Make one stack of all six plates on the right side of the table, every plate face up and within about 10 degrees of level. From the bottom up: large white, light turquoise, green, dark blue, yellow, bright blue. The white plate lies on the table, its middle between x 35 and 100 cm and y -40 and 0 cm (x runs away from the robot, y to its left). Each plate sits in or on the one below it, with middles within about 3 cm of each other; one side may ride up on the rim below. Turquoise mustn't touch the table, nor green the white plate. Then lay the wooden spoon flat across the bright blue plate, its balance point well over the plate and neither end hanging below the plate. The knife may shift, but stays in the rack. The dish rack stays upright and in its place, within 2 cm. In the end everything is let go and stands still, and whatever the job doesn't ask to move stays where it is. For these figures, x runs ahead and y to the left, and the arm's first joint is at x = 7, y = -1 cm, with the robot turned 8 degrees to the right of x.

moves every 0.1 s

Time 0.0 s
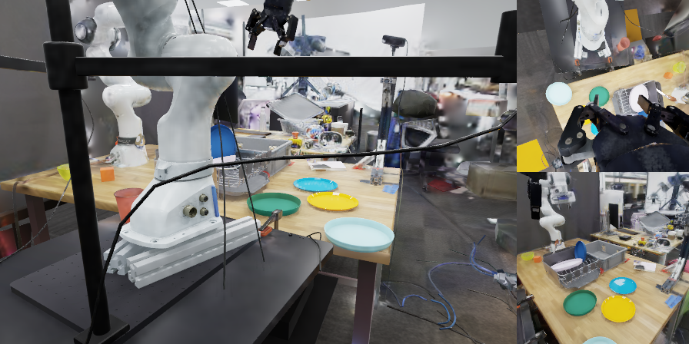C515 R497483499470595496424479562084e444414409

R503507501500499500460
R505515502501499500460
R511531505502498499460
R517545507504497499460
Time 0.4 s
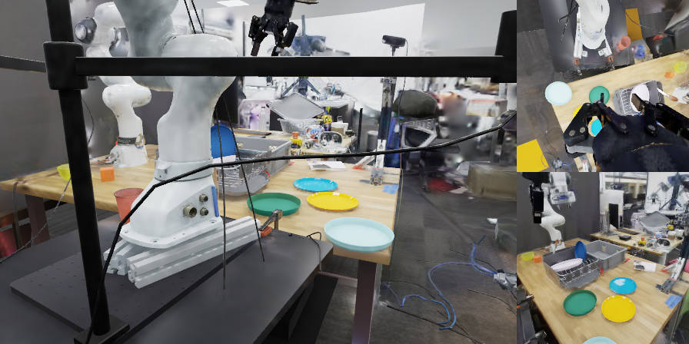C515 R499487500470595496424479562058e445413410

R523563508505495498466
R527574508505494498475
R530582509505493498485
R531585509505492498495
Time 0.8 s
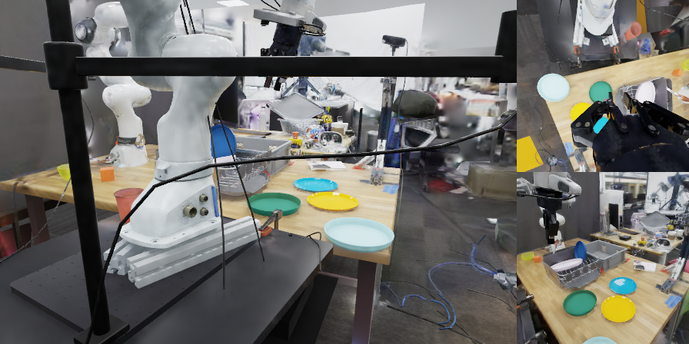C515 R506507503471596500421477557028e450411416

R532586510505492498500
R531586511505492498500
R530586514506492498500
R529585516506493498500
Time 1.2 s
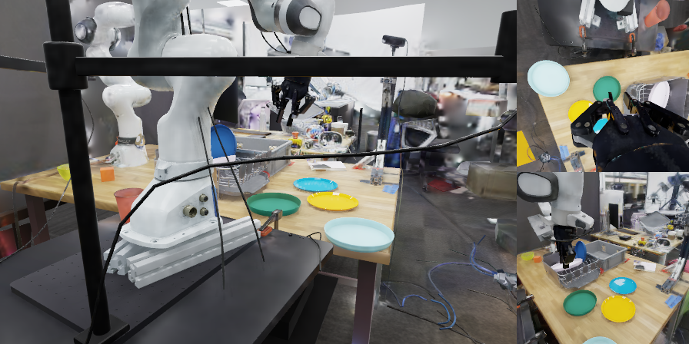C515 R515532506474596503417476551028e460409430

R530586516506493498500
R531586516506493498500
R532587515506493498500
R534587516505493498500
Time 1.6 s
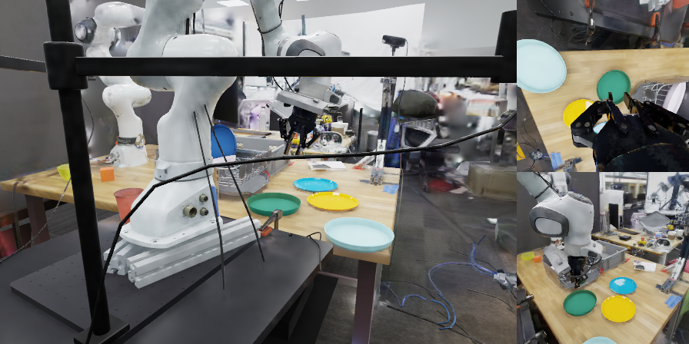C515 R521557509474596508414473544028e472412451

R533584517504493498500
R531582520503494497500
R525574521502495498500
R521567520501496498500
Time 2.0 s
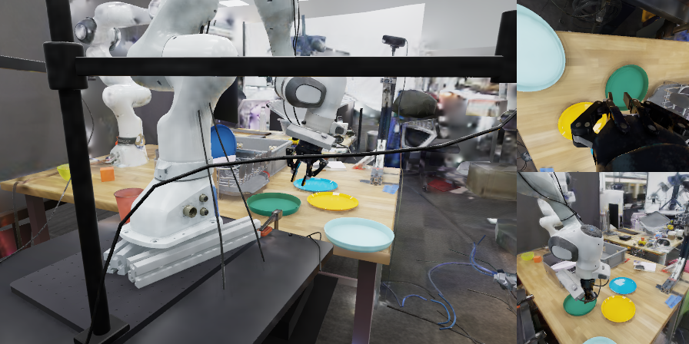C515 R527579513475596509412474539028e483422472

R517551517501498499500
R515537514
R512521511503499499500
R510509508503499498500
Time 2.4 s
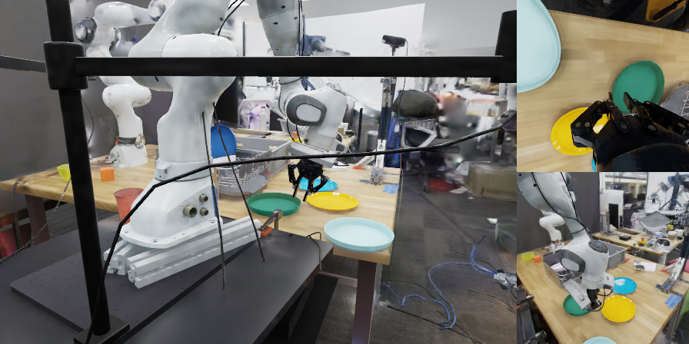C515 R529591515475596507412474538028e489431481

R509502506503500498500
R507498505503500498500
R506498505503500498500
R505498504503500499500
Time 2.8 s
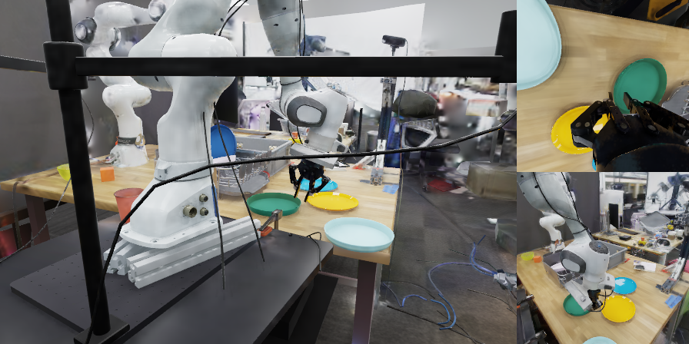C515 R530591516475597508411474538028e490432482

R504498503
R503498501
R502499501
hold
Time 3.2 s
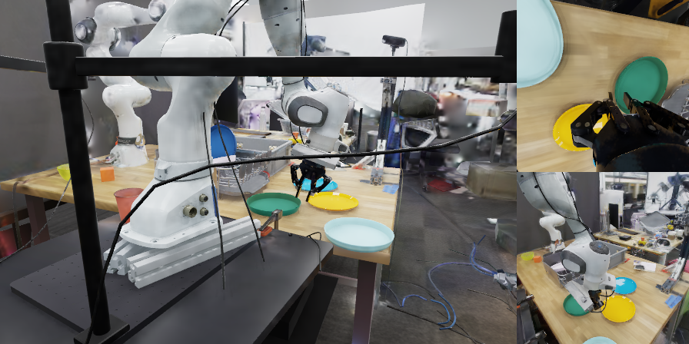C515 R531591517476596510411474538028e491432481

hold
hold
hold
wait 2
R498507501
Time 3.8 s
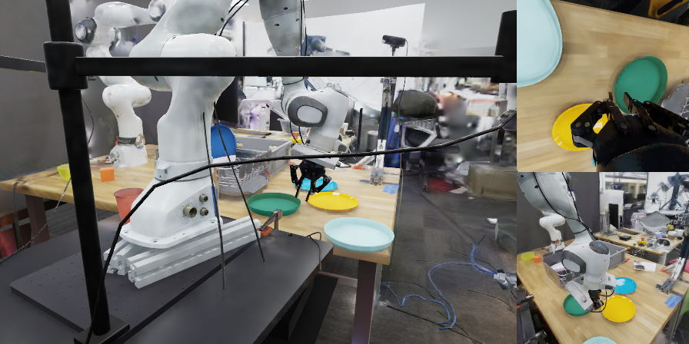C515 R531591517476596510411474538028e491432481

R496514502
R495521503
R495526502
R496527501
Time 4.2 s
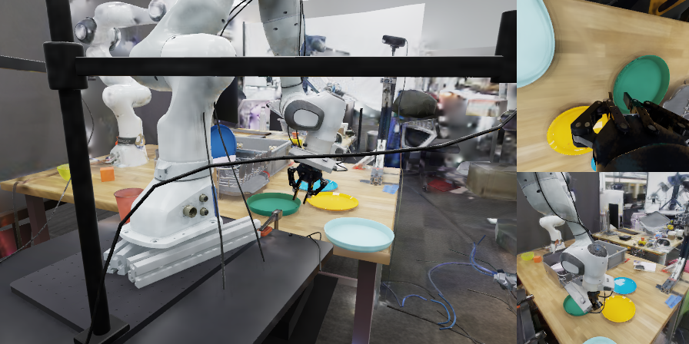C515 R529595518476596511411474538028e492434483

R498525501
R500519501
R502513501
R503508501500500500471
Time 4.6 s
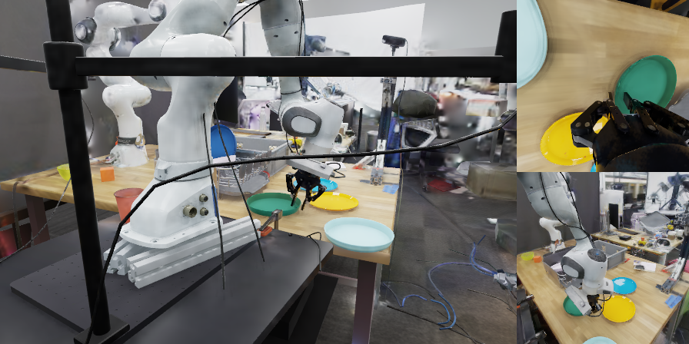C515 R528599518476596510411474538027e493437485

R503505501500500500471
R503505501500500500474
R502505500500500500484
R500504500499499500494
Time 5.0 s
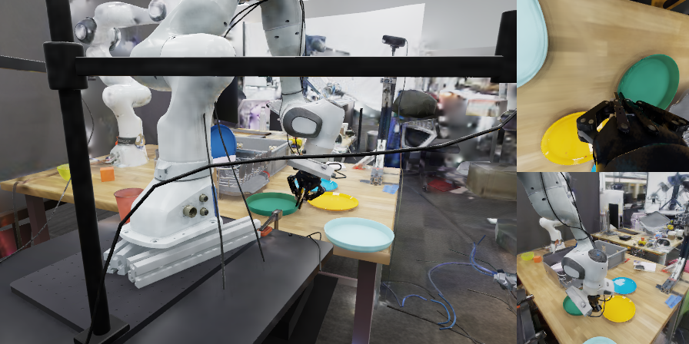C515 R529599518476596511411474538003e494437485

R500504500
R500496500
R500488500500500501500
R504470496
R507453492500500503497
R522449473500500503497
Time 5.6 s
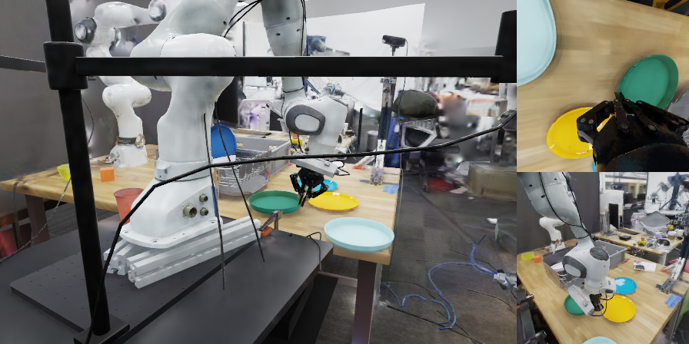C515 R532596518477597511411474537003e494435483

R534451455500501504497
R543462438500501504497
R546474428499501504497
R548482426499500503497
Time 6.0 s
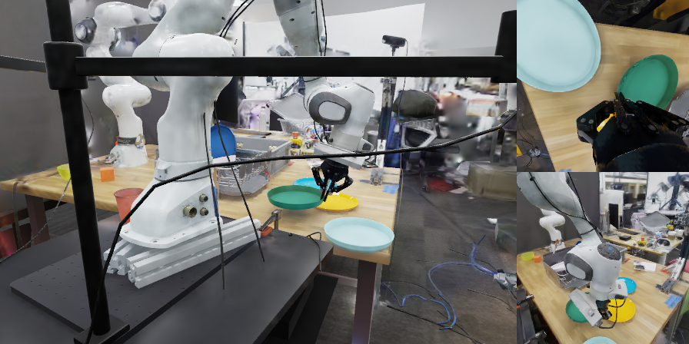C515 R548588502477597511411474538003e497431475

R550487430499499503497
R552489435500498503497
R554491437500498503497
R555495438499498503497
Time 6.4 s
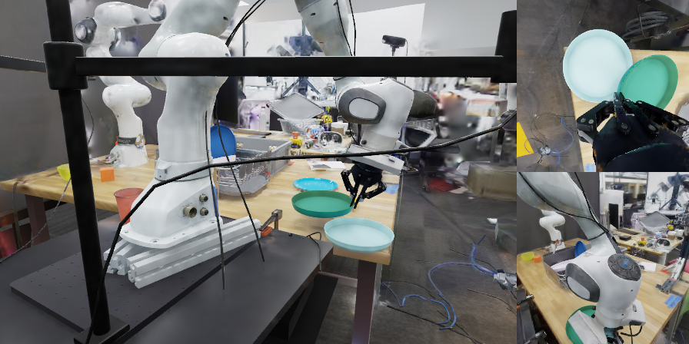C515 R566585481478597512411475539003e504433468

R555498438499498503497
R547506446498498503497
R540514455498498503497
R526517469498498504497
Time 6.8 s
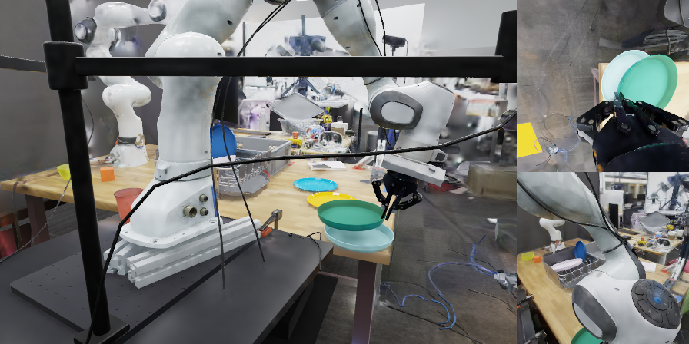C515 R581587464479597512411476539003e513439464

R516516480498498504497
R507509491499498504497
R502502498499498504497
R499496502500499503497
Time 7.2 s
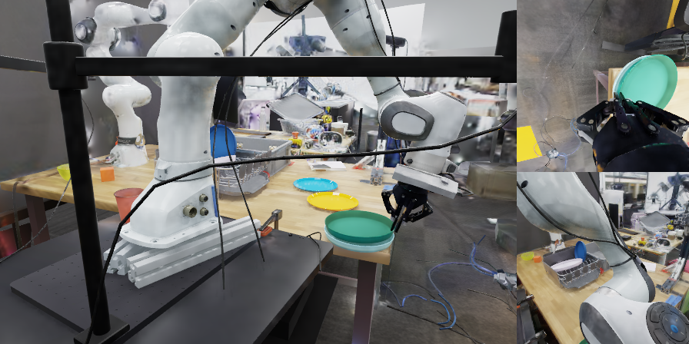C515 R585593461478597510411476538003e518444464

R497492502500499503497
R496491501500499503497
R495491500500499503497
R496492499
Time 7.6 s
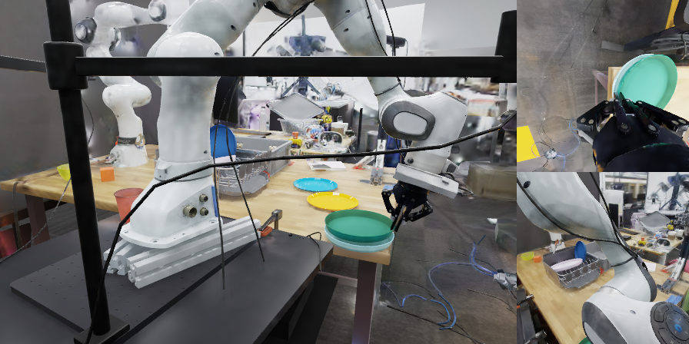C515 R585592461477597510411474537003e518444464

R496493498
R497493498
R498494499
R498496500
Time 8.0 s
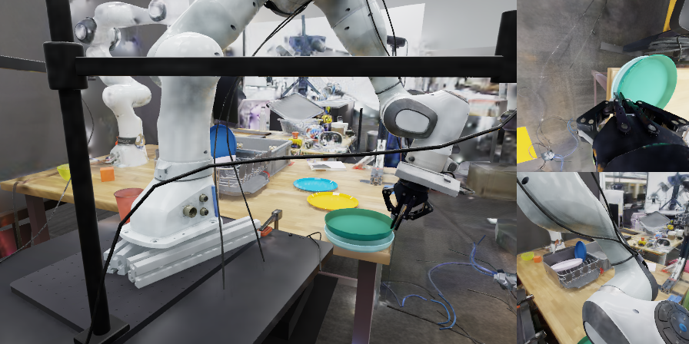C515 R585591461475596510411473536003e518444464

R498498500
R497499500
R497500500
R497501500
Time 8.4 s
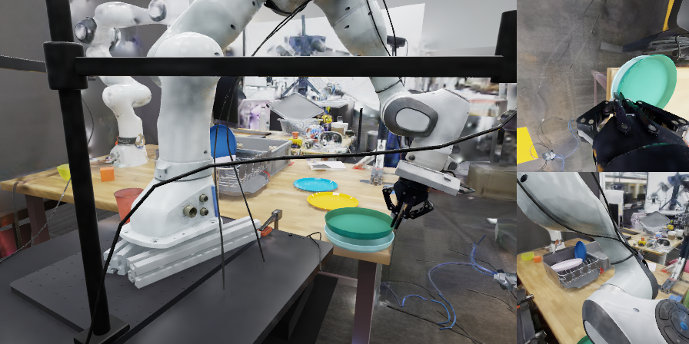C515 R585591461475596510411473537003e517444463

R497501500
hold
hold
hold
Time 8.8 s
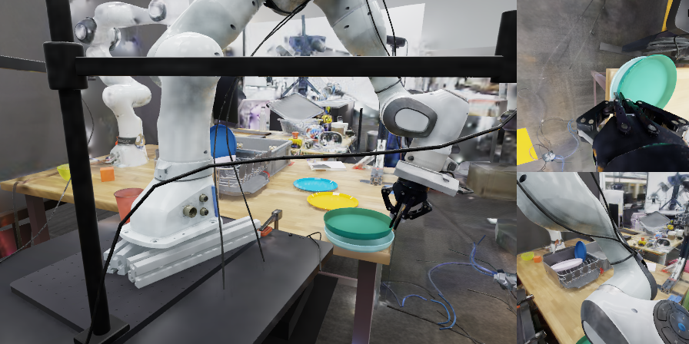C515 R584591461475596510411473537003e517443463

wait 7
R505508500500500500497
R507515500
R509519500
R510524499
R511524498
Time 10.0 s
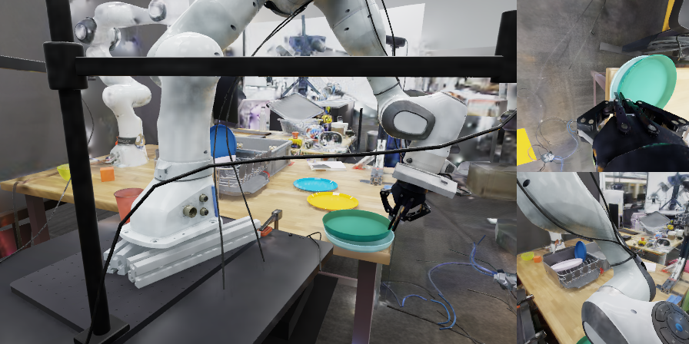C515 R583593461475596510411473537003e518444464

R512523498
R512518499
R511515499
R510513500501501500515
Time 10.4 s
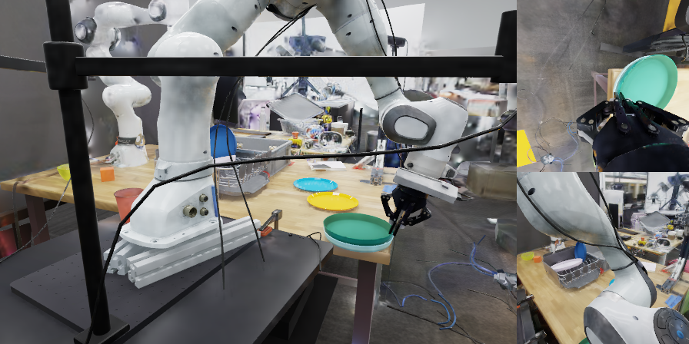C515 R584595461474596509411473537004e519447464

R510511500501501501515
R510510501501501500514
R510509501501501500505
R508500501
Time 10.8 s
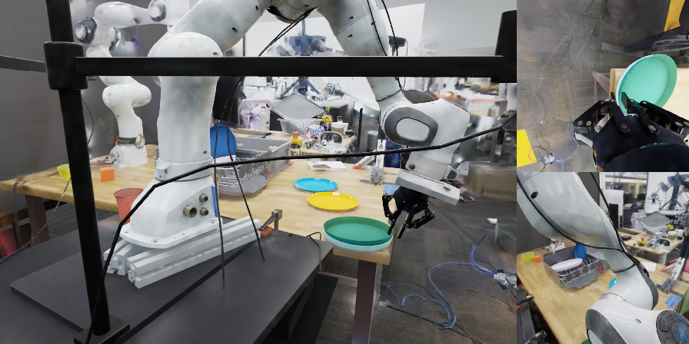C515 R586596461475596509411473537018e520448464

R506490501
R501471504
R496454507
R476447523500500500512
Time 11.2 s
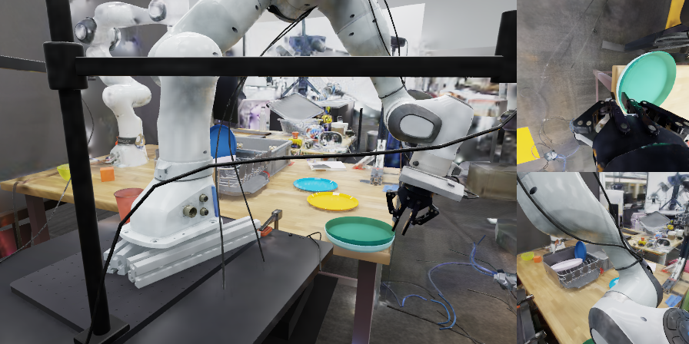C515 R588592462476597510411474538019e519446464

R457445539499500499512
R436450553497499499509
R424456560496499498500
R421460559495499496500
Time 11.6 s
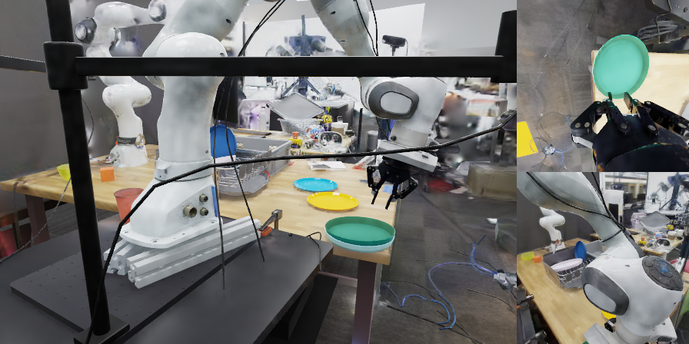C515 R577580479477597510411475538030e507434466

R421462555496499495500
R423462551496499495500
R425461549497500495500
R427461549497500495500
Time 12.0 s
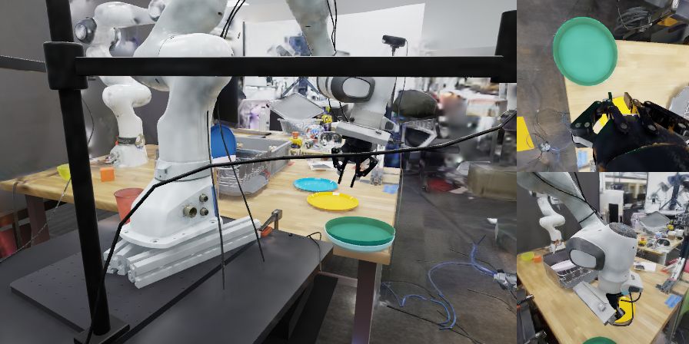C515 R558572498481598506410480538030e492424468

R428462550498500495500
R429464551498500495500
R430465551498500494500
R430468550498500494500
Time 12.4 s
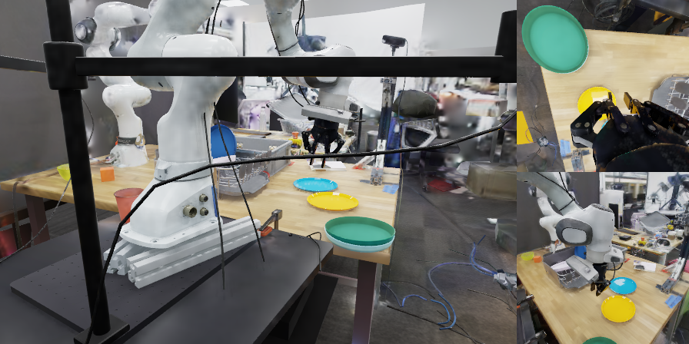C515 R539562517485599503409485539030e480418465

R430470550498500495500
R430474549498500495500
R431477549498500495500
R430482548497500495500
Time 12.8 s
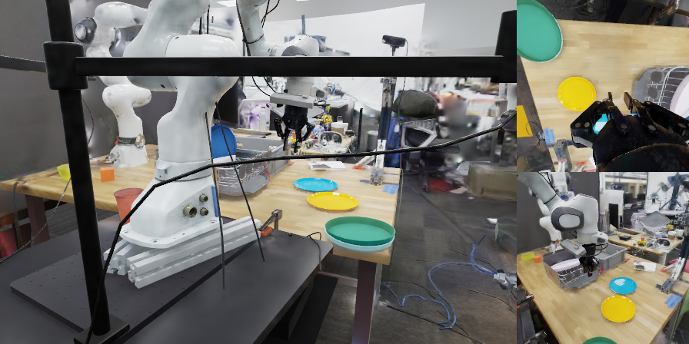C515 R519555536490599502409490539030e471415463

R431485548497499495500
R432488550497499496500
R433491551497500496500
R434494551496500496500
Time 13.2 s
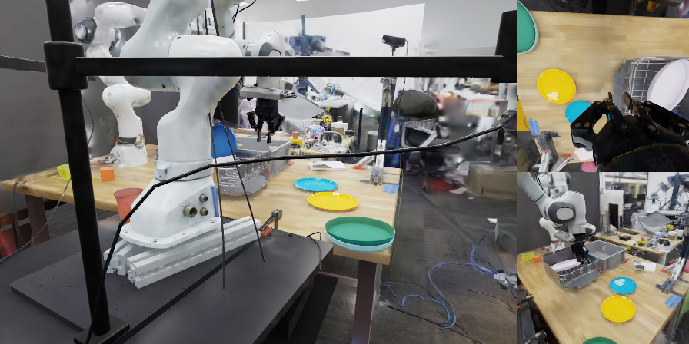C515 R498551553494600502408494539030e466415465

R435498551495500496500
R438508549495500497500
R441516547494500497500
R454530535494500497500
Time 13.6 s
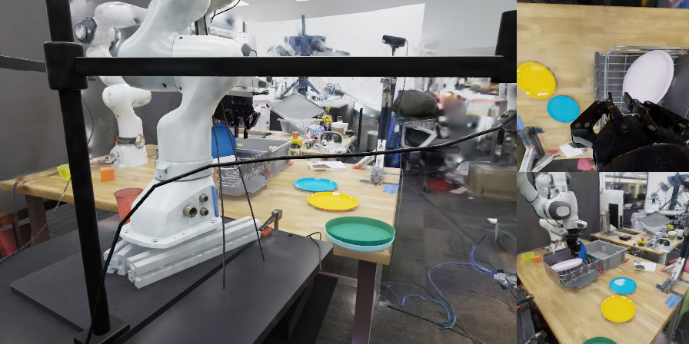C515 R478551569496600501408496539030e462418473

R466540524495499497500
R481540512495499497500
R492535506497499497500
R499522503498500497500
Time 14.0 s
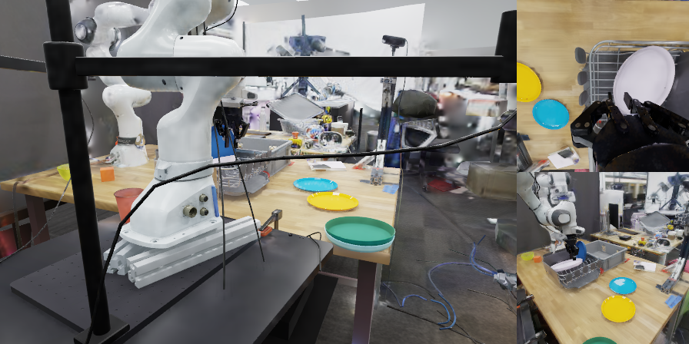C515 R470562573496600497408498539030e460424483

R501510502
R501503501
hold
hold
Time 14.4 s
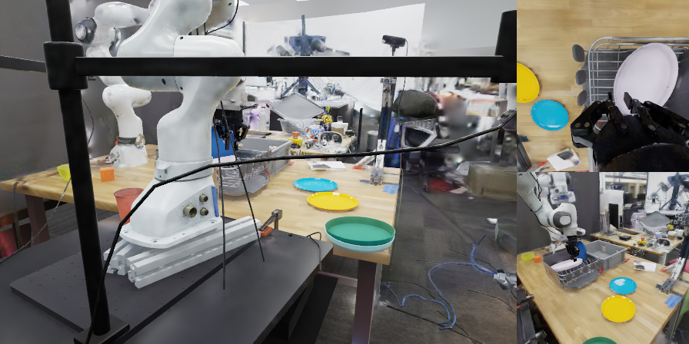C515 R470563574497600497408498540030e460425485

R500500497
R500501497
R500501497
R501501497
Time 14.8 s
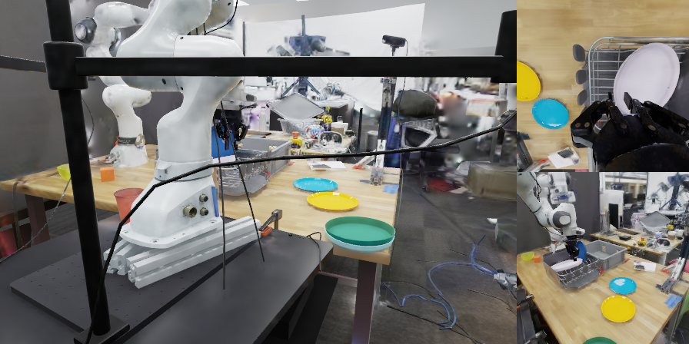C515 R470563574498600497408500539030e460425485

R501501497
R501501497
R500500497
R500500497
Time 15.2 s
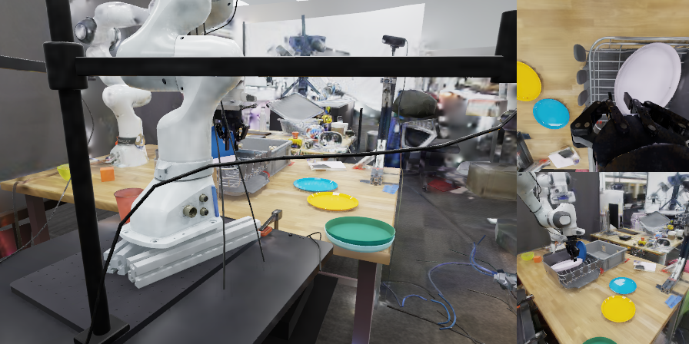C515 R471564574499600496408500539030e460425485

R499500498
R499499498
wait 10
R500505499501500501500
R501512499501500502500
R501521500
R502528502502500503500
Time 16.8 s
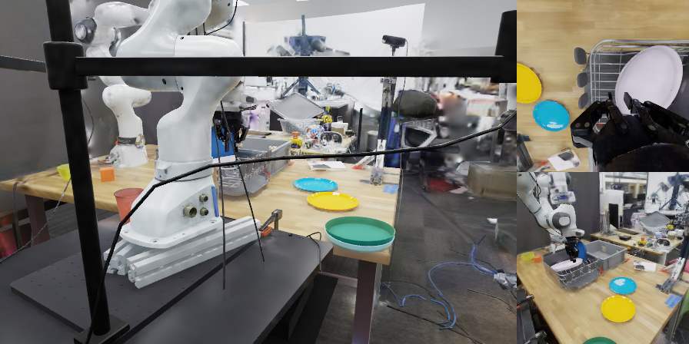C515 R470566572499600496408501539030e460425485

R501530504503500503500
R501530506502499503500
R501527507502499503500
R500524508502499503500
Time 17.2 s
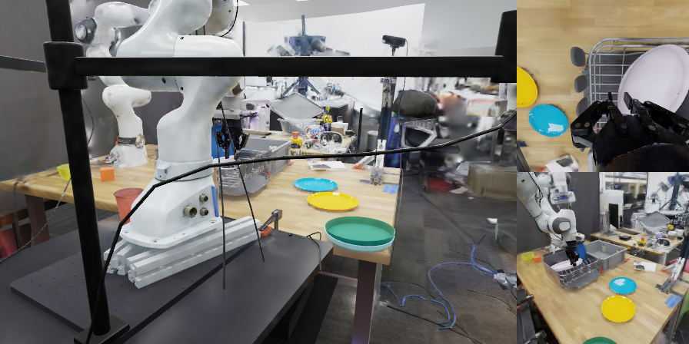C515 R471572571499600496408501540030e460427488

R500518509502499503500
R500513509502499503500
R500510510503499503470
R501508510503499503470
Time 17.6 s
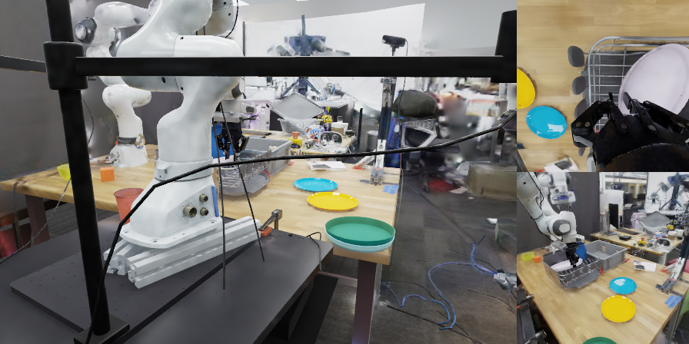C515 R470574571499600496408501539022e460429489

R501508510502499503473
R501509509502500503483
R501508508502500503492
R501507507
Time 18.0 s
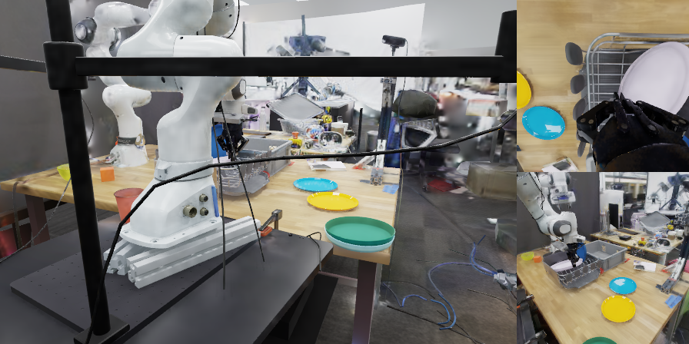C515 R471574572496600498408497540003e461429489

R501499504502499503500
R500491502502499505500
R500474496504500511497
R501458492506500515497
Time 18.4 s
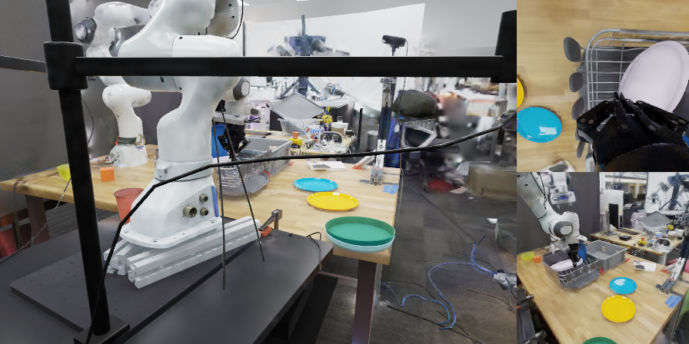C515 R471574574489599501409490539003e464429488

R506439479509500522497
R509423464511499527497
R523429444509499524497
R535441431507499518497
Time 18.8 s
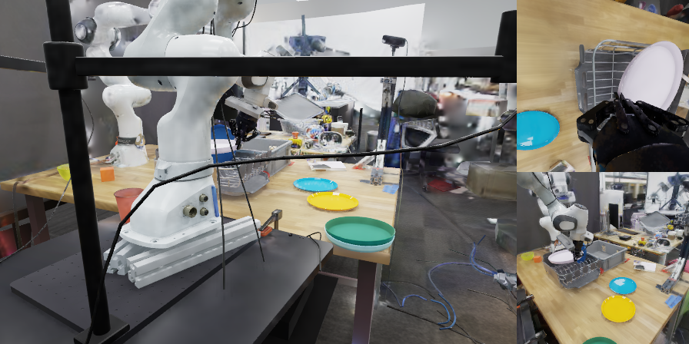C515 R478559569466593512415464538003e471422478

R544461422504499510497
R545477420501499506497
R545486421500499504497
R544488424499499503497
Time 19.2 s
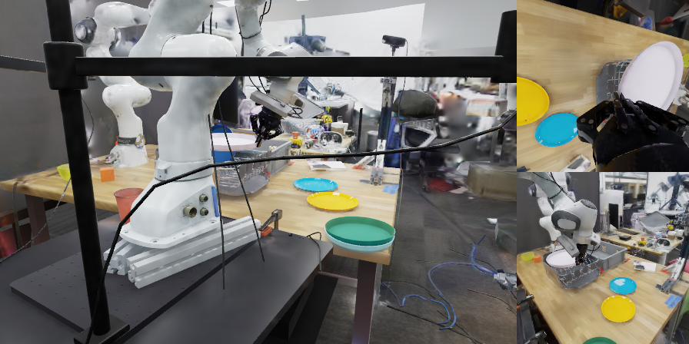C515 R497555549461591515417458536003e474416466

R545488426499499503497
R547487427499499503497
R548487427499498503497
R549487427499498503497
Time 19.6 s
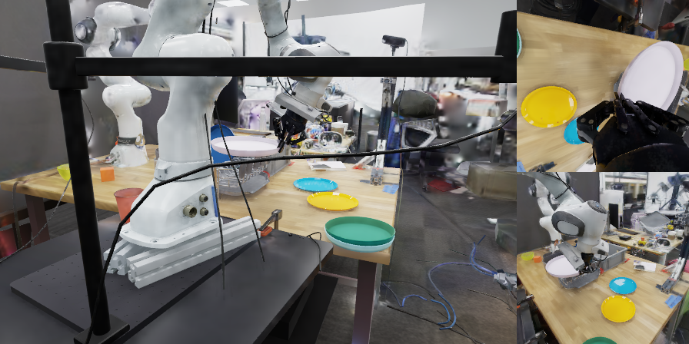C515 R515555530460590516418457537003e478415460

R548487428499498503497
R548487429499498503497
R547493433499498502497
R547500437
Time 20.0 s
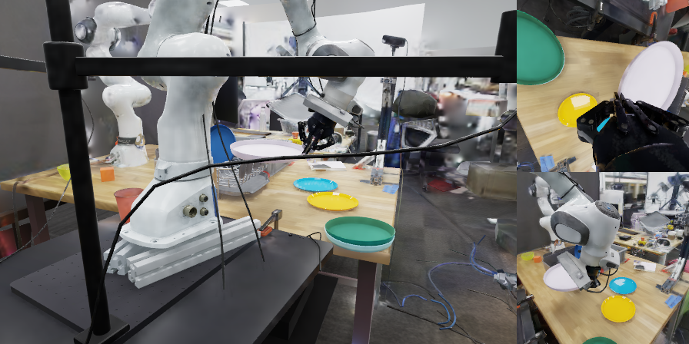C515 R533555509460590517417457536003e482416456

R533524452497498500497
R520546465496498499497
R503564483494498498497
R492574496494498496497
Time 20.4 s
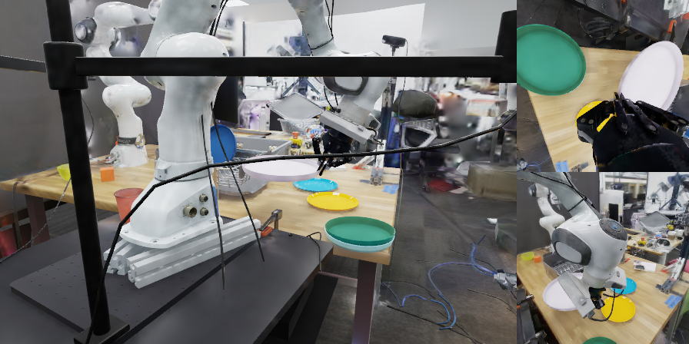C515 R540568498463592515416460537003e490420459

R487569504495499496497
R485561507496499496497
R487542505497499497497
R492527504499500497497
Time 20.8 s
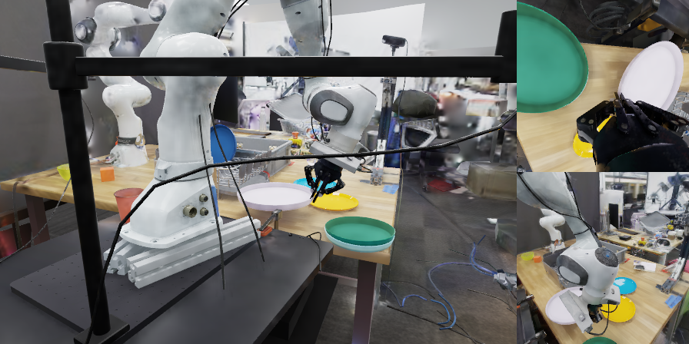C515 R536588498466593510414464537003e499428468

R497510504
R500500504
R500494504
R500492504
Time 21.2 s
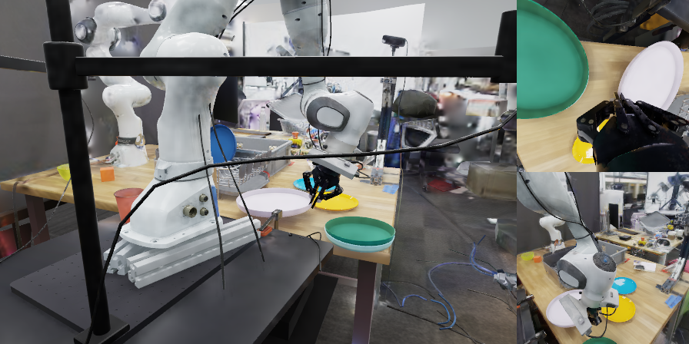C515 R536591499467594510414466538003e500431470

R499492504
R499492503
R498492503
R498493502
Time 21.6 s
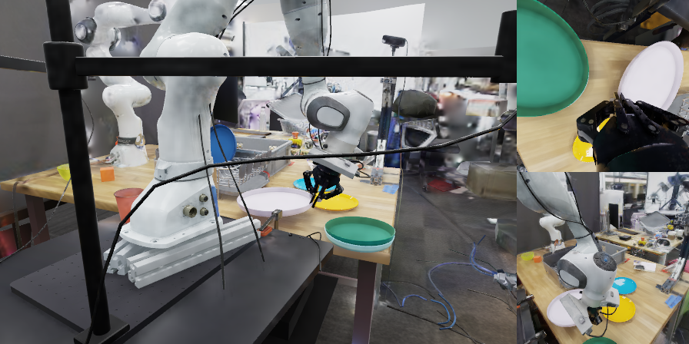C515 R537591499467594511414466537003e500430470

R497493501
R497494499
R497496497
R496498496
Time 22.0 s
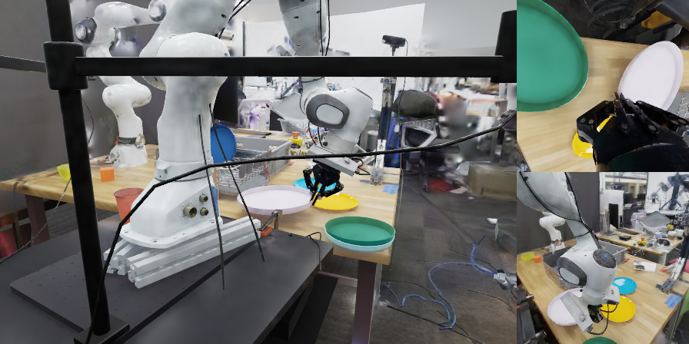C515 R537589500468594511413466537003e499430470

R496499497
R497500498
R498500500
hold
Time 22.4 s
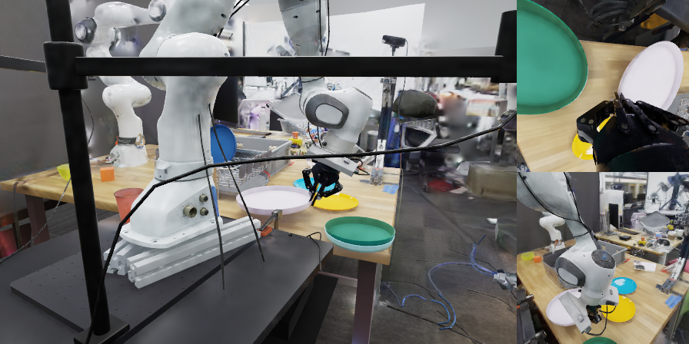C515 R536589499468594511414466537003e499429470

hold
hold
hold
hold
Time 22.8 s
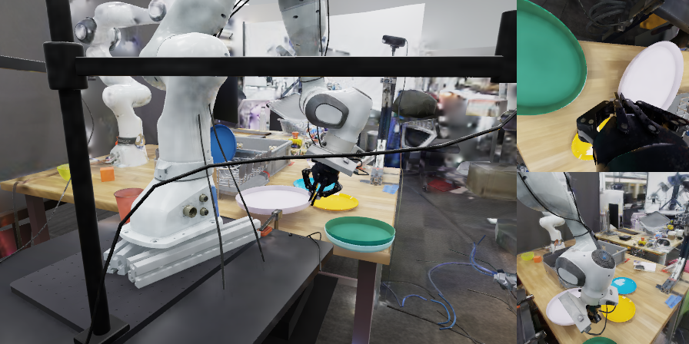C515 R536589499467594511414466538003e499429470

hold
R502507500499500500497
R502514500
R503522500498500499497
R504530499498499498497
R505532500498499498497
R507532502498499497497
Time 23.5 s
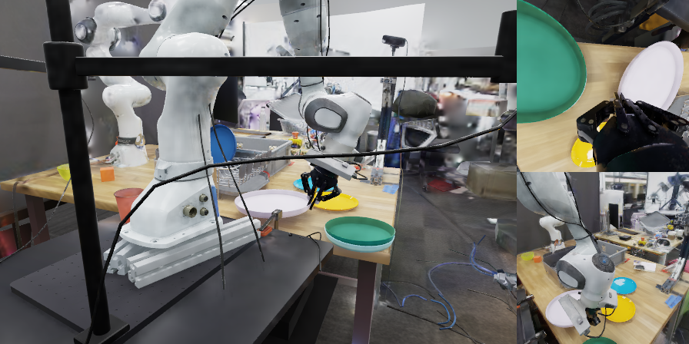C515 R535593498467594509414466539003e500431471

R508528503499499497497
R508524504500499497497
R508519504500499497497
R508516504501499497497
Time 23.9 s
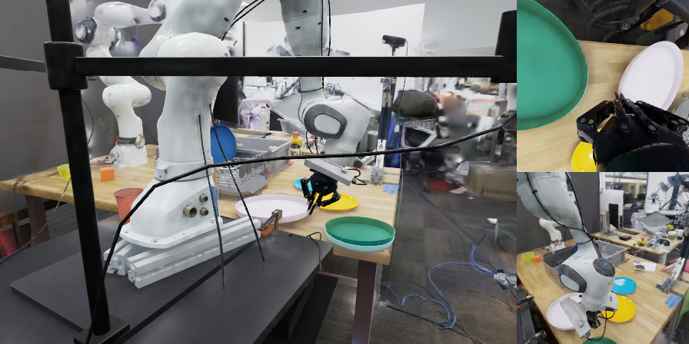C515 R535596498467594508415466540003e502434473

R507513503501499497515
R507512503501499497515
R507512502501498497514
R507512502501498497505
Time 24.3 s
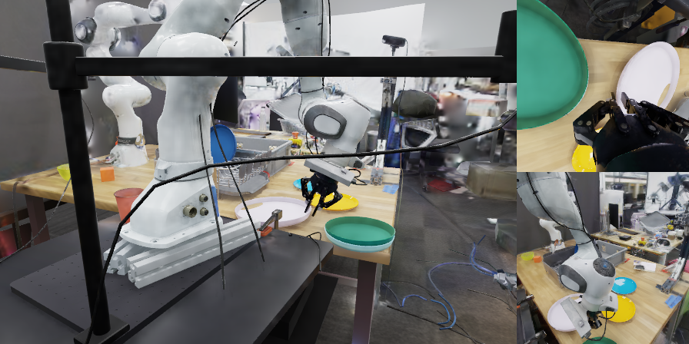C515 R535597499468594509414467540018e502435474

R506503501
R505493500
R509473496
R513456492
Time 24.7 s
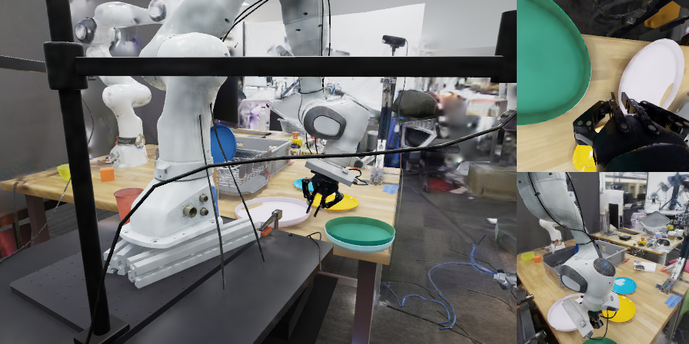C515 R538597500470595509413469539018e503434473

R531455474500499499510
R545459459500500500510
R555469446500501500508
R562478439
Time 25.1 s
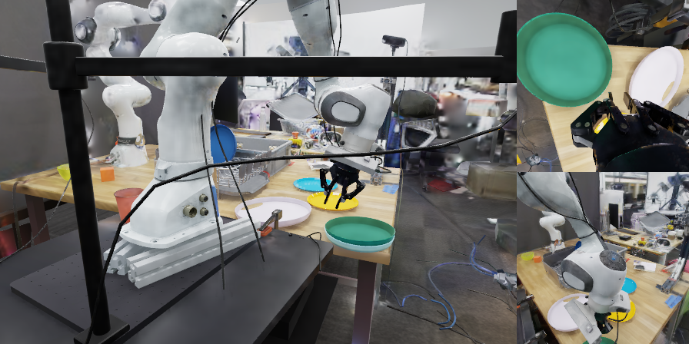C515 R552587490474596510412472539028e502430467

R565484437500499501500
R566488439
R566492442500497501500
R565496444
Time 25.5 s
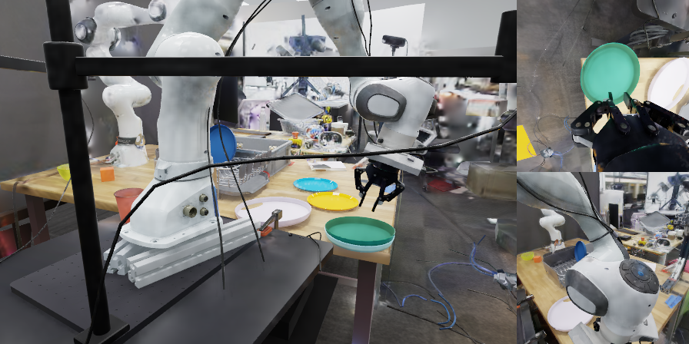C515 R573582472476596512412473539028e508433461

R554509452499497501500
R544521459499498502500
R527527472498497503500
R515527482498497504500
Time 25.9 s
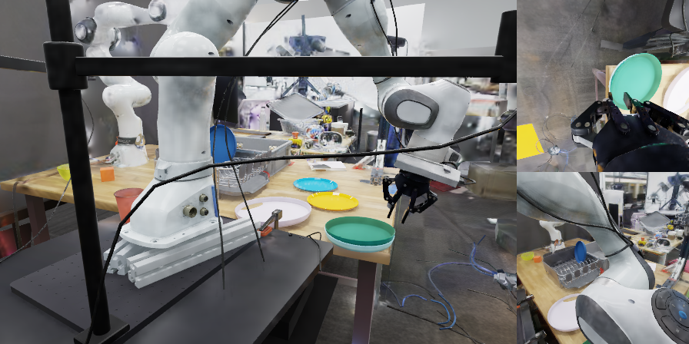C515 R586587461477597512411475539028e516439458

R506519492499498504500
R502509497500498503500
R500501499500498503500
R500497498
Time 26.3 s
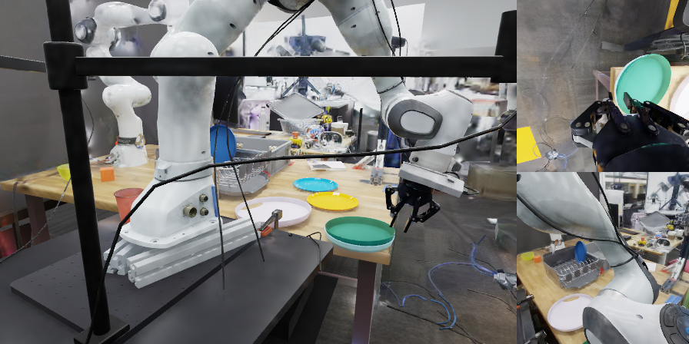C515 R587591460477597510411474538028e519444458

R499495497
R498496497
R498497496
R498498496
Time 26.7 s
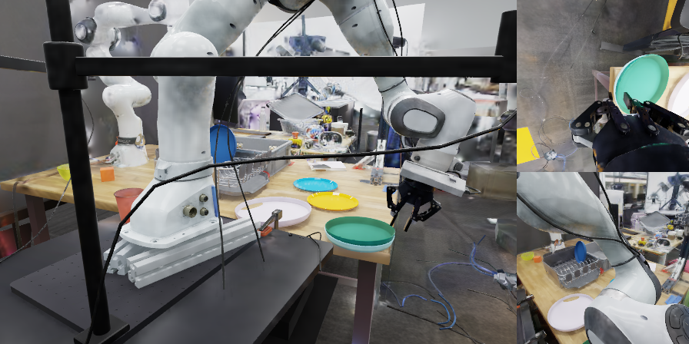C515 R587590460475596511411473538028e520444458

R498499497
hold
hold
hold
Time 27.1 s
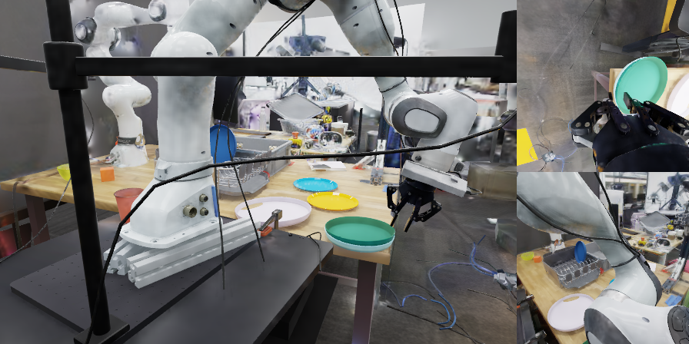C515 R587590459474596510411472537028e520444458

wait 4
R498508501
R496516503
R495523503
R495528503
R498528502
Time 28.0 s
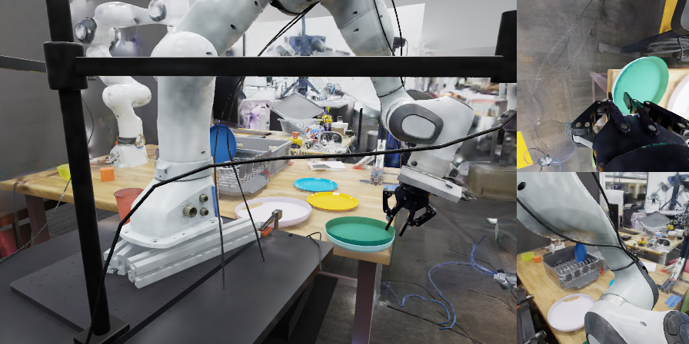C515 R584595460472595510412470536028e521446458

R500526502500502497500
R503518502501502497500
R505512502501502497500
R507507502501502497472
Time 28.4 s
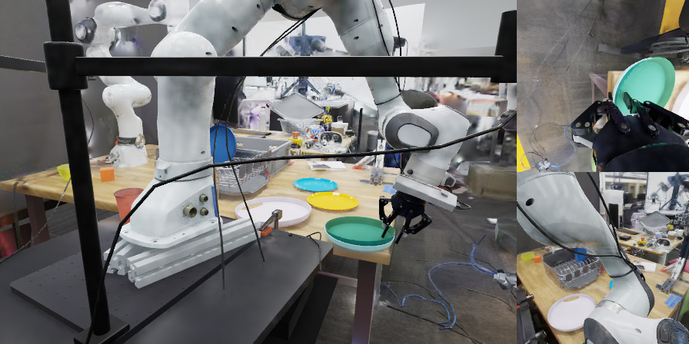C515 R582599460471595509412470536027e523448459

R508505503501502496472
R507505503501502496475
R506505503501502497484
R504506502501501498493
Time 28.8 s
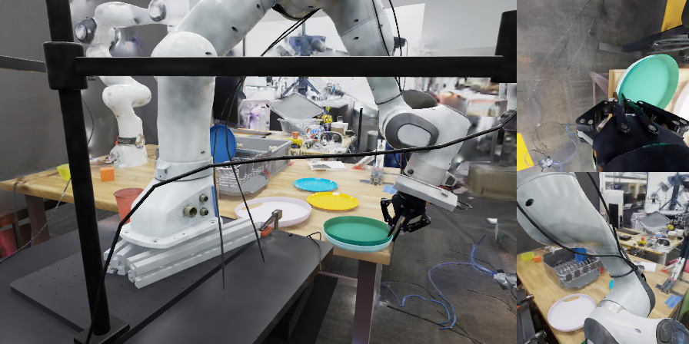C515 R584599461473596510412471537006e523448458

R503506501501500498494
R503497500501500498494
R503488500501500499494
R497470504
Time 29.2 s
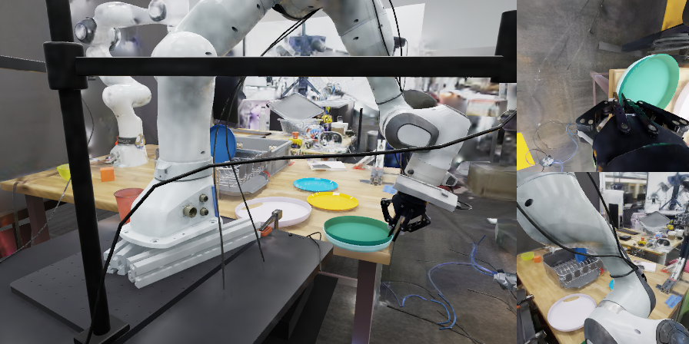C515 R584599461473596511412471538006e522447458

R492452508501500501494
R468450523
R442454537
R419466548499500503494
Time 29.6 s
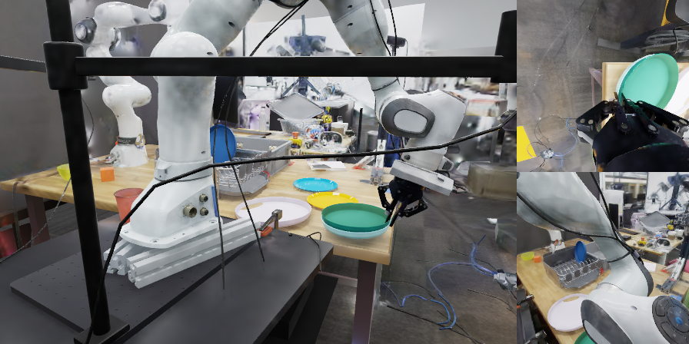C515 R580590468474596513412471536006e517441459

R406476555498500503495
R404483556
R406485553
R410486550
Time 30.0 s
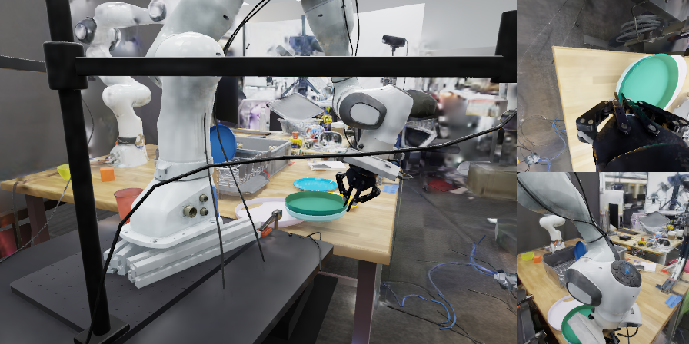C515 R555588487471595512412469535005e506432464

R414485547499502498495
R425491539499502498495
R435497532499502498495
R453502520499503499495
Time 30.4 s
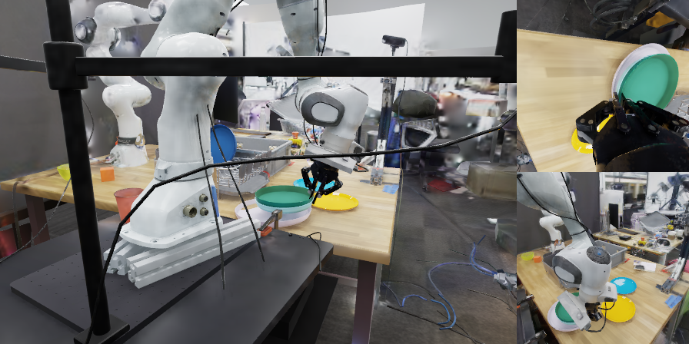C515 R535588501472595512411470535006e498428468

R467505511498503499495
R482501502498503500495
R491499498
R495498497
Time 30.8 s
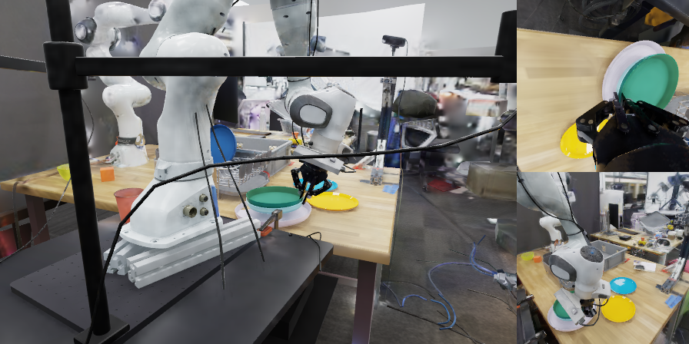C515 R529590503472595512411470536006e496428470

R496498497
R496498497
R496498497
R496498498
R496497498
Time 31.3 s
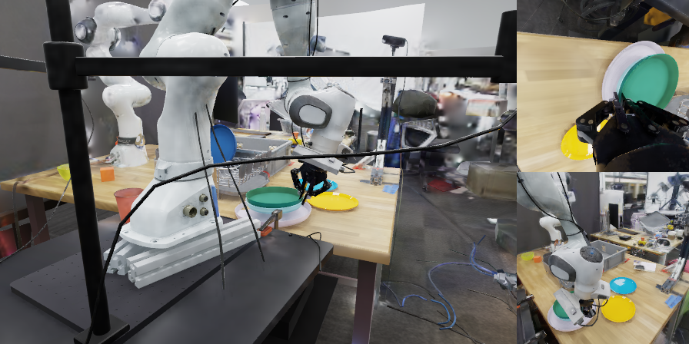C515 R529590503472595511412470537006e496428470

R497497499
R498496500
R499496500
R500496500
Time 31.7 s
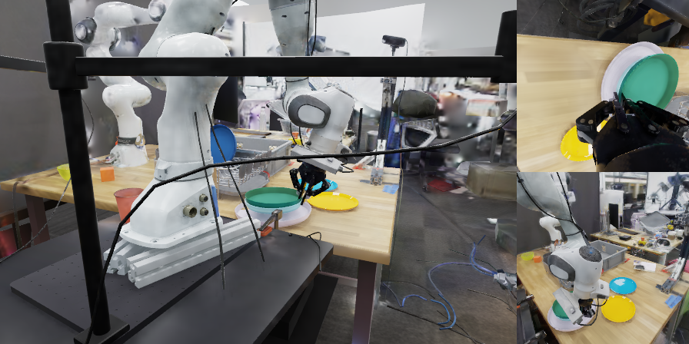C515 R528590503473596511412471538006e495427470

R500497500
hold
hold
hold
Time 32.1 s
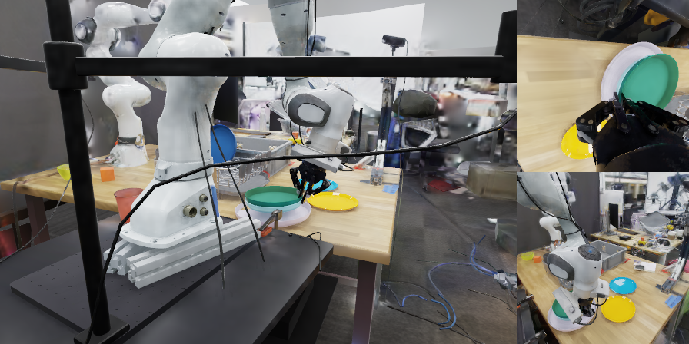C515 R528589503473596511412471538006e495427470

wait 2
R499507502501499500495
R497513503502499500495
R496519503503499500495
R496526503504498500495
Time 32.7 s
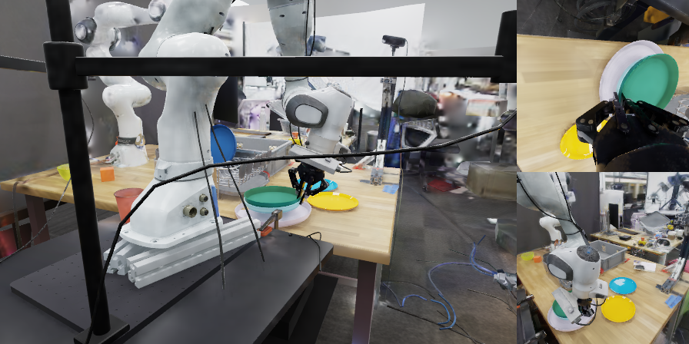C515 R527590504473596513413470538006e495427470

R498527502503498500495
R501526500
R504522501
R506518503
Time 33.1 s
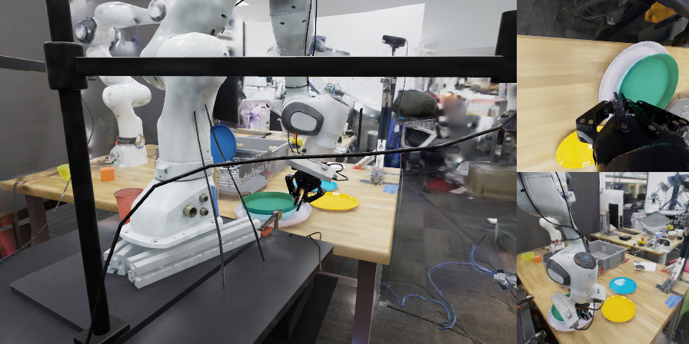C515 R525595502473595513412470538006e498430472

R507514505
R507511506
R507510505502498500517
R507510505502499500517
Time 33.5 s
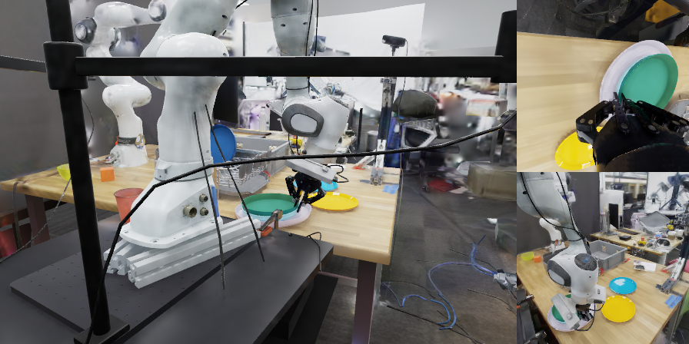C515 R526596503473595513412470537011e499431472

R506509504502499500516
R504507502501499501507
R502496500
R501484500
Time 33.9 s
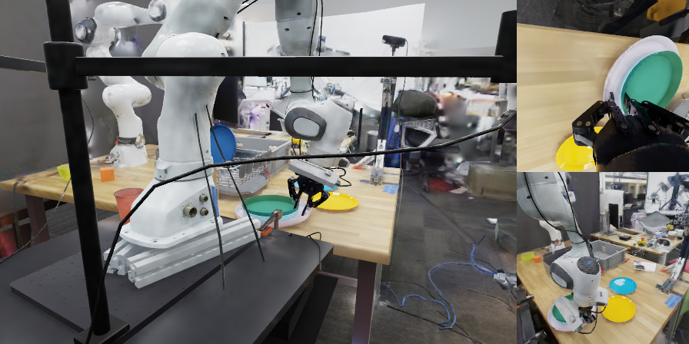C515 R528598504473595515412469537022e501433472

R499463503500498499500
R497445506499497497500
R487432524499491489508
R474425542499487481508
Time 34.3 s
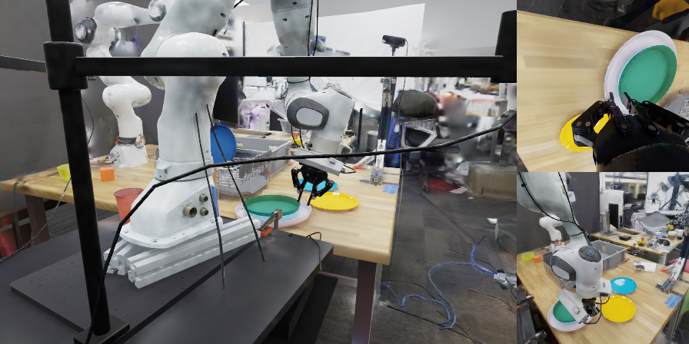C515 R531589509479597515408475531027e495427470

R461424556498482474506
R455427562498480470500
R454430562499480468500
R457432560501481469500
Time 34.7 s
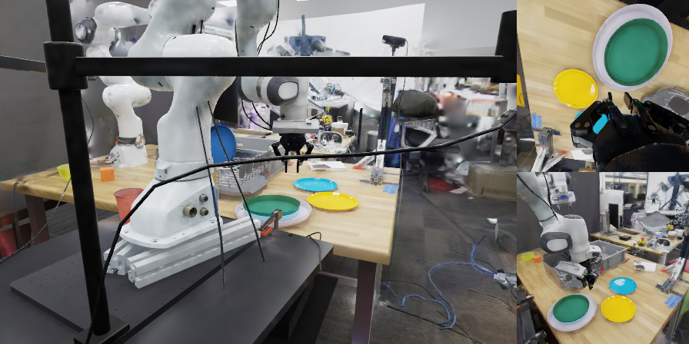C515 R522570531505599511401504510030e476418468

R463440553502483471500
R471451540502486476500e473485473
R468448549503484474500e477488476
R459447560505481472500
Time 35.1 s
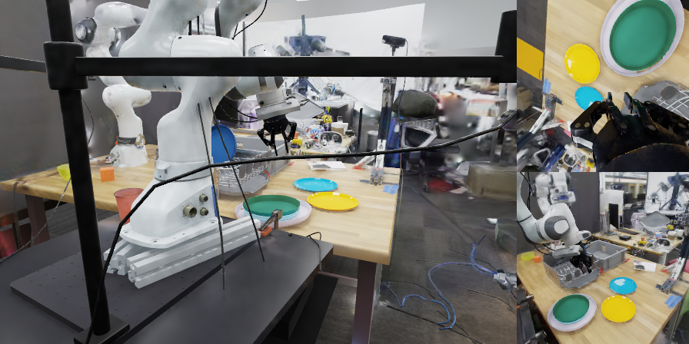C515 R515558545525596515404527492030e468415465

R453446568506479470500
R447449571506478470500
R446453570508479470500
R444462566509479473500
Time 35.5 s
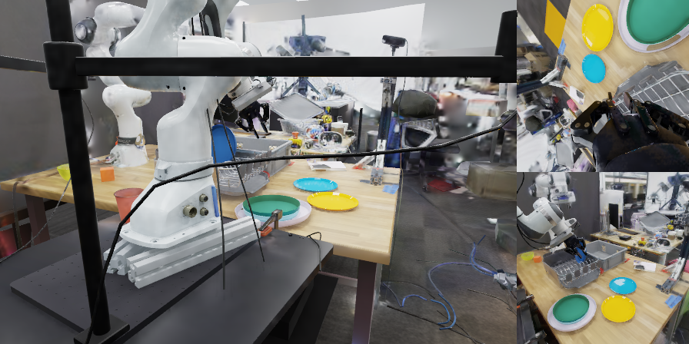C515 R497546566544584530420552471030e461414465

R442470562510479476500
R440478561511478478500
R438483561511478479500
R436485562512478480500
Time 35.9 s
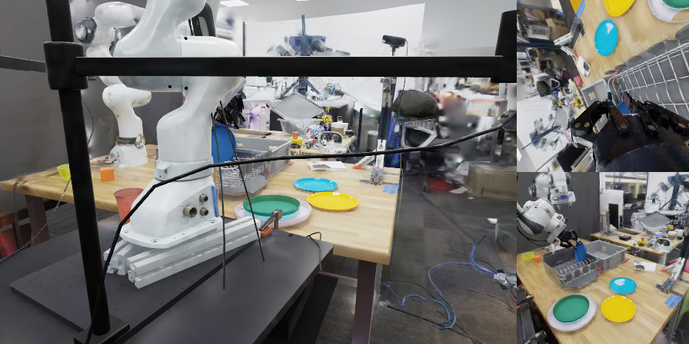C515 R476540584549572550442569457030e454416469

R434485564513478480500
R438488567513479482500
R443491570512480483500
R461500569510486487500
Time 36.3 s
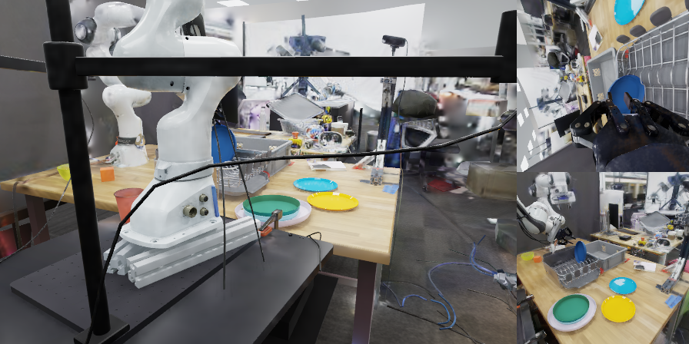C515 R457539601546560566465580452030e447421478

R476507568509491491500
R490509556508496494500e490530537
R497508545507498496500e495525530
R500502530506500498500
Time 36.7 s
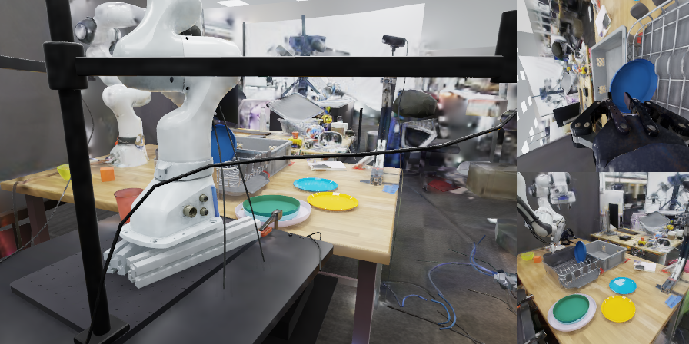C515 R452544615544555570472583452030e444429489

R502494519506500499500
R502489511505500499500
R501486507505500499500
R501486505505500499500
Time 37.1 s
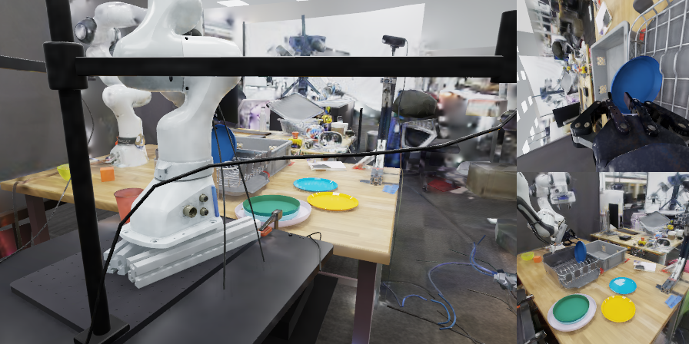C515 R452545618544555571472584453030e444432491

R501487504505500499500
R502488503504501499500
R502491501503501499500
R501493499
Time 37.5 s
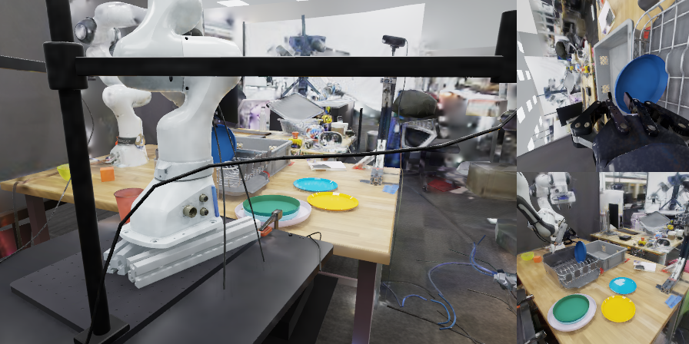C515 R452543619545552573473585455030e444432491

R500495498
R500497497
R500498496
R500500496
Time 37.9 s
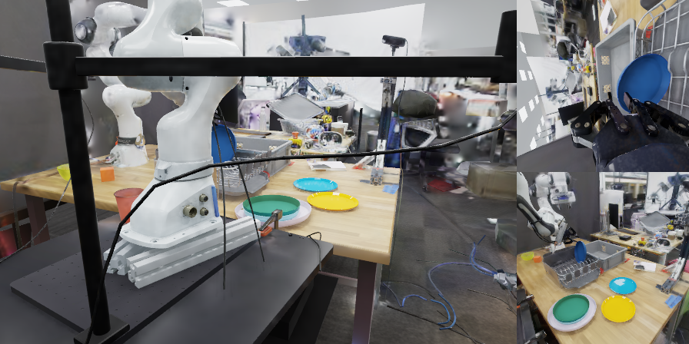C515 R452542620545551573473586456030e444431491

R500501496
R500501496
R499500497
R499500498
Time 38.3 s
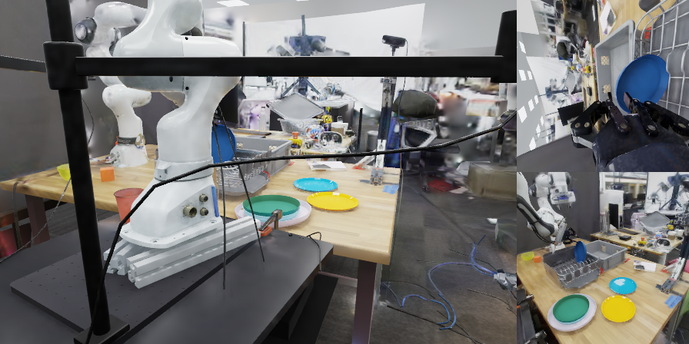C515 R452542619545552573473586456030e444431490

hold
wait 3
R505506505
R509511510
R511515514
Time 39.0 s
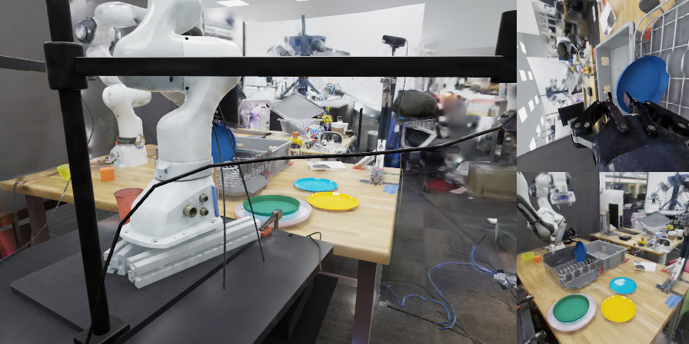C515 R453542618546551573473586456030e444431490

R512518519
R510519523
R508519525
R505516523
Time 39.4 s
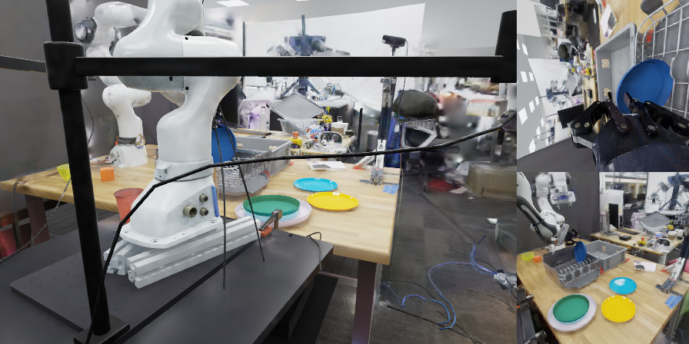C515 R457545621547551572474586457030e444433493

R502514519
R500511516499499502469
R499510513499498502469
R499509512499498502472
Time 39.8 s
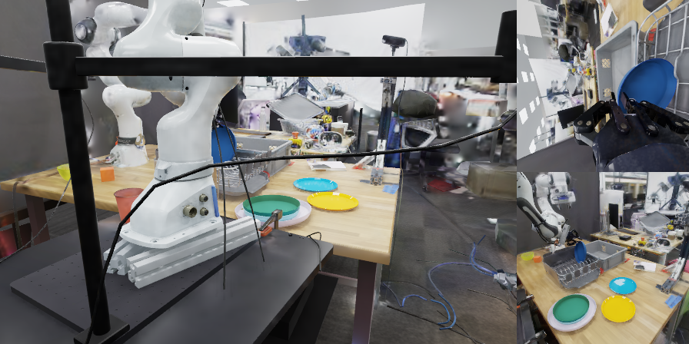C515 R457545622548550572474587457013e444435494

R499510511499499502482
R499509510499499502492
R500507509
R499498505
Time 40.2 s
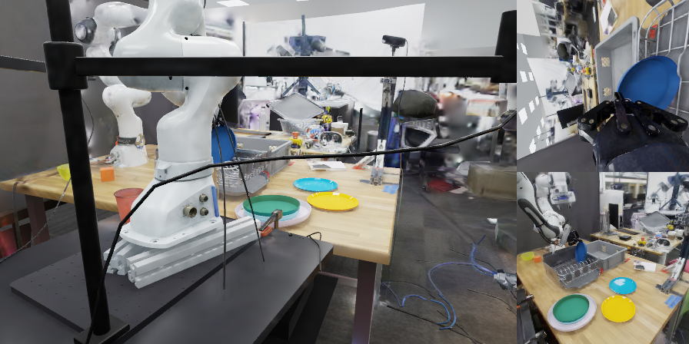C515 R457547625546551573473586457000e444436496

R499489502
R501472495498501502500
R503457489496503502500
R517456471489512507500
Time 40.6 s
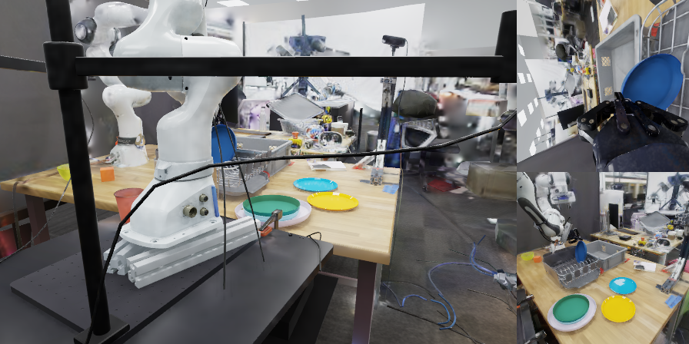C515 R458542626546553571469585456000e445435495

R518464467489512507500
R527474450483518511500
R520486451485514509500
R529493438479519513500
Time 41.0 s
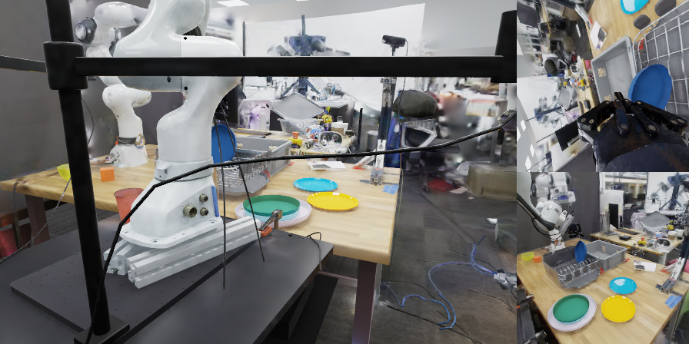C515 R465535621549566556453575454000e449429489

R523495444483515509500
R532496432477521513500
R538497420475524516500
R544499408472526521500
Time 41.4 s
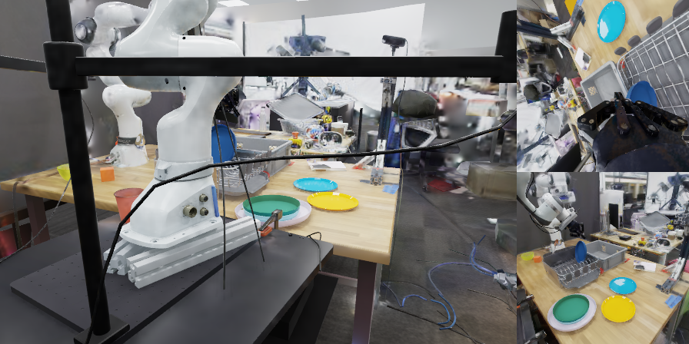C515 R476535608548582532432557455000e454425485

R546500403475523522500
R545503400479519523500
R542507398484515522500
R537510396488511522500
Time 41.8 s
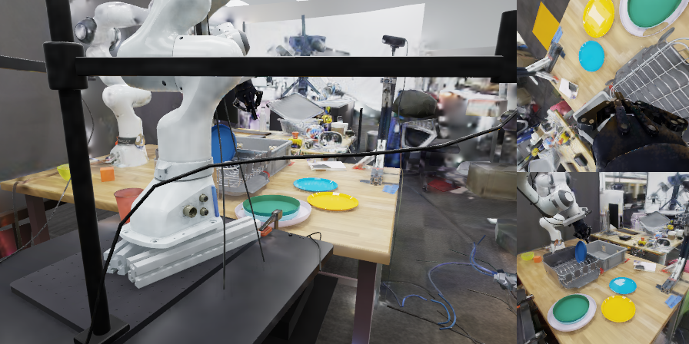C515 R495537587532594508413533464000e462421478

R533511395491509521500
R529511397493508522500
R528511400495507522500
R528511403497507522500
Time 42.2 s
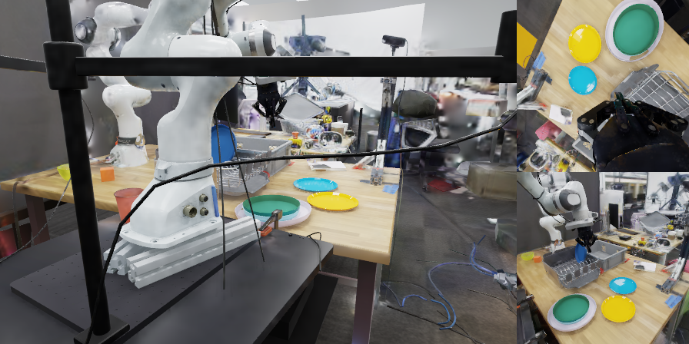C515 R511541563513599499404512473000e467416468

R528511406498506522500
R527512408498506522500
R523516411498506522500
R518519414497506522500
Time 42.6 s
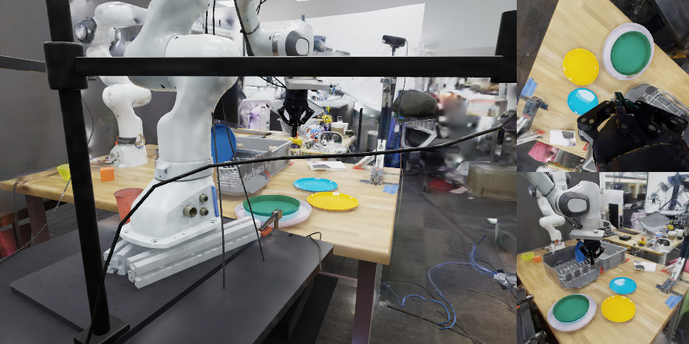C515 R527546539495600498402494482000e472415462

R509530424498505521500
R502540435498504519500
R492553451498502516500
R485562462498500513500
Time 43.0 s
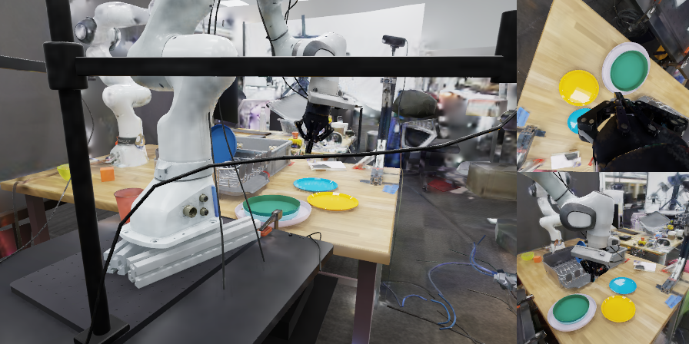C515 R535556521480598497403480489000e478417463

R479566475499499510500
R478568483500499506500
R476564488500499505500
R476559490500498504500
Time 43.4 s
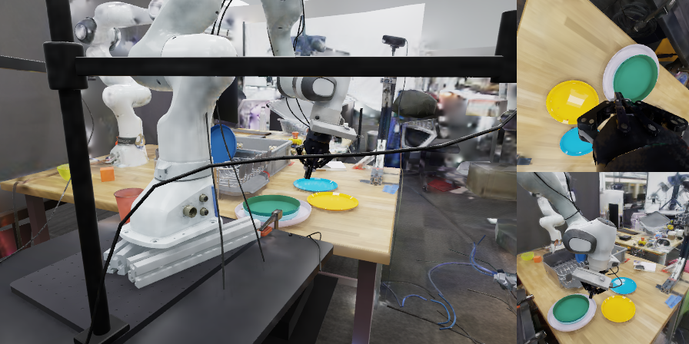C515 R534576516476597496403476490000e485424473

R478545492501498504500
R481532494501498503500
R484516496501499503500
R486505499502499503500
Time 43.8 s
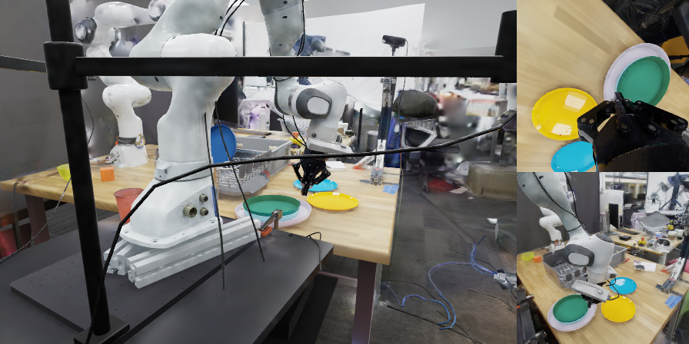C515 R532587514476597495404476489000e490430479

R486498500502499503500
R486496499502499503500
R485496498502499503500
R484497498501499504500
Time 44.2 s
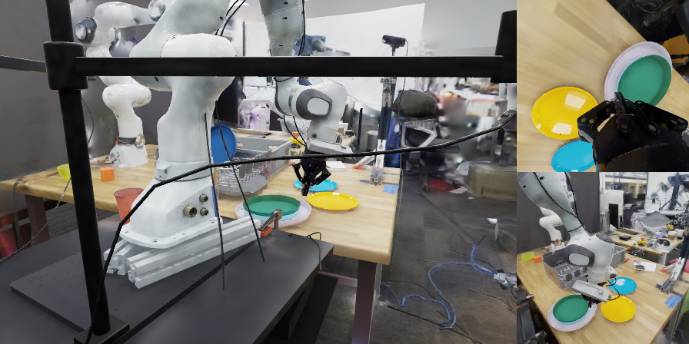C515 R532587515476597496404476489000e490430479

R485497497501499503500
R487496495
R490496495
R494494496
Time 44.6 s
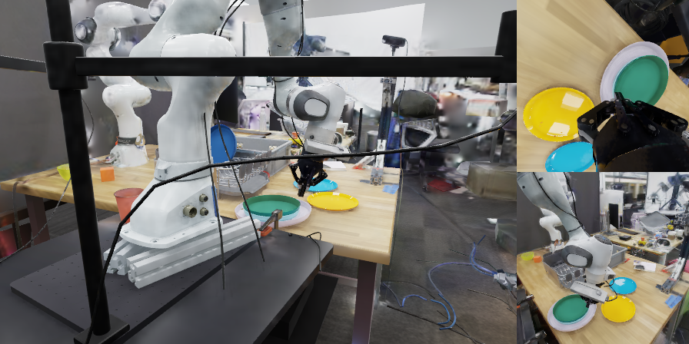C515 R529588514474597496404474488000e490430479

R497494498
R498495500
R499497500
hold
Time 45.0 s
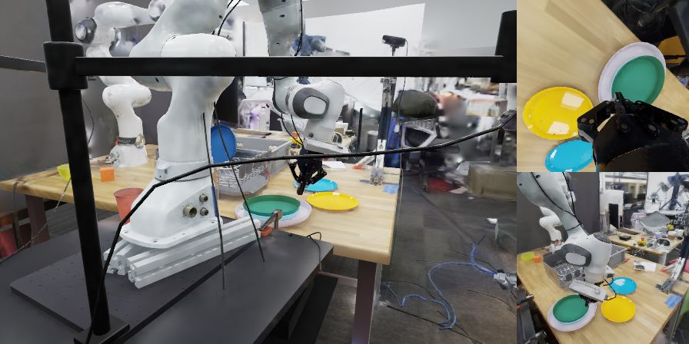C515 R529586514474596497404474488000e489428478

hold
hold
hold
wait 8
R499496506500499498528
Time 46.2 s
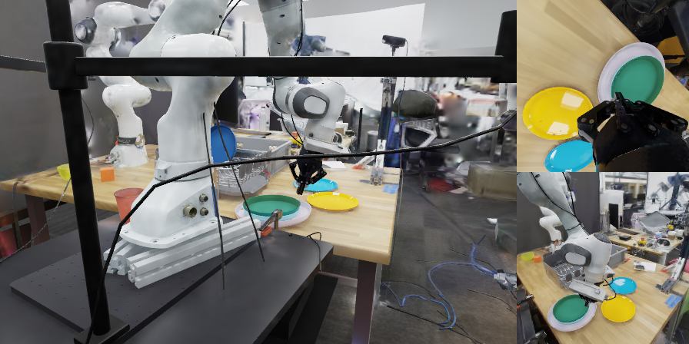C515 R528586514474596497404473488001e488428478

R496491511501498495528
R491479523502494489525
R486467535503491483516
R478452547505488476507
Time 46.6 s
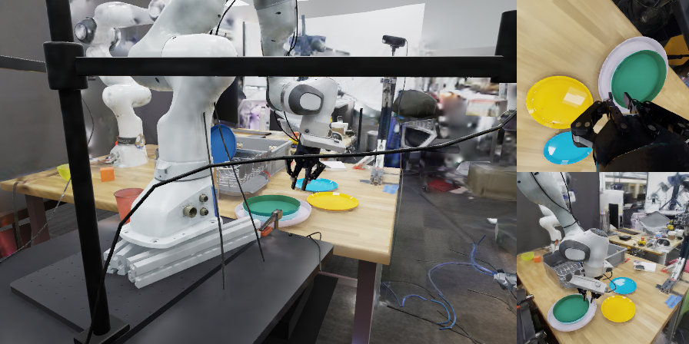C515 R527583521482598497404481481028e484426477

R471441554506487471500
R466433558508486469500
R463430559510485469500
R461434558511486471500
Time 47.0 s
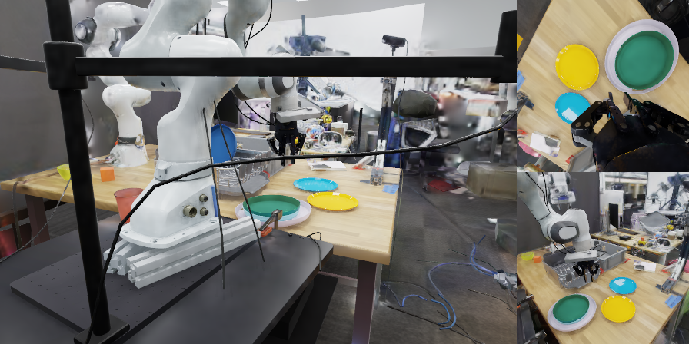C515 R520566539513599500408512464028e470418472

R469452540510490480500
R468455542511490481500
R464458547513488481500
R456456558515486478500
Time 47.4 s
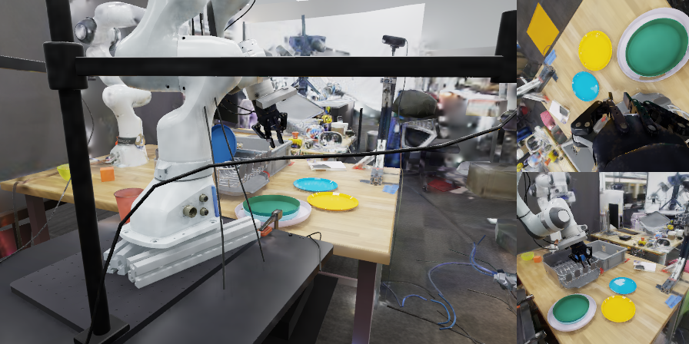C515 R511553552534593511419536454028e463414465

R443458566517484480500
R437462569517483481500
R434469567517484482500
R432474565517484484500
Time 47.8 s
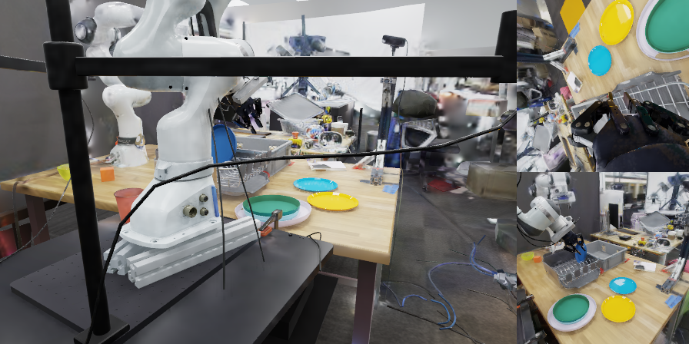C515 R493542570547582533437557448028e458414465

R429481565518484485500
R427486565518483487500
R426490566518483487500
R424492567518483488500
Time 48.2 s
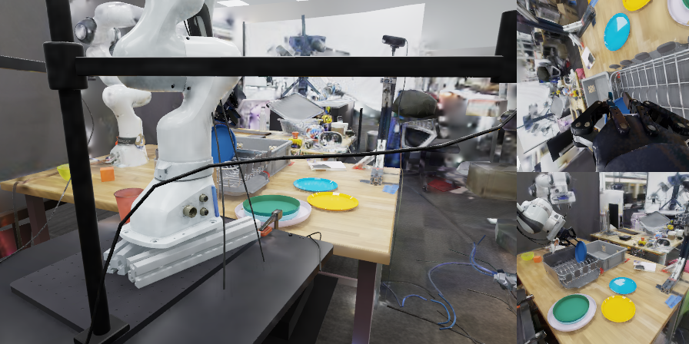C515 R472537587550568554456573449028e451416469

R430498570517484489500
R435503572516485490500
R453513570512489493500
R467521567508492495500
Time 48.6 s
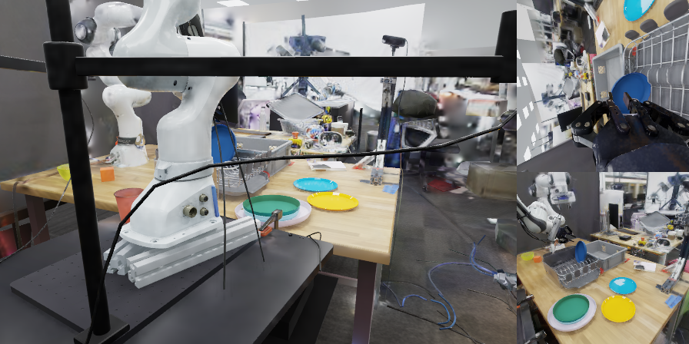C515 R456537604547555569470583454028e443422479

R480522555505495497500
R487521544504497499500
R490515530503497500500
R491509519502498501500
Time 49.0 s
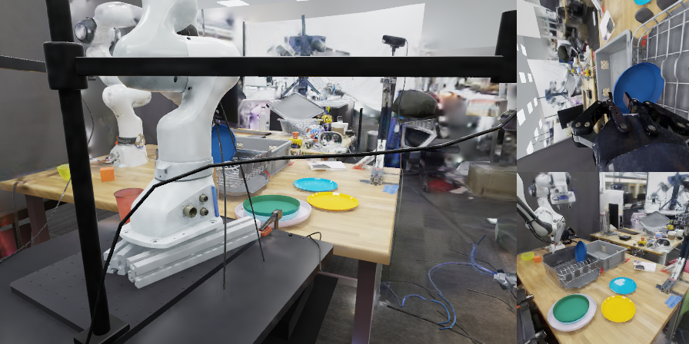C515 R455541615548552571474586456028e439430488

R491505511501498502500
R490502507501498503500
R490502505501498503500
R490503504501498503500
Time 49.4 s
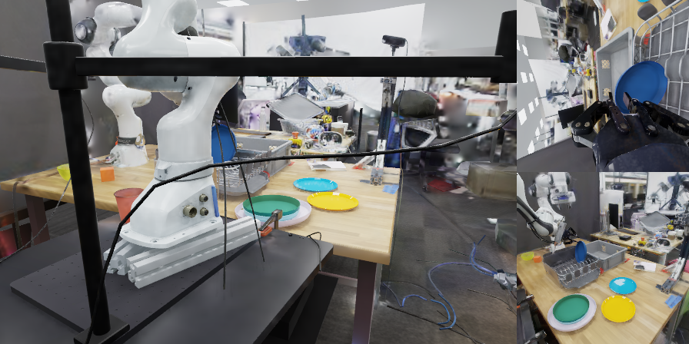C515 R454541617548551571473586456028e438431489

R490504503500498503500
R493504502
R496503502
R499502501
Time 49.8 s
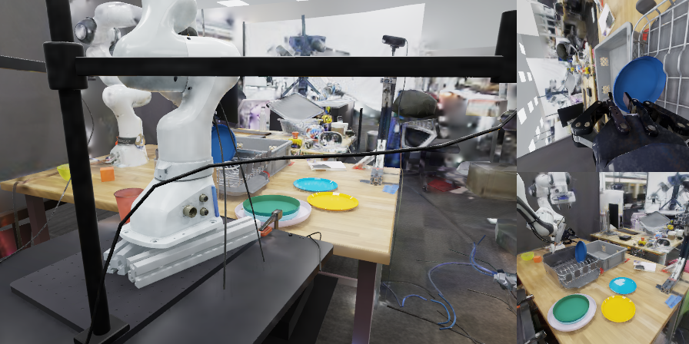C515 R452542618546552572472585456028e438431489

hold
hold
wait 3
R503502505499500500500
R507505511498501501500
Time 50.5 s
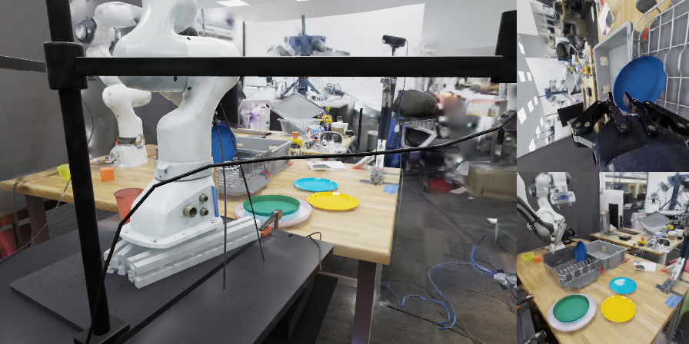C515 R452543618545552572472585456028e438432490

R510509516497502502500
R513513520496503502500
R512514519496502501500
R509515518497501500500
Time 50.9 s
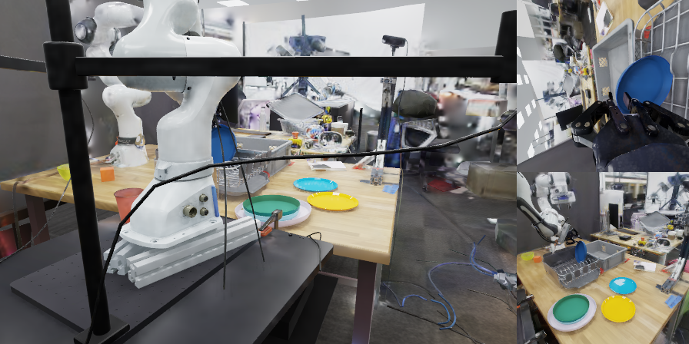C515 R456545623545554571469584455028e439435493

R507513516
R506512514
R503508510
R501505506
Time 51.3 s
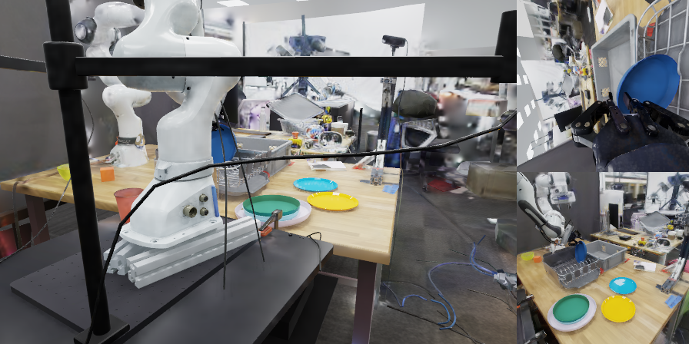C515 R458548626545555570469584455028e440439497

R500503503498500499472
R499501501498500499472
R500501501498500499475
R500501500498500499485
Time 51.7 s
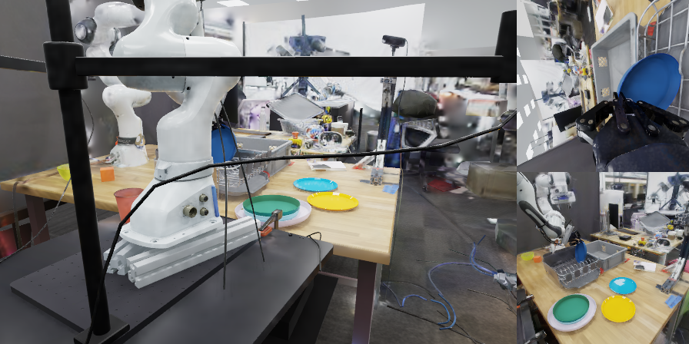C515 R458548627545555570469584455004e440439497

R500501500498500499494
R501502499
R501494499
R501485499
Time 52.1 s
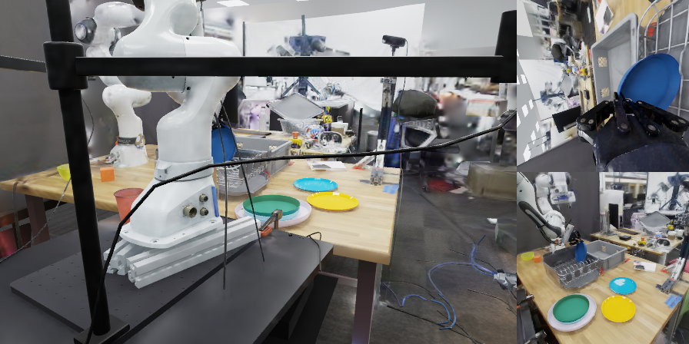C515 R458548627546555569470583454003e440439497

R500470497
R500455496
R499452494
R500456490
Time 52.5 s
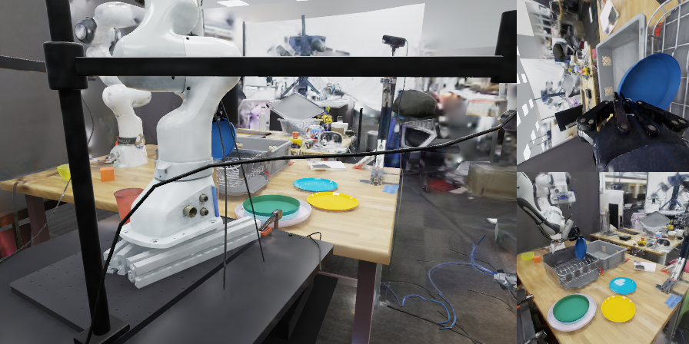C515 R457539629546555570470584454003e441437495

R501471487
R502484485
R502493485
R502496486
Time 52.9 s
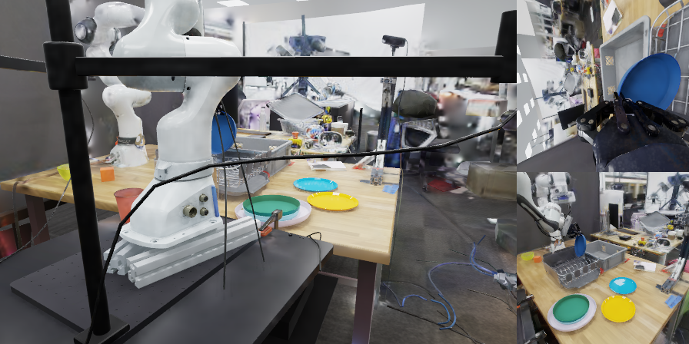C515 R457535629545555570470584454003e442434493

R501496488
R501495489
R501494490
R501494492
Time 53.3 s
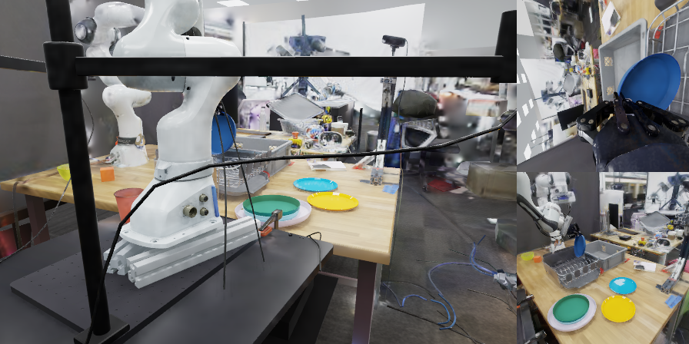C515 R457534627545556570470583453003e442432491

R501496495
R501498498
hold
R501501502
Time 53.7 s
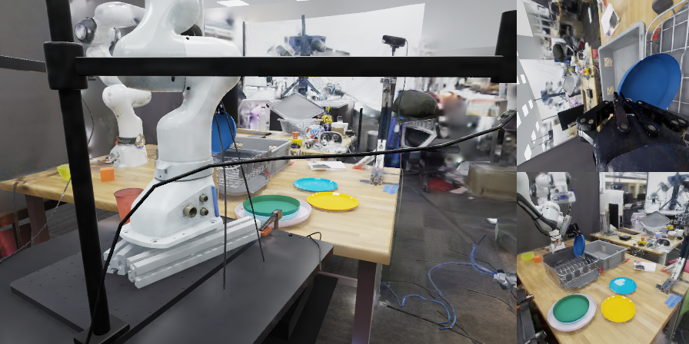C515 R458533625545556569469583453003e443431490

R500501502
R500500503
R500500503
R500501503
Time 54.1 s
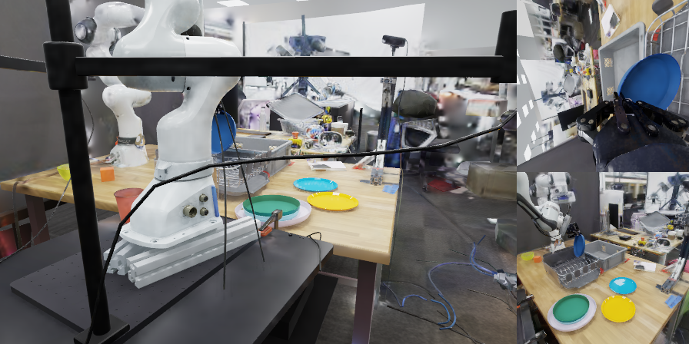C515 R458533625546556569469583453003e442431490

R500501503
R500501503
R499501503
R499501503
R499501503
R500501503
R500500503
R501500503
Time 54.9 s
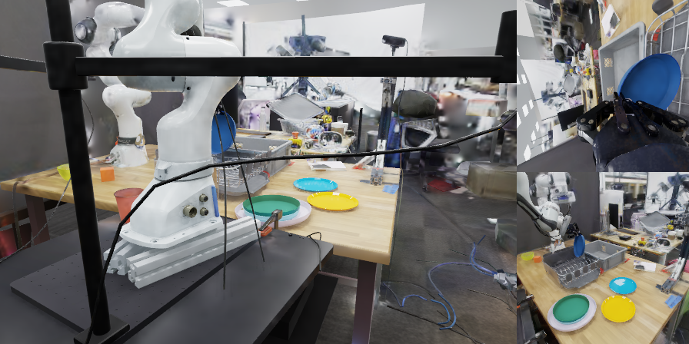C515 R457534625546556569470583453003e442431490

R501499502
hold
hold
hold
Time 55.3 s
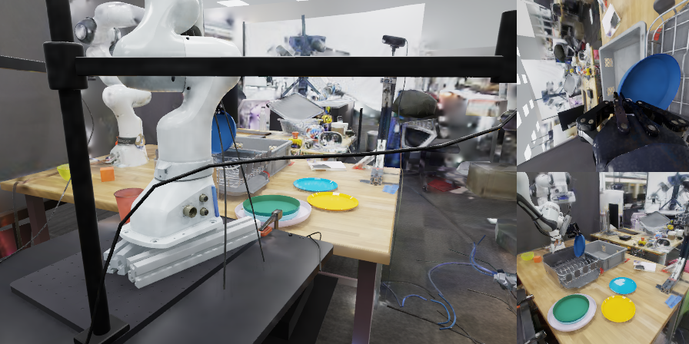C515 R458534626546555569470583454003e442432491

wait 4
R504500494498503502497
R508500488495506504497
R518500474489513508497
R527500461484519511497
R538498442478525516497
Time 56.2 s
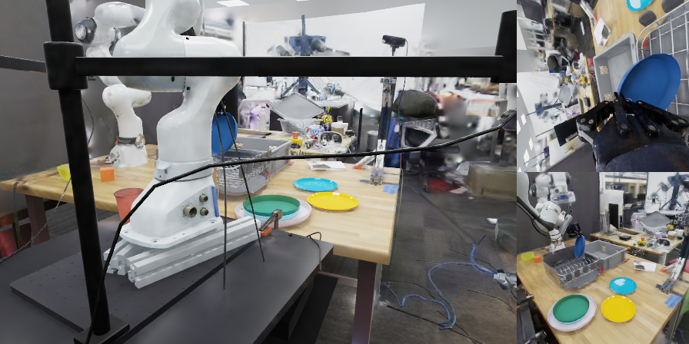C515 R463535622551564557457577452003e444430490

R544496428474530519497
R548495417472530522497
R547495412473529524497
R546499410477525525497
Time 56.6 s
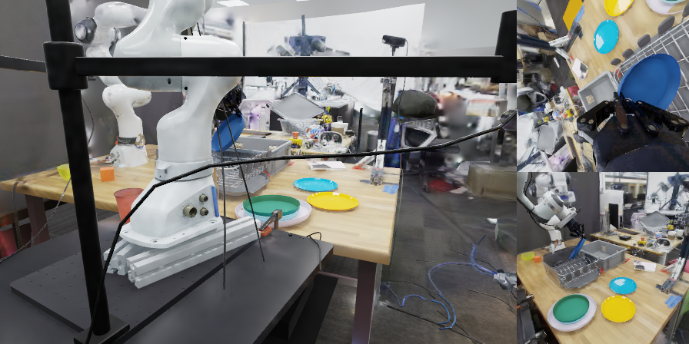C515 R479535602549585520428553455003e451425484

R545502410481522525497
R544506411486517524497
R542508411491513524497
R539509411495510524497
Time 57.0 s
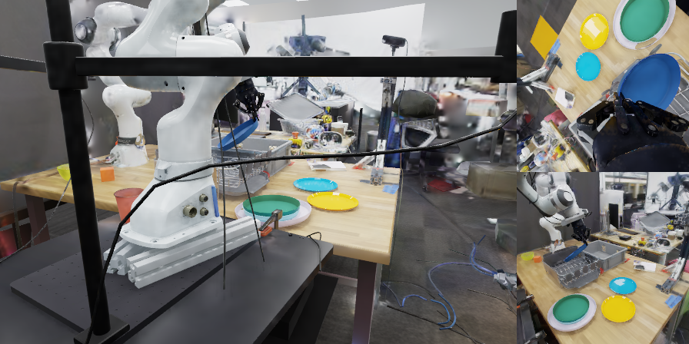C515 R496538579531595498411529465003e460420477

R538509411497509523497
R537508414500509523497
R538508417502508522497
R539508420503508522497
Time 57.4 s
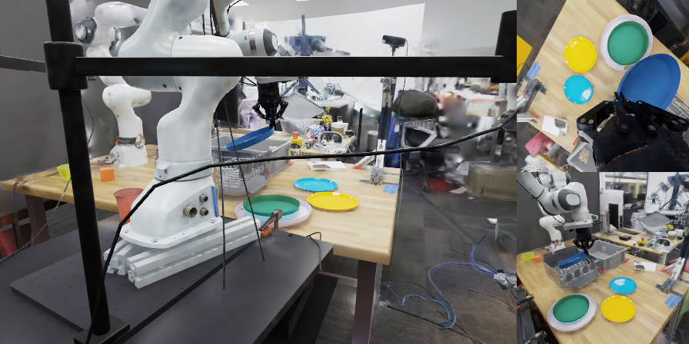C515 R510542555509599491404507474003e466416467

R539508422503509521497
R538512425503509520497
R536515427502509520497
R528525434502507518497
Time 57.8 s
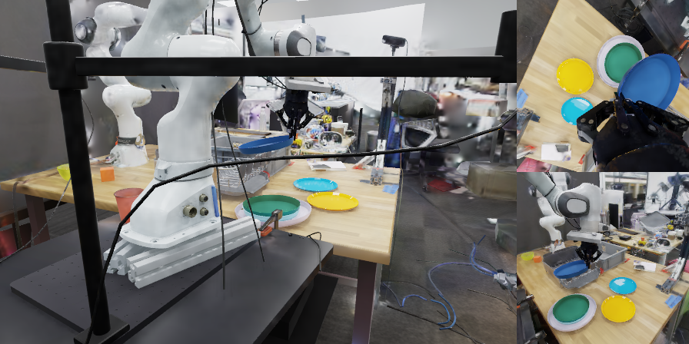C515 R525547532489599491402488484003e471414462

R522535442502506516497
R513549457502504512497
R506560468501503510497
R500567481501502506497
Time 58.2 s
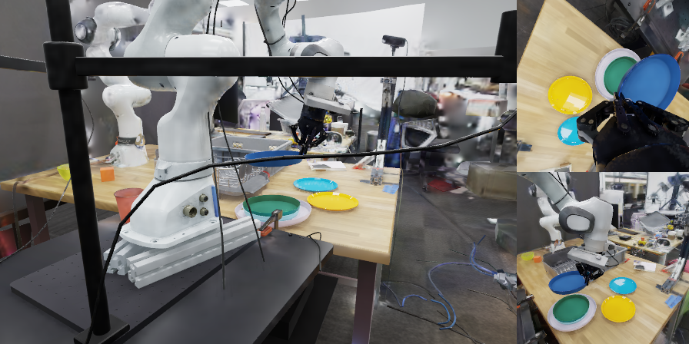C515 R530560517476597491404475489003e477417466

R498570490502501503497
R497568495
R496563497
R498549498
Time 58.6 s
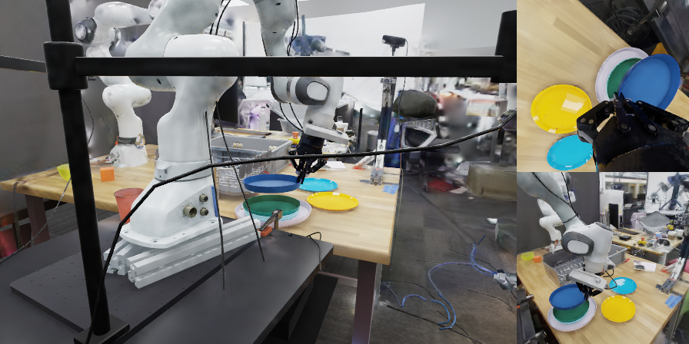C515 R528579514474596490404473489003e483425477

R500536499
R503520502503501499497
R505508505504501499497
R505501506504501499497
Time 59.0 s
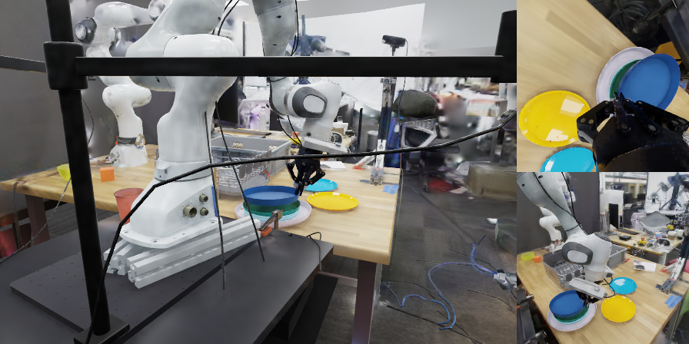C515 R527586513475596489404473489003e486429481

R504499506504501500497
R503499505504501500497
R503500504504502500497
R502500503503501500497
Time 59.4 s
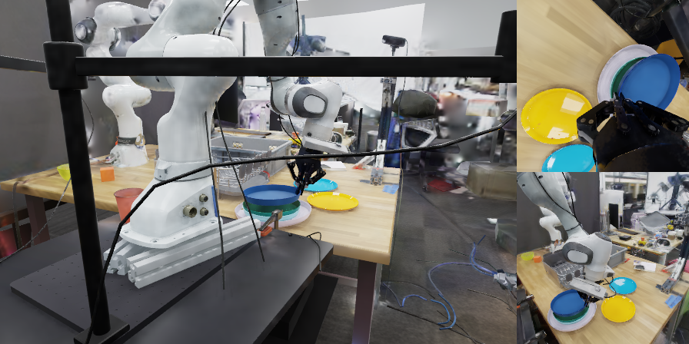C515 R528586514475596492404474489003e486429481

R501499501
hold
hold
R498499501
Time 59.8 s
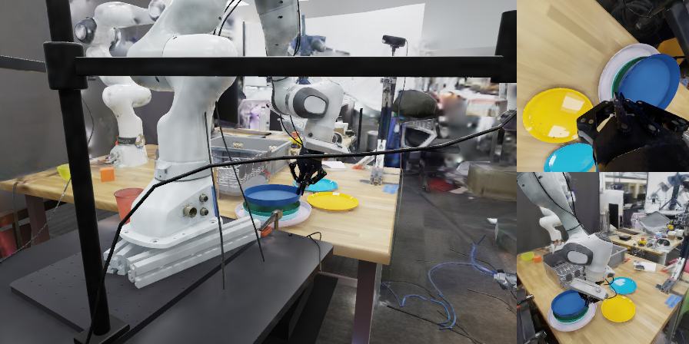C515 R529587514475596493404474489003e487429481

hold
hold
hold
hold
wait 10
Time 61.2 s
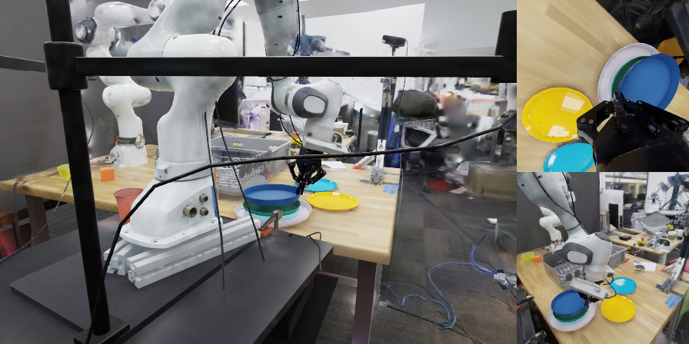C515 R528586514474596493404474489003e487429481

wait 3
R501506501502500499497
R502513502504500499497
R502517503504500499497
R502520502503500499497
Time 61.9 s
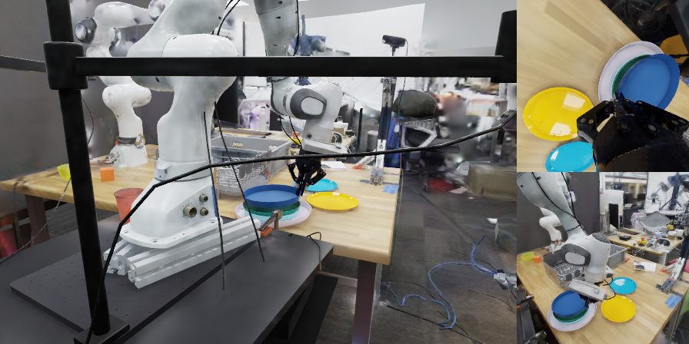C515 R528588515476597496404476489003e487429481

R503521502
R503520502
R503517502
R503513503
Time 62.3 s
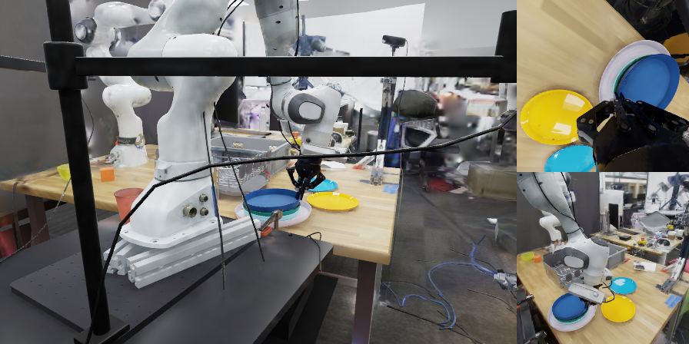C515 R528591514477597496403477489003e488431482

R504510504501499501515
R504509504501499501515
R504508504501499501514
R504508505501499501505
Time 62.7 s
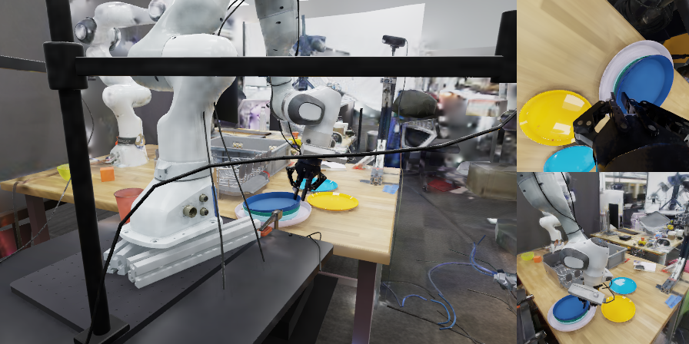C515 R528591514477597496404476488018e488431482

R504500504
R505491503
R509474503500503501500
R513459502500506501500
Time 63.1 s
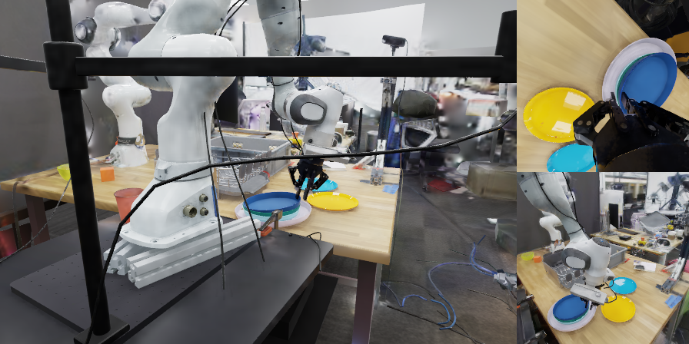C515 R531590516477597498403477489018e490431481

R534465501500522502500
R553475500499536503500
R568491499499548504500
R577504499499553506500
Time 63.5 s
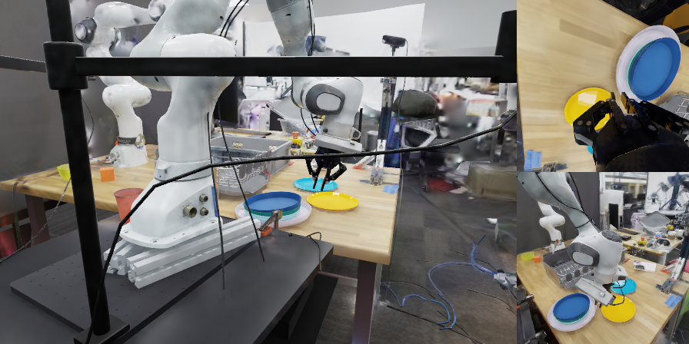C515 R547583516478597508405477521018e493431478

R578516502499553506500
R576523506499552506500
R562532511498541506500
R549537515498530505500
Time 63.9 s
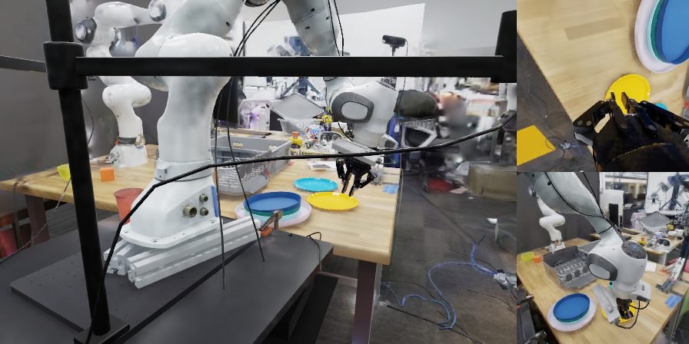C515 R569588515483597519426474563018e503439479

R531535516498518505500
R518531516499510504500
R508520513499505504500
R503510510499503503500e503514509
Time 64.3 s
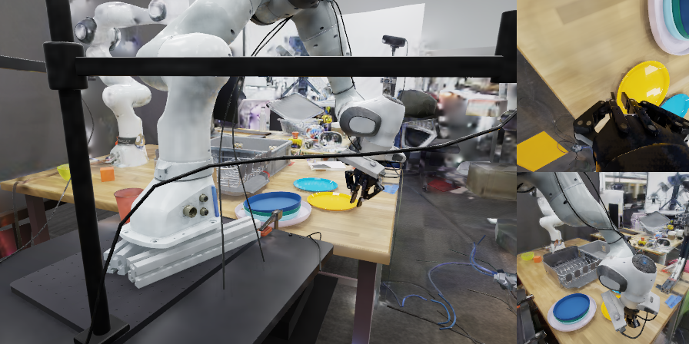C515 R575597518484597520433474570018e509448482

R501502507500503503500
R499498506500502503500
R497497504499502503500
R496497503499501503500
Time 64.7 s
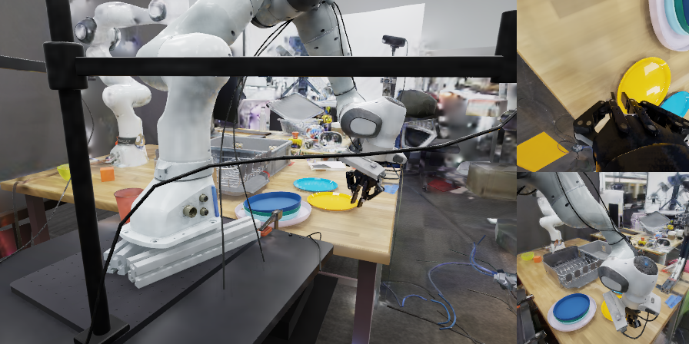C515 R576597519483596521435473571018e509450483

R497498501499501503500
R498499500
hold
hold
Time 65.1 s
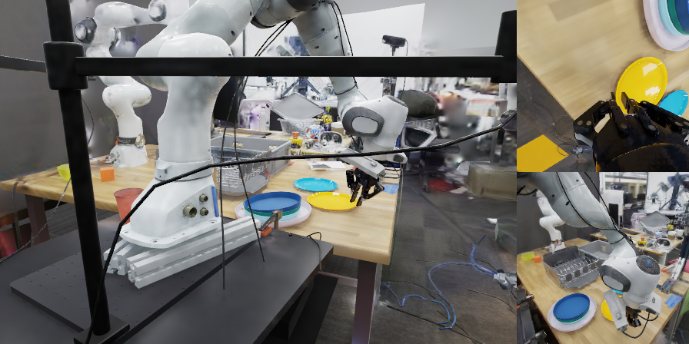C515 R576596520481596521436472571018e509450483

hold
hold
hold
hold
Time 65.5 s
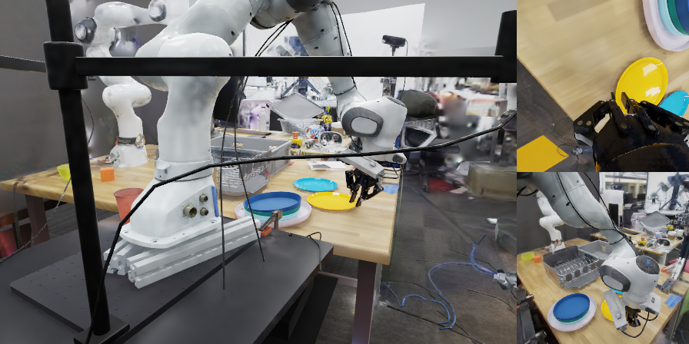C515 R575597520481596521436472571018e509450483

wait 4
R499502500
R499504501
R498506502
R498507503
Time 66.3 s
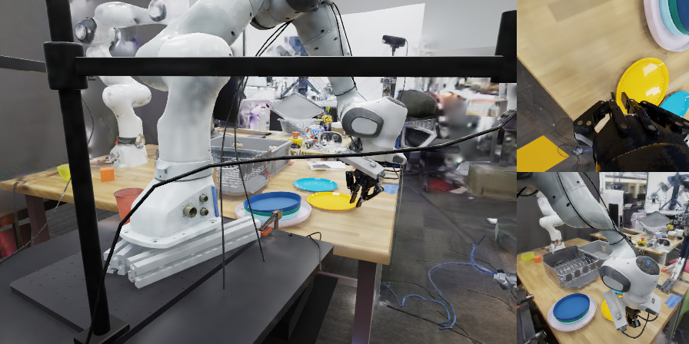C515 R575597520481596520436472571018e509450484

R498508504
R498508505
R499508505
R499508505
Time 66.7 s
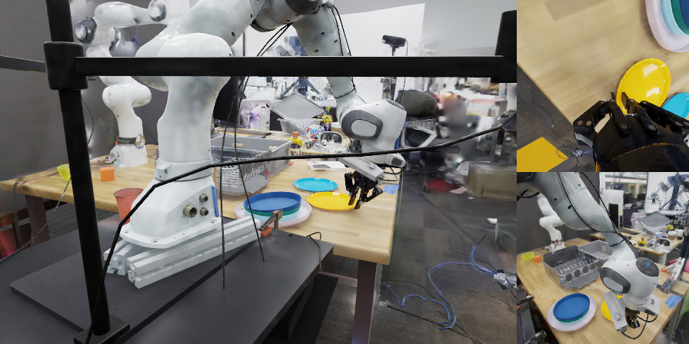C515 R575599520480596520436472571018e510452484

R500508505
R500508506
R500508505
R501509505
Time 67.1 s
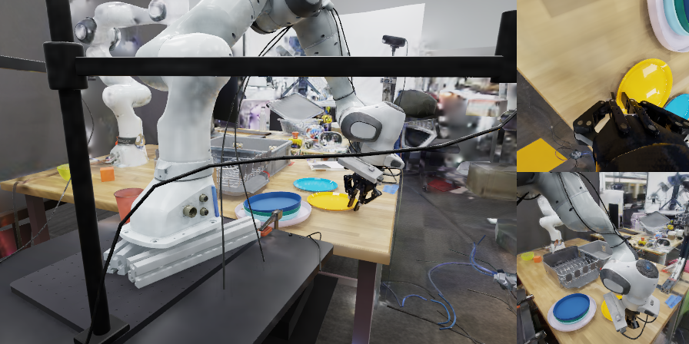C515 R574601520479596519435472571018e510453485

R501509504
R502509504
R502510504
R502512504
R502512504
R502512504
R502512504501501498482
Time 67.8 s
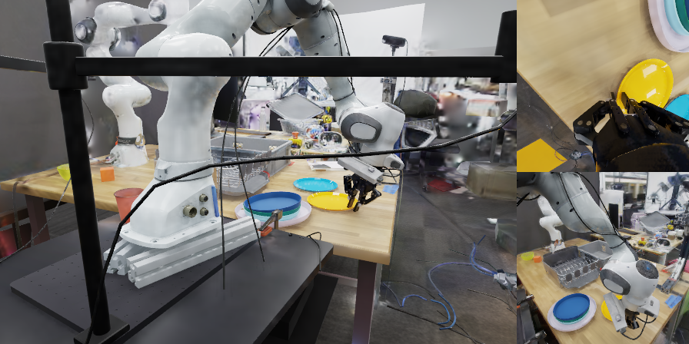C515 R574601520479596519435472571017e510453485

R502512504501501498482
R502512504501501498485
R501512503501501498491
R501512502501501498491
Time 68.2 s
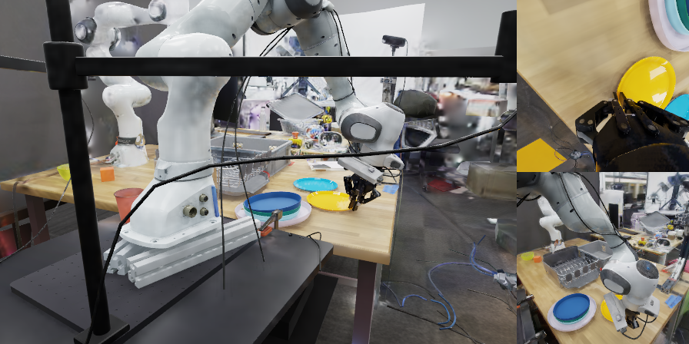C515 R574601521479596519435472571009e510453485

R501512502501501498491
R501504502503501500491
R501496502504501501491
R501477503509501505491
R500459503513502509491
R497434502518501514492
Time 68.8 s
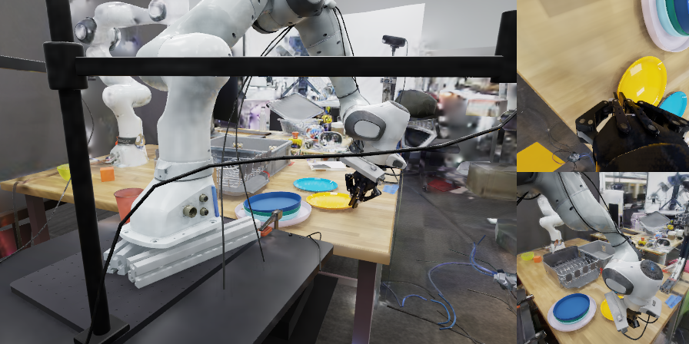C515 R574597521474594523438466570007e511452482

R494414501523499516493
R472417493521493514494
R450427486518487511500
R425452478512480507500
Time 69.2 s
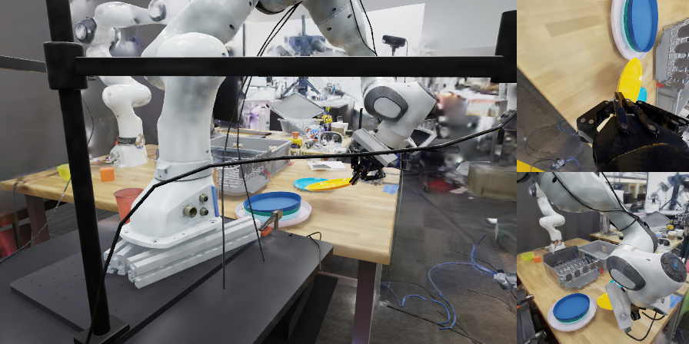C515 R569577518459584536440446559003e510442472

R406473473506476503500
R399485470503474501497
R398488468502474499497
R412493470502478498497
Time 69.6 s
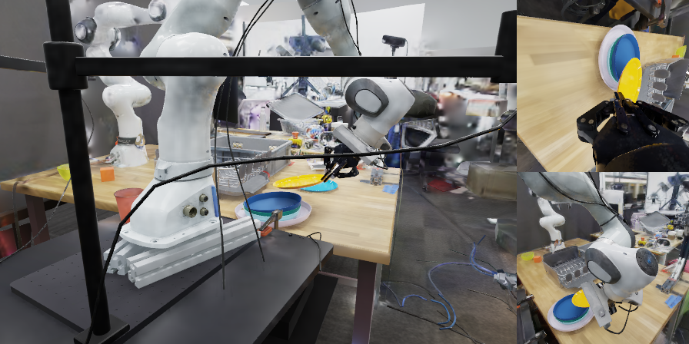C515 R544574510447581526431441543003e503432469

R425496473503483496497
R446499479503490495497
R461501483503494495497
R477499489503496495497
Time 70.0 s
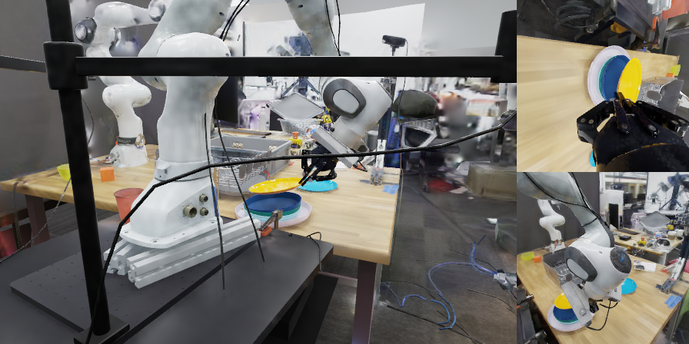C515 R528575504444581520427441535003e497427467

R487497494503498495497
R494496498503498496497
R496495500503499496497
R497496500503499496497
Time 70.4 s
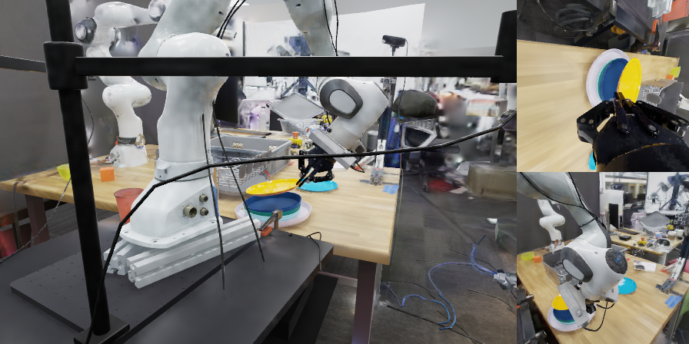C515 R526575503445581520427441535003e496426466

R497496500503499496497
R496495501503499497497
R496496501502500498497
R498497502
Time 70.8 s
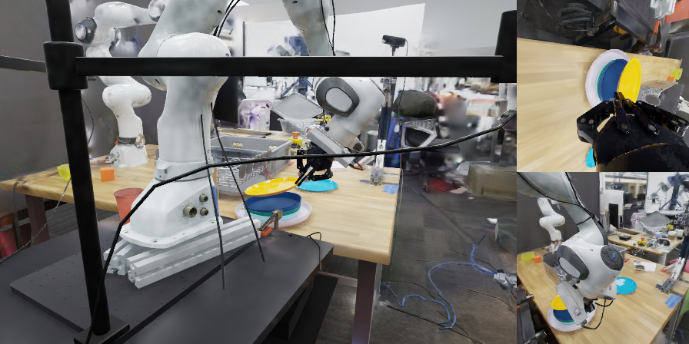C515 R525574503447582520424443532003e494424465

hold
hold
R502502501
R502502500
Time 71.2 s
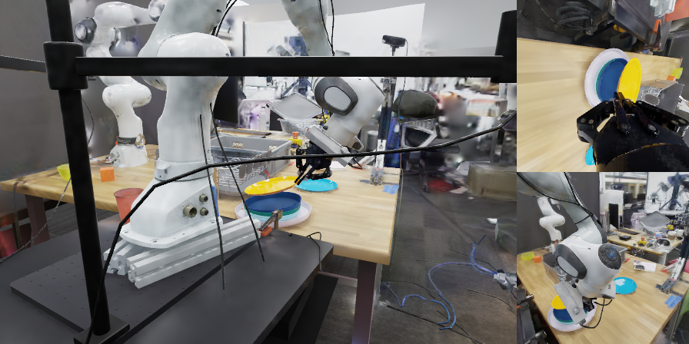C515 R525574503447582521424443533003e494424465

R502502500
R502502500
R502502500
R502502500
R502502500
R501502500
R501502500
R501502500
R501502501
R502501501
R501500501
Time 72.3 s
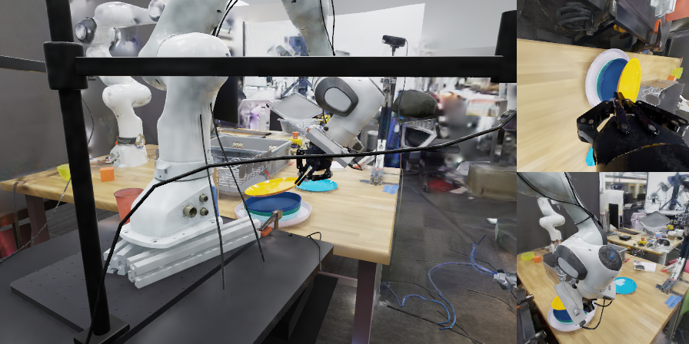C515 R525574503447582521425443533003e494424465

hold
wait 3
R501508501
R503516501500500502497
R505528502500500504497
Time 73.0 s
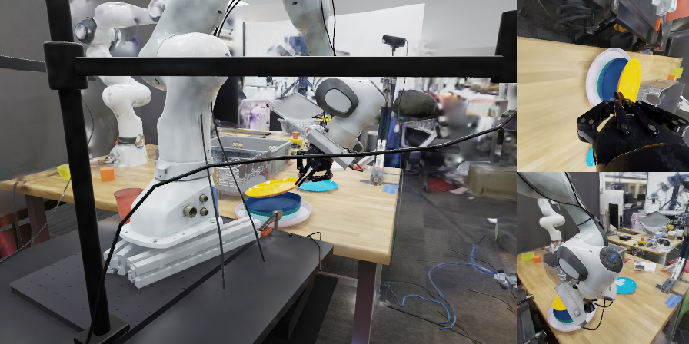C515 R526576503447582521425443533003e496426466

R508537502500500505497
R505534502500500504497
R501528503500500504497
R497518504
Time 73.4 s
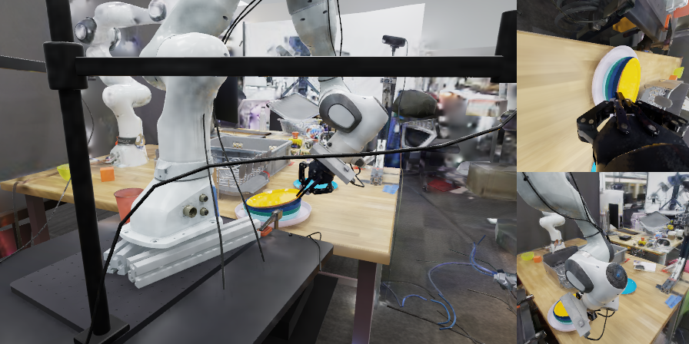C515 R527585503444580521427440533003e502432470

R496510505
R497503504
R499500503
R500499502500500500514
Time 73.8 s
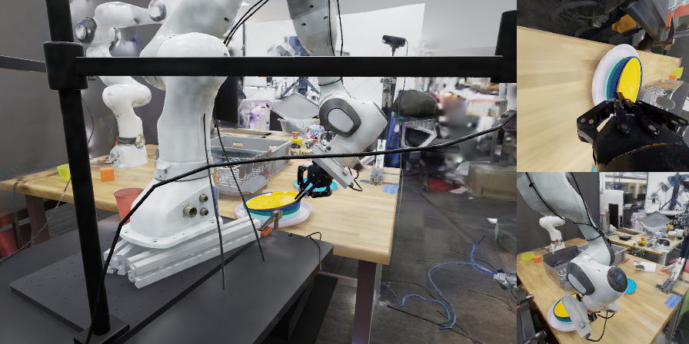C515 R526587504443579521428439533003e503434472

R500499501500500500513
R500499501500500500512
hold
R502495499
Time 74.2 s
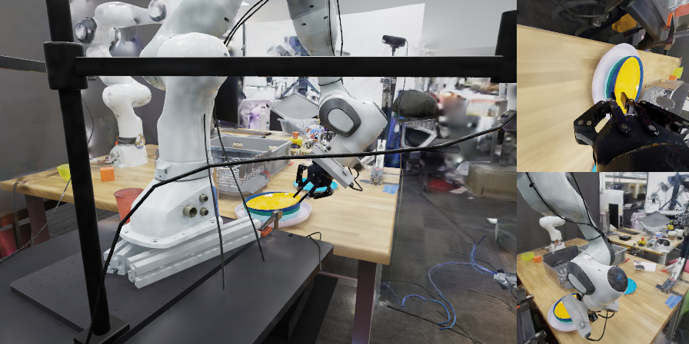C515 R526587504443579521427439532016e503434471

R504490498
R507477497
R508465496
R515459508498502498506
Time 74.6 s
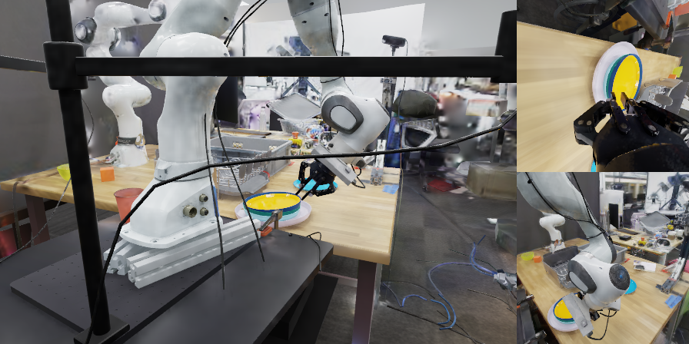C515 R529584505444580523427440532017e502433471

R522457519496504496506
R530472539494507494505
R534489553492509492500
R537505563490510491500
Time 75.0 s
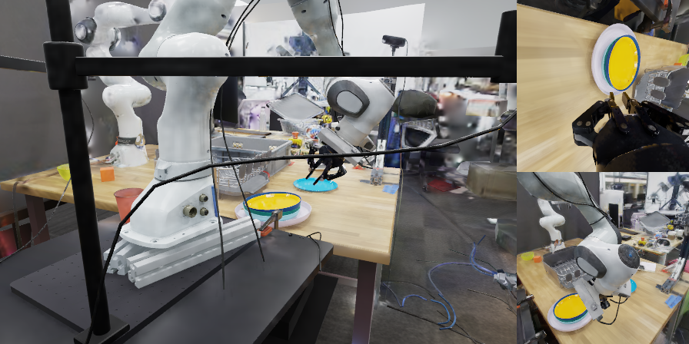C515 R539575517451583526426445539022e499430470

R541518568489511490500
R544526571490511489500
R548530571490512489500
R550531571490512489500
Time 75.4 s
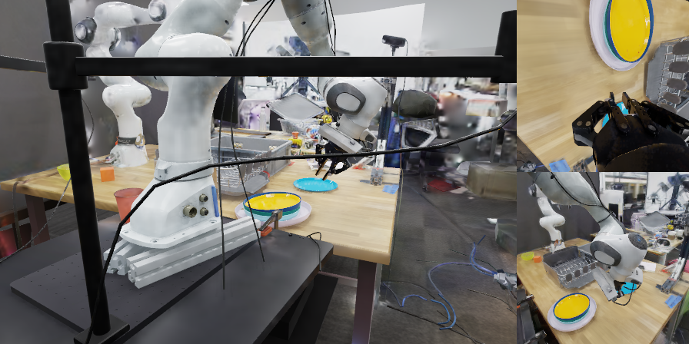C515 R550579537463590524426456550022e500438480

R552530572490513488500
R551531570491512488500
R550532567491511488500
R540536556492508491500
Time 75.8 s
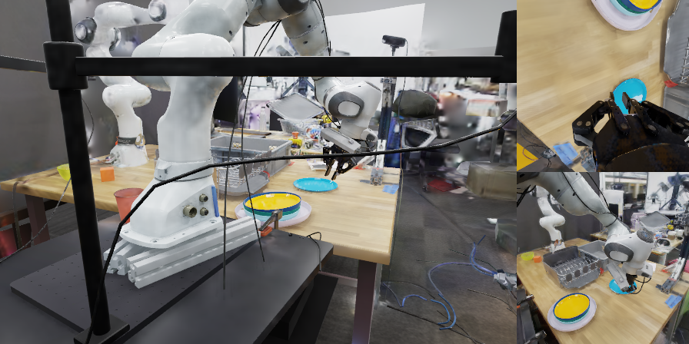C515 R562585558474594523429465561022e503451490

R532540547492505493500
R523537533494503494500
R517532522494501496500
R512521512495501497500
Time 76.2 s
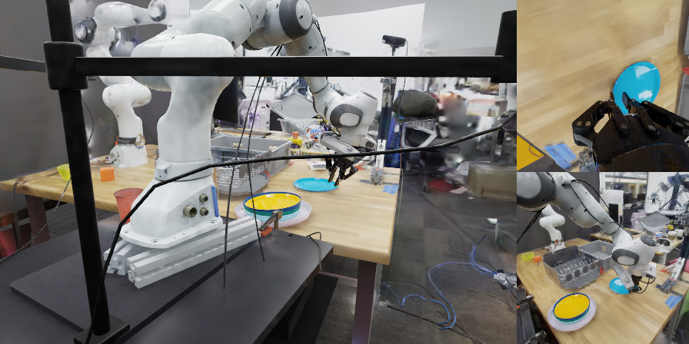C515 R568595568477595522430468564022e505464496

R509511506495500497500
R506504502496500497500
R504500500496500498500
R502499499496500498500
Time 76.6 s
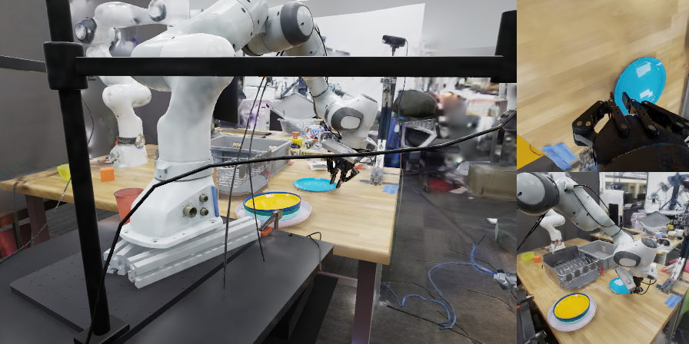C515 R569597570479595522430469565022e505467497

R501500499496500498500
R500501499496500499500
R499502499497500499500
R498502499
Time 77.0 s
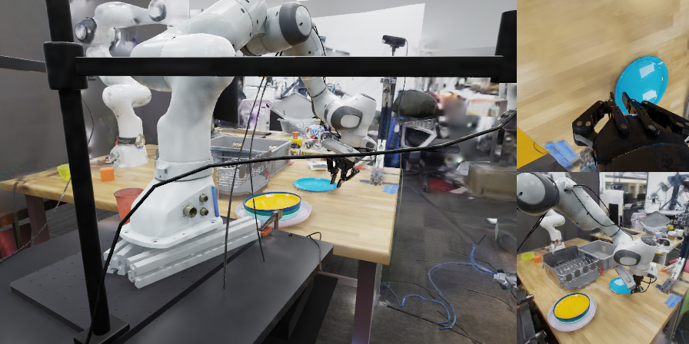C515 R570597570480596519430473566022e505467497

R499501498
hold
hold
hold
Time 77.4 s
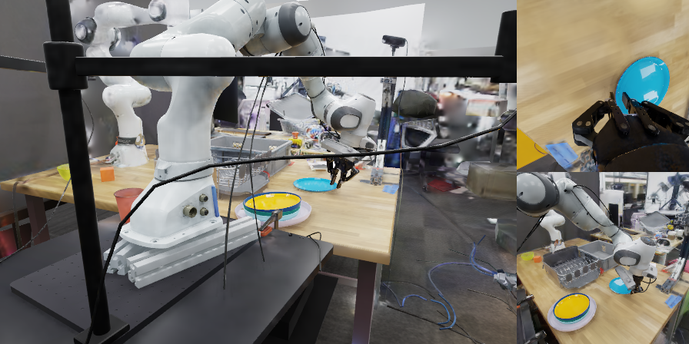C515 R570597569481596518430473566022e504468498

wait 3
R499501501
R499504502
R499506502
R498508503
R498509504
R499509505
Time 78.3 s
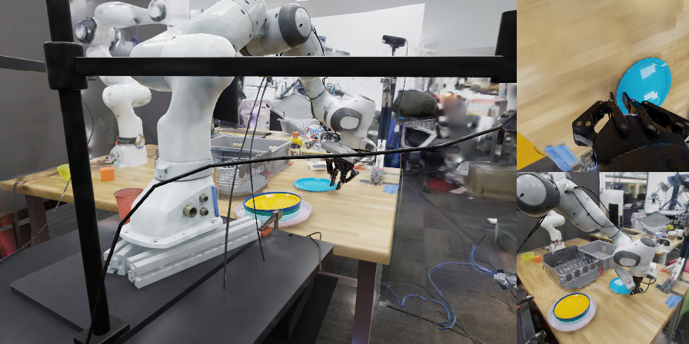C515 R569599569480596518430473566022e504469498

R499509505
R499509506
R499509505
R500510505
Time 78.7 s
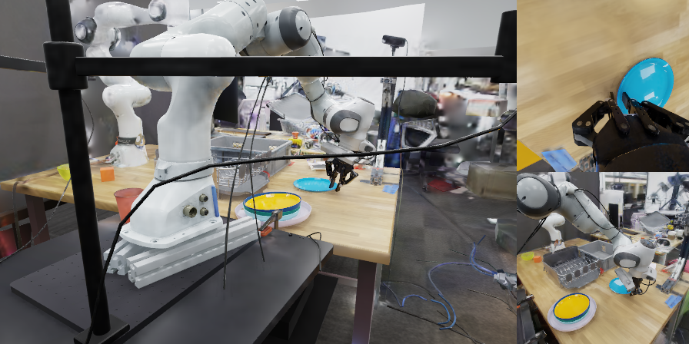C515 R569601569480596517429473566022e505470498

R500510505
R501510505
R501510505
R501512504
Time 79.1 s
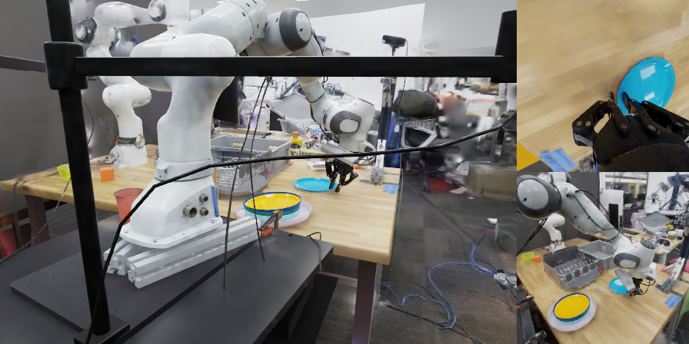C515 R569601569480596517429473565022e505471498

R500512504
R500512503
R500512503501501500478
R500512503501501500478
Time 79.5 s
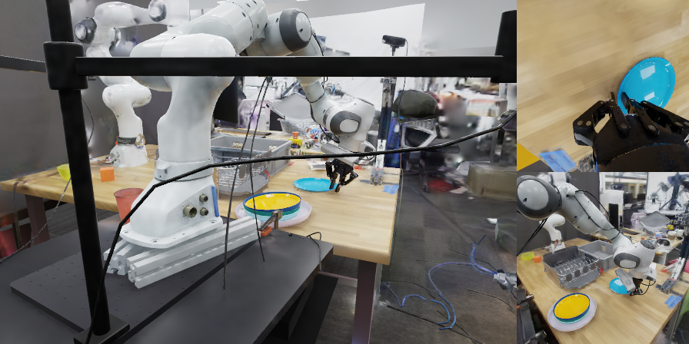C515 R569601570480596517429473565014e505471498

R500512503501501500481
R500509502501501500491e503506500
R500510501501501500491
R500510501501501500492
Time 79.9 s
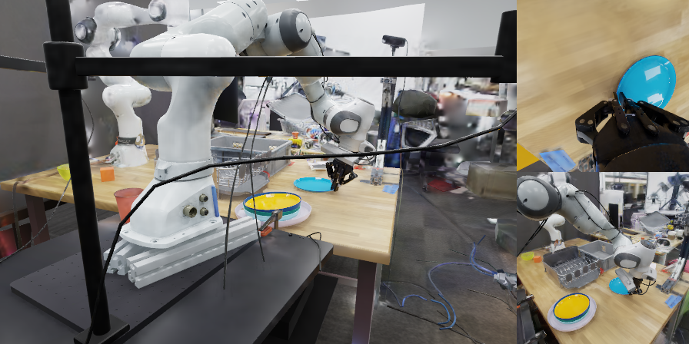C515 R569601570480596517429473565008e505471498

R500502501503501502492
R500494501505501504492
R499475502508501508492
R499457502512500511492
R497433500517500516492
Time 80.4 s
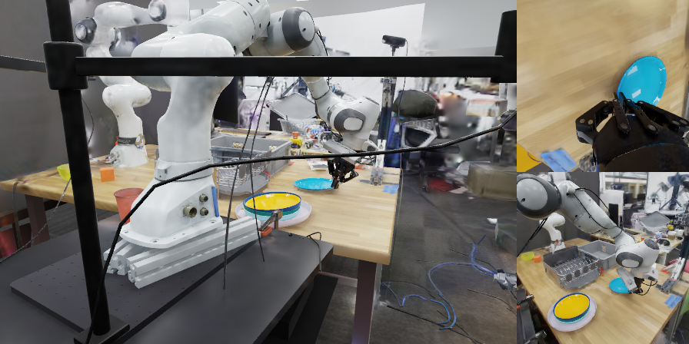C515 R569597570474594521432466565006e507469495

R495414498521499519493
R481418478519496517494
R467430458516493514500
R450455438511490509500
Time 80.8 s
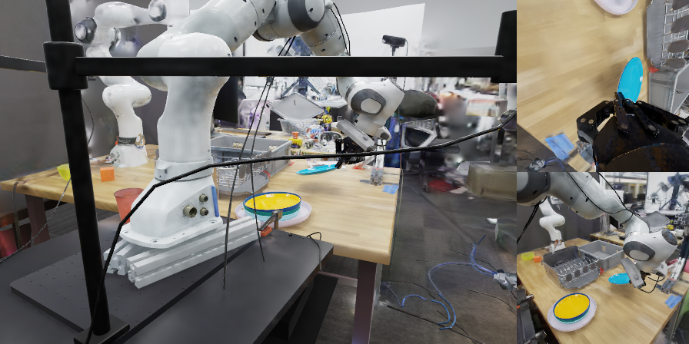C515 R569576563459585533437447556003e511457486

R437474428507488505500
R431485422505487502497
R429489420504487500497
R432489417503487498497
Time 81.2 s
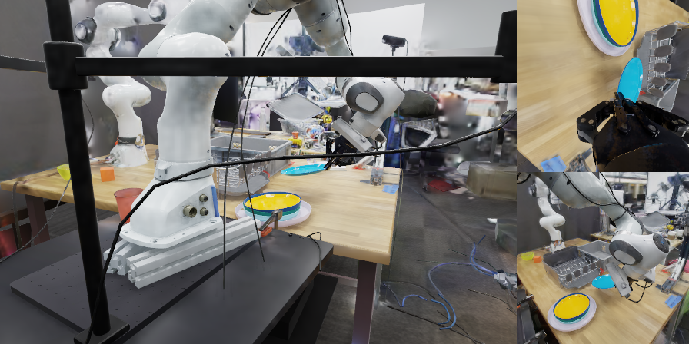C515 R553573543450581529433442546003e507443478

R437489414502487496497
R440489414502487495497
R442489415502487495497
R449493426502490495497
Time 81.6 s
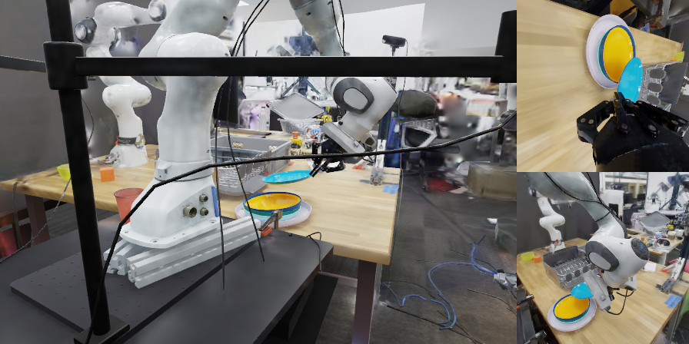C515 R538573519446581522428442538003e500431471

R456497435503492495497
R467501452503495494497
R476503465503497495497
R485501479502498495497
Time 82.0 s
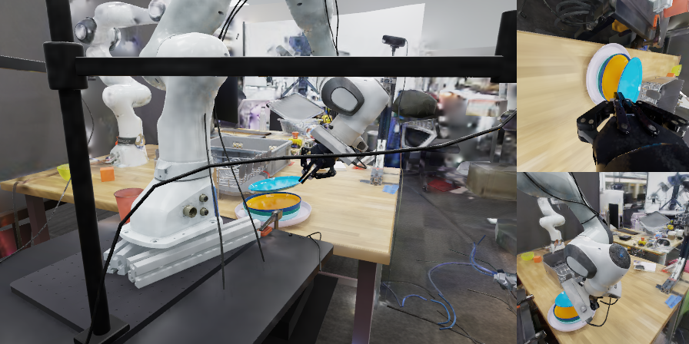C515 R528574506446581520426442534003e496426466

R492499488502499495497
R497497494502499495497
R499497496503499495497
R499497497503499495497
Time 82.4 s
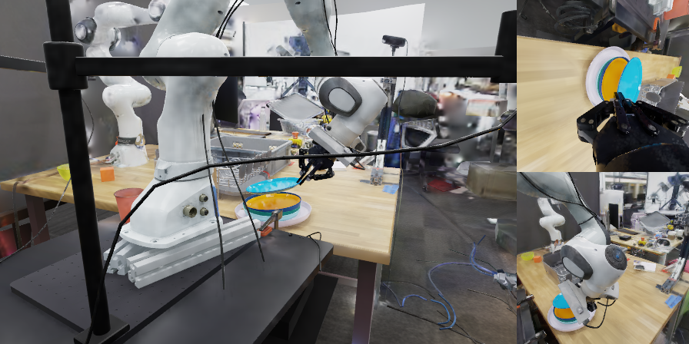C515 R527574504446582520425443534003e496425465

R499497496502499496497
R498497497502500497497
R498497499
R499498501
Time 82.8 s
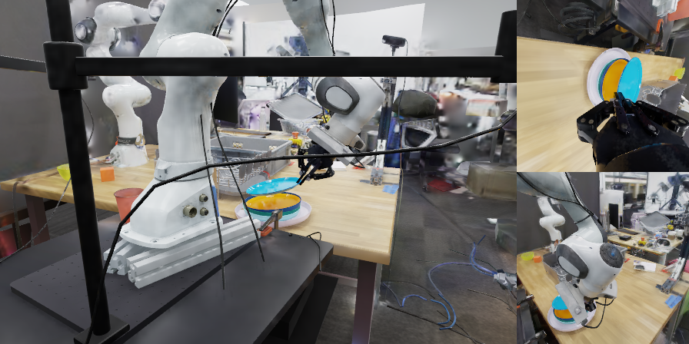C515 R527574503449583521423445533003e494424464

R499499502
R500500503
R501501502
R501502502
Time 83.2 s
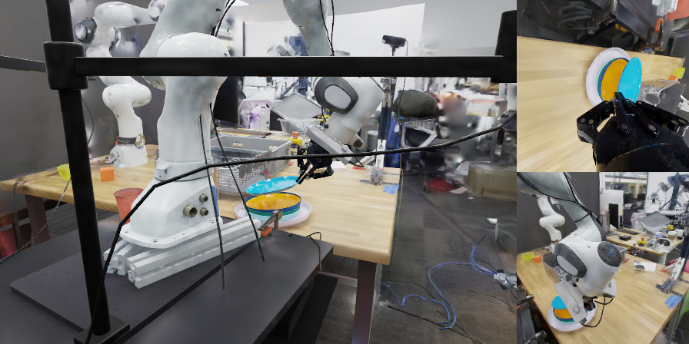C515 R526573503449583522423445533003e493423463

R501502501
R501502501
R501502501
R501502501
R501502500
R501502500
R501502500
R501502500
R501502500
R502501501
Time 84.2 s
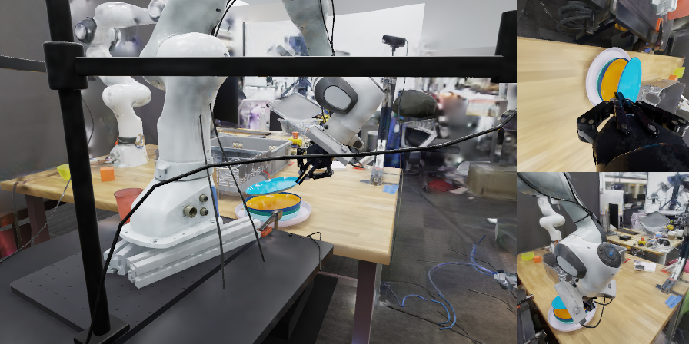C515 R526573503449583522424444533003e494423463

R502501501
R502500501
hold
hold
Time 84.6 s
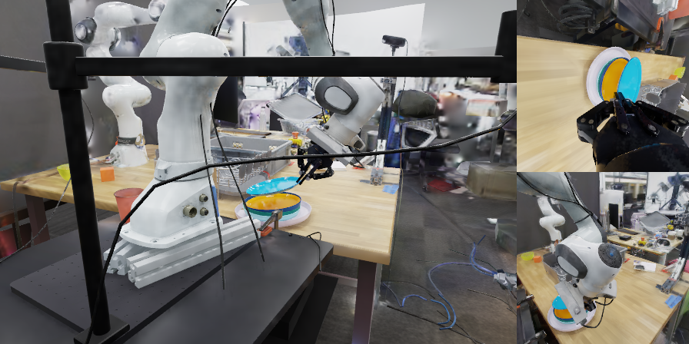C515 R527574503449583522424444533003e494424464

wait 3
R501507500
R501515501499500502497
R503526502498500503497
R504534502497500504497
R502532503498500503497
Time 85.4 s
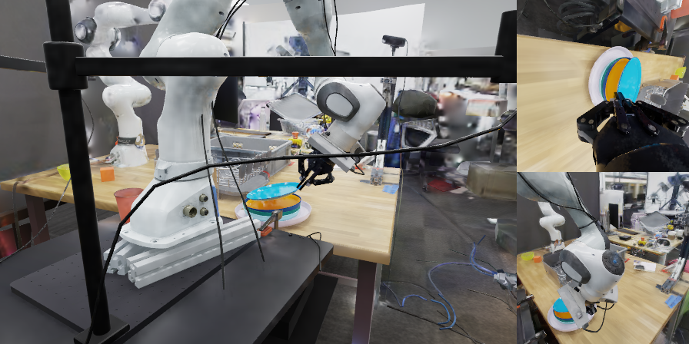C515 R527579503447582520425443534003e498427467

R500527504
R498519505
R497513505
R498509504501500501497
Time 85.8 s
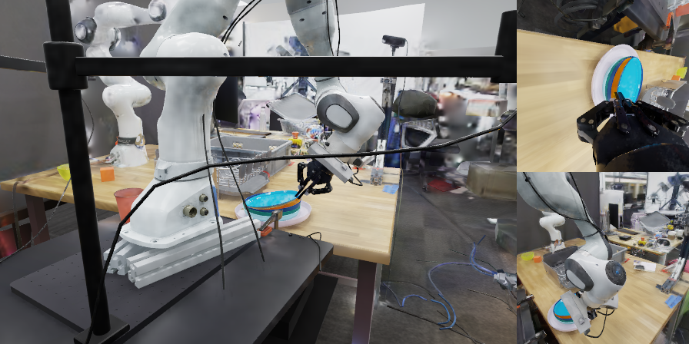C515 R526586504445581520426442534003e502432470

R499508503501500503497
R501508502502501503497
R500508501502501504497
R500506501501501504497
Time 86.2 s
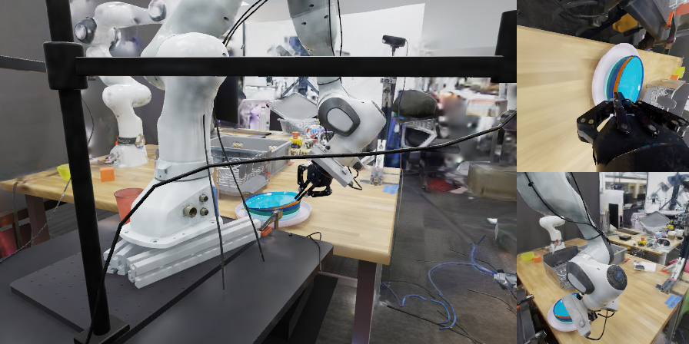C515 R526587505444580521427440533003e504434471

R500504501501500503497
R500503502
R499502502
R499501502
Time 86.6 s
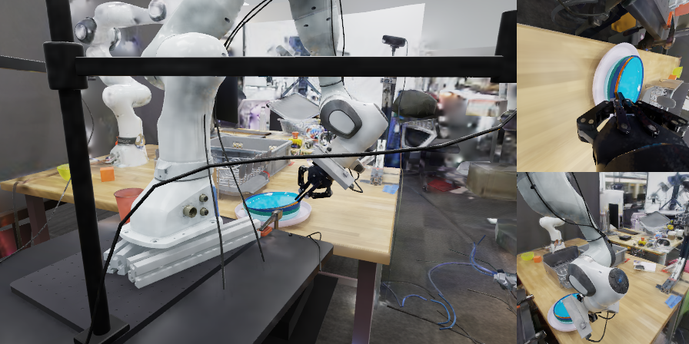C515 R526588505442579522428439533003e505435471

R499501502
R499501501
hold
hold
hold
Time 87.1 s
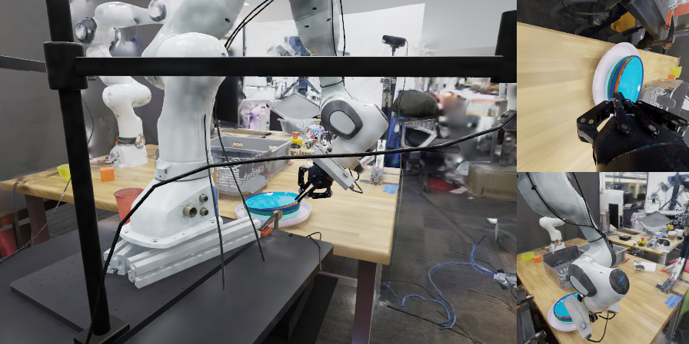C515 R526588505442578522429438532003e505435471

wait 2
R499502500
R499504500
R499504500
R499504500
R499501500498500498497
R500498500498500497497
R500496500497500495497
R500494499497500494497
R501494499497501494514
R501494498497501495513
R500494497497501495512
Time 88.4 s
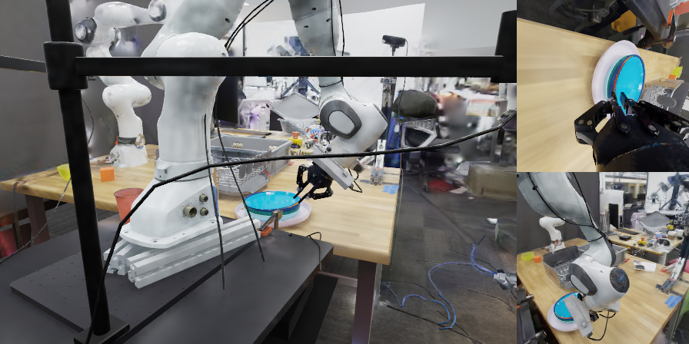C515 R526588506443579522428439532015e505435471

R500494495497501495500
R502488494497501496500
R503483493497501496500
R504468493498500497500
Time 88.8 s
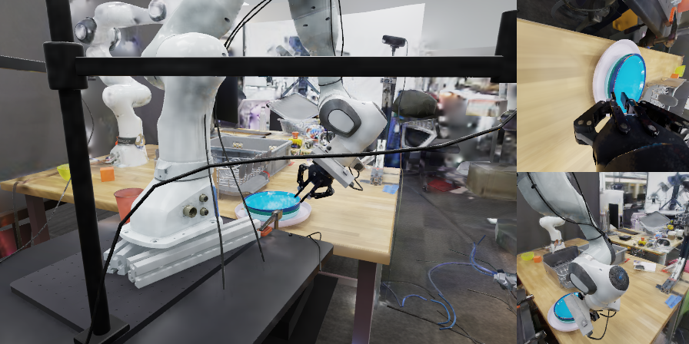C515 R527587506444580522427440534016e504434470

R506455491498500497500
R494443503497498493540
R481434517496496490540
R462434536496493485540
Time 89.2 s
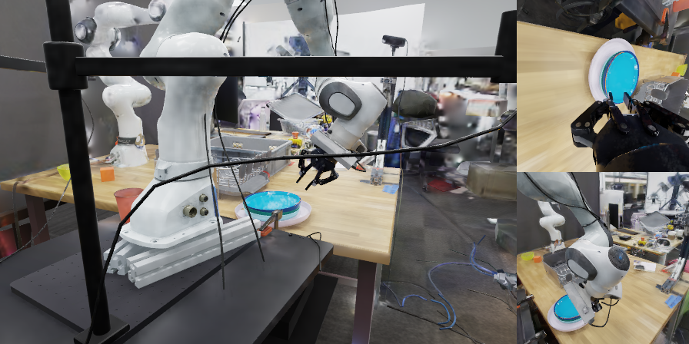C515 R529575510449584520423445533032e496426467

R449438548495491480540
R443444554495490477531
R441449555495490475522
R444452552496491475513
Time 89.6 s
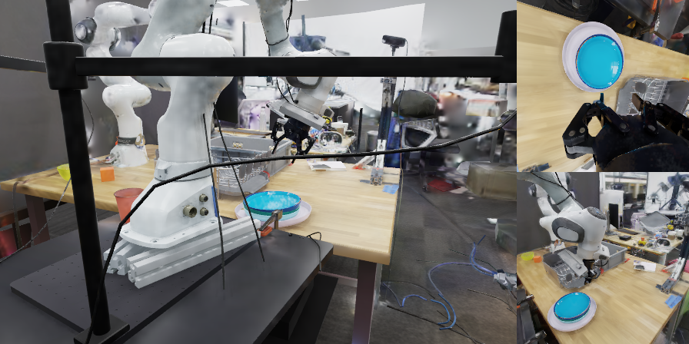C515 R513560530465593511411464527066e477416462

R447454550498492476500
R447458548500493477500
R447461548501493478500
R443466547503494480500
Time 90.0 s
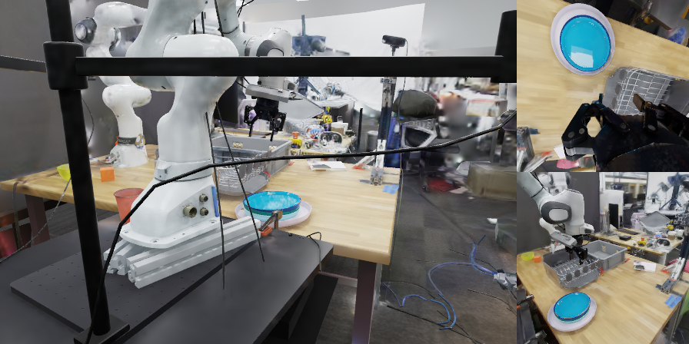C515 R495548548486599508403484519068e466412458

R440470547504495482500
R437474547506495484500
R435476548507496486500
R433479547509496488500
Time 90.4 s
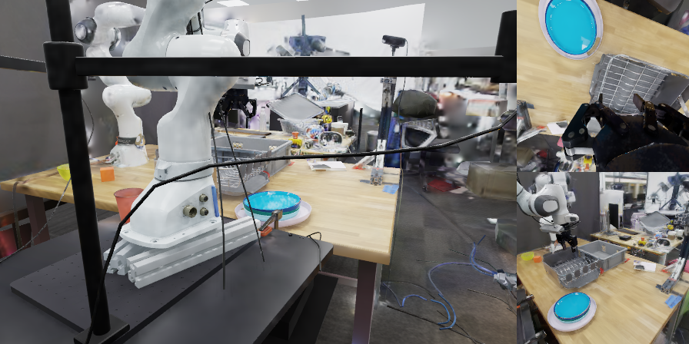C515 R474541563500599513401499513068e460412457

R431483546510496490500
R429487546511497491500
R427491546511497492500
R425493548511497493500
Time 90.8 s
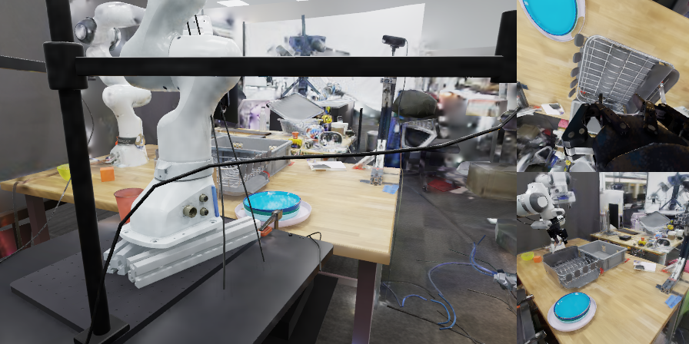C515 R450536575509597524401507509068e456412460

R424494549511497494500
R424495551511497494500
R424495552511497494500
R427500553511497494500
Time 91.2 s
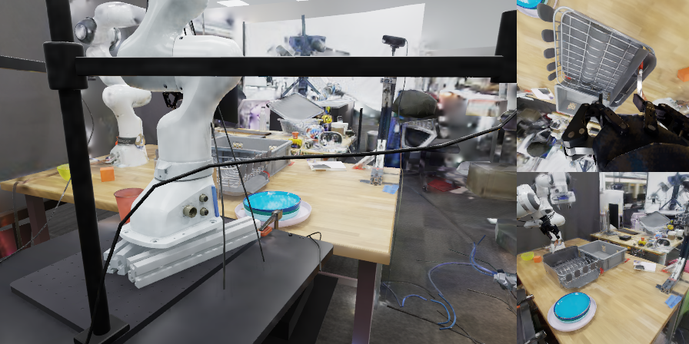C515 R425533587512593536401511506068e452416469

R431505553509498494500
R446516551506500494500
R459524550504501494500
R476525543503501495500
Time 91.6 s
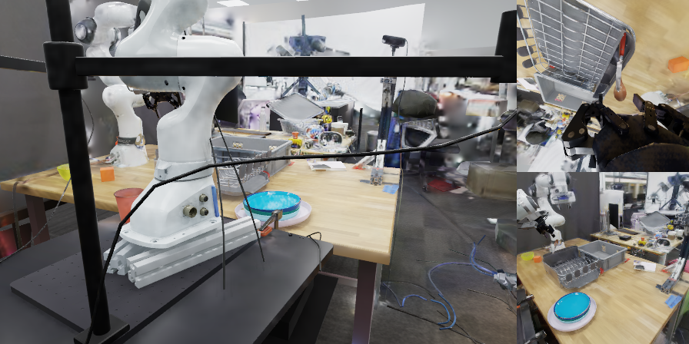C515 R406536598513590542401513504068e448423480

R488523535502501495500
R498514525501501496500
R504506517501501495500
R506499511501501495500
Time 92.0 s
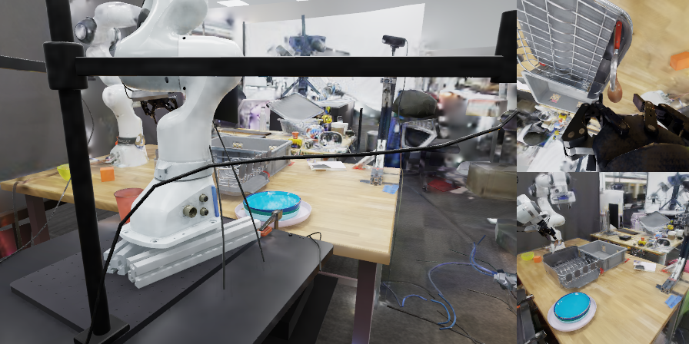C515 R403542604513590542401512504068e445428488

R507497507501501495500
R507496505501501495500
R507497504501501495500
R506498504501501496500
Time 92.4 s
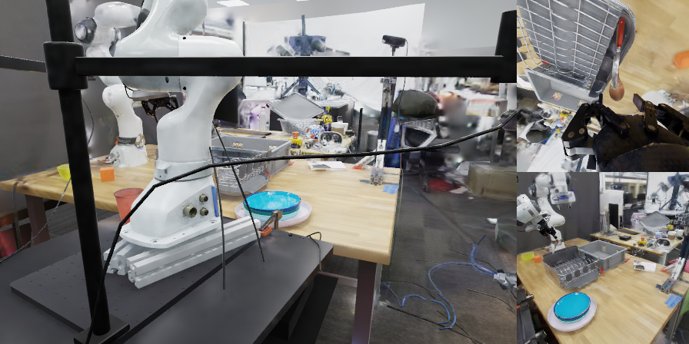C515 R404541605516589543401515505068e445429488

R503499502
R502501501
hold
hold
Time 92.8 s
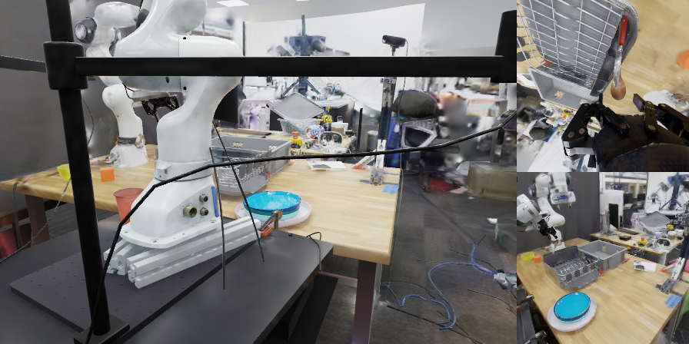C515 R405541606518589543402517506068e444429488

hold
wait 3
R498505503500499502500
R497511507500499503500
R497519511500498505500
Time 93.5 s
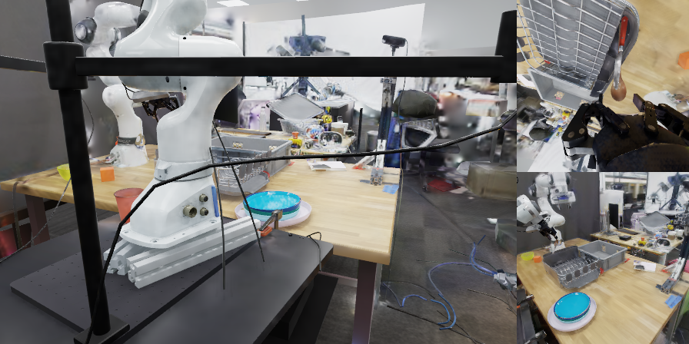C515 R405542606518589542402517506068e444430489

R496524515500498506500
R497524515500498506500
R498522515500498505500
R499517513501498504500
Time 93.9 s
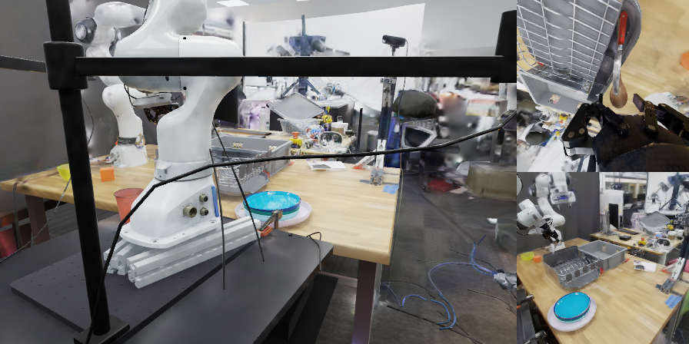C515 R405549609515590542401514506068e444434493

R499514512501498503500
R499508509501498503500
R498504507501498503500
R497501505501498503460
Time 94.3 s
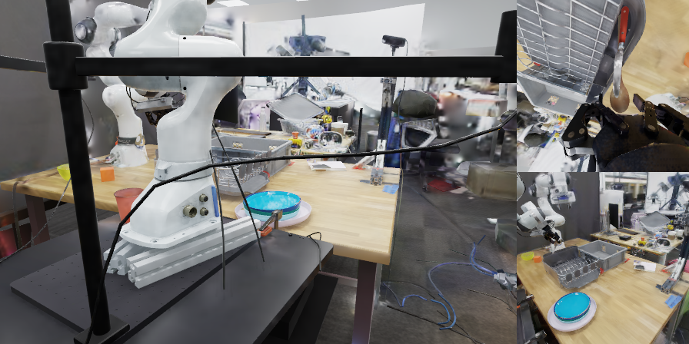C515 R405552611515590541401514506067e444436495

R498499504502498502460
R498499504501498502460
R498500503501498502460
R499501502501498502460
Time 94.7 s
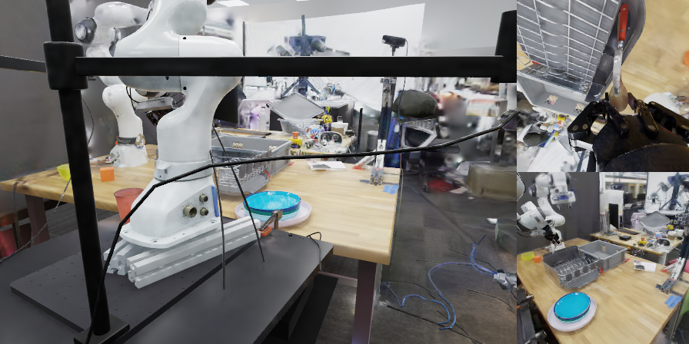C515 R404552611514589542401513505044e444436495

R500501502501498502460
R499501501500498502460
R499502500500499501460
R502495502500500502490
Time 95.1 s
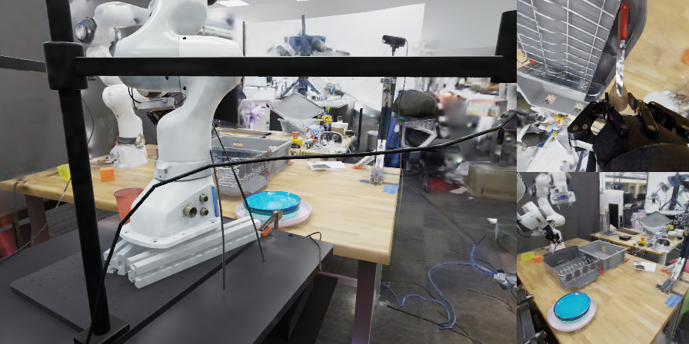C515 R405552612513589543401512504044e445436496

R505489504499502503490
R509480508499503505490
R512472511499505506490
R515458510500505508490
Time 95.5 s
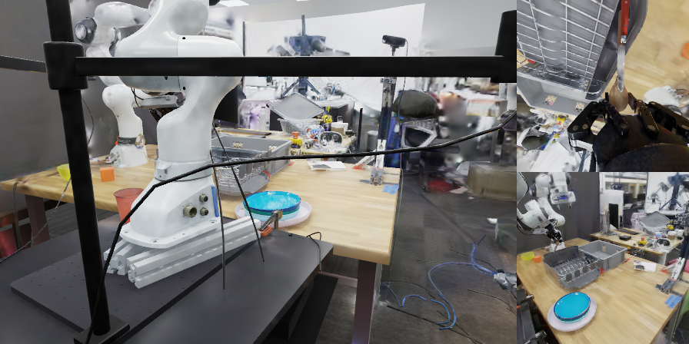C515 R407548616509590544400507507044e447436495

R516448506500505509490
R516438498500504509490
R515432491500503510490
R519433481499502510490
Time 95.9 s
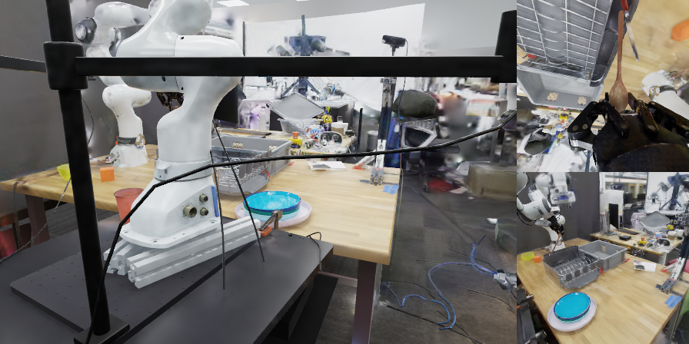C515 R412532620501589546401496511043e452431491

R524437471497502509490
R543464455489503506490
R558488441482504503490
R570509430476505501490
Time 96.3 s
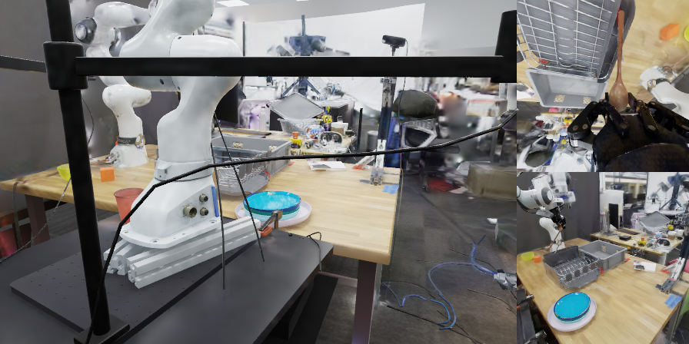C515 R424521614496592539402489515043e458423482

R572517426474505501490
R571518425473504501490
R568516425473504501490
R566514426473504502490
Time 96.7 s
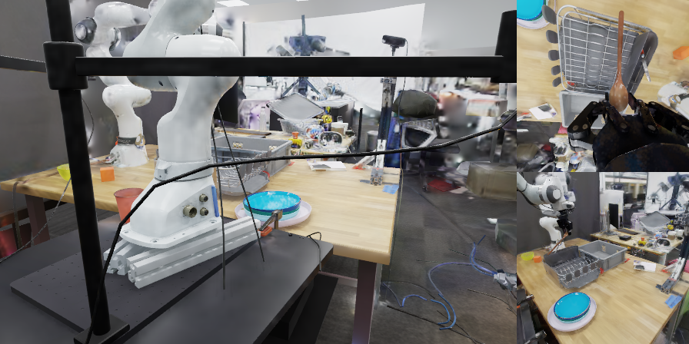C515 R449528597497599516403493523043e463420477

R565513428474504502490
R564513429474505502490
R562513429475505503490
R558514428476504503490
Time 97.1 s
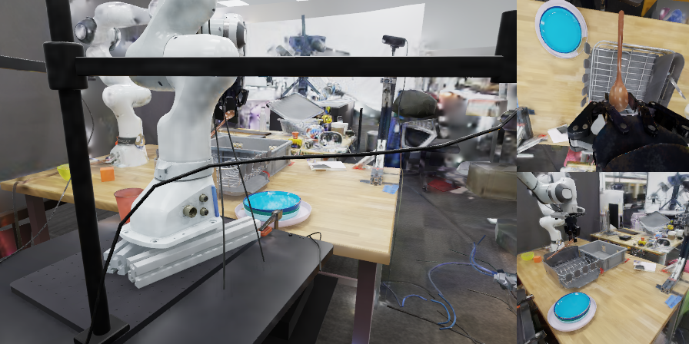C515 R472534580497600493404499529043e468420475

R554516427478504504490
R549520425480504504490
R545524424482503504490
R541527422485502504490
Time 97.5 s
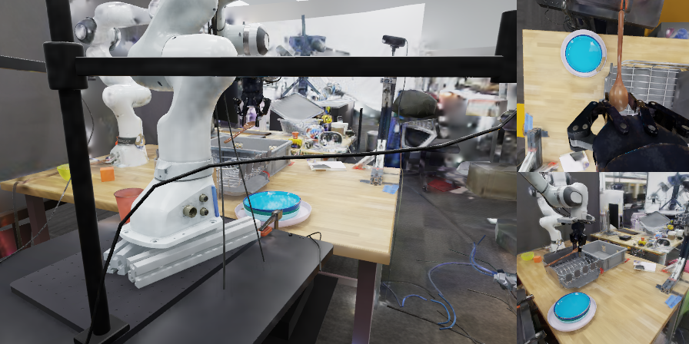C515 R490541561494597476406503533043e472420474

R538529420486502503490
R535533421488501502490
R532536425490501501490
R527544436493500501490
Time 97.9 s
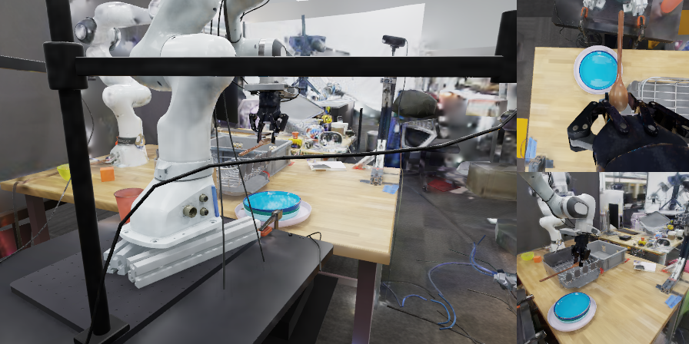C515 R503553540491593465407504535043e476420473

R523550445495500500490
R517557457496500500490
R513561467496499501490
R509560477497499501490
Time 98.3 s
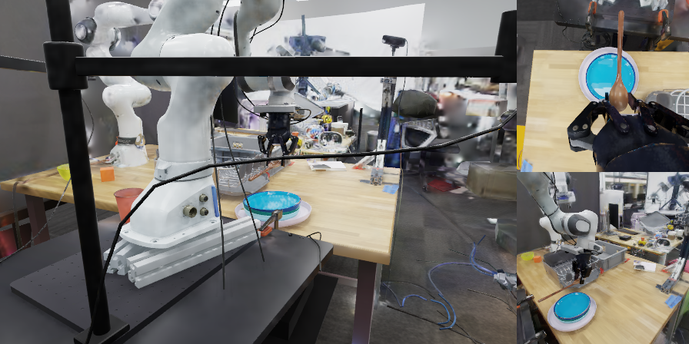C515 R510570528491592463407506535043e482424476

R507558484
R504545490
R503532493
R502516497
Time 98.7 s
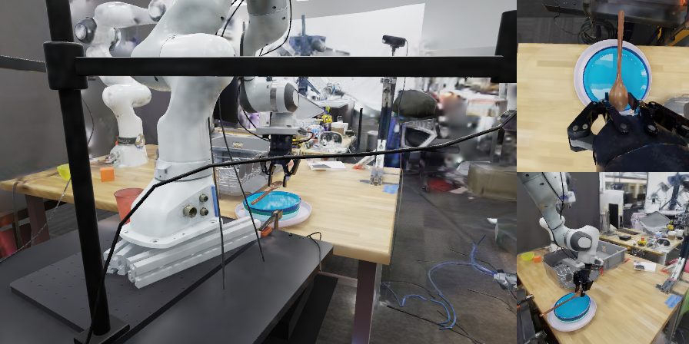C515 R511585524490592462406505535043e487431482

R502504500
R502497500
R502495500
R501495499
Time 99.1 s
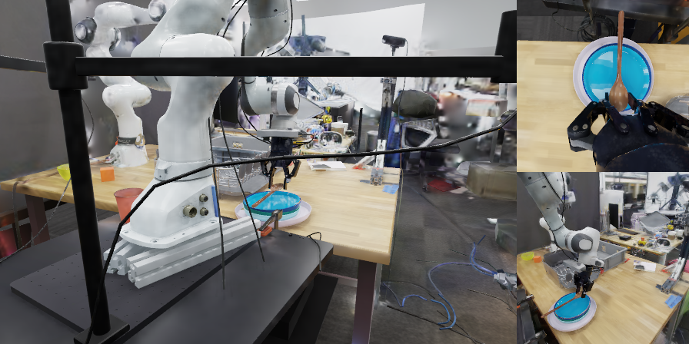C515 R512586525491592462406504535043e488432483

R500496498
R499496497
R499496496
R499496497
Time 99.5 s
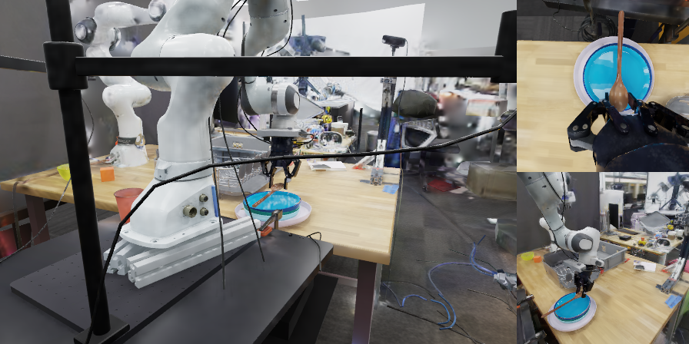C515 R512586525491592462406505534043e488432483

R499496497
R499497499
R499497499
R499498500
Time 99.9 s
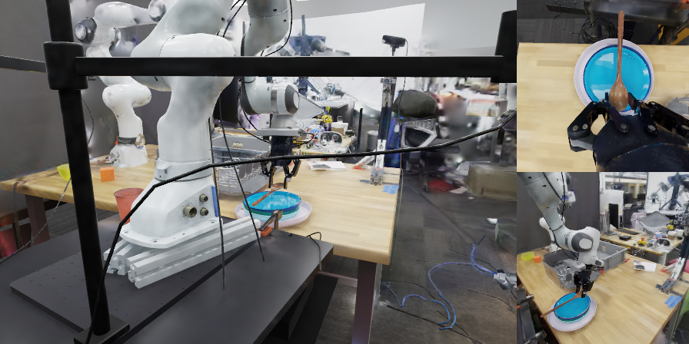C515 R512586525491592461406505535043e488432483

hold
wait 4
R500505501501500499490
R500510502502500498490
R500513502502500497490
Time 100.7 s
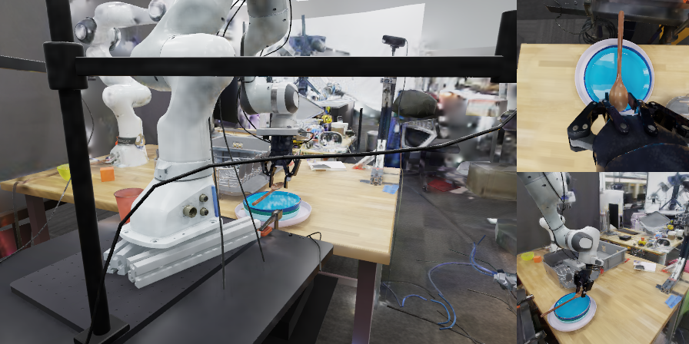C515 R512585524492592461406507535043e488432483

R500517503502500498490
R499519504
R499520504
R500519504
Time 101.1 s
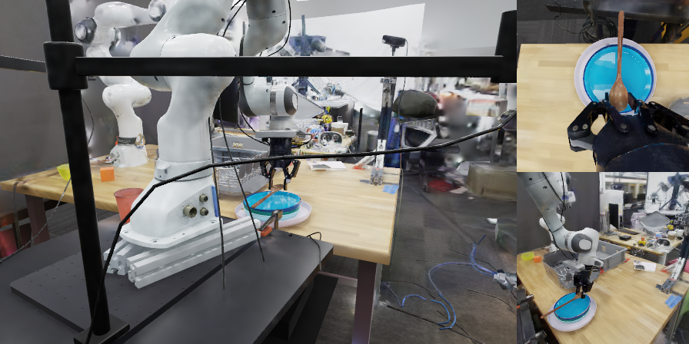C515 R512587524493591460407508535043e487433484

R501518505
R501515505
R501513506
R501511506503500499517
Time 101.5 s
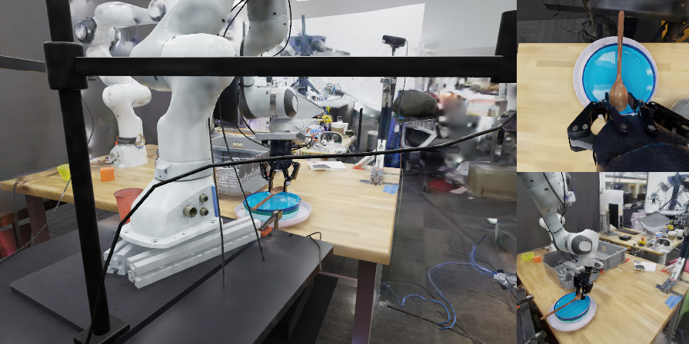C515 R512589524493591460407508535043e488433485

R501510507503500499517
R501510506503500499517
R500509504502500500511
R500507502
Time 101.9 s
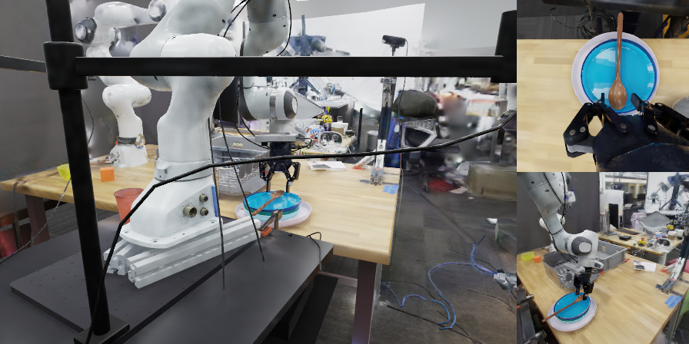C515 R512591525494592462407508535060e488434486

R500504502
R501493502
R501483502
R500465501
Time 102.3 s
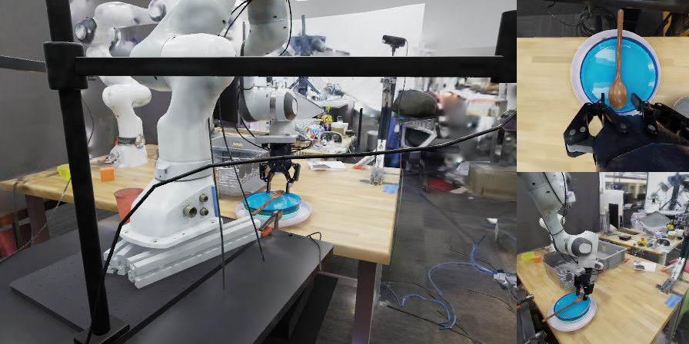C515 R512591526494593463407508535060e488434485

R498447499500500502500
R492425496501500506525
R484409493502500511525
R478399489504499515522
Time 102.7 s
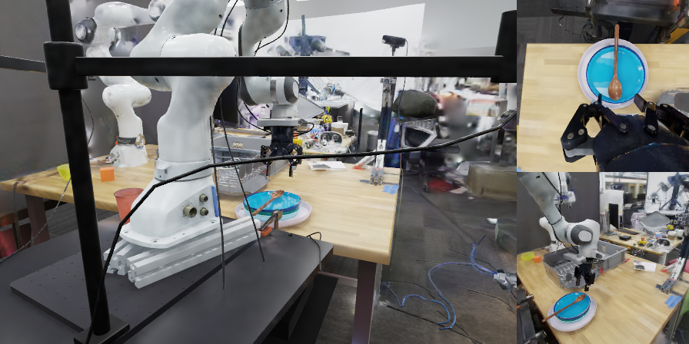C515 R513575528491593464407505536076e483427478

R476396485505499518513
R475398483505499518500
R474402483505499518500
R474416484505498517500
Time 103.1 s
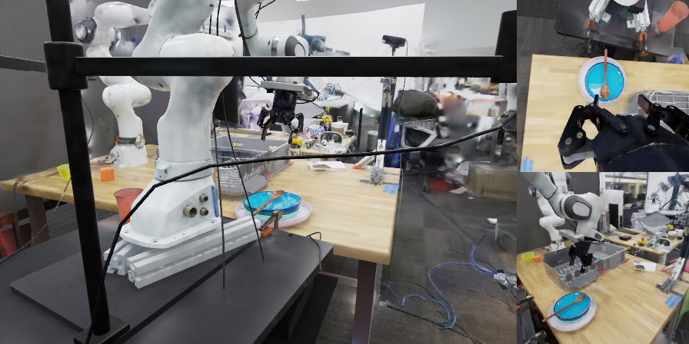C515 R509547527478592468407491536084e475416464

R475427487505498516500
R479445491504498513500
R483459493503498511500
R487474495503498509500
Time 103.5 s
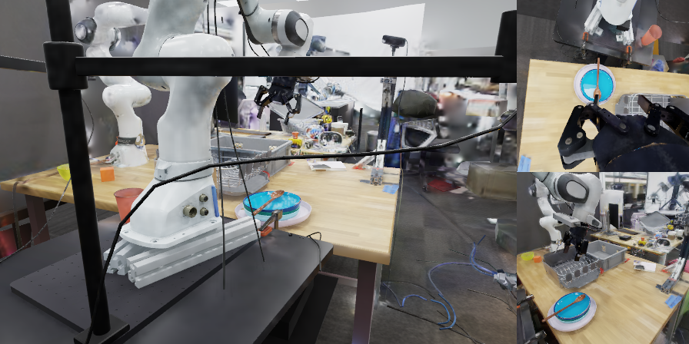C515 R505532525471591471408482536084e469412456

R489484496502498507500
R491489496501498506500
R491490496501499506500
R491490496501499506500
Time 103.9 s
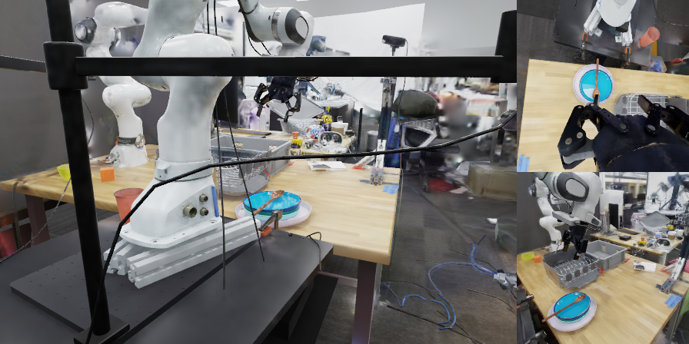C515 R504531525470591471408481535084e469412455

R491490497501499506500
R494491498501499504500
R496493499501499503500
R497495500
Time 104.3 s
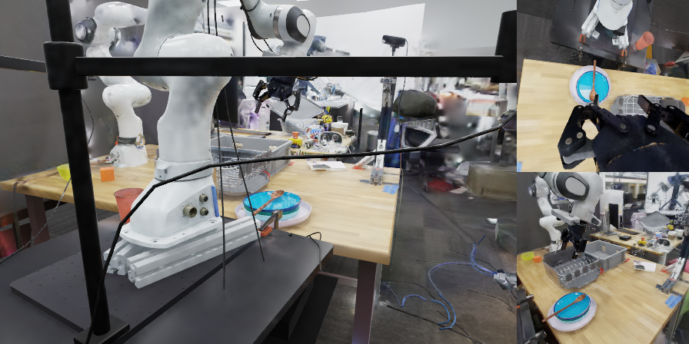C515 R503529524466590471409476534084e468412455

R498498500
hold
hold
hold
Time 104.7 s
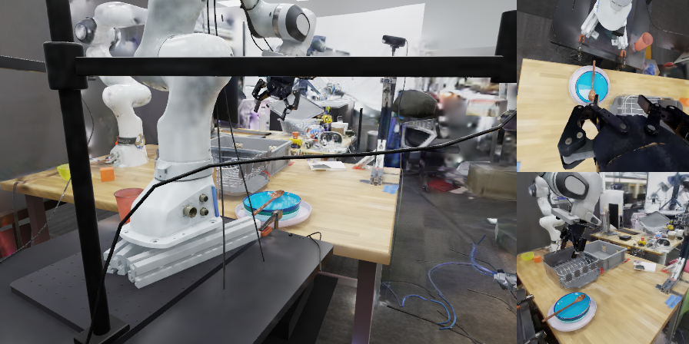C515 R502528524466590472409476534084e468412454

hold
hold
hold
hold
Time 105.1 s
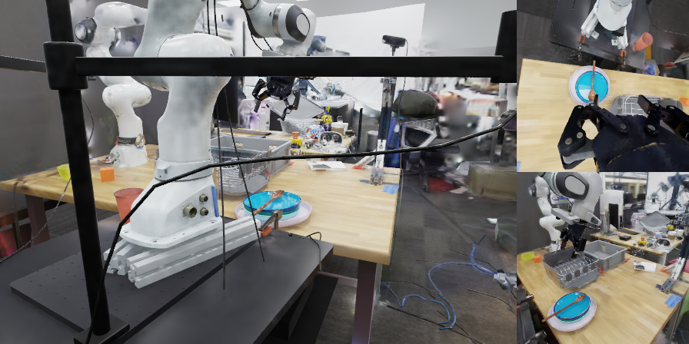C515 R503528524466590472409476534084e468412454

hold
hold
hold
hold
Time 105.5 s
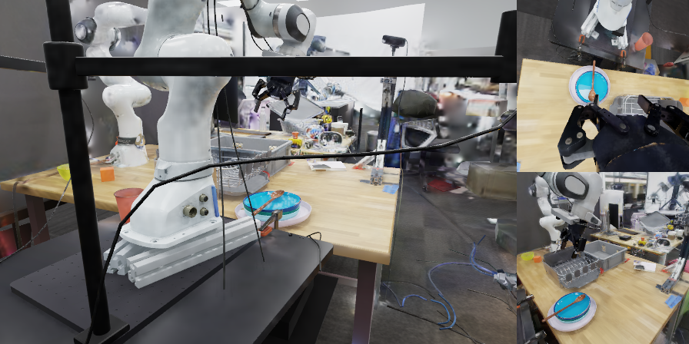C515 R503528524466590472409476534084e468412454

hold
hold
hold
hold
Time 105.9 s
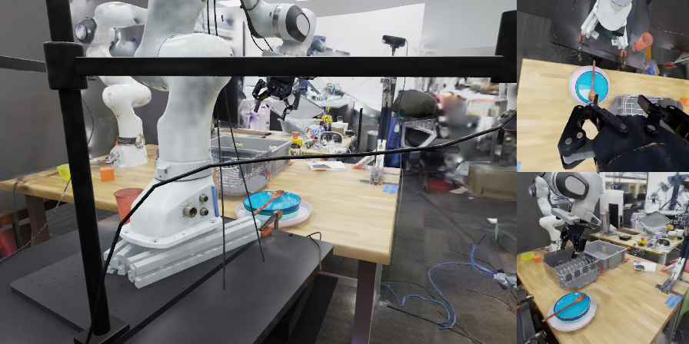C515 R503528524466590472409476534084e468412454

done
